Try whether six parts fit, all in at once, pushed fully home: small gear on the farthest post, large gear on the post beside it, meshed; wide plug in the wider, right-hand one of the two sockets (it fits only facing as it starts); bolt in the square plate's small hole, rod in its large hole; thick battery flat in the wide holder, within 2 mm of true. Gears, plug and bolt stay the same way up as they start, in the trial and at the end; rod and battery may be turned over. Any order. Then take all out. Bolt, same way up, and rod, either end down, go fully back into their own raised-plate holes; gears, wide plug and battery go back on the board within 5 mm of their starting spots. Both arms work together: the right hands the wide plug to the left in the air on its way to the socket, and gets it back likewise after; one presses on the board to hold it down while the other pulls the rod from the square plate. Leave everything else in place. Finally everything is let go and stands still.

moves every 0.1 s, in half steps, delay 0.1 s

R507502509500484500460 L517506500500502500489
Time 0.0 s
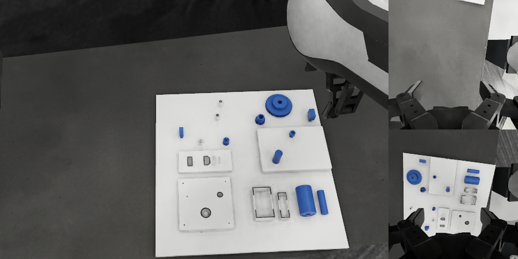C560 R549634343499600499517499401085e571546229 L424633316499600497521497402085e449546202

R515506518500468500460 L533512502500502500489
R518508521500468500460 L556520503502502501492
R514506520500472500460 L564524504
R511504517500476500463 L567526503501502498500
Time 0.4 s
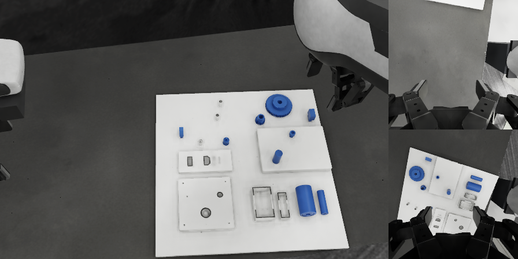C560 R552635346500600499541499409050e573545232 L435637316499600497519497402074e449547202

R513504517499478502472 L567524503
R515506518500476500481 L566524505
R515506518500476500490 L568526506502502501500
R507502511500486500500 L544518503
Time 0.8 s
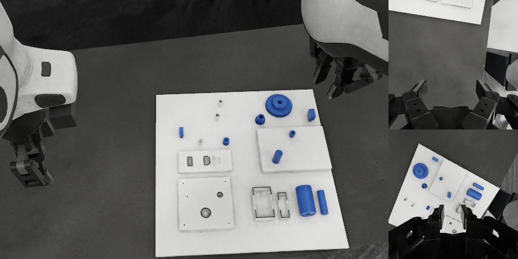C560 R554636349500600498555499417026e574544235 L449642317499600498518498402074e448546202

R509504512500486500500 L542516502
R512504515500478500500 L552518504
R515506518500476500500 L573528505500502500500
R510504514500486500500 L547520504
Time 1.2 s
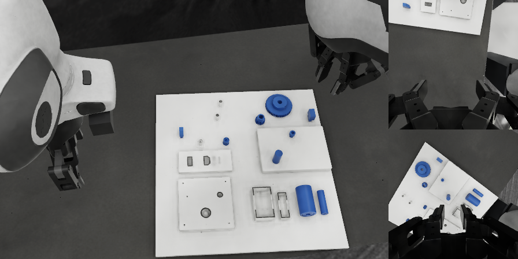C560 R557637352500600498566499425026e575543238 L460646317499600498517498401074e448545205

R507502511500486500500 L541516504
R510504512500478500500 L552518504501502498500
R515506518500476500500 L573528503
R510504512500486500500 L547518504
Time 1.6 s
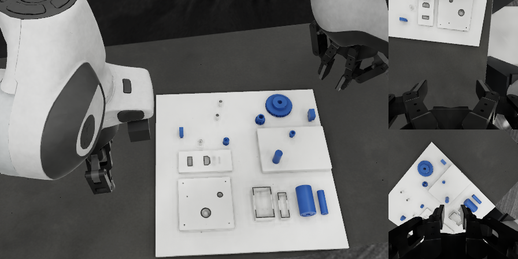C560 R558638354500600498576499435026e575542240 L470650318499600498516498401074e448543209

R507502511500486500500 L540514506
R512502515500478500500 L554518505500502500500
R515506518500476500500 L573528503
R510506514500486500500 L548520503
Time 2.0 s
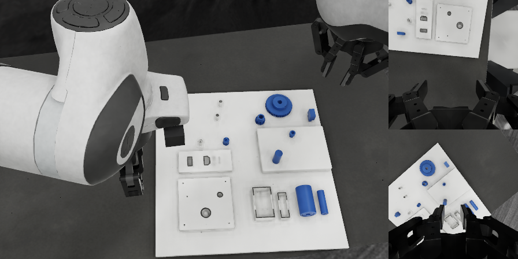C560 R560639356500600498584499446026e576542243 L480654318499600498514498401074e448542214

R507504511500484500500 L540514506
R510502514500478500500 L552518504501502498500
R515506518500476500500 L575528504
R510504512500486500500 L547520504
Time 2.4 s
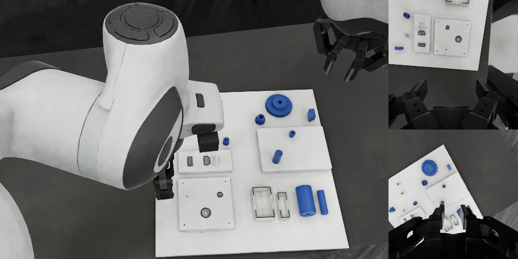C560 R562640359500600498591499460026e577541246 L492659319500600498513498401074e450540222

R509504512500486500500 L540516506
R512502515500478500500 L549518505502502501500
R515506518500476500500 L571528503
R510506512500486500500 L545520504
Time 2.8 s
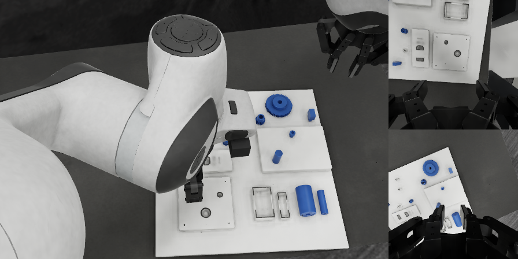C560 R564640362500600498596500473026e577541249 L503663319500600499512499401074e452539231

R507504511500486500500 L540516506
R510502512500478500500 L551520506500502500500
R513504517500476500500 L573530503
R509504512500486500500 L545520506
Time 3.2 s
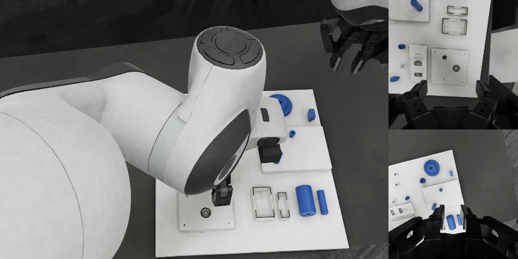C560 R566641363500600498599500486026e577540251 L513667319500600498511498401074e454540239

R502502505 L537516509502502501500
L549518505
L574530501
L545522506
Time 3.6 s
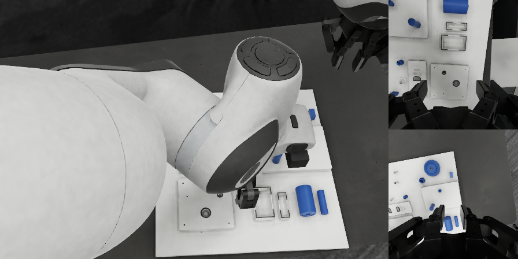C560 R566641364500600498599500488026e577540252 L525672320500600499510499401074e456541251

L539518510
L549520505502502501500
L574530501
L545522504
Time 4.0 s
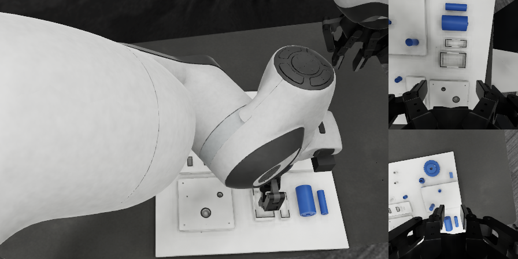C560 R566641364500600498599500488026e577540252 L534676320500600499509499400074e458544261

L537520509500502500500
L549522507
L571534503
L545524506
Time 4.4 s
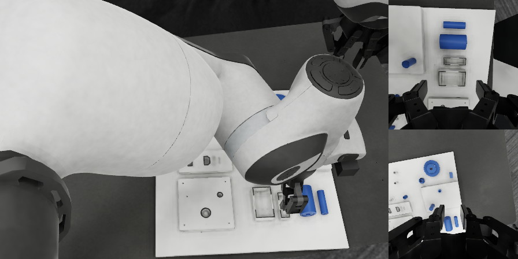C560 R566641364500600498599500488026e577540252 L545681321501600499508499400074e462549270

L529516508502502501500
L528514506
L539522499
L531522503
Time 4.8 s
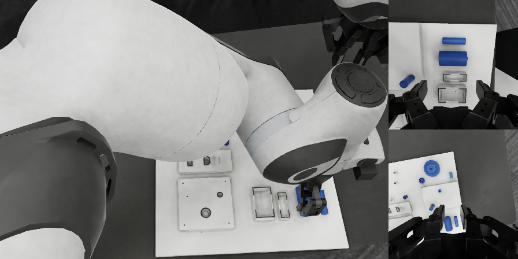C560 R566641364500600498599500488026e577540252 L552685321501600499507499400074e466553276

L520514509
L513508505
L513510500
L510510502502502501500
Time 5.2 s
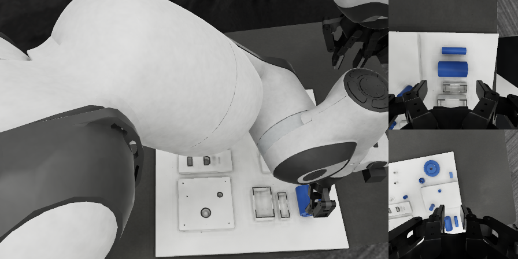C560 R566641364500600498599500488026e577540252 L555687322500600499507499400074e469556280

L509512503
L510512502
L512514502
L509510503
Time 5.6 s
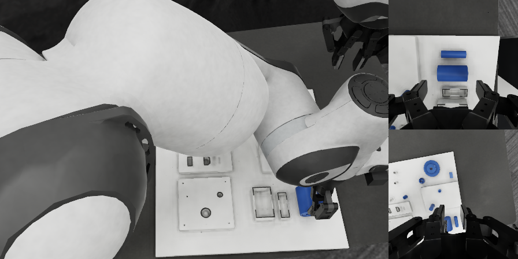C560 R566641364500600498599500488026e577540252 L556689322500600500506500400074e470558281

L505504504
hold
hold
hold
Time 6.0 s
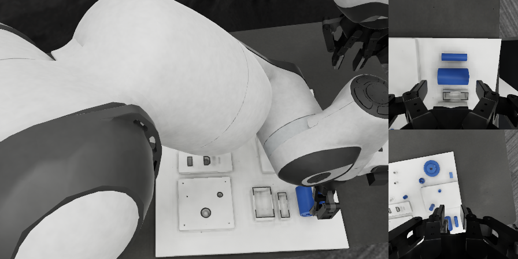C560 R566641364500600498599500488026e577540252 L557690322500600500506500400074e471559282

hold
L499510497500502500500
L499520496
L501526496
L503524499
L502516501
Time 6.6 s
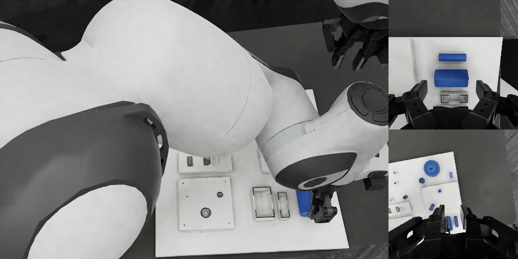C560 R566641364500600498599500488026e577540252 L557695321500600500505500400074e472560283

L502512501
L502512501
L502516501
L504512501
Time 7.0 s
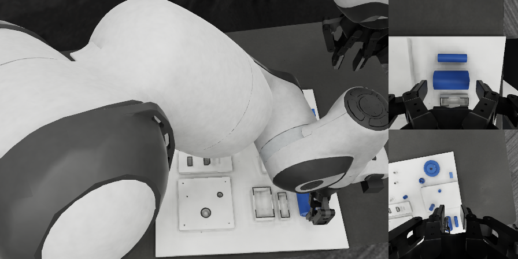C560 R566641364500600498599500488026e577540252 L557697321500600500505500400074e473561284

L504508501
L501504503
L500502500502500501460
L502502501500500500460
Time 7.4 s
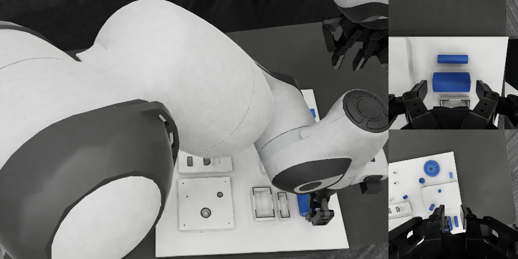C560 R566641364500600498599500488026e577540252 L557698322500600500505500400071e473562284

L503500499500500500460
L502500501500500500460
L500502500500500500460
L500500500500500500460
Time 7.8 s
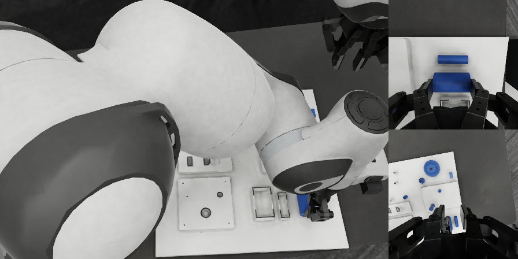C560 R566641364500600498599500488026e577540252 L557698321500600501505501400054e473562284

L500488500500500500460
L500476500
L479452499
L457440495
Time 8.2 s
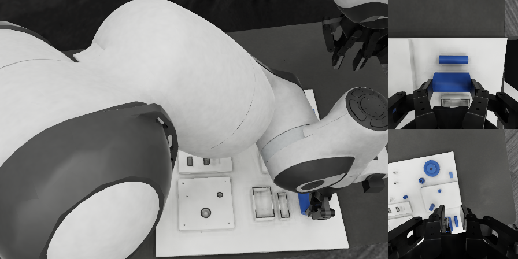C560 R566641364500600498599500488026e577540252 L557693322500600501505501400054e471559282

L432454494
L433476492
L445490493
L472492496
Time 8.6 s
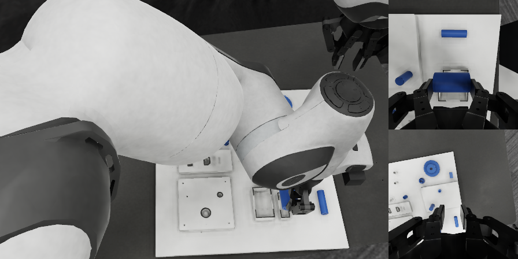C560 R566641364500600498599500488026e577540252 L543687321500600501505501400054e464552275

L478498496
L476506496
L469508497
L475502499
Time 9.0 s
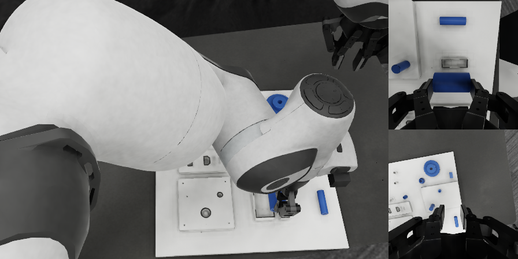C560 R566641364500600498599500488026e577540252 L538688321500600500505500400054e463550273

L484500498
L491500497
L492504499
L494508500
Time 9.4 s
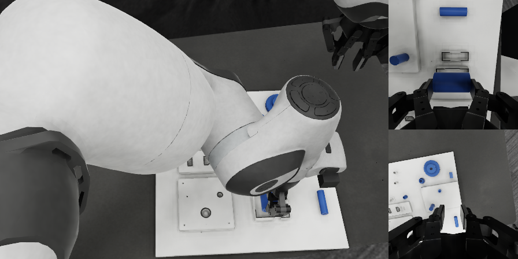C560 R566641364500600498599500488026e577540252 L536688321500600500505500400054e462550273

L494512500
L496514501
L498508499
hold
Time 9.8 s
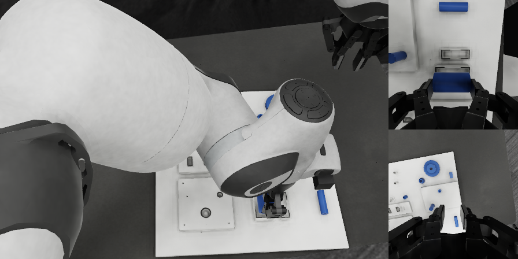C560 R566641364500600498599500488026e577540252 L535691321500600500505500400054e462550274

hold
hold
hold
hold
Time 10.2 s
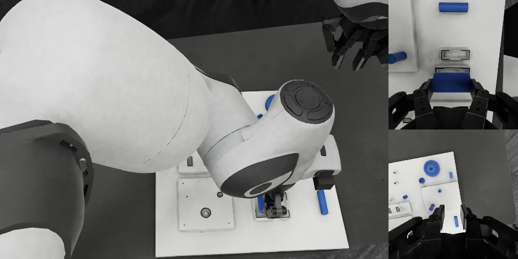C560 R566641364500600498599500488026e577540252 L535690321500600501505501400054e462550274

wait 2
L500506500
L500514500
L502516501
L501512503
L501508503
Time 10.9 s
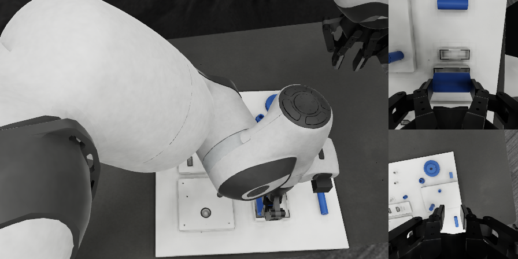C560 R566641364500600498599500488026e577540252 L535693321500600501505501400054e463551275

L502510501
L504514499
L504514501
L503514503
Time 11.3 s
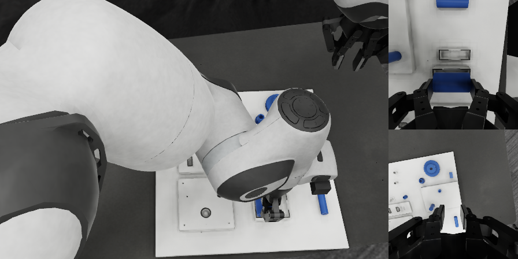C560 R566641364500600498599500488026e577540252 L535695320500600501505501400054e463552276

L501514503
L502514501
L501514503
L501508503
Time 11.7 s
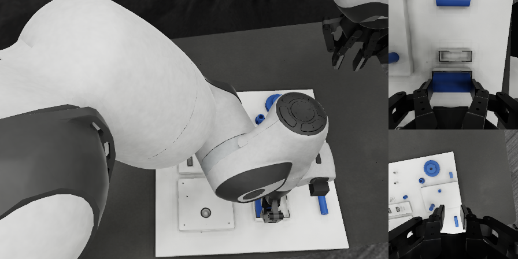C560 R566641364500600498599500488026e577540252 L535697321500600501505501400054e464553278

L501504503
hold
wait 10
L500502500499500502520
L500500500499500502520
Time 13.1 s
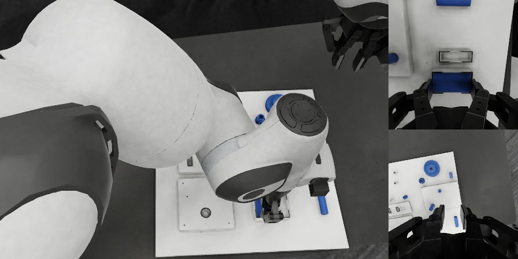C560 R566641364500600498599500488026e577540252 L535697321500600501505501400054e464553278

L500482500500500500520
L502464501501498498514
L477450511497492501460
L455452520495486502460
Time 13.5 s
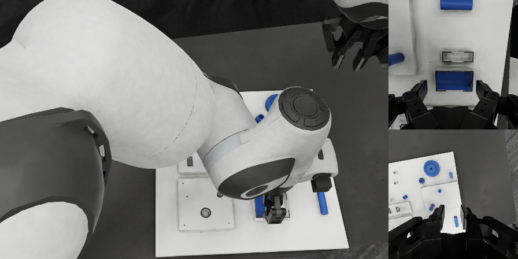C560 R566641364500600498599500488026e577540252 L532691323499600500510500400067e462551275

L451462525493486502460
R498510499 L451474525494488500463
R494522498 L449478522493488502473
R492530497 L440480529496488501482
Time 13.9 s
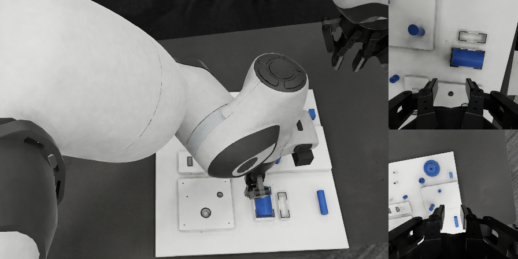C560 R566643364500600498599500488026e577540252 L523686329499600496519497402034e458548271

R494518498 L462486518497492501492
R490528498 L467490516497492501500
R484548496 L458488521495488502500
R481570495 L438484537493486502500
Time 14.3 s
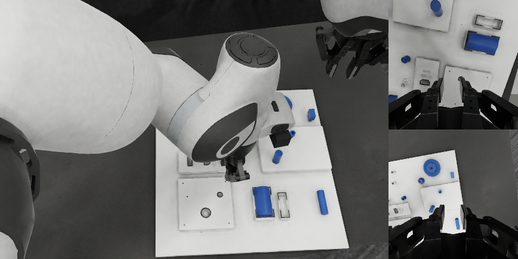C560 R564650363500600498599500488026e576540255 L513684334498600494527495404026e455547270

R488544498 L459488524496492501500
R488536498 L469492516496492499500
R485548495 L461490520496490501500
R479572492 L436486534495486502500
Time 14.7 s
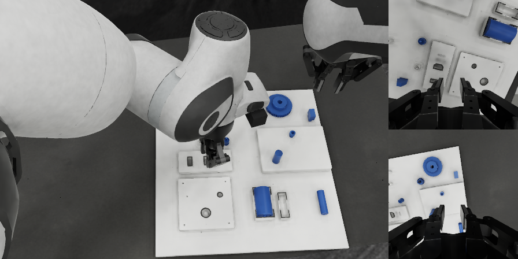C560 R561660362500600498599500488026e574539261 L504682340498600491534492406026e452546270

R486548497 L459490524496492501500
R487538500 L470492517496494501500
R486546497 L460492522496488501500
R481572493 L438490537496486501500
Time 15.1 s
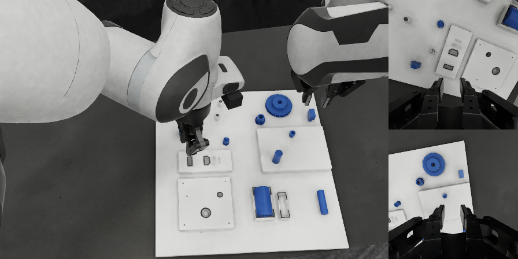C560 R558671362500600498599500488026e570539268 L493681346497599489542491410026e450546271

R486548497 L460494522496492499500
R489534500 L471496515496492501500
R490536498 L464492523496488501500
R485556495 L439490538493486502500
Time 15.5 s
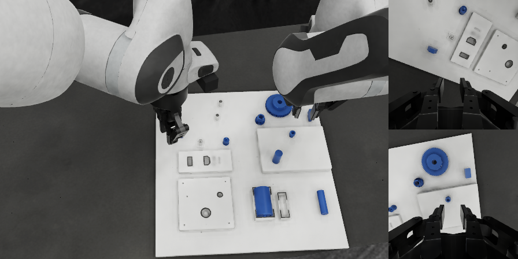C560 R556683361500600498599499488026e565540277 L481680353498599486551489415026e447547273

R488540498 L461496524496492501500
R494518500 L477496515496494501500
R498508499 L480494514497492501500
R496514499 L465494521496490501500
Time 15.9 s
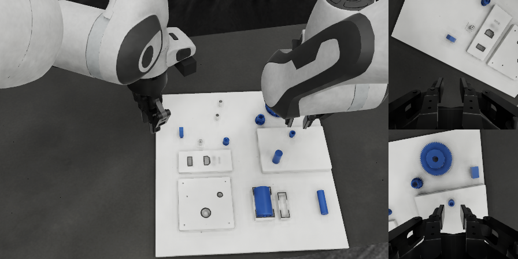C560 R554687361500600498599500488026e562541283 L475679356498599483556487418026e445548275

R496516499 L472498518496494499500
R494512500 L486498510496496499500
R496506499 L494494504
L492494504497494501500
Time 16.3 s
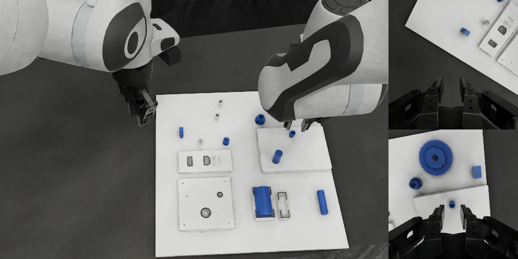C560 R554690360500600498599499488026e561542284 L470679360499598481559486421026e443549277

L492496504497492501500
L492496505496492499500
L491496507496492499500
L492496505496492499500
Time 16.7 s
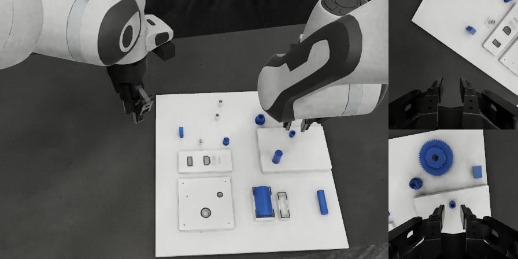C560 R554690360500600498599500488026e561542285 L467679361499598479565485425026e443550278

L496496505
L502496501
L505498498
L505498498
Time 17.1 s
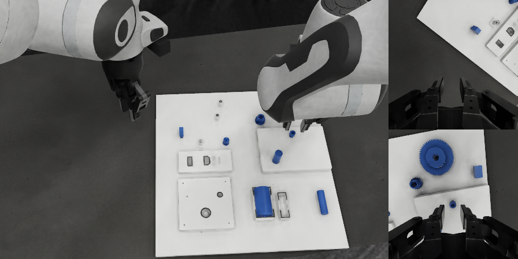C560 R554690360500600498599500488026e561542285 L467679362500598479565484426026e442550279

L505498498
L503498499
L503498499
hold
R500510500499500502500
R502518501
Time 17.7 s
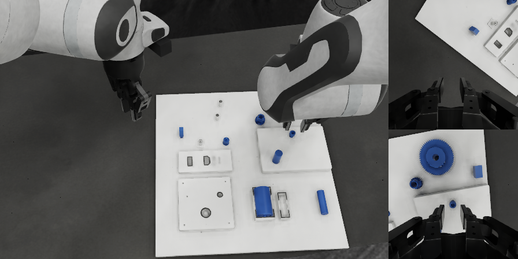C560 R554691360499600498599501488026e560542286 L467679361500598479565484426026e442550279

R502526501
R499522502
R499516504
R501510504
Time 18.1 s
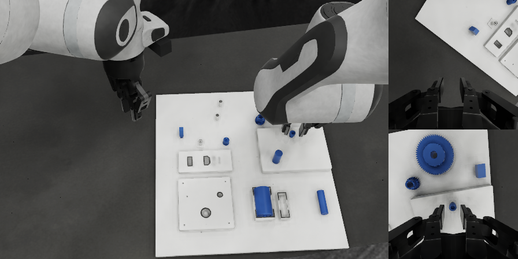C560 R554694360499600498599501488026e558543289 L467679361500598479565484426026e442550279

R501512503
R499514502
R499512502
R501508503
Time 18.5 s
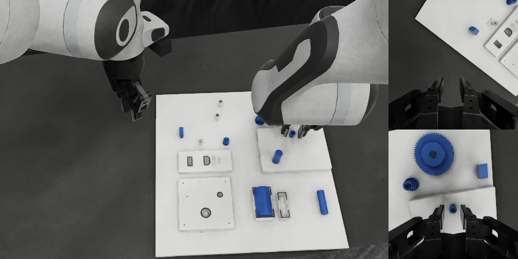C560 R554697360499600498599501488026e557544291 L467679361500598479565484426026e442550279

R501504504
R501504503500500500474
R499502502500500500474
R499500502500500500478
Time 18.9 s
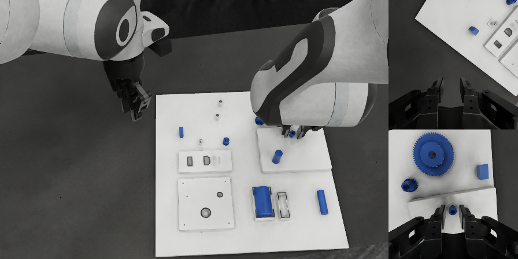C560 R554697360499600498599501488013e557544292 L467679361500598479565484426026e442550279

R499500502500500500487
R499500502500500500488
R499500502500500500488
R499484502500500500488
R499470502
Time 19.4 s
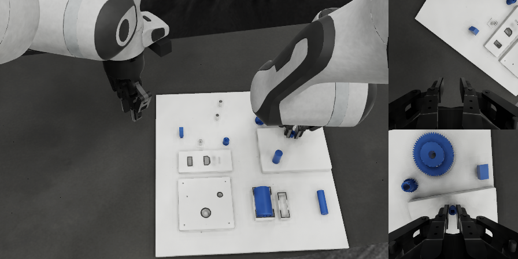C560 R554697360499600498599501488012e558543290 L467679361500598479565484426026e442550279

R494446498496500501490
R492436493494500500490
R475446476489500500490
R461462462489502500490
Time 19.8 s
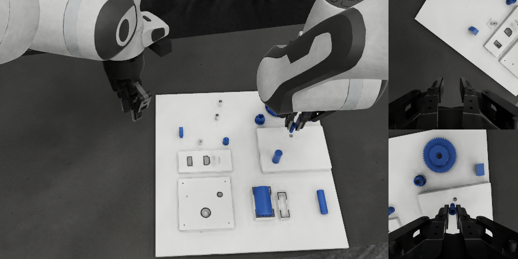C560 R550684358498600493599501488012e563540280 L467679361500598479565484426026e442550279

R450474456491500501490
R450482456492500499490
R451492452492502499490
R449498454492500499490
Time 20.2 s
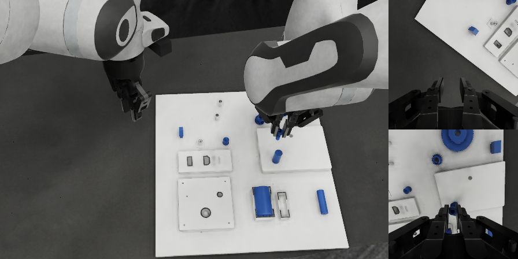C560 R541681350498599487599501487012e564539274 L467679361500598479565484426026e442550279

R447504453491500501490
R447506453489502502490
R448508456491500501490
R446514455491500501490
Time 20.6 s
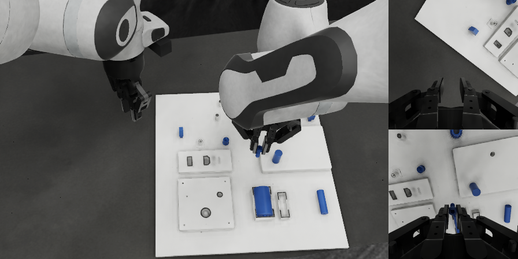C560 R529682340497598481599501488012e563539273 L467679361500598479565484426026e442550279

R448518456491502501490
R451520459491502501490
R472512477
R476514483496500501490
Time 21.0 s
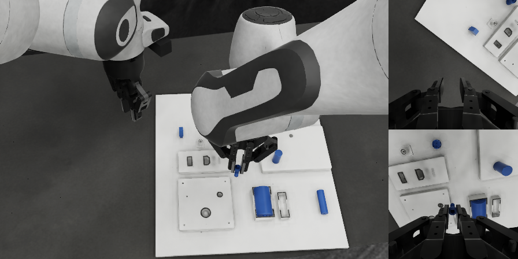C560 R519685332496597476599501488012e559540275 L467679361500598479565484426026e442550279

R479518482494500500490
R474522478492500499490
R478516484
R484510490497500501490
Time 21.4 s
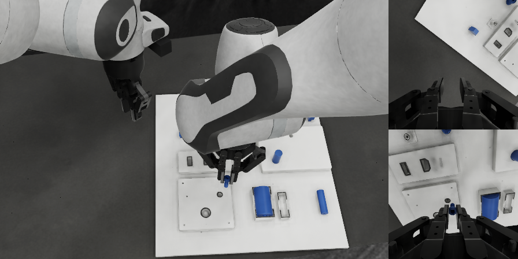C560 R515689329496596471599500487012e555540278 L467679361500598479565484426026e442550279

R491508490
R494512494497500501490
R498514499496500501490
R496516499
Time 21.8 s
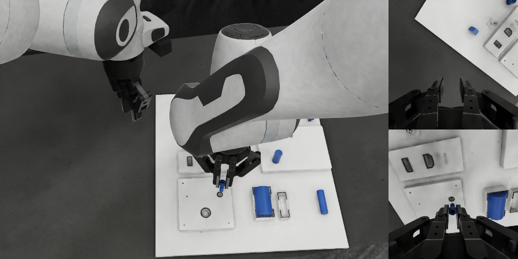C560 R514691327495595470599501488012e553541279 L467679361500598479565484426026e442550279

R496516499
R495514496497500501490
R499508497
hold
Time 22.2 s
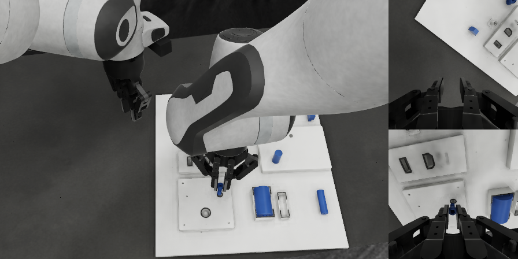C560 R513693327495595468599501488012e551542282 L467679361500598479565484426026e442550279

hold
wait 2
R503504499501500498490
R503510497503500497490
R503512499
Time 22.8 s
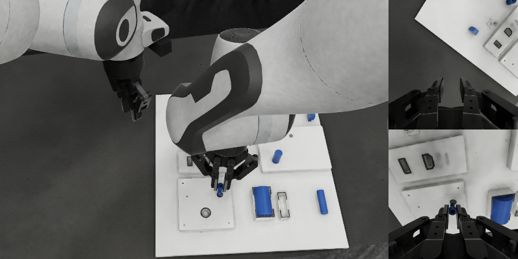C560 R513694327495595469599501488012e550542283 L467679361500598479565484426026e442550279

R500512500
R499506504
R498504506
R499504502506500500490
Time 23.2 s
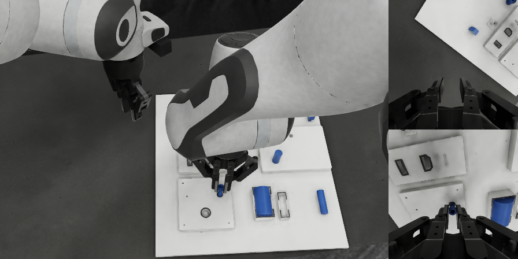C560 R513695327496595469599500488012e550542282 L467679361500598479565484426026e442550279

R500502500515500499490
R499502496527500497490
R499502496534500495490
R498502493536502496490
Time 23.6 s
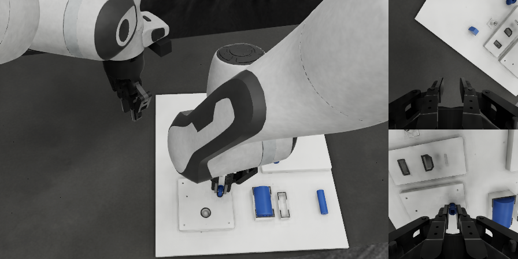C560 R513696326498599484599501488012e552541279 L467679361500598479565484426026e442550279

R499504491536502496490
R499508496522500497490
R500514500507500498490
R499510502
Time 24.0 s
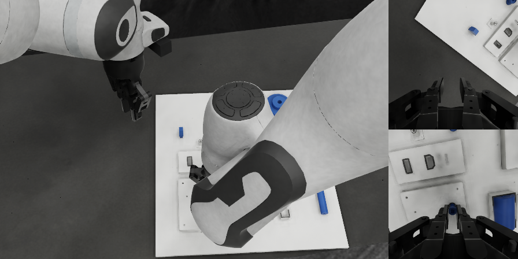C560 R513697325499600500599501488012e553540277 L467679361500598479565484426026e442550279

R499506502
hold
hold
R500500500500500500514
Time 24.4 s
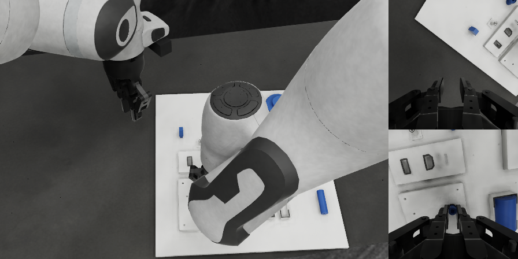C560 R513697325500600500599500488012e552541277 L467679361500598479565484426026e442550279

R500500500500500500514
R500484500500500500514
R500470500500500500506
R521446512
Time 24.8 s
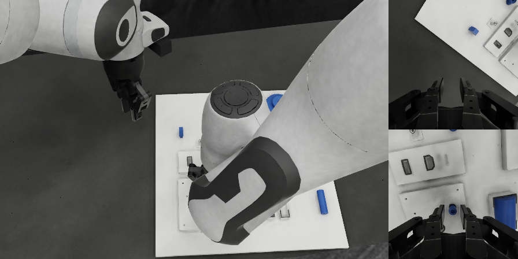C560 R513695326499600500599501488026e556540274 L467679361500598479565484426026e442550279

R543436522498500499500
R560448533
R558466534496500501500
R552482532
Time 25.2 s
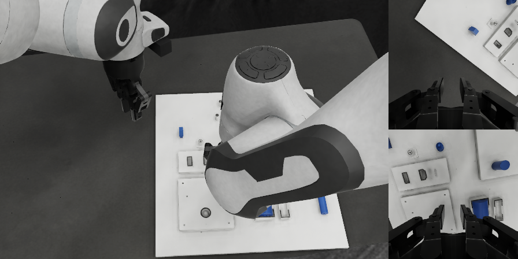C560 R523684332499600499599501488026e566539265 L467679361500598479565484426026e442550279

R553482534
R557482536
R557488531
R531494520
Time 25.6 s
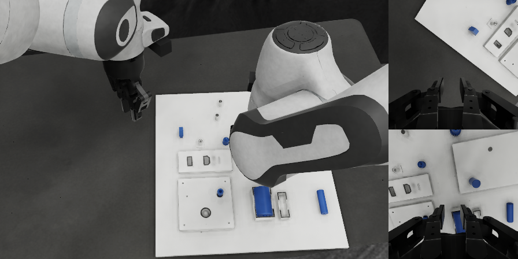C560 R535681339499600498599501487026e570539263 L467679361500598479565484426026e442550279

R522498515498500499500
R522502515
R531504520
R526504516498498499500
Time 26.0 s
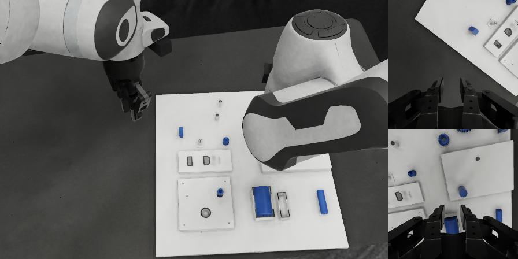C560 R540681343499600497599501487026e570539265 L467679361500598479565484426026e442550279

R517504511
R512502509
R509504505
R507510505
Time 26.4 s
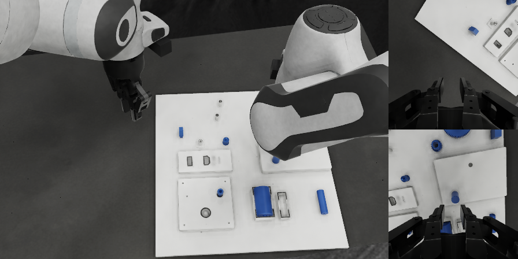C560 R542682344499600496599501488026e569539267 L467679361500598479565484426026e442550279

R509512505498500499500
R508514507
R504508506
R501504503
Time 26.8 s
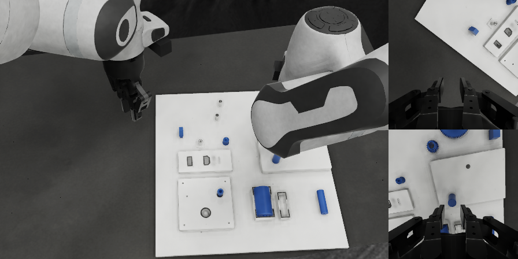C560 R544684345499600496599500488026e568539269 L467679361500598479565484426026e442550279

hold
hold
hold
hold
hold
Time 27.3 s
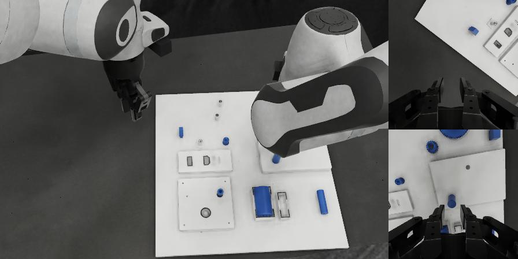C560 R544684345499600496599500488026e567539271 L467679361500598479565484426026e442550279

R500512500
R499524502
R499532502
R499526502
R499518502
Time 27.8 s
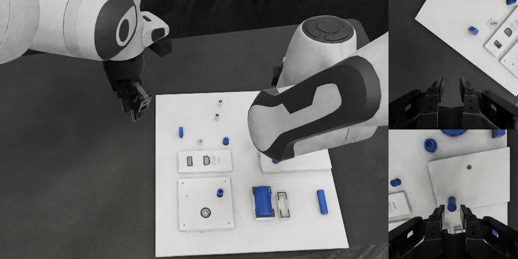C560 R544690345499600496599500488026e564540275 L467679361500598479565484426026e442550279

R499514502
R499516502
R499516502
R501514503
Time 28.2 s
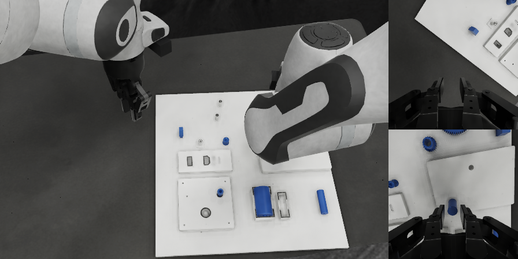C560 R544692345499600496599501488026e563540278 L467679361500598479565484426026e442550279

R501510503
R499506502
R500502500498500499474
R500500500498500499474
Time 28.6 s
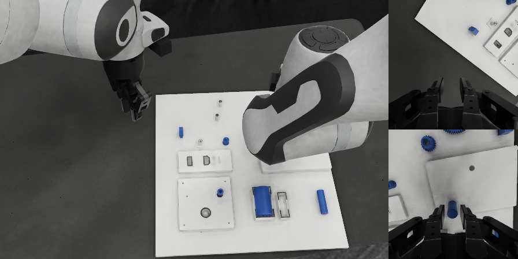C560 R544693345499600495599500488019e561540280 L467679361500598479565484426026e442550279

R502500501500500500478
R499500502500500500485
R499500502500500500485
R499500502500500500485
hold
R499484502
R499468502
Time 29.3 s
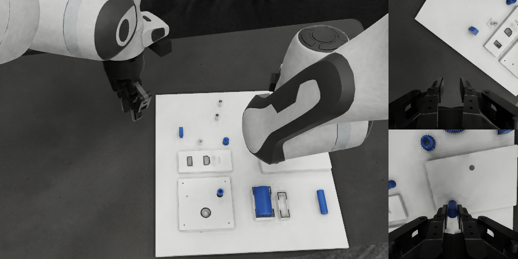C560 R544693345499600495599500488015e563540277 L467679361500598479565484426026e442550279

R489446494497500501490
R478436484494500500490
R459454466492500499490
R449474458492500499490
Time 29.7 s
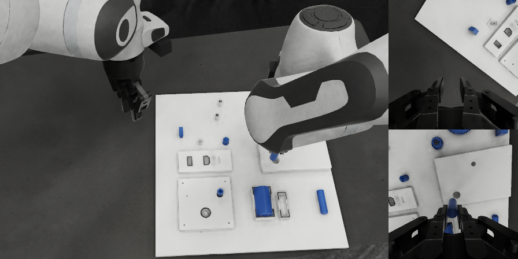C560 R539682343498600492599501488015e568539269 L467679361500598479565484426026e442550279

R445488452491502501490
R467492469
R468492471496500501490
R457498461494500500490
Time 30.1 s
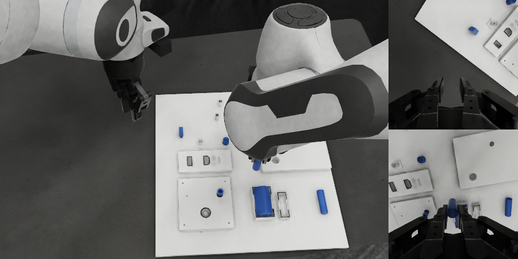C560 R531680336498599488599501488015e569539265 L467679361500598479565484426026e442550279

R438498450494500500490
R462498469
R470504470496502501490
R461508462493502502490
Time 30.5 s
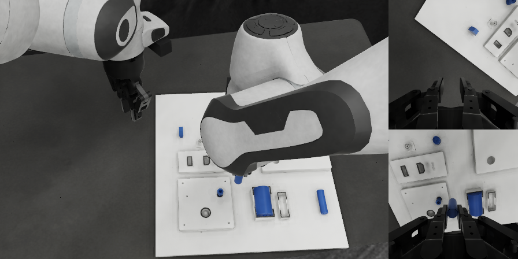C560 R521680329497599484599501487015e567539265 L467679361500598479565484426026e442550279

R441512451491500501490
R462508471
R475512482496500501490
R477518481496500501490
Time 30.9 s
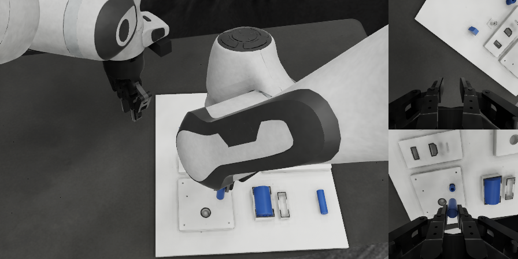C560 R512682322496598480599501488015e564539267 L467679361500598479565484426026e442550279

R471522475494500500490
R475518482
R483510488
R491506490498500499490
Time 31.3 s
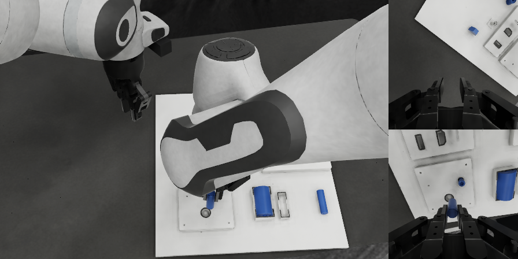C560 R507685318496597477599501488015e560539270 L467679361500598479565484426026e442550279

R496510492
R498514495496500501490
R498516495
R497516497
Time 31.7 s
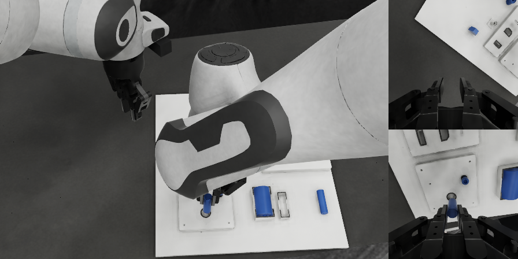C560 R506688317496597475599501488015e557539272 L467679361500598479565484426026e442550279

R499514497
R499510497498500499490
R501504498
hold
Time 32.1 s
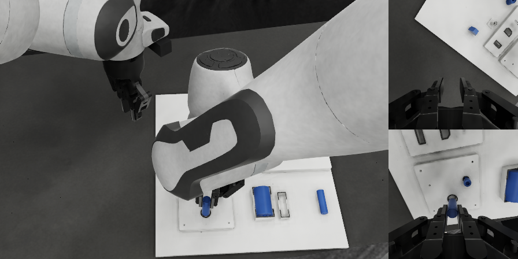C560 R505690318496597475599500488015e555540274 L467679361500598479565484426026e442550279

hold
hold
hold
hold
hold
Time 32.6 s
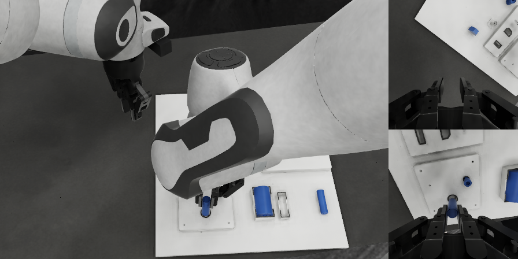C560 R506690317496597474599500488015e555540274 L467679361500598479565484426026e442550279

hold
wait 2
R500506500504500501490
R500510500506500500490
R500512500
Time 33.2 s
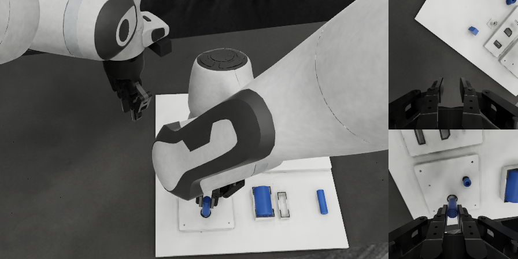C560 R506690317496597476599501488015e555540274 L467679361500598479565484426026e442550279

R498510499
R496506505
R498504506
R499504504506500500490
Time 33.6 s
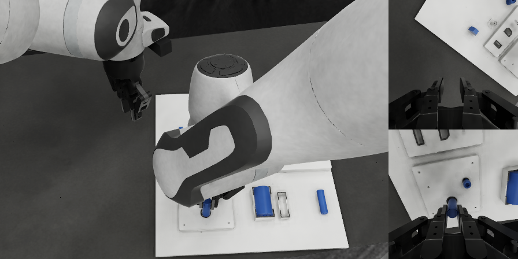C560 R506691317496597477599501488015e554540274 L467679361500598479565484426026e442550279

R499502502511502500490
R498502495518502498490
R498502493522500497490
R497504490525500496490
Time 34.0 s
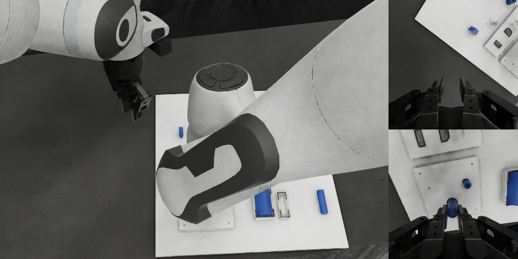C560 R506692316497599489599501488015e556539272 L467679361500598479565484426026e442550279

R499504491525500496490
R499506496513500498490
R501508498
R499508502
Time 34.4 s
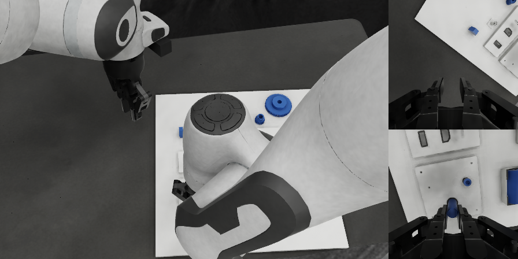C560 R506693316498600498599501488015e556539270 L467679361500598479565484426026e442550279

R498506499
hold
hold
R498500499500500500515
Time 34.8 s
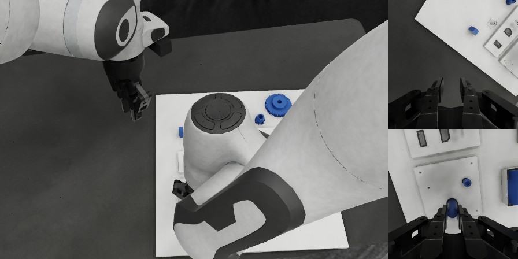C560 R506693316498600497599501488015e556539271 L467679361500598479565484426026e442550279

R498500499500500500515
R498482499500500500515
R500462500500500500508
R518448528501502498516
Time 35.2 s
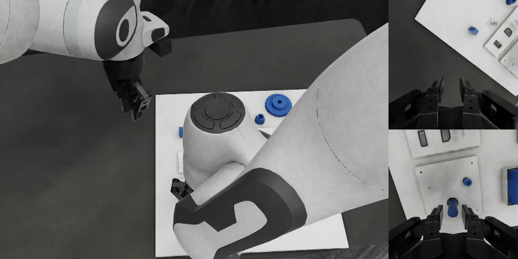C560 R506688316498600498599502488030e559539268 L467679361500598479565484426026e442550279

R540448555501504498516
R551472572501502498516
R542486564501500498509
R539496557
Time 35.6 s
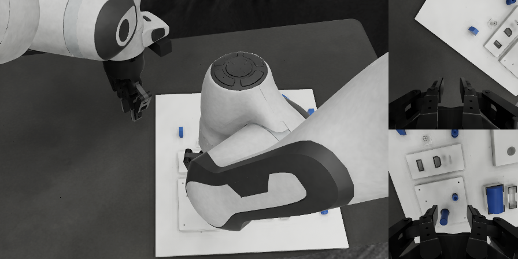C560 R514683329499600498599501486046e565539265 L467679361500598479565484426026e442550279

R526496539
R529496543500502500500
R532500548
R542500564
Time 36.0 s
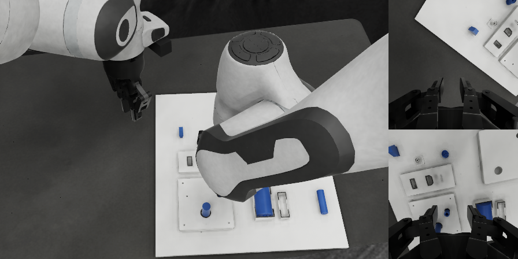C560 R520683337498600498599501485046e564539268 L467679361500598479565484426026e442550279

R528500544
R524500539501502498500
R532502548
R546504568
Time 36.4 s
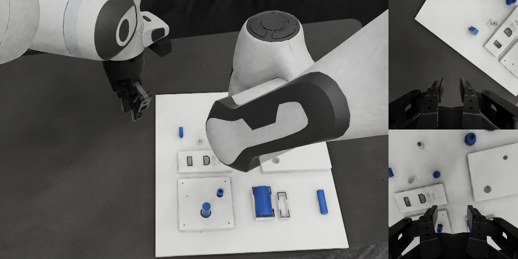C560 R528683349499600499599501484046e562539273 L467679361500598479565484426026e442550279

R530502545
R521502535500500500500
R528502544
R544506565502502501500
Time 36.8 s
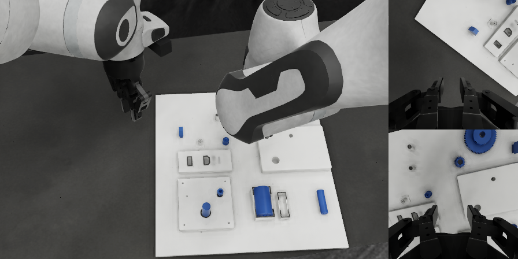C560 R533684356499600499599501483046e560540278 L467679361500598479565484426026e442550279

R530506545
R520506537500502500500
R528508546
R542512566
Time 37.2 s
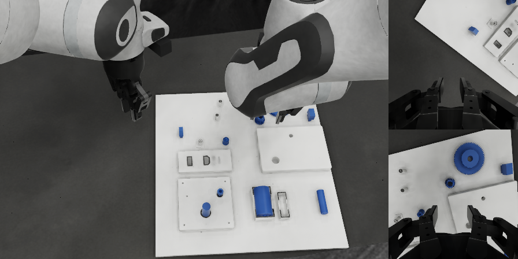C560 R539685366499600500598501482046e558542285 L467679361500598479565484426026e442550279

R528508544
R516506531500502500500
R516508527
R524512534
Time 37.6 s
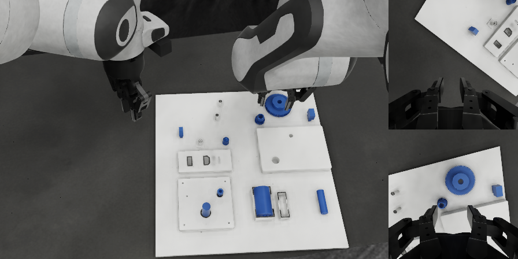C560 R545688375499600500598501481046e555545292 L467679361500598479565484426026e442550279

R519510530
R511504523
R510502514
R509506510
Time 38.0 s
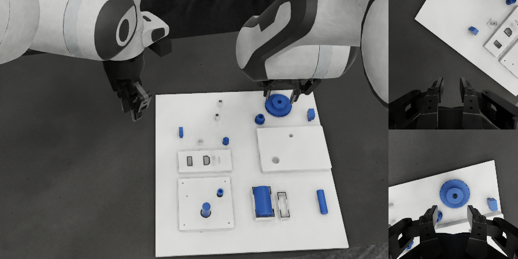C560 R548689379499600500598500481046e554546296 L467679361500598479565484426026e442550279

R505508508500502500500
R502510511
R504510512
R507510511
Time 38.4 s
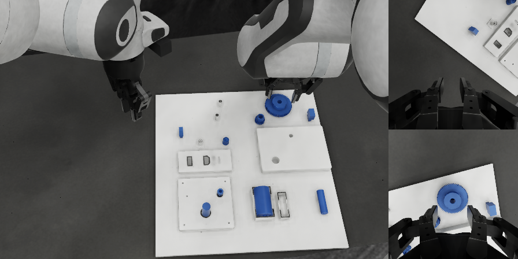C560 R549692381500600500598500480046e553548298 L467679361500598479565484426026e442550279

R505506508
R501502504
hold
hold
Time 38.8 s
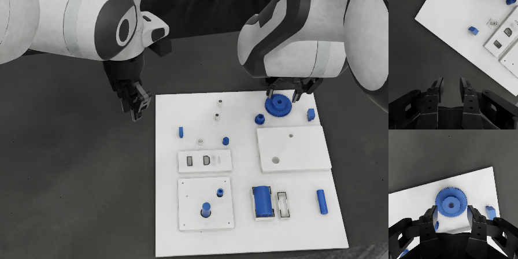C560 R549693382500600500598500480046e552548300 L467679361500598479565484426026e442550279

hold
hold
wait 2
R500508500
R500516500
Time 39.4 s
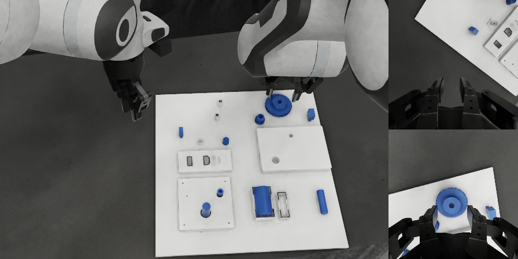C560 R549693382499600500598501480046e552549300 L467679361500598479565484426026e442550279

R499524502
R499522504
R499516504
R501510503503502499500
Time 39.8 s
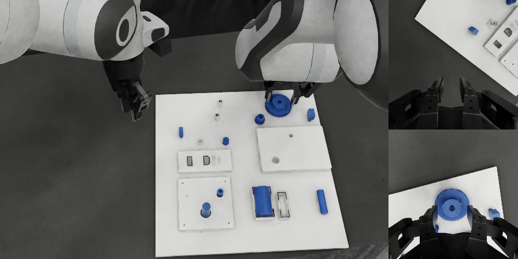C560 R549697382499600500598500480046e551550303 L467679361500598479565484426026e442550279

R502512501
R500516500
R498512499
R499506502
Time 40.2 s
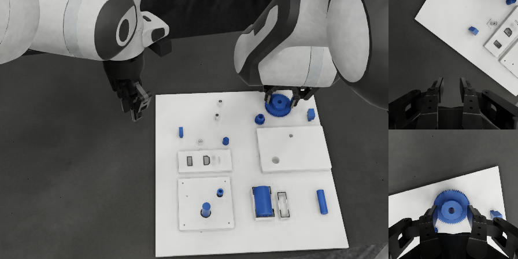C560 R549699382500600501598500479046e551551304 L467679361500598479565484426026e442550279

R501502503
R501502503500500500460
R499502502500500500460
R500502500500500500460
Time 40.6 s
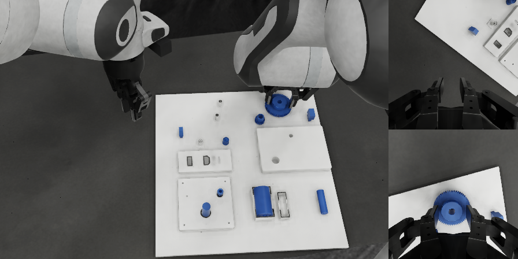C560 R549699382500600501598500479034e551551304 L467679361500598479565484426026e442550279

R500500500500500500467
R500502500500500500469
R500502500500500500469
R498486499500500500469
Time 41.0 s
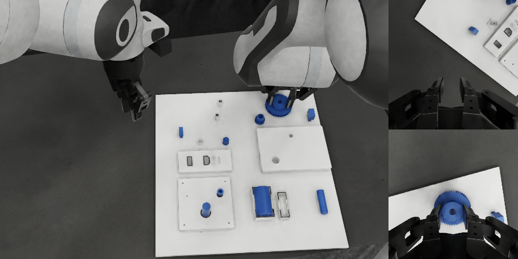C560 R549698382500600501598500479031e551550302 L467679361500598479565484426026e442550279

R498470499
R469448491
R443438481
R426456475
R435476479
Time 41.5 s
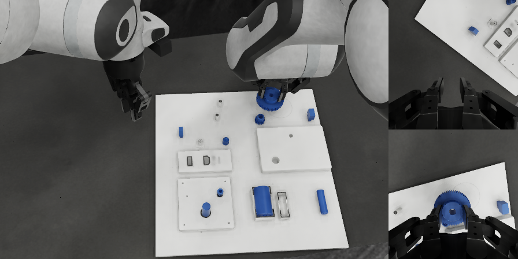C560 R538688380499600501598501479031e551547297 L467679361500598479565484426026e442550279

R446488485
R440490484
R434490482
R439496482
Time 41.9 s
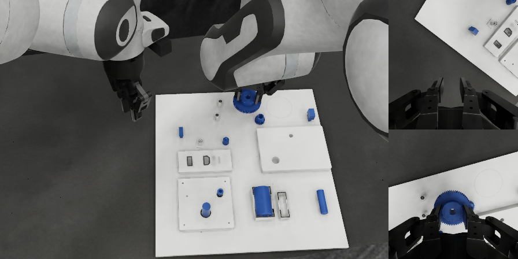C560 R524687376499600501598501479031e549546293 L467679361500598479565484426026e442550279

R467496492
R476504496
R478508496
R467510492
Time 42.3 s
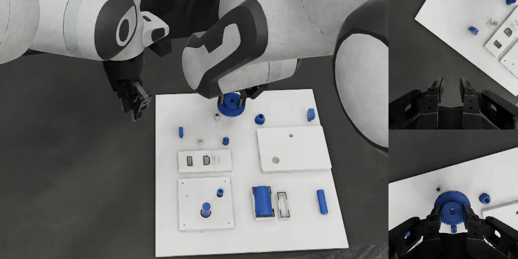C560 R518688374500600500598500479031e547546293 L467679361500598479565484426026e442550279

R470508493
R482504496
R490502498
R492506499
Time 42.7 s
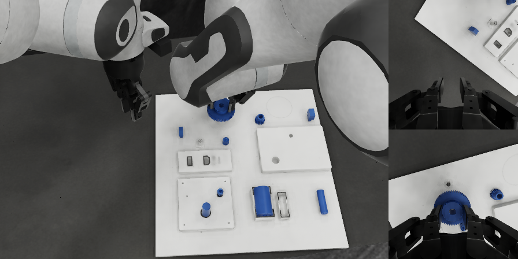C560 R514690373500600501598500479031e545547294 L467679361500598479565484426026e442550279

R496510501
R496514501
R493512502
R495508502
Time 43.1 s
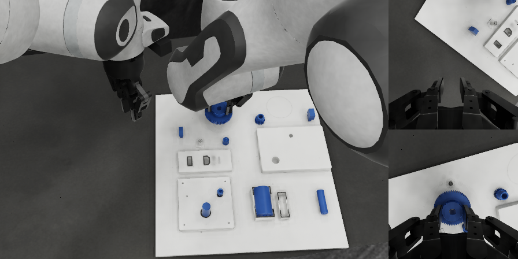C560 R513693373500600501598500479031e543548296 L467679361500598479565484426026e442550279

hold
hold
hold
hold
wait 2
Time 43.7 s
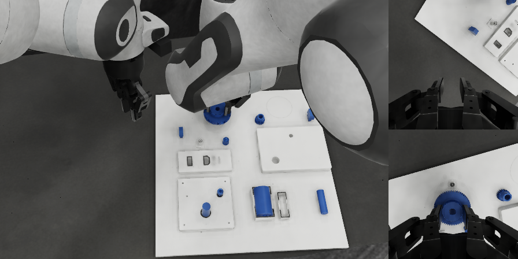C560 R512693373500600501598500479031e543549296 L467679361500598479565484426026e442550279

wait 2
R501504498
R501508498497498501490
R500510500
R499510504
R497510503
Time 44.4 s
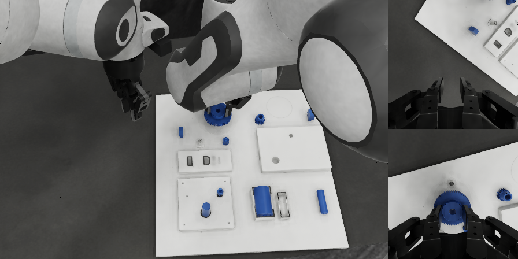C560 R513694373499600499598500480031e543549297 L467679361500598479565484426026e442550279

R497512501
R499514502
R499516502
R499516502
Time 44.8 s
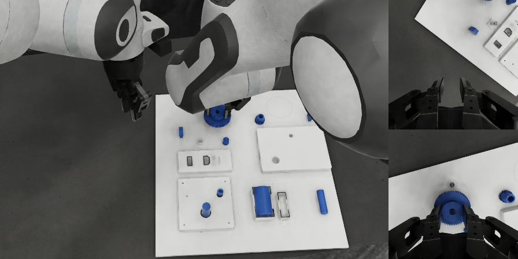C560 R512697373499600500598500480031e542550299 L467679361500598479565484426026e442550279

R499516502
R499514502
R497514501
R497508501
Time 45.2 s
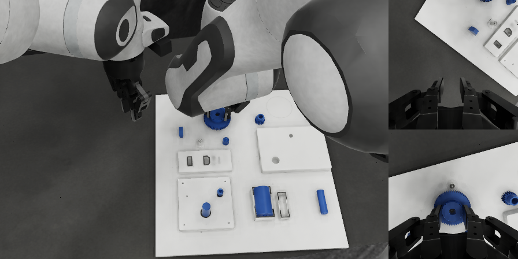C560 R512699373499600500598500480031e541551300 L467679361500598479565484426026e442550279

R499504502
hold
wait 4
R499500502500500500515
R500500500500500500515
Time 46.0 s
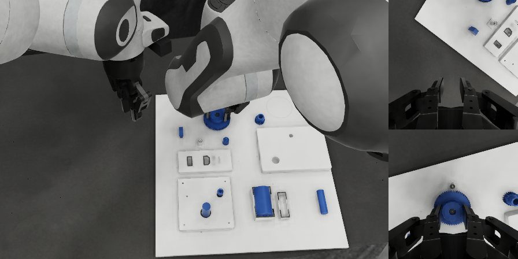C560 R512699373499600500598500480034e541551300 L467679361500598479565484426026e442550279

R500486500500500500515
R500470500500500500509
R525450496500500500483
R553444494501502498483
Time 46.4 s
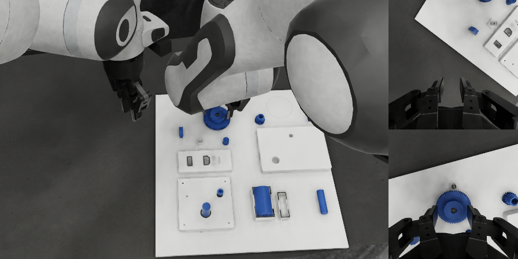C560 R513694373499600500598501480045e543550298 L467679361500598479565484426026e442550279

R573462493501502498484
R569480493501500498493
R558492493
R532492495
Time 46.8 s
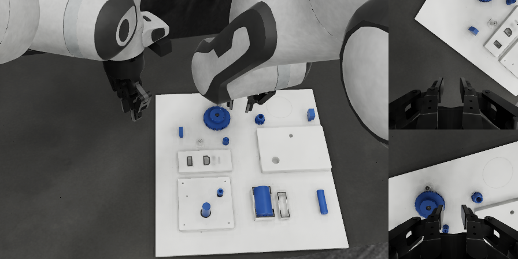C560 R528689373500600500598500479029e550546293 L467679361500598479565484426026e442550279

R525494494
R527502495
R535502498
R529500498
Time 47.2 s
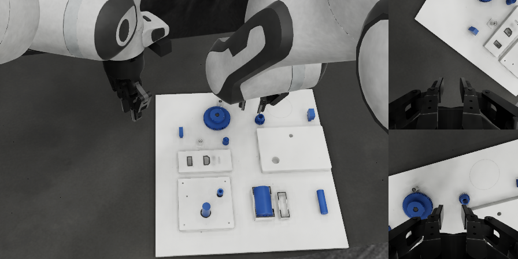C560 R533690372500600500598500479029e552545292 L467679361500598479565484426026e442550279

R517498495
R510498495
R511502498
R510506497
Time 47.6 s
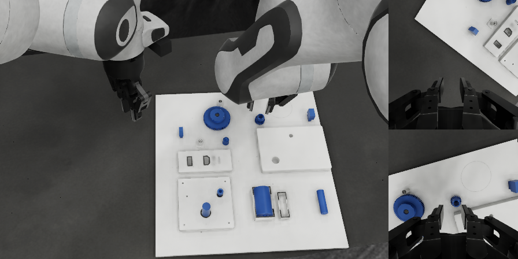C560 R536690372500600500598500479029e552545293 L467679361500598479565484426026e442550279

R510510497
R510512497
R504504499
hold
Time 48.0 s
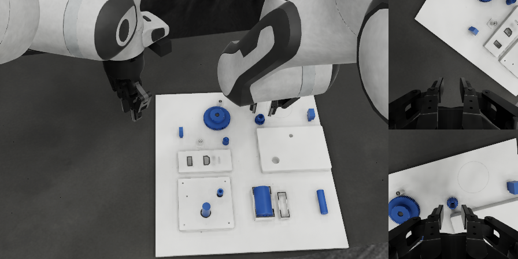C560 R538692372500600500598500479029e552546294 L467679361500598479565484426026e442550279

R499496497
R499498497
R499498497
hold
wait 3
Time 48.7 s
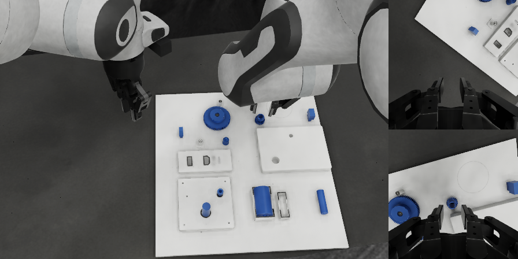C560 R537692372500600500598500479029e552546294 L467679361500598479565484426026e442550279

hold
R500508500
R500518500
R499524502
R499522504
R501516504
R501512503
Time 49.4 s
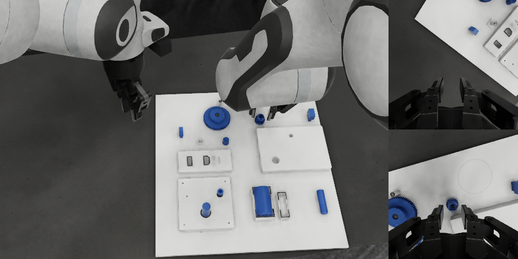C560 R537696371500600500598500479029e550547297 L467679361500598479565484426026e442550279

R501514503
R499516504
R501512504
R501508504
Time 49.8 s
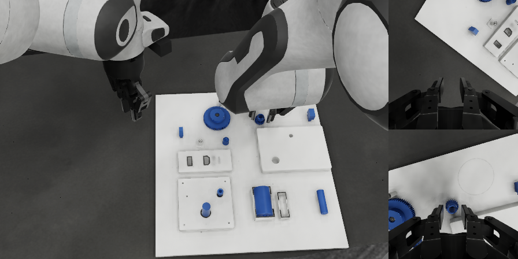C560 R537699371500600500598500479029e550548298 L467679361500598479565484426026e442550279

R501504503
R499502502500498500472
R499502502500498500472
R501500503500500500475
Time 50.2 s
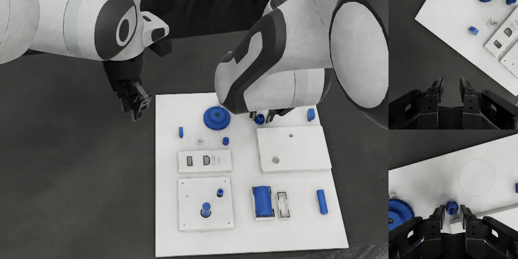C560 R537699372500600500598500479015e549549299 L467679361500598479565484426026e442550279

R501500503500500500484
R499502502500500500486
R497502501500500500486
R500500500500500500486
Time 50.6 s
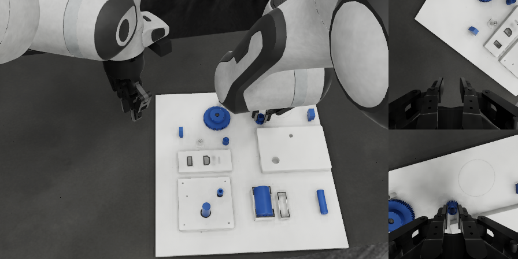C560 R537699372500600500598500479014e550548298 L467679361500598479565484426026e442550279

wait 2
R500486500
R500472500
R474454512500496500490
R452446521500494500490
R433462527
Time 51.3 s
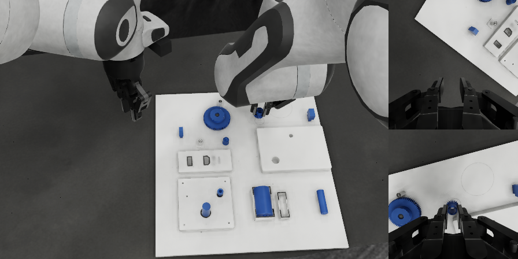C560 R532691374499600501598501482014e550547296 L467679361500598479565484426026e442550279

R440480525498496499490
R451492523
R473494516
R476498513500498500490
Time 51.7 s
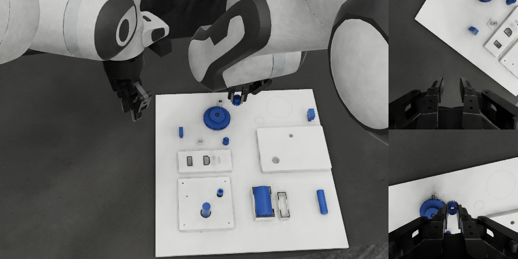C560 R522688379499600500599500484014e547548297 L467679361500598479565484426026e442550279

R477504511
R469506514500498500490
R474504512
R482500508498498499490
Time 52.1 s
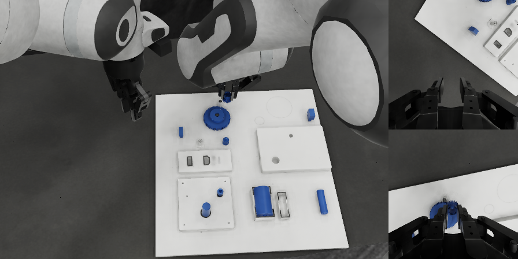C560 R517690381500600500599500485014e545549299 L467679361500598479565484426026e442550279

R488500504
R492506504
R495510502
R494512504
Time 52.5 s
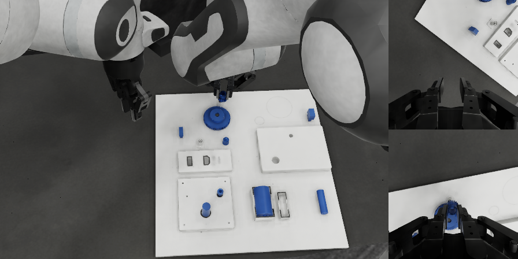C560 R515691382500600499599500486014e544551300 L467679361500598479565484426026e442550279

R492510504502498501490
R495506502
hold
hold
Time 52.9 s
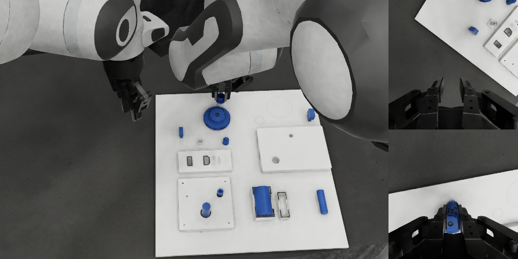C560 R514693382500600499599500487014e543552301 L467679361500598479565484426026e442550279

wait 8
R500504500
R499506502
R499510502
R499512502
R499512502
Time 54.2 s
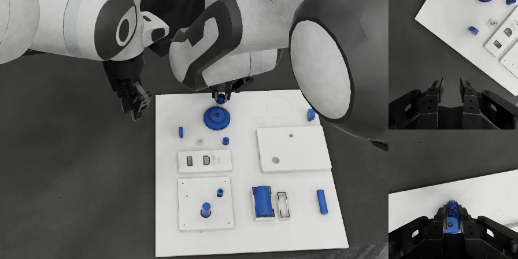C560 R515694382500600500599500487014e543552302 L467679361500598479565484426026e442550279

R499512502
R499512504
R499514502
R499514502
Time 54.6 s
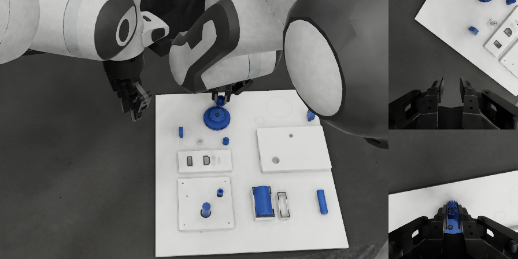C560 R515696382500600500599500487014e542553303 L467679361500598479565484426026e442550279

R499512502
R499512502
R499514502
R499510502
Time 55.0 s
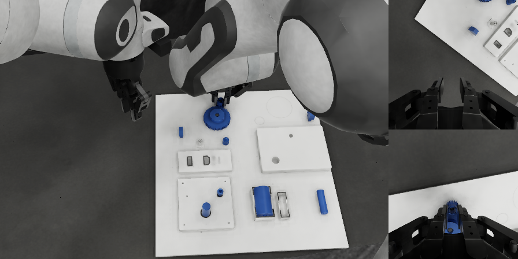C560 R515698382500600500599500487014e541554304 L467679361500598479565484426026e442550279

R499504502
hold
hold
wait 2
R500500500498498499515
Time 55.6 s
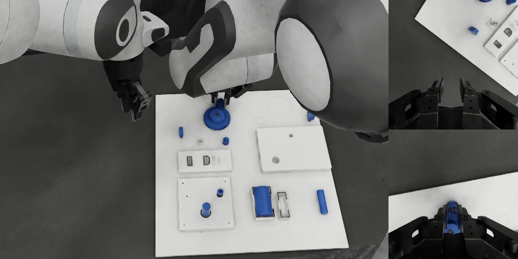C560 R514699382500600500599500487014e541554305 L467679361500598479565484426026e442550279

R500498500498498499515
R500482500500500500515
R500464500502500501507
R536448490506496500500
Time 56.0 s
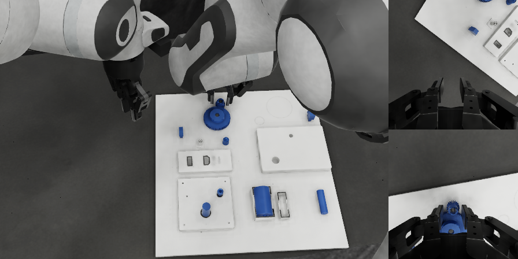C560 R514696383499600500599501487029e543552302 L467679361500598479565484426026e442550279

R571444481513494498500
R587464477515494499500
R572480477513494498500
R564488483511494500500
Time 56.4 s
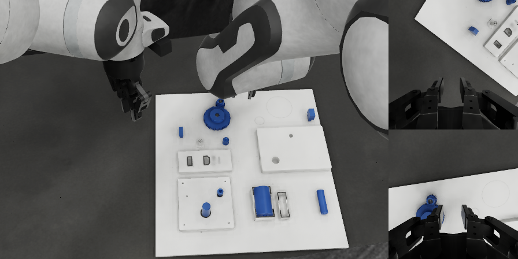C560 R530687379500600510600501492029e551546293 L467679361500598479565484426026e442550279

R539490491506496500500
R545490487506496500500
R552492487509494499500
R573492480511494498500
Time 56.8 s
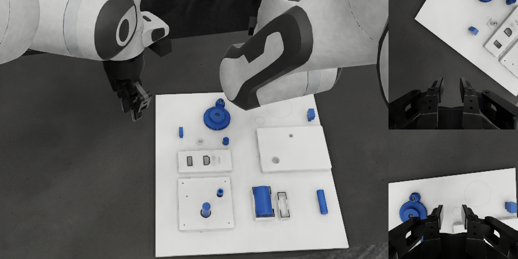C560 R539686377499599515600501495029e555544290 L467679361500598479565484426026e442550279

R548492486507496498500
R538496488506496500500
R549500488508494501500
R573502482511496500500
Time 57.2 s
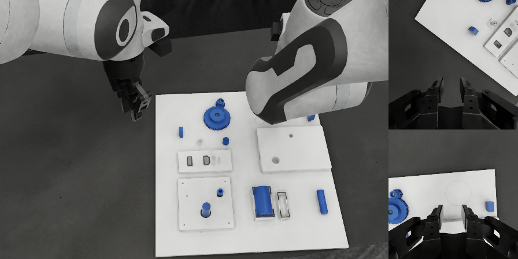C560 R550685375499598520600501498029e560542286 L467679361500598479565484426026e442550279

R546498485506498500500
R527502491506496500500
R528506493506496500500
R540508489506496500500
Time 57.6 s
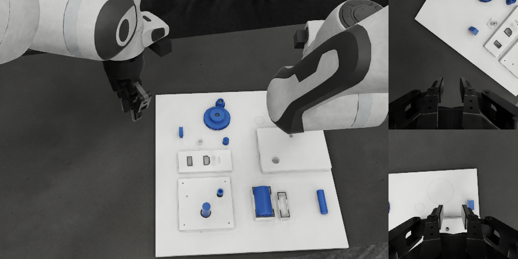C560 R559685373499597526600501500029e562542285 L467679361500598479565484426026e442550279

R531506492506496500500
R517504495506496500500
R511506493
R510508495504498499500
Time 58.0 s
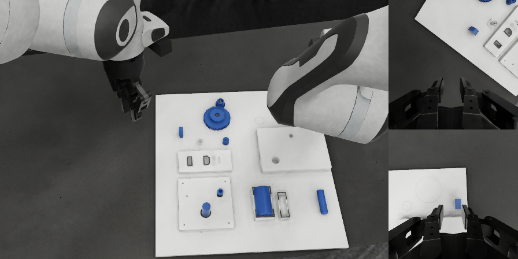C560 R564686371499596529600501502029e562542286 L467679361500598479565484426026e442550279

R509508499506498500500
R508512496506496500500
R507512498506496500500
R508510501508496501500
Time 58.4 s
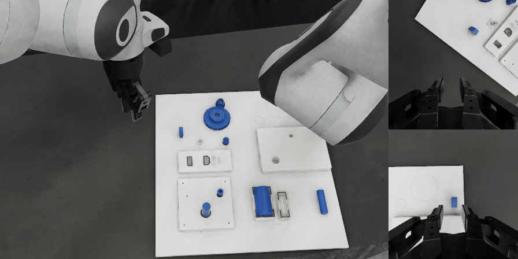C560 R567688370499595533600500504029e562543290 L467679361500598479565484426026e442550279

R504506501506498502500
hold
hold
hold
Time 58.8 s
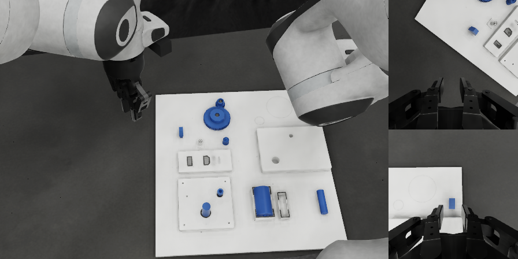C560 R567689371497594534600501504029e563544293 L467679361500598479565484426026e442550279

hold
hold
hold
hold
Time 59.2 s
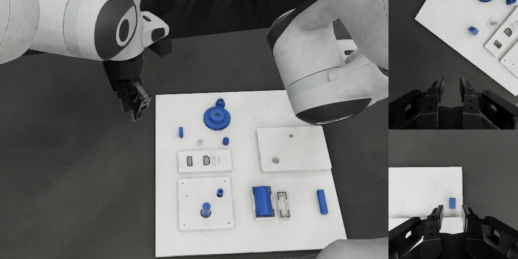C560 R567689371498594534600501505029e563544293 L467679361500598479565484426026e442550279

hold
R500514500
R502530501500502500500
R502536505496502501500
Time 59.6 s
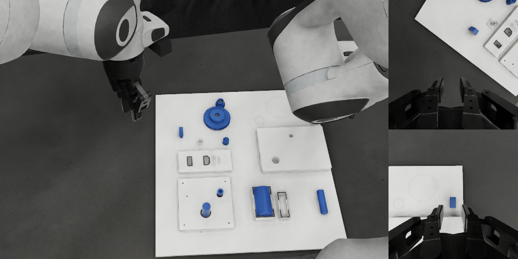C560 R567692370498594533600501504029e563546296 L467679361500598479565484426026e442550279

R502520507504502499500
R500514500507500498500e438508512
R491512501507500498500e433508508
R499518504e451510512
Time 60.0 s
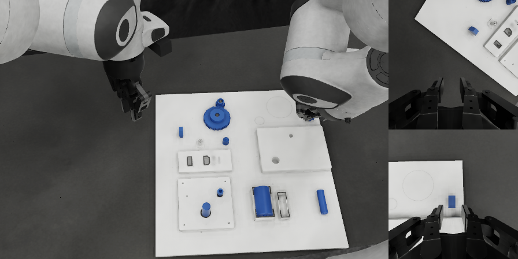C560 R566696370498594534600501503029e560549302 L467679361500598479565484426026e442550279

R504520506
R505514504
R503510503
R499508502
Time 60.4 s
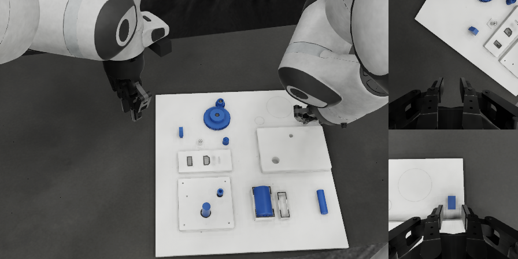C560 R567699371499594534600500503029e554551304 L467679361500598479565484426026e442550279

R497508501e470504500
R499506502e467502497
R496502501499500502471
R498498499499500502471
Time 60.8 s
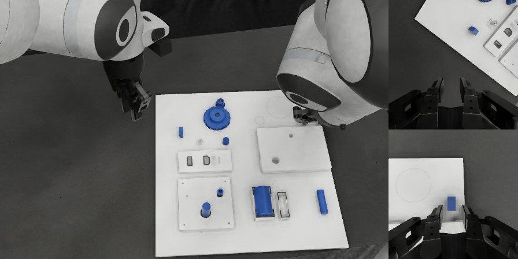C560 R567701371499594534600500503021e550551304 L467679361500598479565484426026e442550279

R506496502502500501474
R500496500502500501484e490498492
R496498499502500501489
R496500499499500502489
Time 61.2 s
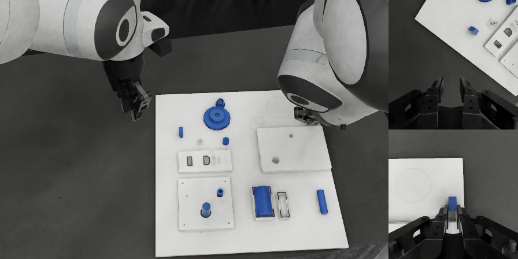C560 R567700371499594535600500503011e550551304 L467679361500598479565484426026e442550279

R500500500500500500489
hold
hold
hold
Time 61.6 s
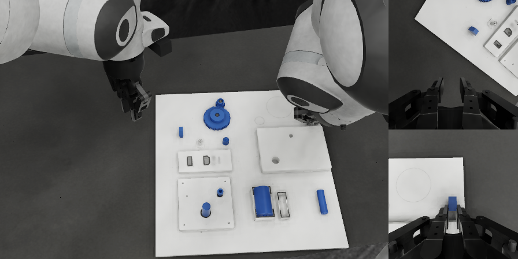C560 R567700371499594535600500504011e549551304 L467679361500598479565484426026e442550279

hold
hold
hold
hold
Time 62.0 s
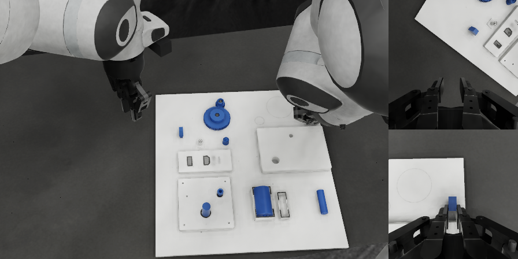C560 R567700371499594535600500503011e550551303 L467679361500598479565484426026e443551279

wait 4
R500486500500496500490 L509494505495484502500
R498470499500490500490 L520490509490470505500
R476454496499482502490 L529488515490470503500
R454452492499474502490 L529492513490474503500
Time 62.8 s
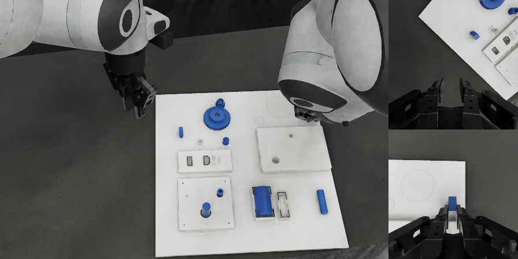C560 R564694371495594535599500514011e552548298 L471677363502596473579482441026e443552281

R455466490498480499490 L519494507493480502500
R452474491498482499490 L518492509493480502500
R444478495500478500490 L520492509493478502500
R439478493500478500490 L521492508493480502500
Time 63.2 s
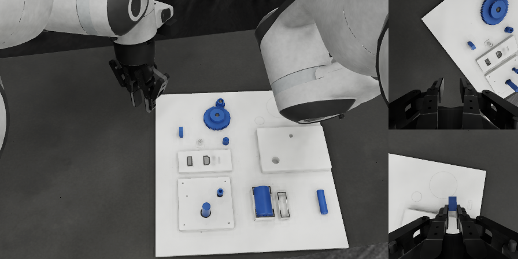C560 R552688369489594533595501530011e554544289 L475675365505595469587481455026e444554285

R440480491500478500490 L522494510493478502500
R439482493498478499490 L523494508493476502500
R438482494500480500490 L520492509493478502500
R437484492500478500490 L522492510493480502500
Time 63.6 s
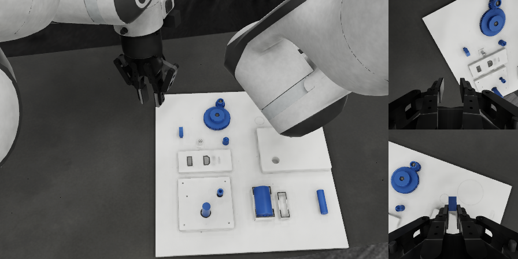C560 R539685368484594530589500546011e555542284 L479673366508593465594481471026e445556287

R437488492500476500490 L522492510491478501500
R440486495500480500490 L522494510491478501500
R438488494500476500490 L524494511491476501500
R434490493500470500490 L528490510490470503500
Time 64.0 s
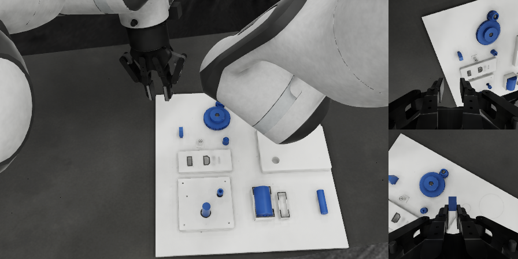C560 R527683366480594527580500559011e554541282 L483672368513592462597481487026e445558290

R456492499500482500490 L521492508495480502500
R473492503500480500490 L521494508493480502500
R478496501501470498490 L526492510491472501500
R484494503499480502490 L533490514489468500500
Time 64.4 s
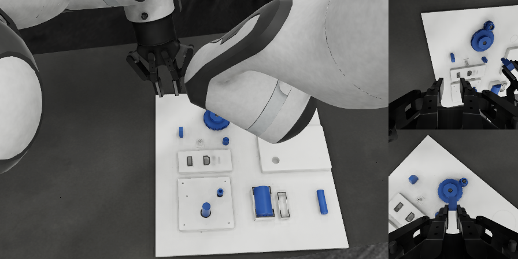C560 R519681366475594523567500574011e554541281 L489670370520589459598483510026e447560292

R496496505 L534490512490468503500
L533492510490468505500
L532492512489466502500
L534492512489466502500
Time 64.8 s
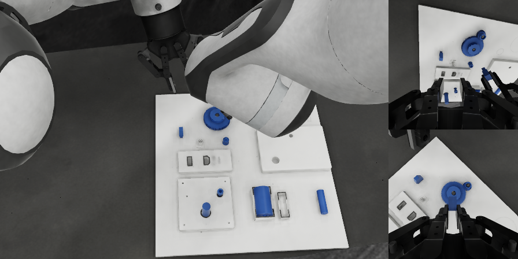C560 R519681366474594522566501575011e554541281 L495668372526587458594487532026e448562294

L532494512489468502500
L535494509490468503500
L535496509490468503500
L533498508490468503500
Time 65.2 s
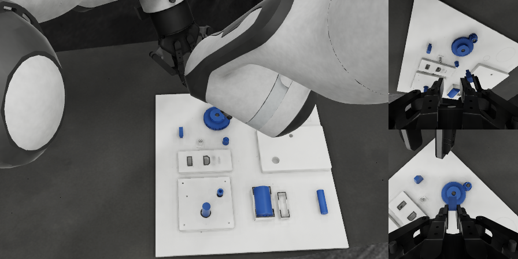C560 R518681366474594522566501575011e554541281 L502667374534585459583493555026e449564295

L534502506490468503500
L521502506496482501500
L515508499496484501500
L516510497493478502500
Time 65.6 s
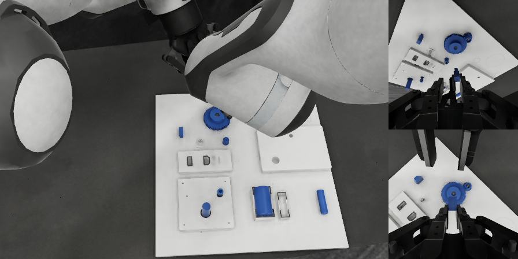C560 R519681366474594522566501575011e554541281 L507667375540583461573498569026e450564295

L518514496495480502500
L511506498497490501500
L505504498
L501508496
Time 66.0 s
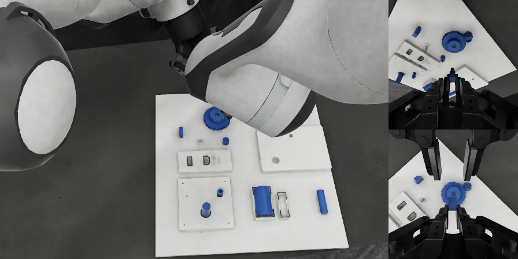C560 R519681366474594522566501575011e554541281 L509669374542582462567501575026e451564295

L506512494
L508514495
L508512496
L503506497
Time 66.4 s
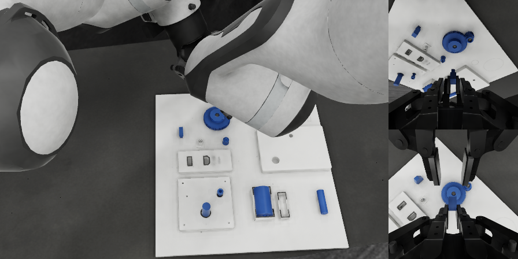C560 R519681366474594522566501575011e554541281 L511672373542582462567501575026e451564295

L502502501
hold
hold
L508508496
L514514492
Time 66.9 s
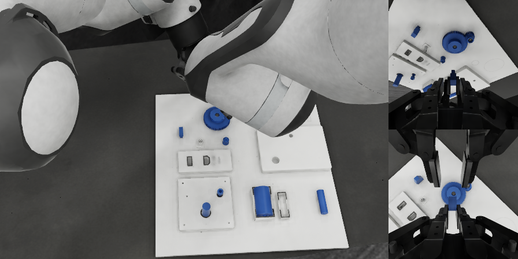C560 R519681366474594522566501575011e554541281 L511672373542582462567501575026e451565296

L516520491
L513518494
L508514495
L506510496
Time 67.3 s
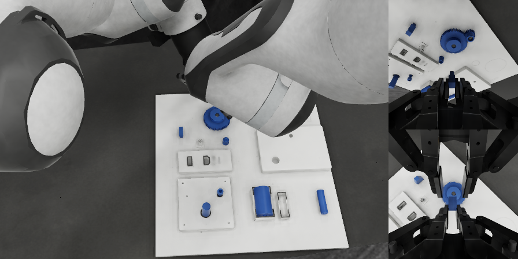C560 R519681366474594522566501575011e554541281 L513676371542582462567501575026e452565296

L506510496
L508512496
L506512496
L505508498
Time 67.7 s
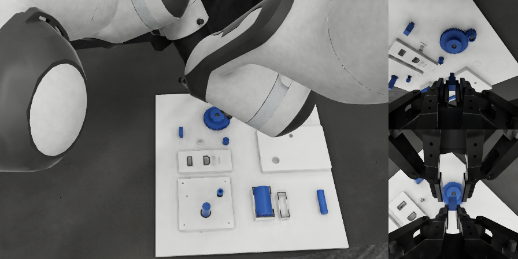C560 R519681366474594522566501575011e554541281 L515678370542582462567501575026e453566296

L503502499
L501500498500498500473
L500500500500498500473
L500500500500498500476
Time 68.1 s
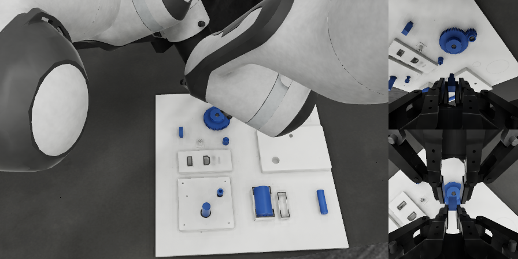C560 R519681366474594522566501575011e554541281 L515678370542582462566501575014e453566296

L500500500500500500486
L500500500500500500489
L500500500500500500489
R500500500500502500515 L500500500500500500489
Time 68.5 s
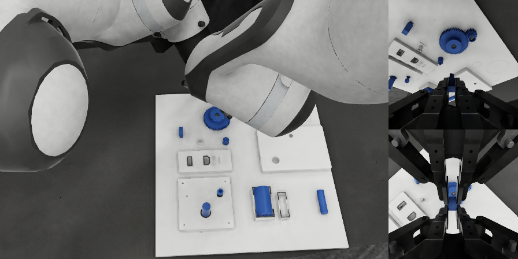C560 R519681366474594522566501575011e554541281 L515678370542582462566501575011e453566296

R500500500500502500515
R504484495500500500515
R509468493501500498507
R517452483498506499500
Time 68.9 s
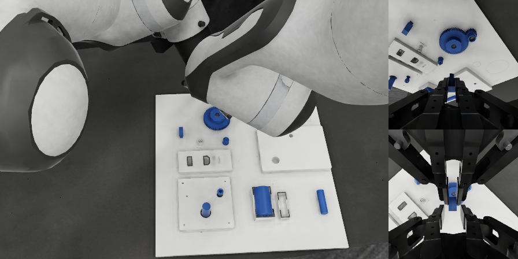C560 R519678366474594522566500575026e557540277 L515678370542582462566501575011e453566296

R520448480494512498500
R526468469491522497500 L496504488505514498490
R531486462488530493500 L491508478508528496490
R531504456486532493500 L487514465508532496490
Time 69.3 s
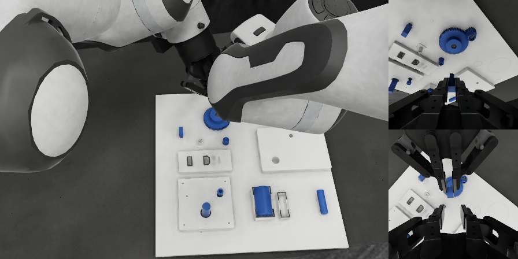C560 R524671360479596520577504564026e563539265 L514679367540583460573497568011e453565296

R528504459488532493500 L485514465508532496490
R529504462488532493500 L481516463508532496490
R530508460488530493500 L481516463508532496490
R530510460488530493500 L483518464508530496490
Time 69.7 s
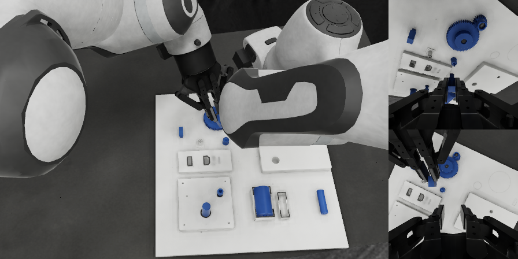C560 R530672351487598514590506543026e562539257 L511682360532584456588491548011e453564294

R529512462488532493500 L483520464508530496490
R528514459488532493500 L483520464508532496490
R526514465488530493500 L484520469507530498490
R516508478493518495500 L490512481504518499490
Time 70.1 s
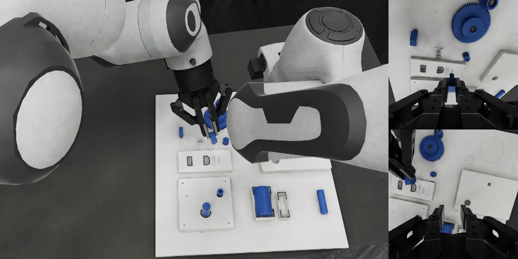C560 R536675343494600507598505519026e561539252 L508687352524586454596487525011e453562293

R514506484495514496500 L492512486504514499490
R514508480494518498500 L492512486505518498490
R517510476492516497500 L494516483505516498490
R512506485494512498500 L494512487504512499490
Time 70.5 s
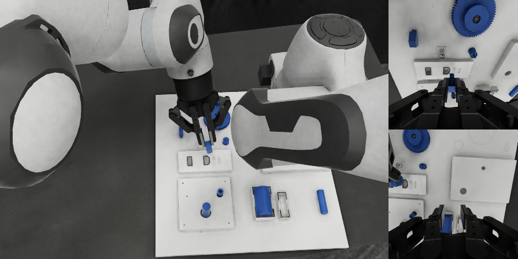C560 R539677339496600503600504508026e560540250 L506690349520587454598485513011e453562292

R505502493498506499500 L496506494502508501490
R505502493498508499500 L497504497502506501490
R506504489496512499500 L499510497503508499490
R509506488493514495500 L499514497503508499490
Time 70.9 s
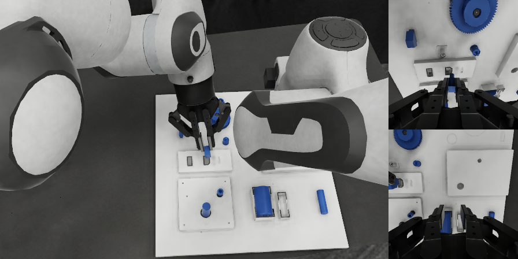C560 R540678337497600501600503502026e559540250 L506691348518587454598484509011e454562292

R508504490495514496500 L499516497503508499490
R505504491494512498500 L498512499502506501490
R504502495498506499500 L498506499
hold
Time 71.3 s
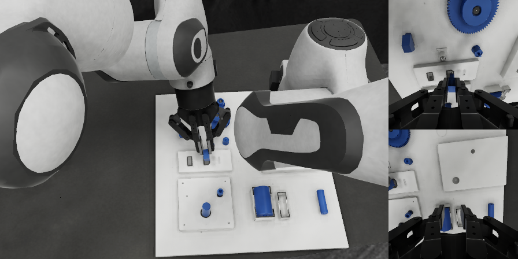C560 R542678336498600498600502494026e558540250 L506693347517587455599484505011e454562293

hold
hold
hold
L499506502
L499510502
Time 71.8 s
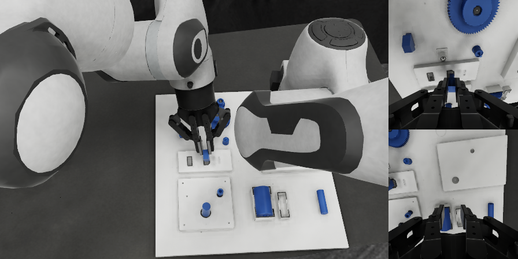C560 R542678336498600498600502494026e558540249 L506694347517588455599484505011e454563293

L499510502
L499508502
L498502499
L496502499
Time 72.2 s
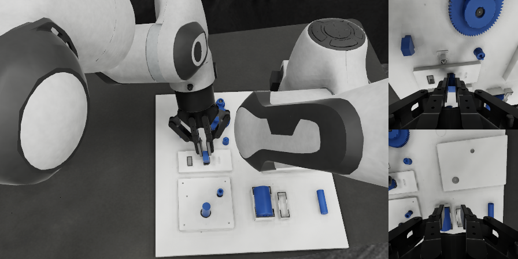C560 R542678336498600498600502494026e558540249 L505695347516587454599484505011e455564294

L496502499495502502490
L498502499493502508490
L502504505489500513490
L504504506488500517490
L504504508485500518490
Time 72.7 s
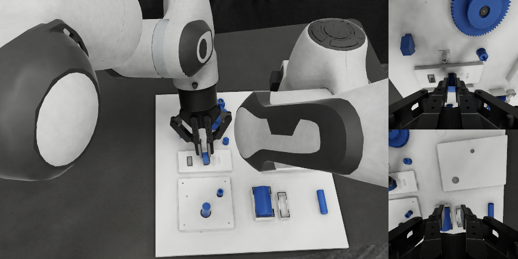C560 R542678336498600498600502494026e558540249 L506696347510585448600492506011e456567297

L504504508485500518490
L504508508490500511490
L501512504
L499508504
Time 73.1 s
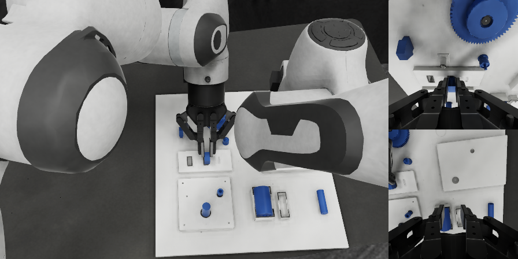C560 R542678336498600498600501494026e558540249 L506698348502582442600501506011e460573300

hold
hold
hold
R488500493 L499500502501502498515
R475498487498502499500 L499500502501502498515
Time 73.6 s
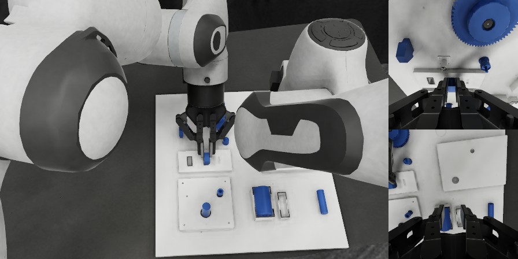C560 R540678335499600498600501493026e558540248 L506698348503582442600501505015e460573300

R454498475 L499488502502500501515
R441496468498502499500 L498474499500500500507
R451498471 L499472497
R453500472497502501500 L491466497502498501500
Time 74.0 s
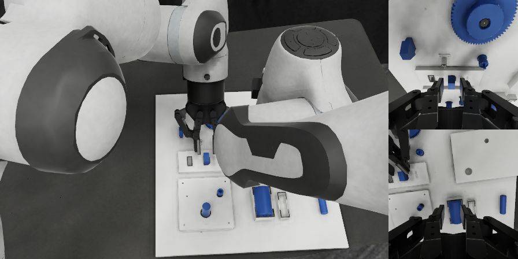C560 R530678329499600497600500492026e558540246 L506694349502582443600501506026e459569298

R447500470 L484462496506496500500
R441500468497502501500 L482454498508496501500
R441502468 L461474501513494500474
R445506469500504500500 L443500505516492502474
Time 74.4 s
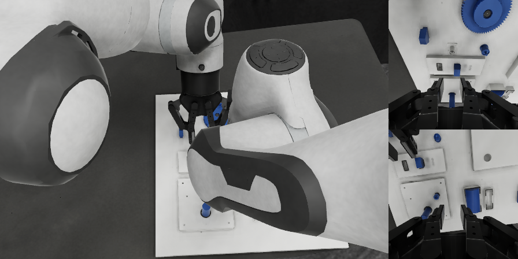C560 R519678323499600497600501491026e558541244 L500687350504587450599501510019e456563293

R443506471 L433510503516492502476
R466506483 L460500498508496501486
R476508489 L479502499508496501495
R476512489 L478512501513496500500
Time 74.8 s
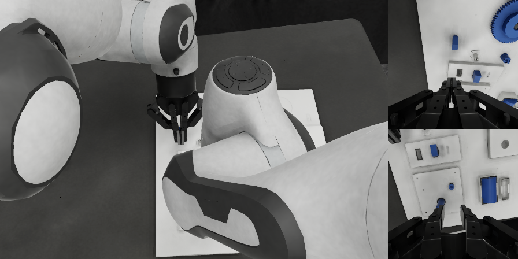C560 R512679319499600497599500490026e558541245 L492689351505591458599501515001e453558288

R469512485497502501500 L467514498513496500500
R474508489 L472506496508496501500
R481506493 L482504502506496502499
R485506495 L489504500506498502499
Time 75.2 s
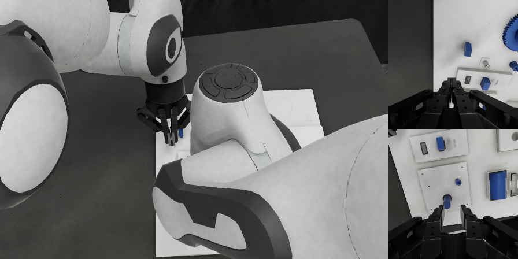C560 R508681317499600496599501489026e556540247 L487691351506593464598501518001e452556286

R489510494 L491506497508498501499
R491512497 L491508497512496502499
R491514497498502499500 L491512497514494503499
R491514497 L491512495514494503499
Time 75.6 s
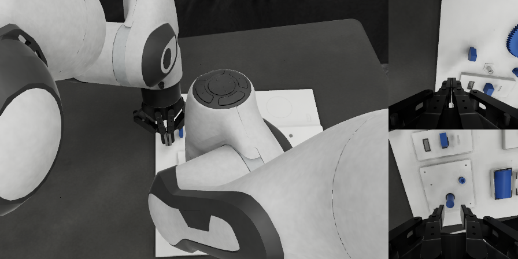C560 R506683316499600496599500488026e555540249 L485693352505596472598501521001e452555284

R494508500 L495506496508496501499
R496504501 L495500496
hold
hold
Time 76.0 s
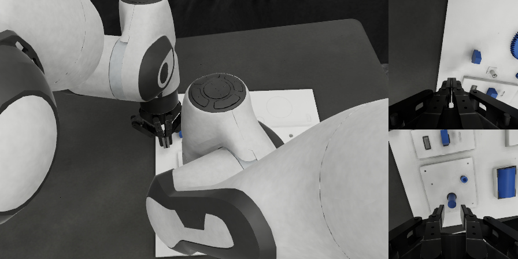C560 R506684316499600496599500488026e554540251 L484694351506597476597500523001e452554283

hold
hold
hold
hold
hold
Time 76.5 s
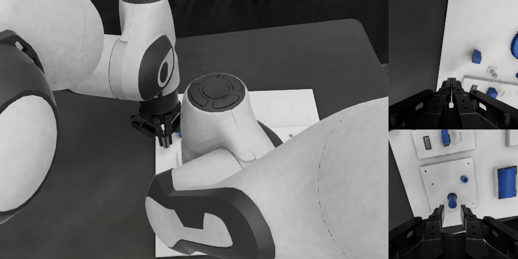C560 R506684316499600496599500488026e554540253 L484693351505597475597500523001e452554283

hold
R500512500 L501510498
R500524500 L500520500
R500530500 L502528501
R502526501 L501524503
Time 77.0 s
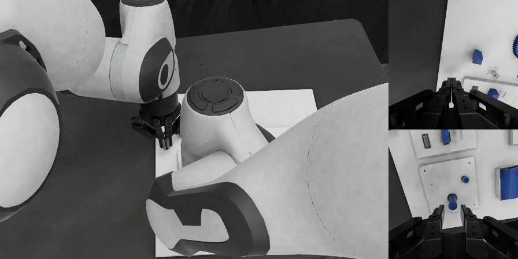C560 R505689316499600495599500488026e552540257 L484697351506597475597500523001e452555284

R502518501 L501516503
R502514501 L499510502
R502512501 L499510502
R500514500 L499512502
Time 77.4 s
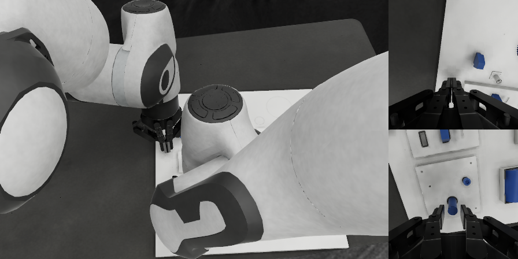C560 R506691316499600495599500488026e551540263 L485699351506597475597500523001e453556286

R500514500 L499512502
R502510501 L499510502
R502506501 L499510504
R500502500500500500474 L499508502
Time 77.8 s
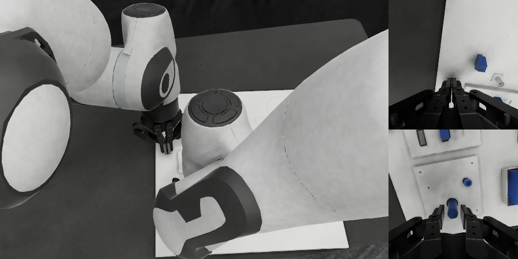C560 R506693316499600495599500488025e550540266 L484701351506597475597500523001e453557287

R500500500500500500474 L499506502
R502498501500500500477
R502498501500500500485
R502498501500500500485
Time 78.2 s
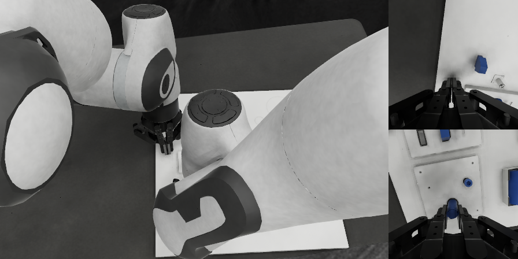C560 R506693316499600495599500488015e550540265 L484701351506597475597500523001e453557287

R502500501500500500485
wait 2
L500510500
L500520500
L500522500
L500526500
R500494500 L500526500
R500490500 L500526500
R500482500 L500526500
R500478500 L500526500
R508458507496500501490 L500526500
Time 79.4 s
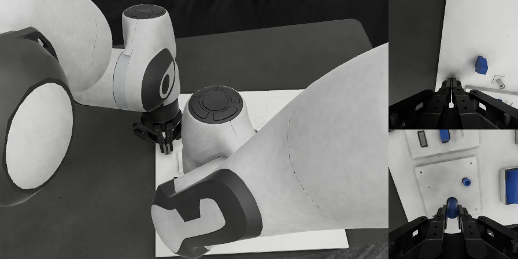C560 R506689316499600495599500488015e552540258 L484701351506597475597500523001e453557287

R517442512493500502490 L500526500
R532446529491500501490 L500518500
R545468535491500501490 L500510500
R553482543491500501490 L500502500
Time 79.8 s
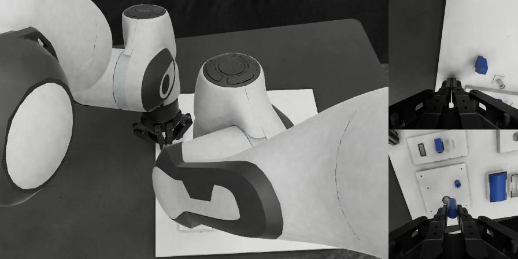C560 R514680322498599489599501488015e555540251 L484701351506597475597500523001e453557287

R535486532 L500500500
R532490529496500499490 L502484501498502499499
R543498533494500498490 L502468501494502498499
R559498547491500501490 L502454501492504499499
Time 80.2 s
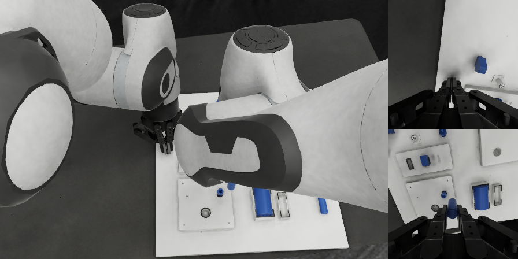C560 R521679328498599487599500487015e556539254 L485699351505596474598500522001e453557287

R538498535493498502490 L502466501494502498499
R533504531496498501490 L504472501490504498525
R541508534494500498490 L508468501484506496525
R559512547492500499490 L510454508482508496522
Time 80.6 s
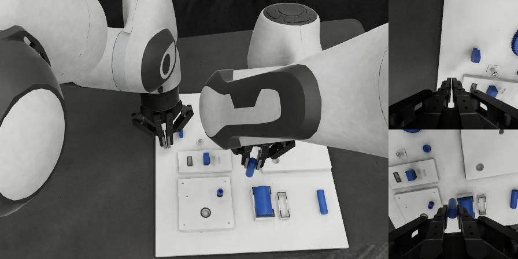C560 R533680337497598481599501487015e556539263 L485690352505594465598501518016e452556285

R539510538494500500490 L508466507488506498514
R525512526496500501490 L506476500488506498505
R522514521496498499490 L506478500486506497500
R531518526494498500490 L507472505486506497500
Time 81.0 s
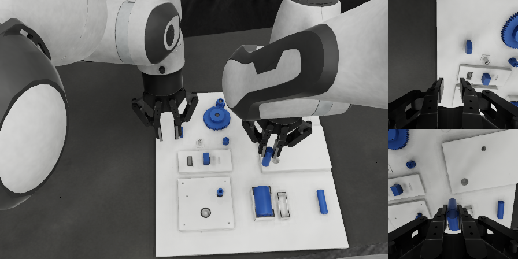C560 R539683342496597478599501488015e558539272 L486684352504590457599502513026e452557287

R526516527 L504474506489504496500
R515510516 L506484502492502497500
R511504510498500499490 L504490499494502498500
R507508509 L504488499492504499500
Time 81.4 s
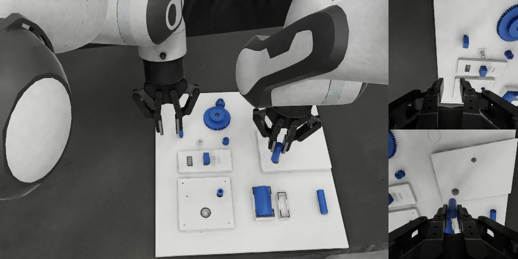C560 R543685345496597476599501488015e559540278 L487681353504588453599501511026e452559289

R505514508 L504488501488506498500
R502516507496500499490 L502488505488506498500
R502514505 L502490505490504498500
R504512508 L502488501490504498500
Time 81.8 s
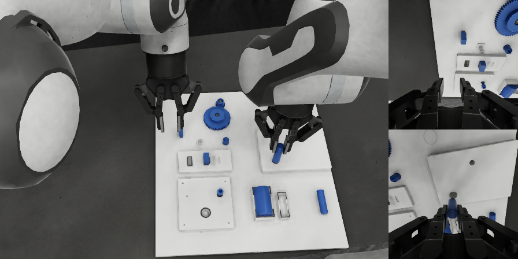C560 R544688346496596474599501488015e560541281 L488679353503584446600501507026e453561292

R504508506 L502490501492504497500
R501504504 L501496503
L500498500
hold
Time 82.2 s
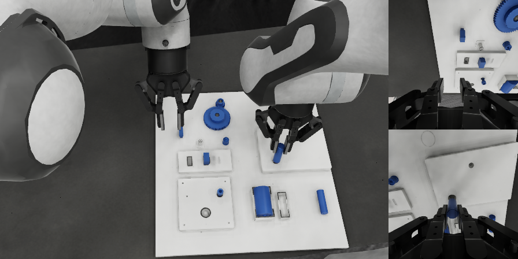C560 R544688346496596474599501488015e560541283 L488678353503582443600501506026e453563293

hold
hold
hold
hold
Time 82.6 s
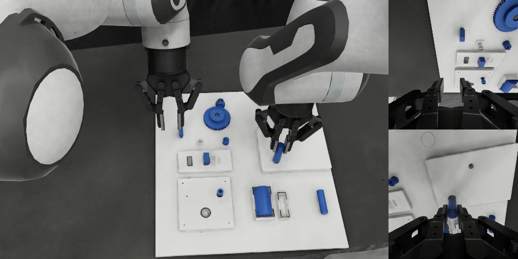C560 R544689347496596474599500488015e560541284 L488678353503582443600500506026e453562293

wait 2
R500506500
R500510500502500501490
R499512502
R502508501
R501504503
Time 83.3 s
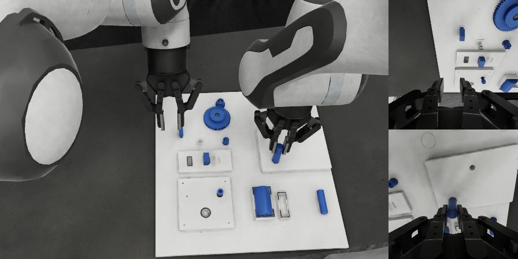C560 R544690347496597474599501488015e560542285 L488678353503582443600500506026e453562293

R502502505
R501502503506500500490
R500502500511500498490
R499500496520500499490
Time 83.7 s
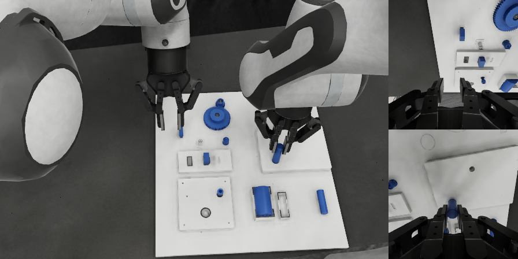C560 R544691347497597477599501488015e560541284 L488678353503582443600500506026e453562293

R498500493522500497490
R499502491524500498490
R499502491525500496490
R498506493515500499490
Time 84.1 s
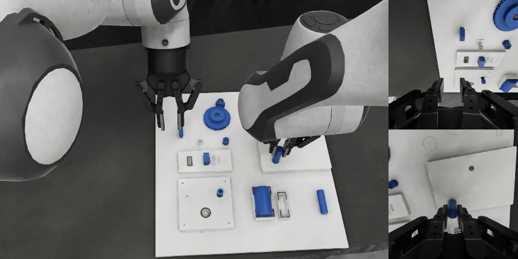C560 R544691345499600493599501488015e559540279 L488678353503582443600500506026e453562293

R499510497
R500512500
R500514500
R500506500
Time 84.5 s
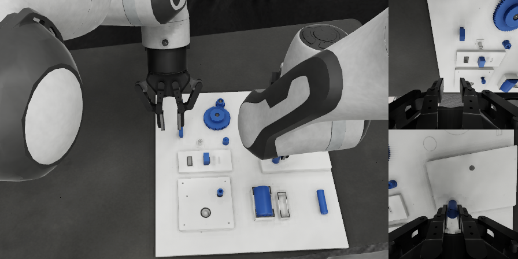C560 R544693345498600495599501488015e559540279 L488678353503582443600500506026e453562293

hold
hold
hold
R500500500500500500515
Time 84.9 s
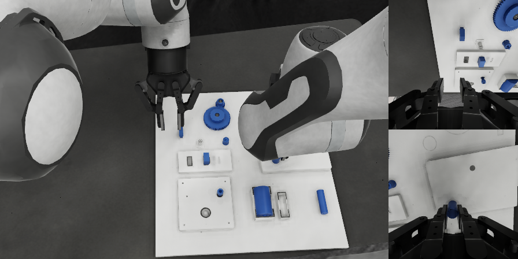C560 R544694345498600495599501488015e559540279 L488678353503582443600500506026e453562293

R500500500500500500515
R500484500500500500515
R500468500500500500507
R481446487
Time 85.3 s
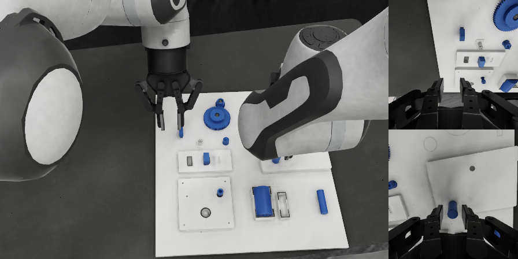C560 R543689345499600496599501488030e558540273 L488678353503582443600500506026e453562293

R463440474500500500500
R446460461
R443484458
R444500460500500500500
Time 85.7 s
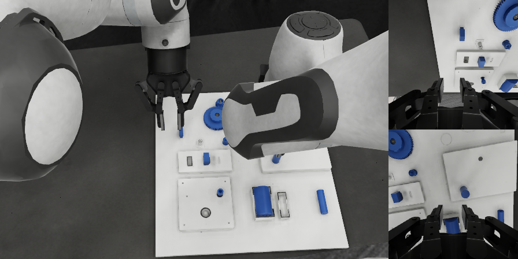C560 R534682339499600496599501488030e556539261 L488678353503582443600500506026e453562293

R443502462
R444504460
R446508461502502501500
R469504480
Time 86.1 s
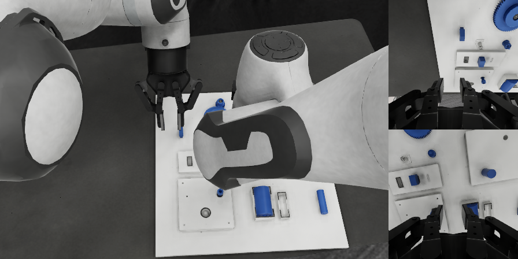C560 R522683331499600497599501488030e555539258 L488678353503582443600500506026e453562293

R476510485
R478514485
R471516481
R476512485
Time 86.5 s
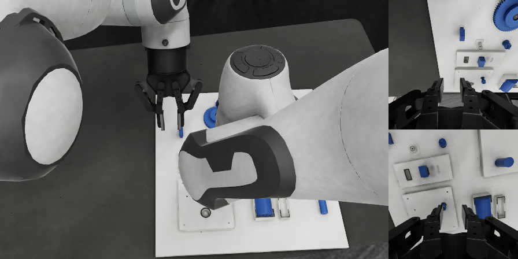C560 R516686328499600497599501488030e554539259 L488678353503582443600500506026e453562293

R484508490
R488508491
R491508495501500498500
R493510495
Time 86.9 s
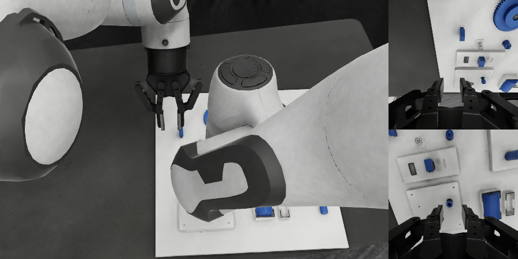C560 R514687326500600498599500488030e553539261 L488678353503582443600500506026e453562293

R492514497
R494514498
R496512499
R498506499
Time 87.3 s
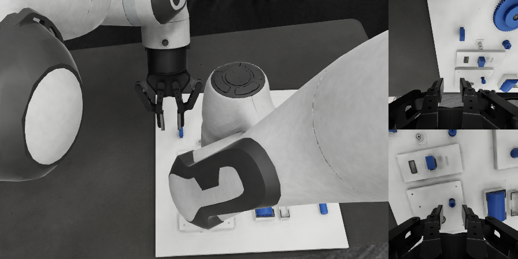C560 R513690325500600498599500488030e552539264 L488678353503582443600500506026e453562293

hold
hold
hold
R502510501
R502520501
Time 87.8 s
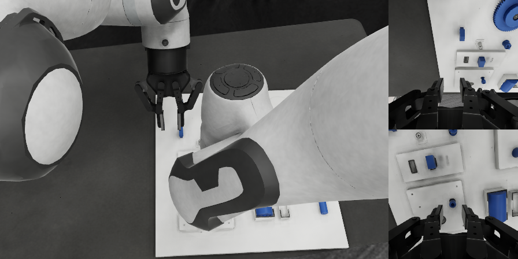C560 R513690326500600498599500488030e552540266 L488678353503582443600500506026e453562293

R502524501
R500520500
R500516500
R500512500
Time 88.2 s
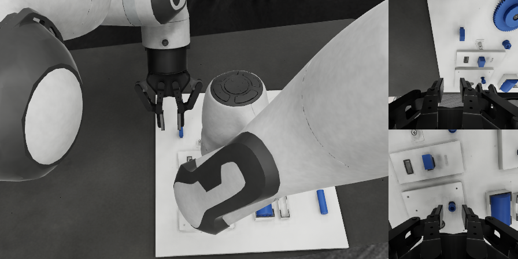C560 R513694325500600498599500488030e551540272 L488678353503582443600500506026e453562293

R502512501
R499512502
R498512499
R500508500
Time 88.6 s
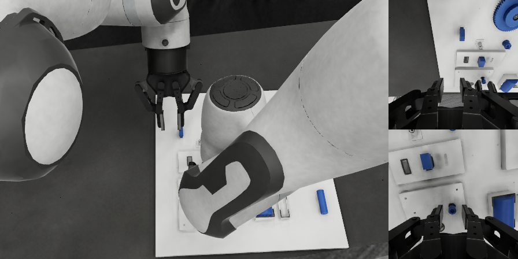C560 R513697325500600498599500488030e551541276 L488678353503582443600500506026e453562293

R502504501
R502500501502500501470
R500500500502500501470
R503500499500500500473
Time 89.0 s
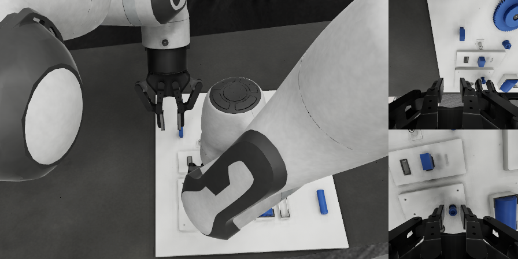C560 R513697326499600498599500488017e551541277 L488678353503582443600500506026e453562293

R501498498500500500483
R500498500500500500489
R500498500500500500488
R500500500500500500488
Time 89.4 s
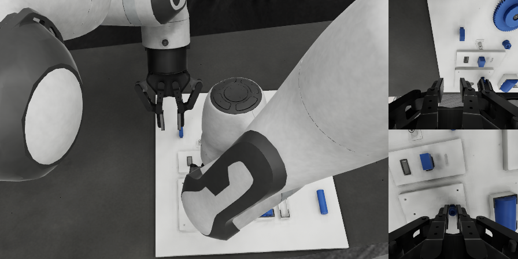C560 R513697326499600498599500488012e551541275 L488678353503582443600500506026e453562293

hold
R500486500
R500472500
R513452511496500501490
R528446523491500501490
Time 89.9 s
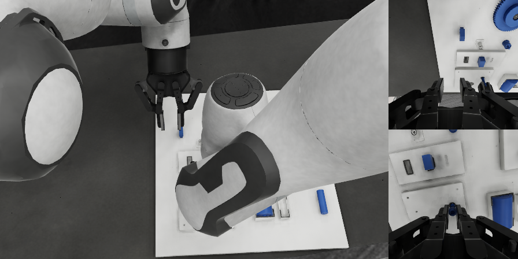C560 R514692326500600498599500488012e552540270 L488678353503582443600500506026e453562293

R541456538489500502490
R546470544489500500490
R550480544491500501490
R530486528
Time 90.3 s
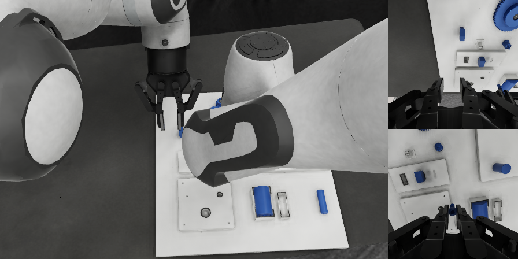C560 R524684335498599490599501487012e554539264 L488678353503582443600500506026e453562293

R530490528494498500490 L508502496
R540490536492498499490 L517504495
R557486555491500501490 L524506494
R536492535493500502490 L516504497
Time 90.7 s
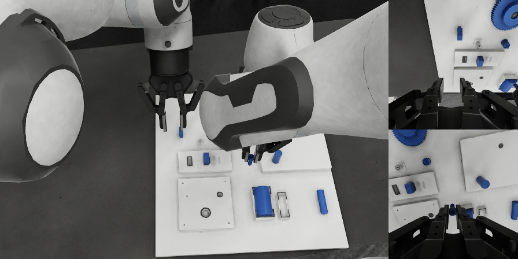C560 R532682343497599485599501488012e556539268 L491679352503582443600500505026e454563293

R529498525494500500490 L525508494
R537498533494500500490 L540512489
R559496554491500501490 L554516486
R538500535493500502490 L533512491
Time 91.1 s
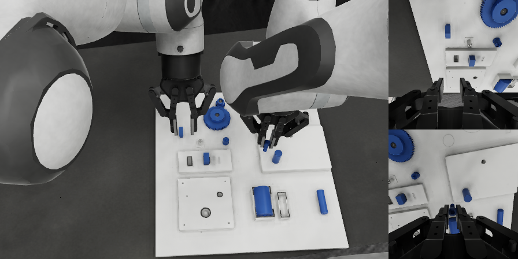C560 R541681350496598480599501487012e558540275 L499681350502582443600500505026e455563294

R530506530494500500490 L523512496
R537510533494498500490 L527514495
R554512550492500499490 L540520489
R540510536494500500490 L530514494
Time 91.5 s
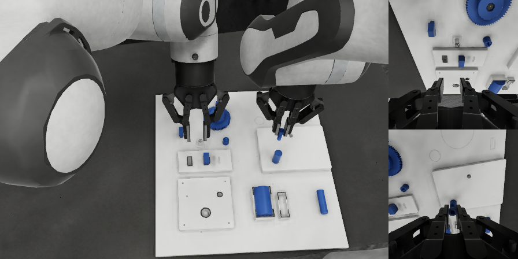C560 R548682356496597476599501488012e561541282 L504684348503582443600500505026e457565294

R520516520494500500490 L513508500
R516522514494500500490 L503508503
R524528522494500500490 L506512500
R522524521 L509512499
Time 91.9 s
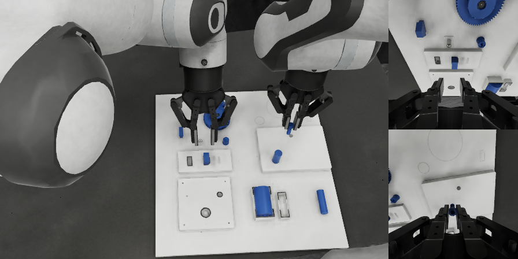C560 R552687360496596472599501488012e563543290 L505686348503582443600500505026e459566295

R514514514496500499490 L508506501
R510508508 L506502500
R508512507 L504502501
R505516504498500499490 L504502501
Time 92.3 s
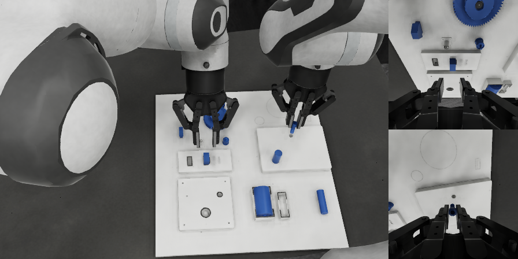C560 R553689362496595470599500488012e565546296 L506686348503582443600500505026e459566295

R505518504496500501490
R504518506
R506516506
R506508502
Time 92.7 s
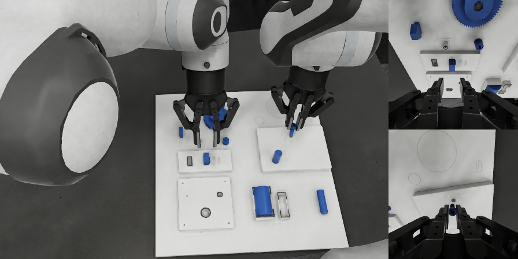C560 R554692362495595468599501488012e566547299 L506687348503582443600500506026e459567296

R504504501
R504502501
R504502501
R504502501
hold
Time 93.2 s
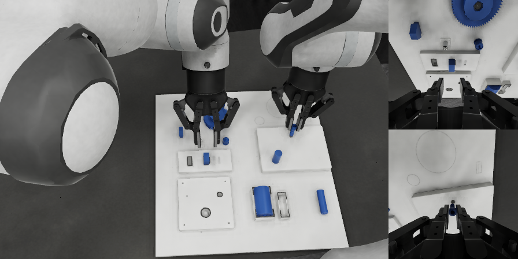C560 R554692362496595468599501488012e566547299 L506687348503582443600500506026e459567296

hold
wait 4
R500506500 L500514500
R499510502 L500528500
R499512502 L499544502500502500500
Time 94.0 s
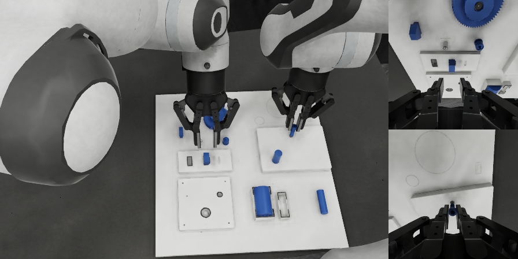C560 R554693362496595468599500488012e566548300 L506689348503582443600500506026e460568297

R501508503 L499544502
L499524502
R501502503 L499516502
R501502504 L499516502
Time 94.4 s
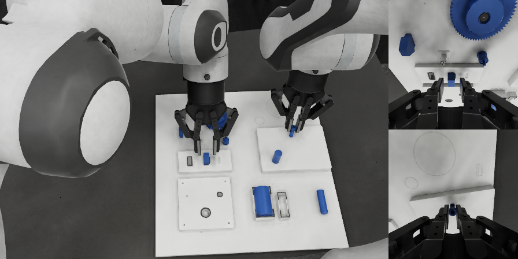C560 R554694362496595468599500488012e566548301 L506695348503582443600500505026e460571299

R501502503509500499490 L497518501
R500500500516500497490 L499514502
R499498497529500498490 L499500502500500500474
R499498496533500497490 L499496502500500500474
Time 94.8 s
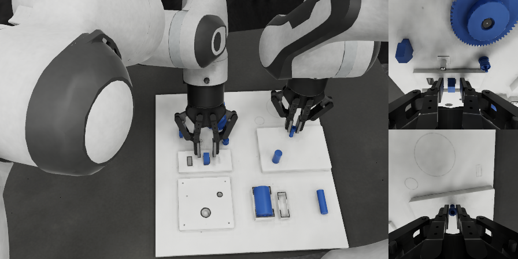C560 R554695362497597478599500488012e565546297 L506698348503582443600500505023e461572300

R500500494536500496490 L498498499500500500476
R498502493536500496490 L500498500500500500486
R499506496520500497490 L500498500500500500489
R501510498507500498490 L500498500500500500489
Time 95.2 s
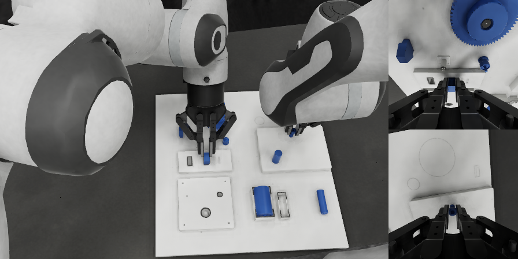C560 R554695360499600501599501488012e563544291 L506698348503582443600500505011e461572300

R501512503 L500498500500500500489
R501514503
R499506502
R499502502
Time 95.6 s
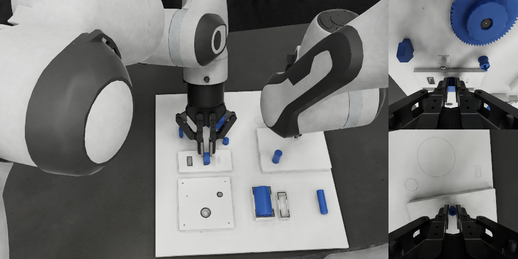C560 R554697361500600500599500488012e563544292 L506698348503582443600500505011e461572300

hold
hold
R500500500500500500514 L500486500
R500500500500500500514 L500470500
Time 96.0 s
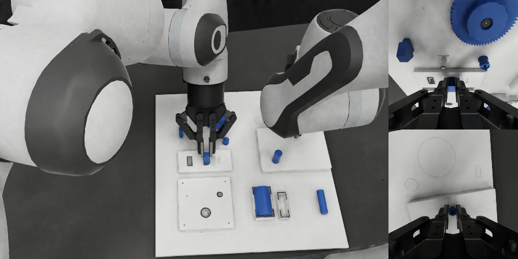C560 R554697361500600500599500488016e563544292 L506696348503582443600500505011e460571299

R500486500500500500514 L509452510500486500490
R502470501500500500506 L518448519500472500490
R496458499504488501500 L527460531499468497490
R491458497507476505500 L538470537499466497490
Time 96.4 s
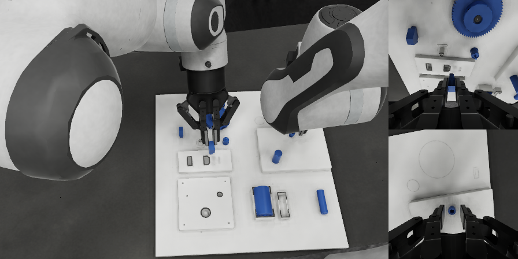C560 R554692362500600501600500492026e563543288 L510687352512582444598500522011e459569298

R485464495511470506500 L546478542498464499490
R485466499512468507500 L546480542500466500490
R484466498513468505500 L544484544500466500490
R482466498511468506500 L546484544500464500490
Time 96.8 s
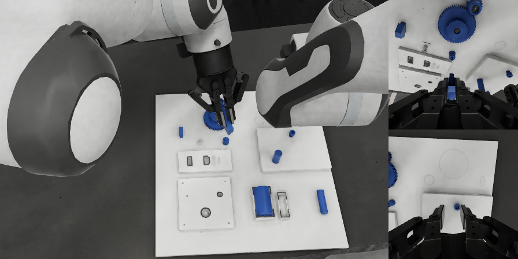C560 R551685362495599509599503516026e561540279 L519682361527582449588500547011e459570298

R481466499511470506500 L546486544500464500490
R481466499511470506500 L547488545501466498490
R482468498511468504500 L539492533499466497490
R481468499511468504500 L527496525498466499490
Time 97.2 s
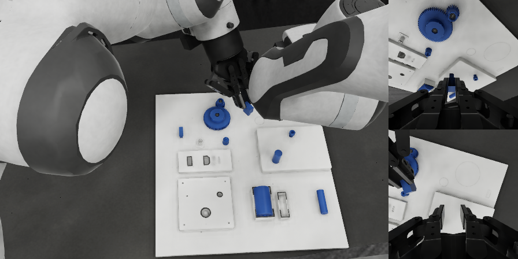C560 R546678362489598516592504539026e560539271 L528678370540581458573500569011e460571299

R480468501512468507500 L510500512500480500490
R480470501511468506500
R479470499511468506500
R478472501511470506500
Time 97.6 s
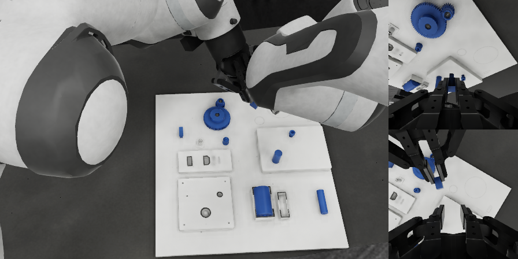C560 R541671364481596521578502563026e562539265 L530678371544581461566500575011e460570299

R485482499507482505500
R487492502505484504500
R482494504508478503500
R483494506507482505500
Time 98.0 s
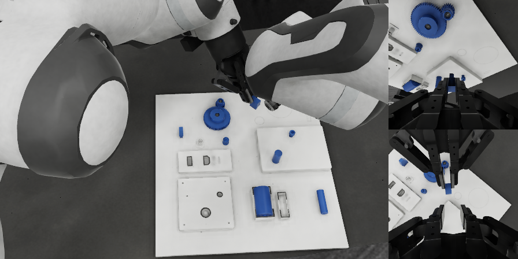C560 R538669364476595522569500572026e563538263 L530678371544581461566500575011e460570299

R492504504503492503500
R497512503
R494514504
R492512504
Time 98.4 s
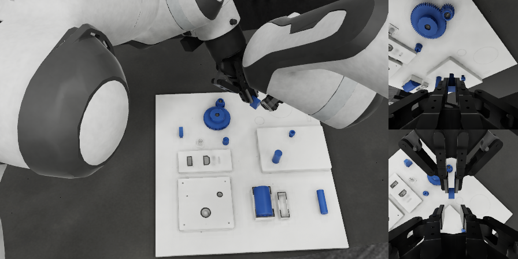C560 R537672365474594523567500575026e563539266 L530678371544581461566500575011e460570299

R495510502
R499504502
hold
hold
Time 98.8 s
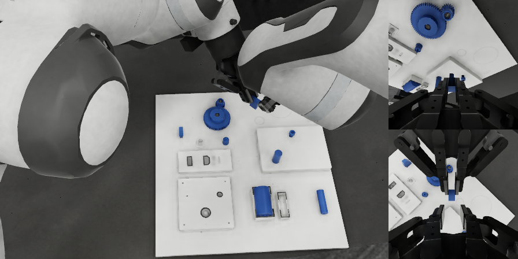C560 R537673365474594523567500575026e562539268 L530678371544581461566500575011e460570299

hold
hold
hold
R493510502
R490522505
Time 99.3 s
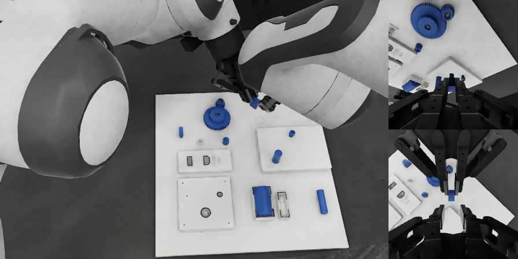C560 R536674365474594523566501575026e562539270 L530678371544581461566500575011e460570299

R490530509502500501500
R494524511
R495516509
R495512507
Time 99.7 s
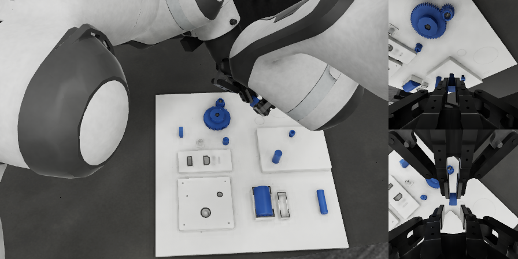C560 R534678367473594523566500575026e560540276 L530678371544581461566500575011e460570299

R496514505
R498516506
R497514508
R498510506
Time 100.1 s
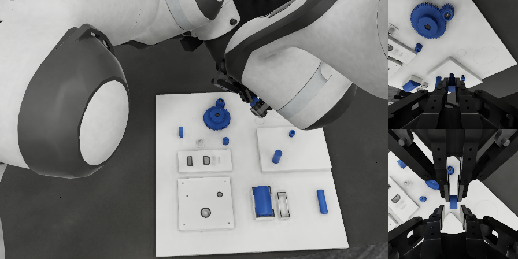C560 R534681367473594523566500575026e559540278 L530678371544581461566500575011e460570299

R499506504
R499502502500500500474
R501502503500500500474
R501500503500500500478
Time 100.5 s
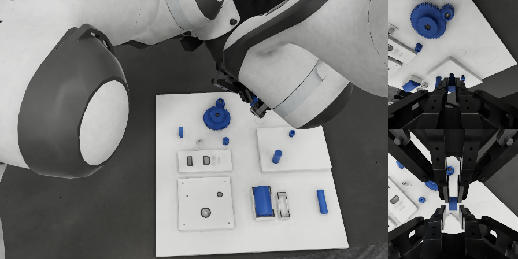C560 R534681368473594523566500575012e558541280 L530678371544581461566500575011e460570299

R500502500500500500487
R500502500500500500489
R500502500500500500489
R500500500500500500489
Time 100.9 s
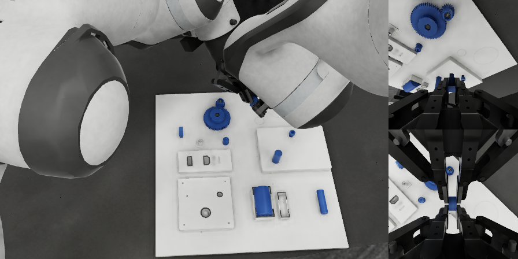C560 R534681368473593523566500575011e558541280 L530679371544581461566500575011e460570299

hold
L501500498500500500515
L501500498500500500515
L494486506500500500515
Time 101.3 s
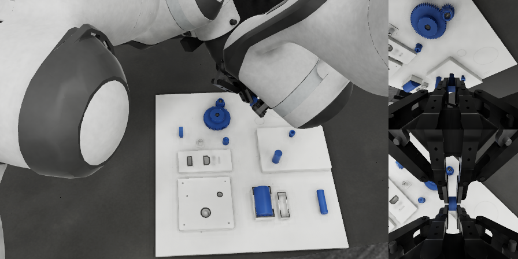C560 R534681368473593523566500575011e558541280 L530679371544581461566500575019e460570298

L485474512500500500507
L467458516502508501500
L453452513503514499500
R515504501500514500490 L441470498505522498540
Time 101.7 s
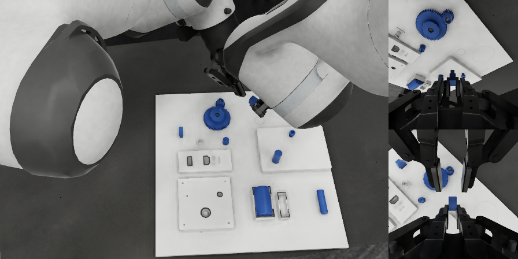C560 R534681368473593524568501573011e558541280 L523670374542582460572497570027e458568297

R529506502500530500490 L433492480510528497540
R523506500501522498490 L456508480506518500540
R532510501500520500490 L460508477507518498537
R547514504500530500490 L448508474510528497528
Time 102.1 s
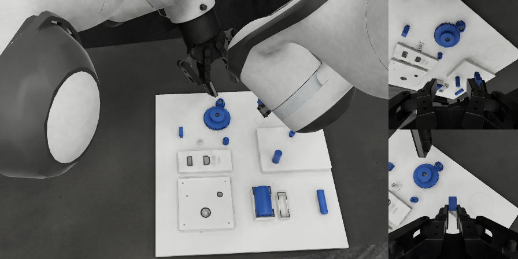C560 R539682368477593528579501562011e558541281 L514670371537583459581493558055e455564295

R544514503501522498490 L451506476504520499519
R536512507500520500490 L451506478505518498510
R543512509499528502490 L450510473510528497500
R543514505500520500490 L456512473506518500500
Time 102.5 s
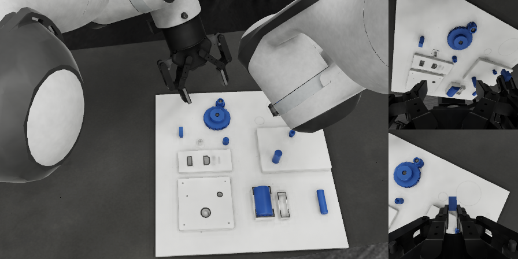C560 R550685369484594531590501544011e557542284 L503672366531585457590488541074e452561292

R538516506500520500490 L455508477507518498500
R544516508500530500490 L451512471510528497500
R538516507499522497490 L456512475507518498500
R535520509500520500490 L454512475507518498500
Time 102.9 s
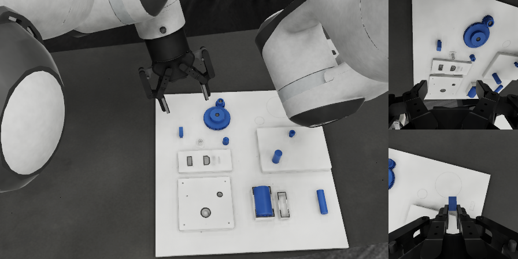C560 R559689369490594533596500529011e557544290 L493674361526587458595485528074e450558288

R535520509502526501490 L454512475507526498500
R537522505501520498490 L458512474504520499500
R523524508500516500490 L464508481505514498500
R509520503500516500490 L470508483507516498500
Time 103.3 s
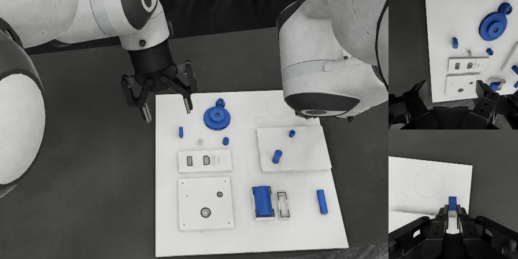C560 R565693370495594534599501513011e555547297 L486676356522588458598482512074e448555285

R509520503501514498490 L470510483506514500500
R509518505501512498490 L476508485504512499500
R507512505502510501490 L481506489503510499500
R506506502 L488504493
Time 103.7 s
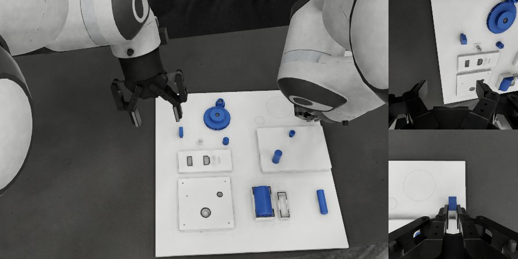C560 R567697371499594535600500504011e553549301 L481677353518589459598481502074e448553283

R501508503 L489504494504508501500
R499510502e477506504 L488504493504512499500
R497514501e470510506 L486504491504514499500
R496514501 L484504490504514499500
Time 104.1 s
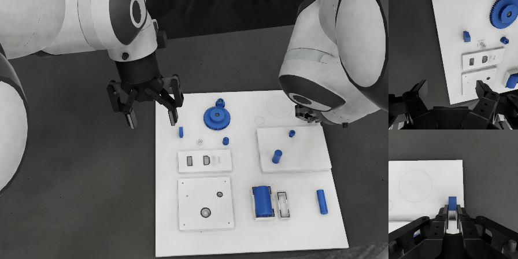C560 R567699371499594535600500504011e550550302 L478678352515590460598480493074e447552281

R500512500 L488504493504512499500
R505506504 L493502495503506499500
L496502499
hold
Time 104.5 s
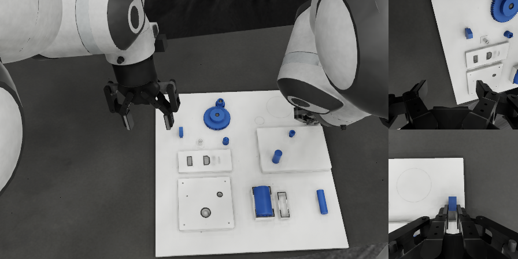C560 R567700371499594535600500504011e548551303 L477678352514591461597480489074e447552281

hold
hold
R498502499500500500515
R500500500500500500515
R500484500500500500515
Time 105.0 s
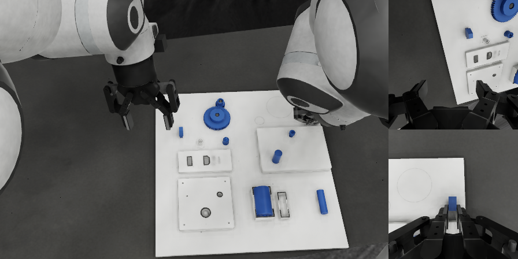C560 R567700371499594535600500504023e549550302 L477678351514591461597480489074e447552281

R500470500500500500507
R494454498496502501500e523472455
R491462497e517476459
R488466498
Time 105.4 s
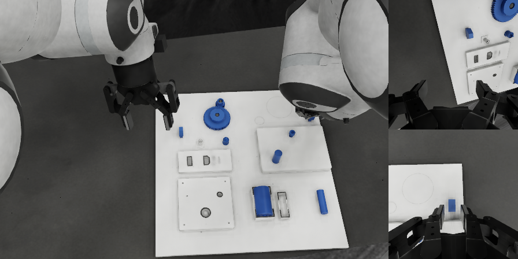C560 R566693372499594533600501503026e552547296 L477678351514591461597480489074e447552281

R484464498496502499500
R466470505494506500500
R440476508489508500500
R419478511487508502500e486488457
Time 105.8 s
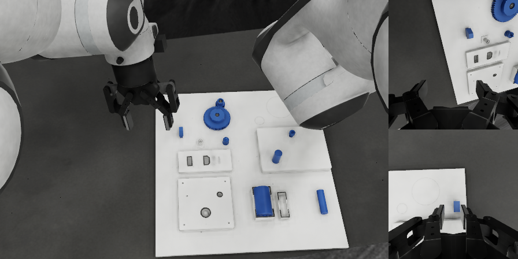C560 R563688373500595532600500501026e553544290 L477678351514591461597480489074e447552281

R407482511484510503500e475492463
R401484509482512502500e466496471
R405488510483512500500e461500479
R414492515486510497500
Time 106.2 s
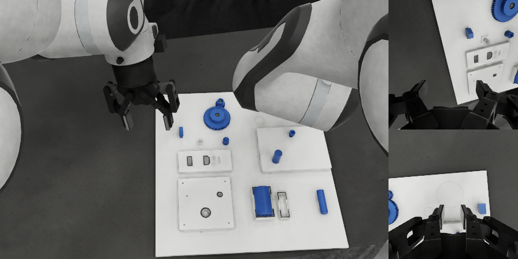C560 R546686375499597523600503495026e548544286 L477678351514591461597480489074e447552281

R429498519488508498500
R446502514489508500500
R439504514489506500500
R435506515491506501500
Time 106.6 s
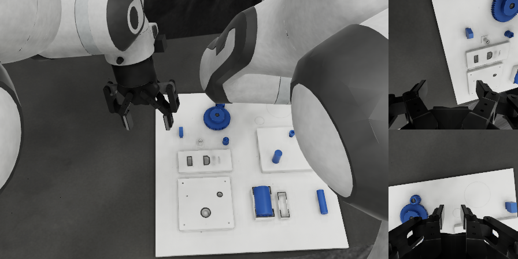C560 R532685379500599515600501490026e538546286 L477678351514591461597480489074e447552281

R438510512491508501500
R468506507494504500500
R476506508494504500500
R475508506493506502500
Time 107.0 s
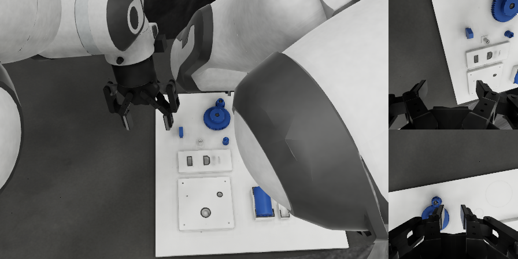C560 R523687381501599511599501486026e531550288 L477678351514591461597480489074e447552281

R468512507493504502500e484514515
R474510507496504501500
R485506505496504501500
R489502502
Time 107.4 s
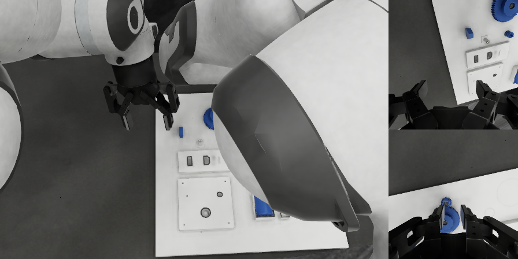C560 R517689382500600506599501484026e528552290 L477678351514591461597480489074e447552281

R489508502496504501500
R493512502494504500500
R494514504491504501500
R492512504493504502500
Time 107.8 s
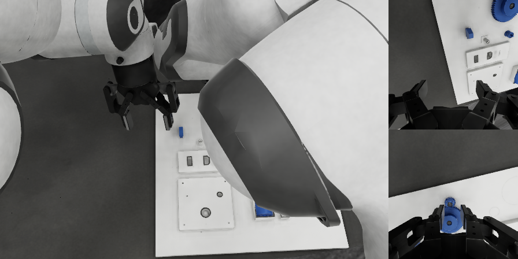C560 R515691382500600503598500481026e526554291 L477678351514591461597480489074e447552281

R493508502496504501500
R496504501
hold
hold
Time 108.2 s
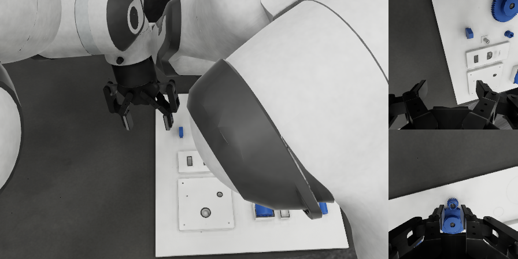C560 R514692383500600501598500480026e525555293 L477678351514591461597480489074e447552281

hold
R503508499
R503516499
R501524498
R499522502
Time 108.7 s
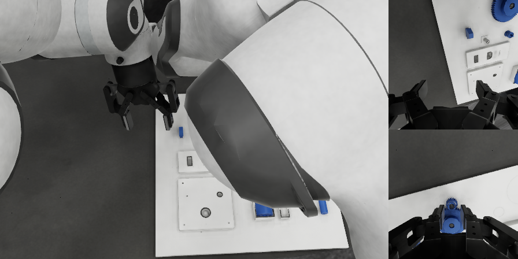C560 R515695382500600500598500479026e524556294 L477678351514591461597480489074e447552281

R497516501
R499510502
R499512502
R499514502
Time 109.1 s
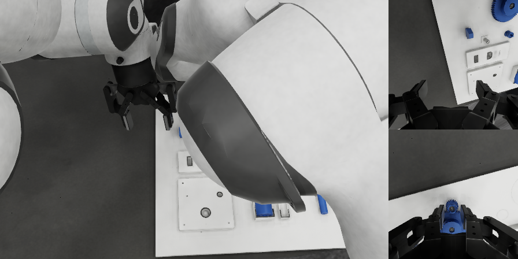C560 R515697382500600500598500479026e522558295 L477678351514591461597480489074e447552281

R499512502
R499506502
R499502502
R499502502500500500474
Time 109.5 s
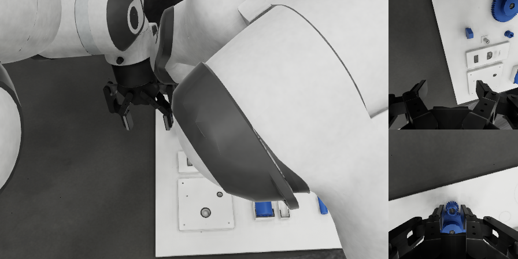C560 R515699382500600500598500479026e522559296 L477678351514591461597480489074e447552281

R499500502500500500474
R499500502500500500477
R500500500500500500485
R500500500500500500486
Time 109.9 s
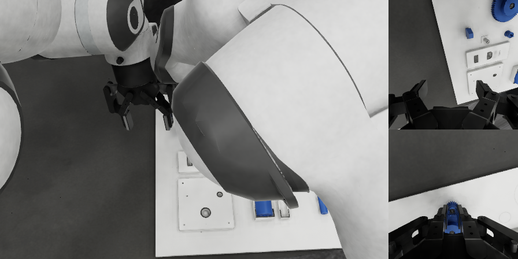C560 R515699383500600500598500479015e522558295 L477678351514591461597480489074e447552281

R500500500500500500486
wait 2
R500486500
R500472500
R506454496
R514446492
R537464480
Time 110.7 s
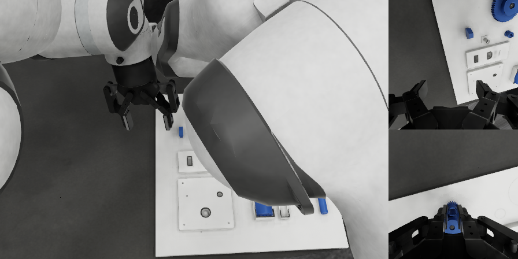C560 R515691383500600501598500479015e526555293 L477678351514591461597480489074e447552281

R558486468
R565498468
R559504473
R550508474
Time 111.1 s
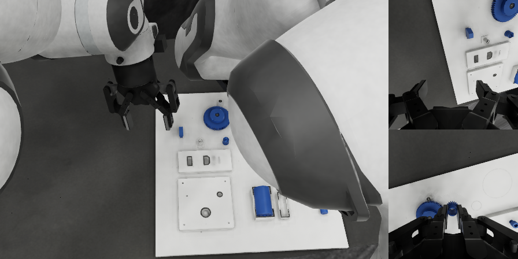C560 R529690376500600500598500479015e533550290 L477678351514591461597480489074e447552281

R549514475e529490502
R531508484e525492503
R519512490
R514520492
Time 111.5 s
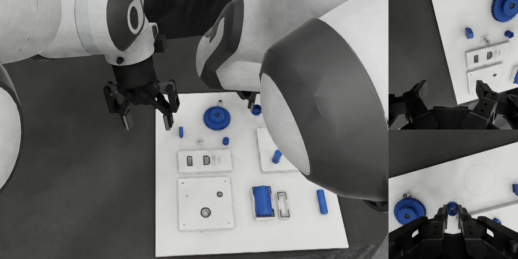C560 R535692373500600500598500479015e536549291 L477678351514591461597480489074e447552281

R514524492
R510516495
R505508498
R503510499
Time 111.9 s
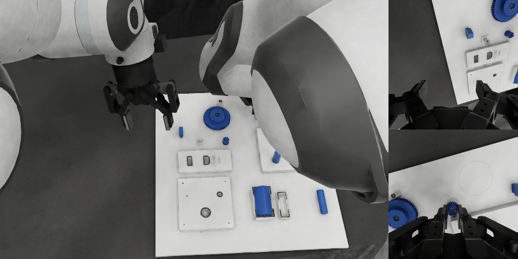C560 R537696372500600500598500479015e535550293 L477678351514591461597480489074e447552281

R500514500
R500516500
R499516502
R499508502
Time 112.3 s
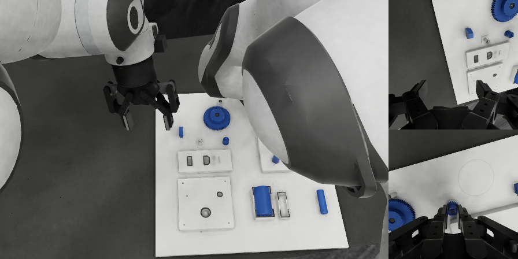C560 R537699372500600500598500479015e534551294 L477678351514591461597480489074e447552281

hold
hold
hold
hold
R500500500500500500515
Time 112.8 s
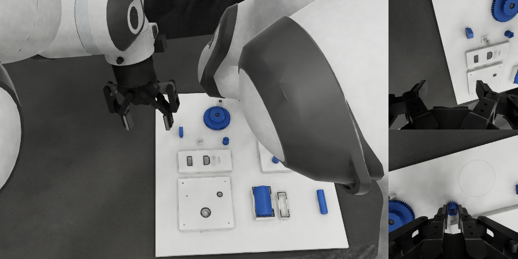C560 R537699372500600500598500479015e534551294 L477678351514591461597480489074e447552281

R500500500500500500515
R500486500500500500514
R500472500500500500513
R475454499499500502521
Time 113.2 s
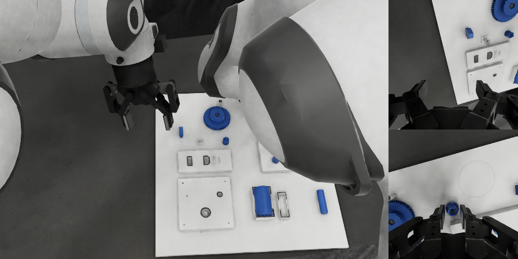C560 R537697373501600501598500479029e535550293 L477678351514591461597480489074e447552281

R452448497499500502517
R435464498500500500517
R437482498499500497511
R449492500
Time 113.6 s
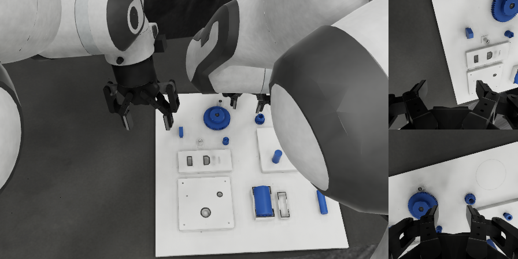C560 R525689372499600501598501480046e537547288 L477678351514591461597480489074e447552281

R471494502
R478500501
R478504501
R468504501
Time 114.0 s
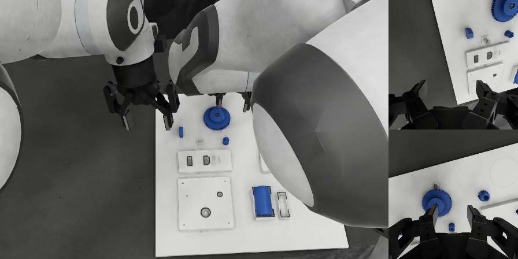C560 R518689373500600501598500480046e534549287 L477678351514591461597480489074e447552281

R472504500
R483502500
R489500500e505500504
R491504501e502502507
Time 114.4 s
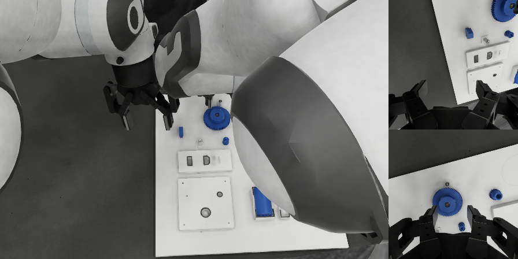C560 R514690373500600501598500480046e531550288 L477678351514591461597480489074e447552281

R496508501
R493510502
R489512500
R495506502
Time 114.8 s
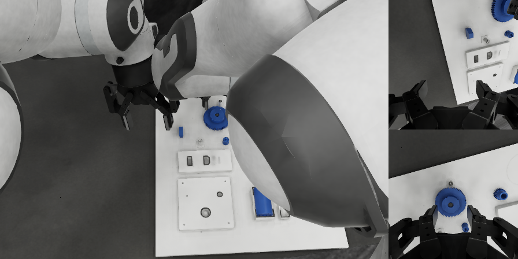C560 R512692373500600500598500480046e531550289 L477678351514591461597480489074e447552281

hold
R502496501
hold
hold
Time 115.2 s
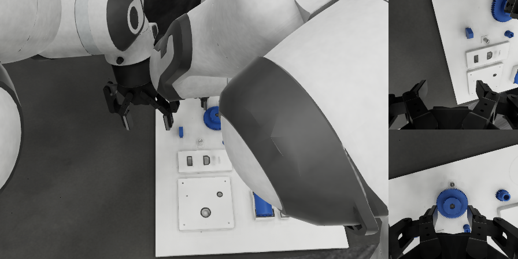C560 R512692373500600501598500480046e530551289 L477678351514591461597480489074e447552281

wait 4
R502508501
R502518501
R500526500
R497524503
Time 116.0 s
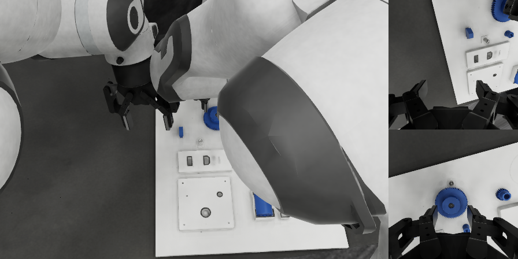C560 R513695372501600500598499480046e529552290 L477678351514591461597480489074e447552281

R496518505
R498512506
R501512504
R497514501
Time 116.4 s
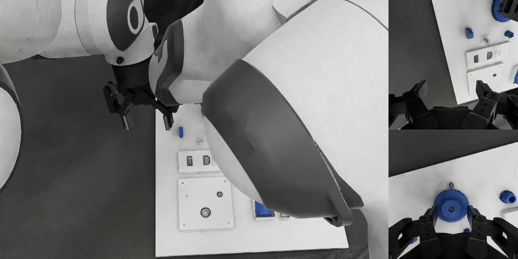C560 R513698373500600500598500480046e527554292 L477678351514591461597480489074e447552281

R497512501
R499510504
R499506504
R499504504499500502460
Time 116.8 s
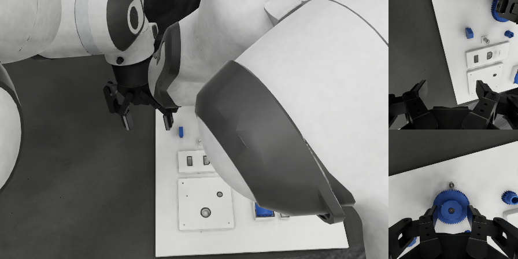C560 R513699373500600500598500480044e526554292 L477678351514591461597480489074e447552281

R499502502500500500460
R499502504502500501460
R497502501500500500467
R502502501500502500469
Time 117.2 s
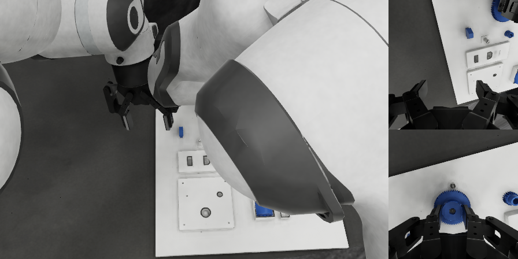C560 R512699373500600501598500480031e526554292 L477678351514591461597480489074e447552281

R500502500500502500469
R500502500500500500469
hold
R500486500
R500470500
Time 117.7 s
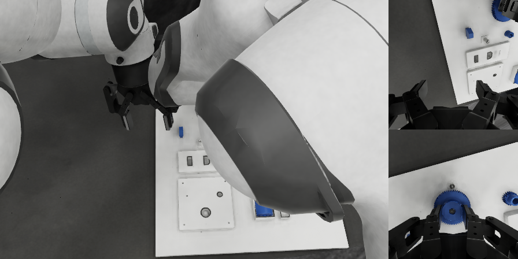C560 R513699373500600500598500480031e527553291 L477678351514591461597480489074e447552281

R506448502
R514438503
R542454509
R560472509
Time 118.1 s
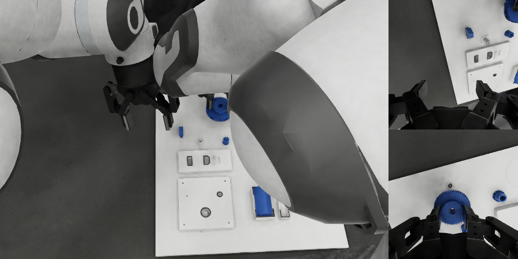C560 R518688375500600500598500479031e534549289 L477678351514591461597480489074e447552281

R572482513
R565486515
R565494515
R569502515
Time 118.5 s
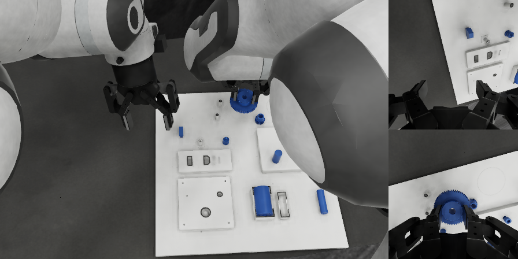C560 R531687377500600500598500479031e538548290 L477678351514591461597480489074e447552281

R541500511
R536506511e512502515
R543516511e507506522
R560520516
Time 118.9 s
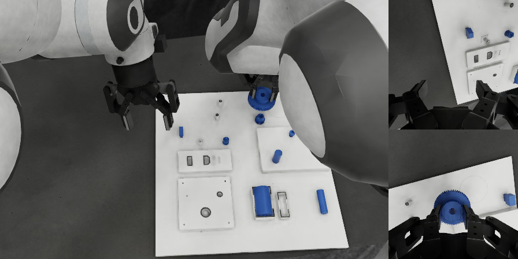C560 R541689380500600500598500479031e540548293 L477678351514591461597480489074e447552281

R540512513
R512516509
R507522505
R515524505
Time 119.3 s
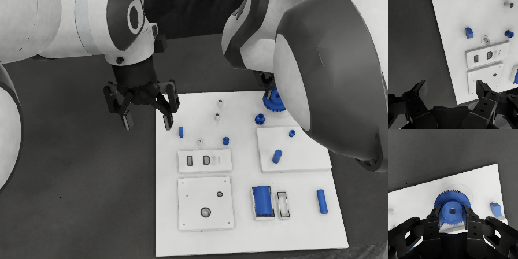C560 R548693381500600500598500479031e540550297 L477678351514591461597480489074e447552281

R510516508
R504510506
R501510504
R499510504
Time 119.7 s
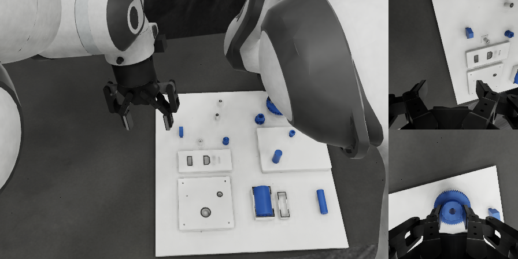C560 R550697382500600500598500479031e538553300 L477678351514591461597480489074e447552281

R497512503
R499512502
R499508502
R499502504
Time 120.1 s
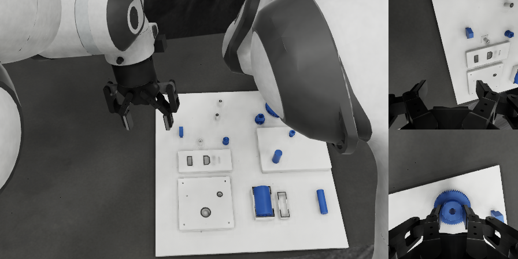C560 R549699382500600500598500479031e537554302 L477678351514591461597480489074e447552281

hold
hold
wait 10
R499502502500500500515 L514500492504514499500
R499500502500500500515 L529500485510528497500
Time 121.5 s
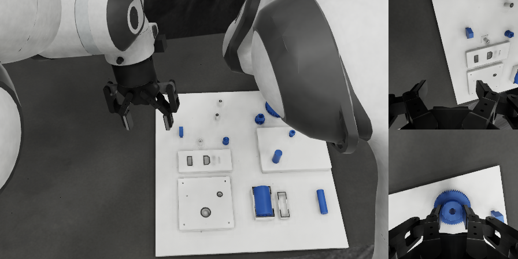C560 R549699382500600500598500479031e537554302 L478679351513591461597479485074e448551280

R499484502500500500515 L548502473511532498500
R499464504500500500509 L552502468511532498500
R511440504500500500539 L544504472510528497500
R525432503500500500539 L541504476510524497500
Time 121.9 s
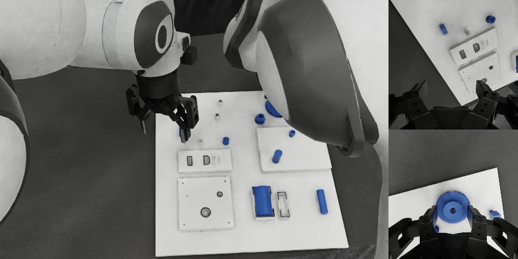C560 R551691383500600501598500480054e541551298 L490679345506594466589479459074e451549276

R532438501500500500536 L530504481507520498500
R529440502497500501527 L532504482507520498500
R532440505498500499518 L533502480507520498500
R538436507500502500510 L535502479508520496500
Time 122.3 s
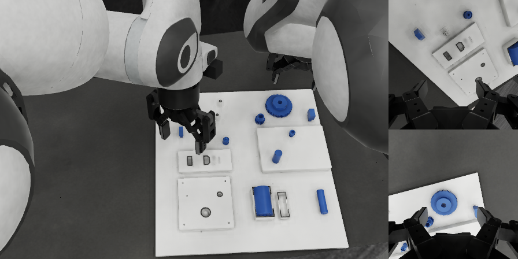C560 R557681385500600500598500480084e548546293 L496680342503595470582480446074e453548274

R523460502 L520502486505512498500
R522464499 L519502490504512499500
R528456504 L524504486505518498500
R540436508 L540504478507522498500
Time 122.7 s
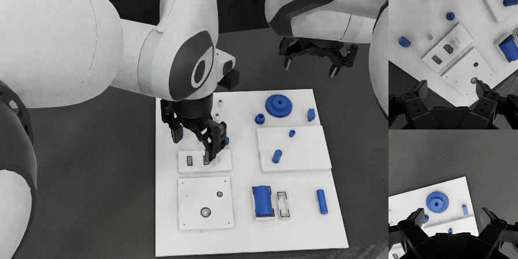C560 R562672386500600501598500479085e556543288 L501680339502596473574481436074e454548272

R525456501 L523502485504512499500
R523466502 L520502486507514498500
R526460505 L530504483508524496500
R531452507 L537506475507520498500
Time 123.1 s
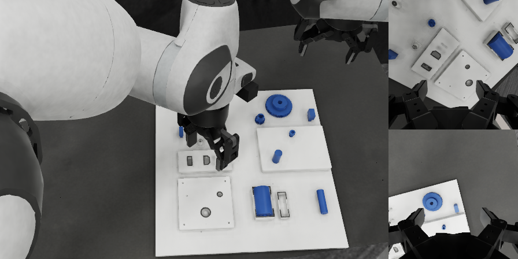C560 R568663388500600501598500479085e563541284 L508681335500598478564483425074e456547270

R530460500 L541506476509522499500
R520476499 L542506479511528498500
R508486501 L554510469512532496500
R504492499 L557510467510532497500
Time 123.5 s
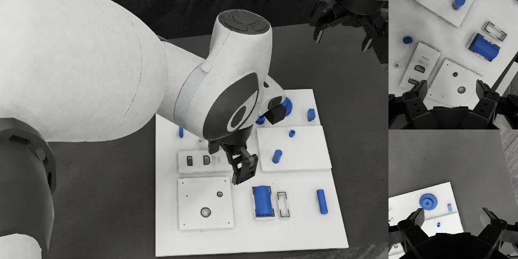C560 R572656389499600501598501479085e568541282 L519682330498599485547488413074e459547269

R504500495 L548512473510530497500
R501500496 L545514476510528497500
L531510484508518496500
L521510489505514498500
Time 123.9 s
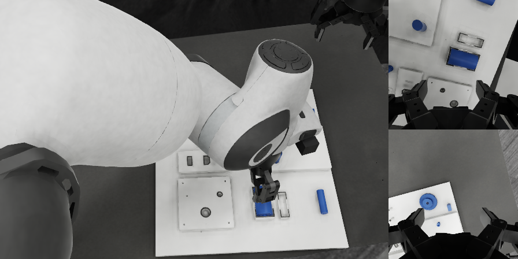C560 R573656389500600501598501479085e568541281 L528685324498600492528493404074e462548269

L518510492504516499500
L524514486504516499500
L524510487505512498500
L512506496504508499500
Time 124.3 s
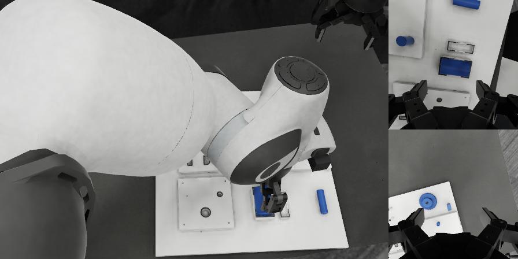C560 R573656389499600501598501479085e568541281 L533686322499600495519495402074e463548269

L506508496504510499500
L508512495504512499500
L508514496505514498500
L505514498505514498500
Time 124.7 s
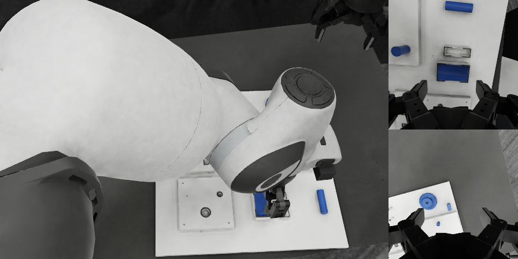C560 R573656389499600501598501479085e568541281 L535689321499600499509499400074e464549270

L505510498505512498500
L503506499502506501500
hold
hold
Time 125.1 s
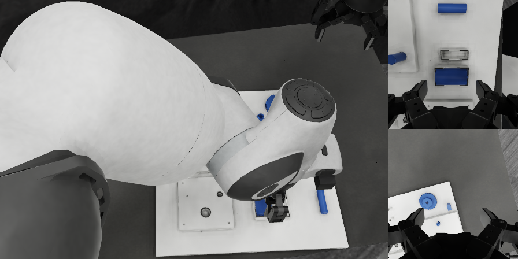C560 R573656389499600501598501479085e568541281 L535690321500600500505500400074e465549270

hold
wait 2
L498510499
L500520500
L500526500
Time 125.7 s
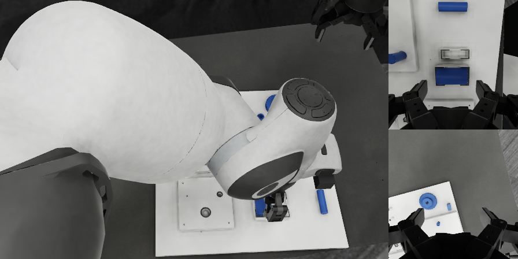C560 R573656388499600501598501479085e568541281 L535691321499600500505500400074e465550271

L501522503
L501514503
L502510501
L502512501
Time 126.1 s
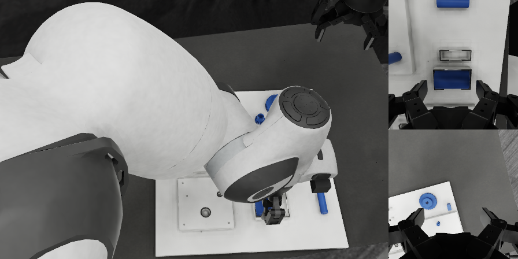C560 R573656389499600501598501479085e568541281 L535695321499600500505500400074e467552274

L501514503
L501510503
L502506501
L502502501
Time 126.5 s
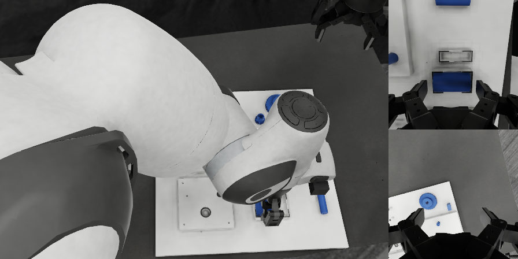C560 R573656389499600501598501479085e568541281 L535697321499600500505500400074e467553275

L502500501501498498460
L502500501501498498460
L500500500500500500460
L498500499500500500460
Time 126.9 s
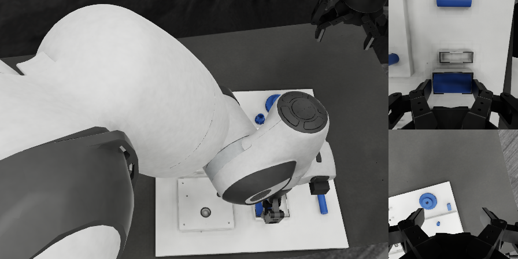C560 R573656388499600501598501479085e568541281 L535697321500600500505500400054e468553275

L498500499500500500460
L500500500500500500460
L500486500500500500460
L500472500
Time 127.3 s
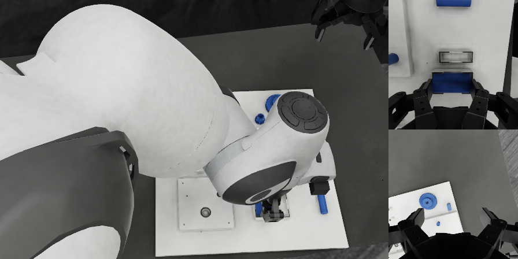C560 R573656388499600501598501479085e568541281 L535697321500600500505500400054e467552274

L503454499
L504446499
L532464499
L559482500
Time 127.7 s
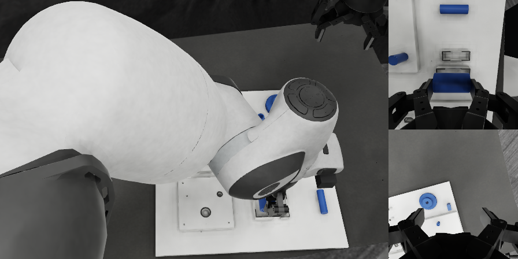C560 R573656388499600501598501479085e568541281 L537688321500600501505501400054e466550271

L566494501
L561506503
L551512506
L552518504
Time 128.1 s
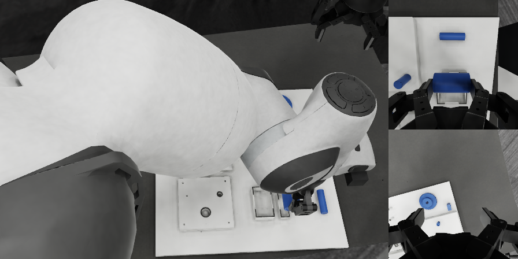C560 R573656388499600501598501479085e568541281 L551689321500600500505500400054e471554274

L537512503
L519512505
L511518504
L512524502
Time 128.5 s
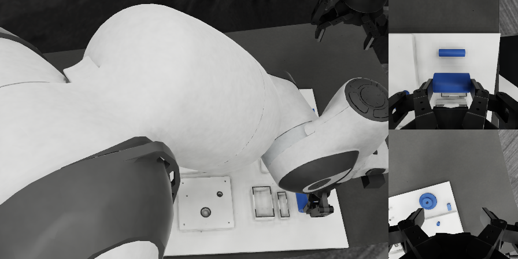C560 R573656388499600501598501479085e568541281 L555692321500600500505500400054e474557277

L514518503
L509508503
L506508502
L502512501
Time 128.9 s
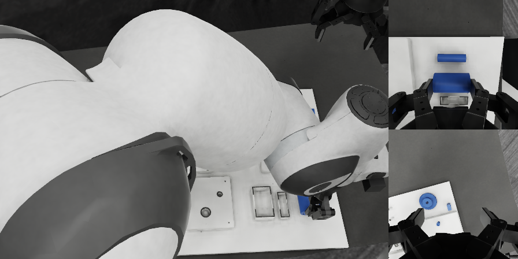C560 R573656388499600501598501479085e568541281 L557696321500600500505500400054e476560279

L502516501
L503514503
L503506503
L503502503
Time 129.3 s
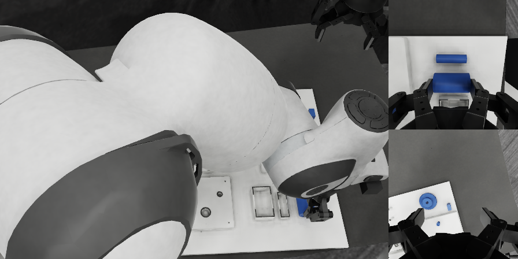C560 R573656388499600501598501479085e568541281 L557697321500600500505500400054e477560280

hold
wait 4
L500502500500500500519
L500500500500500500519
L500482500500500500519
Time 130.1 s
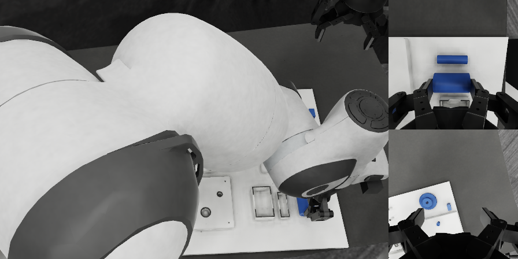C560 R573656388499600501598501479085e568541281 L557698322500600500505500400060e477560279

L502462501500500500513
L470436500500500500516
L439426499497500501511
L419442500498500499509
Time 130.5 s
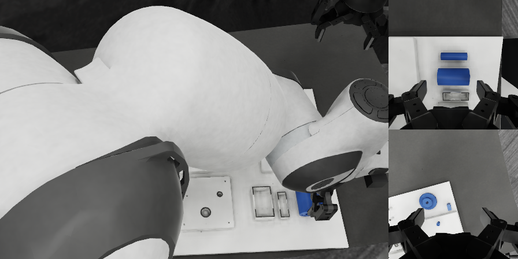C560 R573656388499600501598501479085e568541281 L552688323499600501505501400084e473555275

L428460499
L438472494
L462480494
L456476499
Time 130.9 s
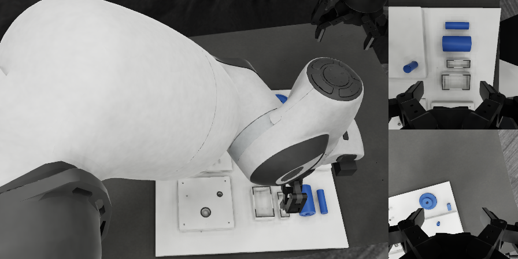C560 R573656388499600501598501479085e568541281 L539681324500600501505501400085e463547266

L446478497
L428474499
L452480497
L468486495
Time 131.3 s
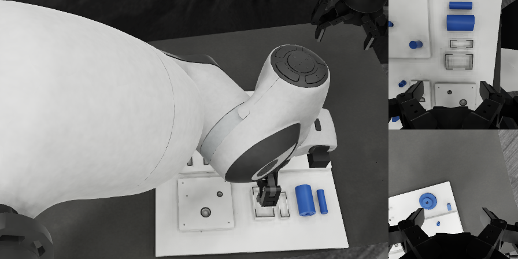C560 R573656388499600501598501479085e568541281 L528677324500600501505501400085e459544260

L467488497
L455484501
L463486497
L477492494
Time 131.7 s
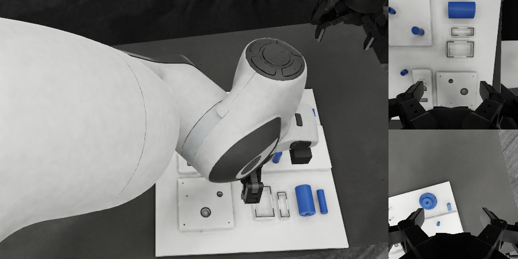C560 R573656388499600501598501479085e568541281 L522674325500600501505501400085e457542256

L482494496
L482494498
L484494496
L482494496
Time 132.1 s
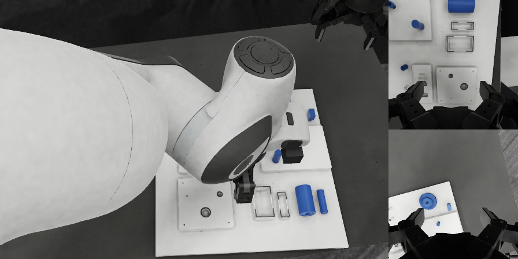C560 R573656388499600501598501479085e568541281 L518674325500600500505500400085e456541253

L482492498
L482492498
L486494497
L493498495
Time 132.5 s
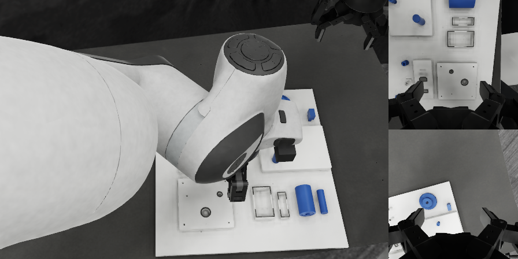C560 R573656388499600501598501479085e568541281 L516673325500600500505500400085e455541252

L497498497
L497498497
L497498497
L497498497
L497498497
hold
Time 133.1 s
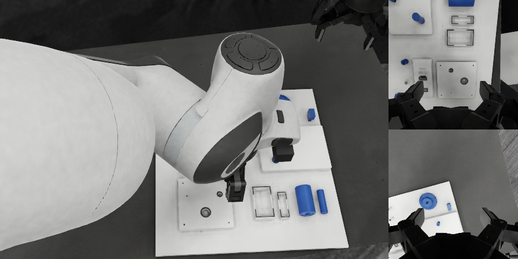C560 R573656388499600501598501479085e568541281 L516673325500600500505500400085e455541251

hold
hold
hold
hold
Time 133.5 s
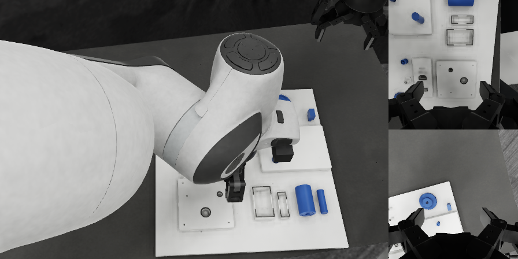C560 R573656388499600501598501479085e568541281 L516673324500600500505500400085e455541251

hold
hold
hold
hold
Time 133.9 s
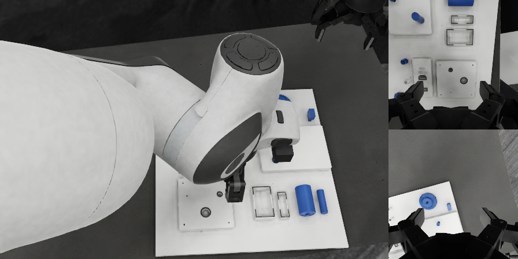C560 R573656388499600501598501479085e568541281 L516673324500600500505500400085e455541251

hold
hold
hold
hold
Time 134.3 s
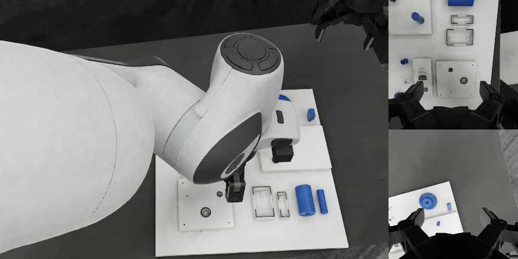C560 R573656388499600501598501479085e568541281 L516673324500600500505500400085e455541251

done
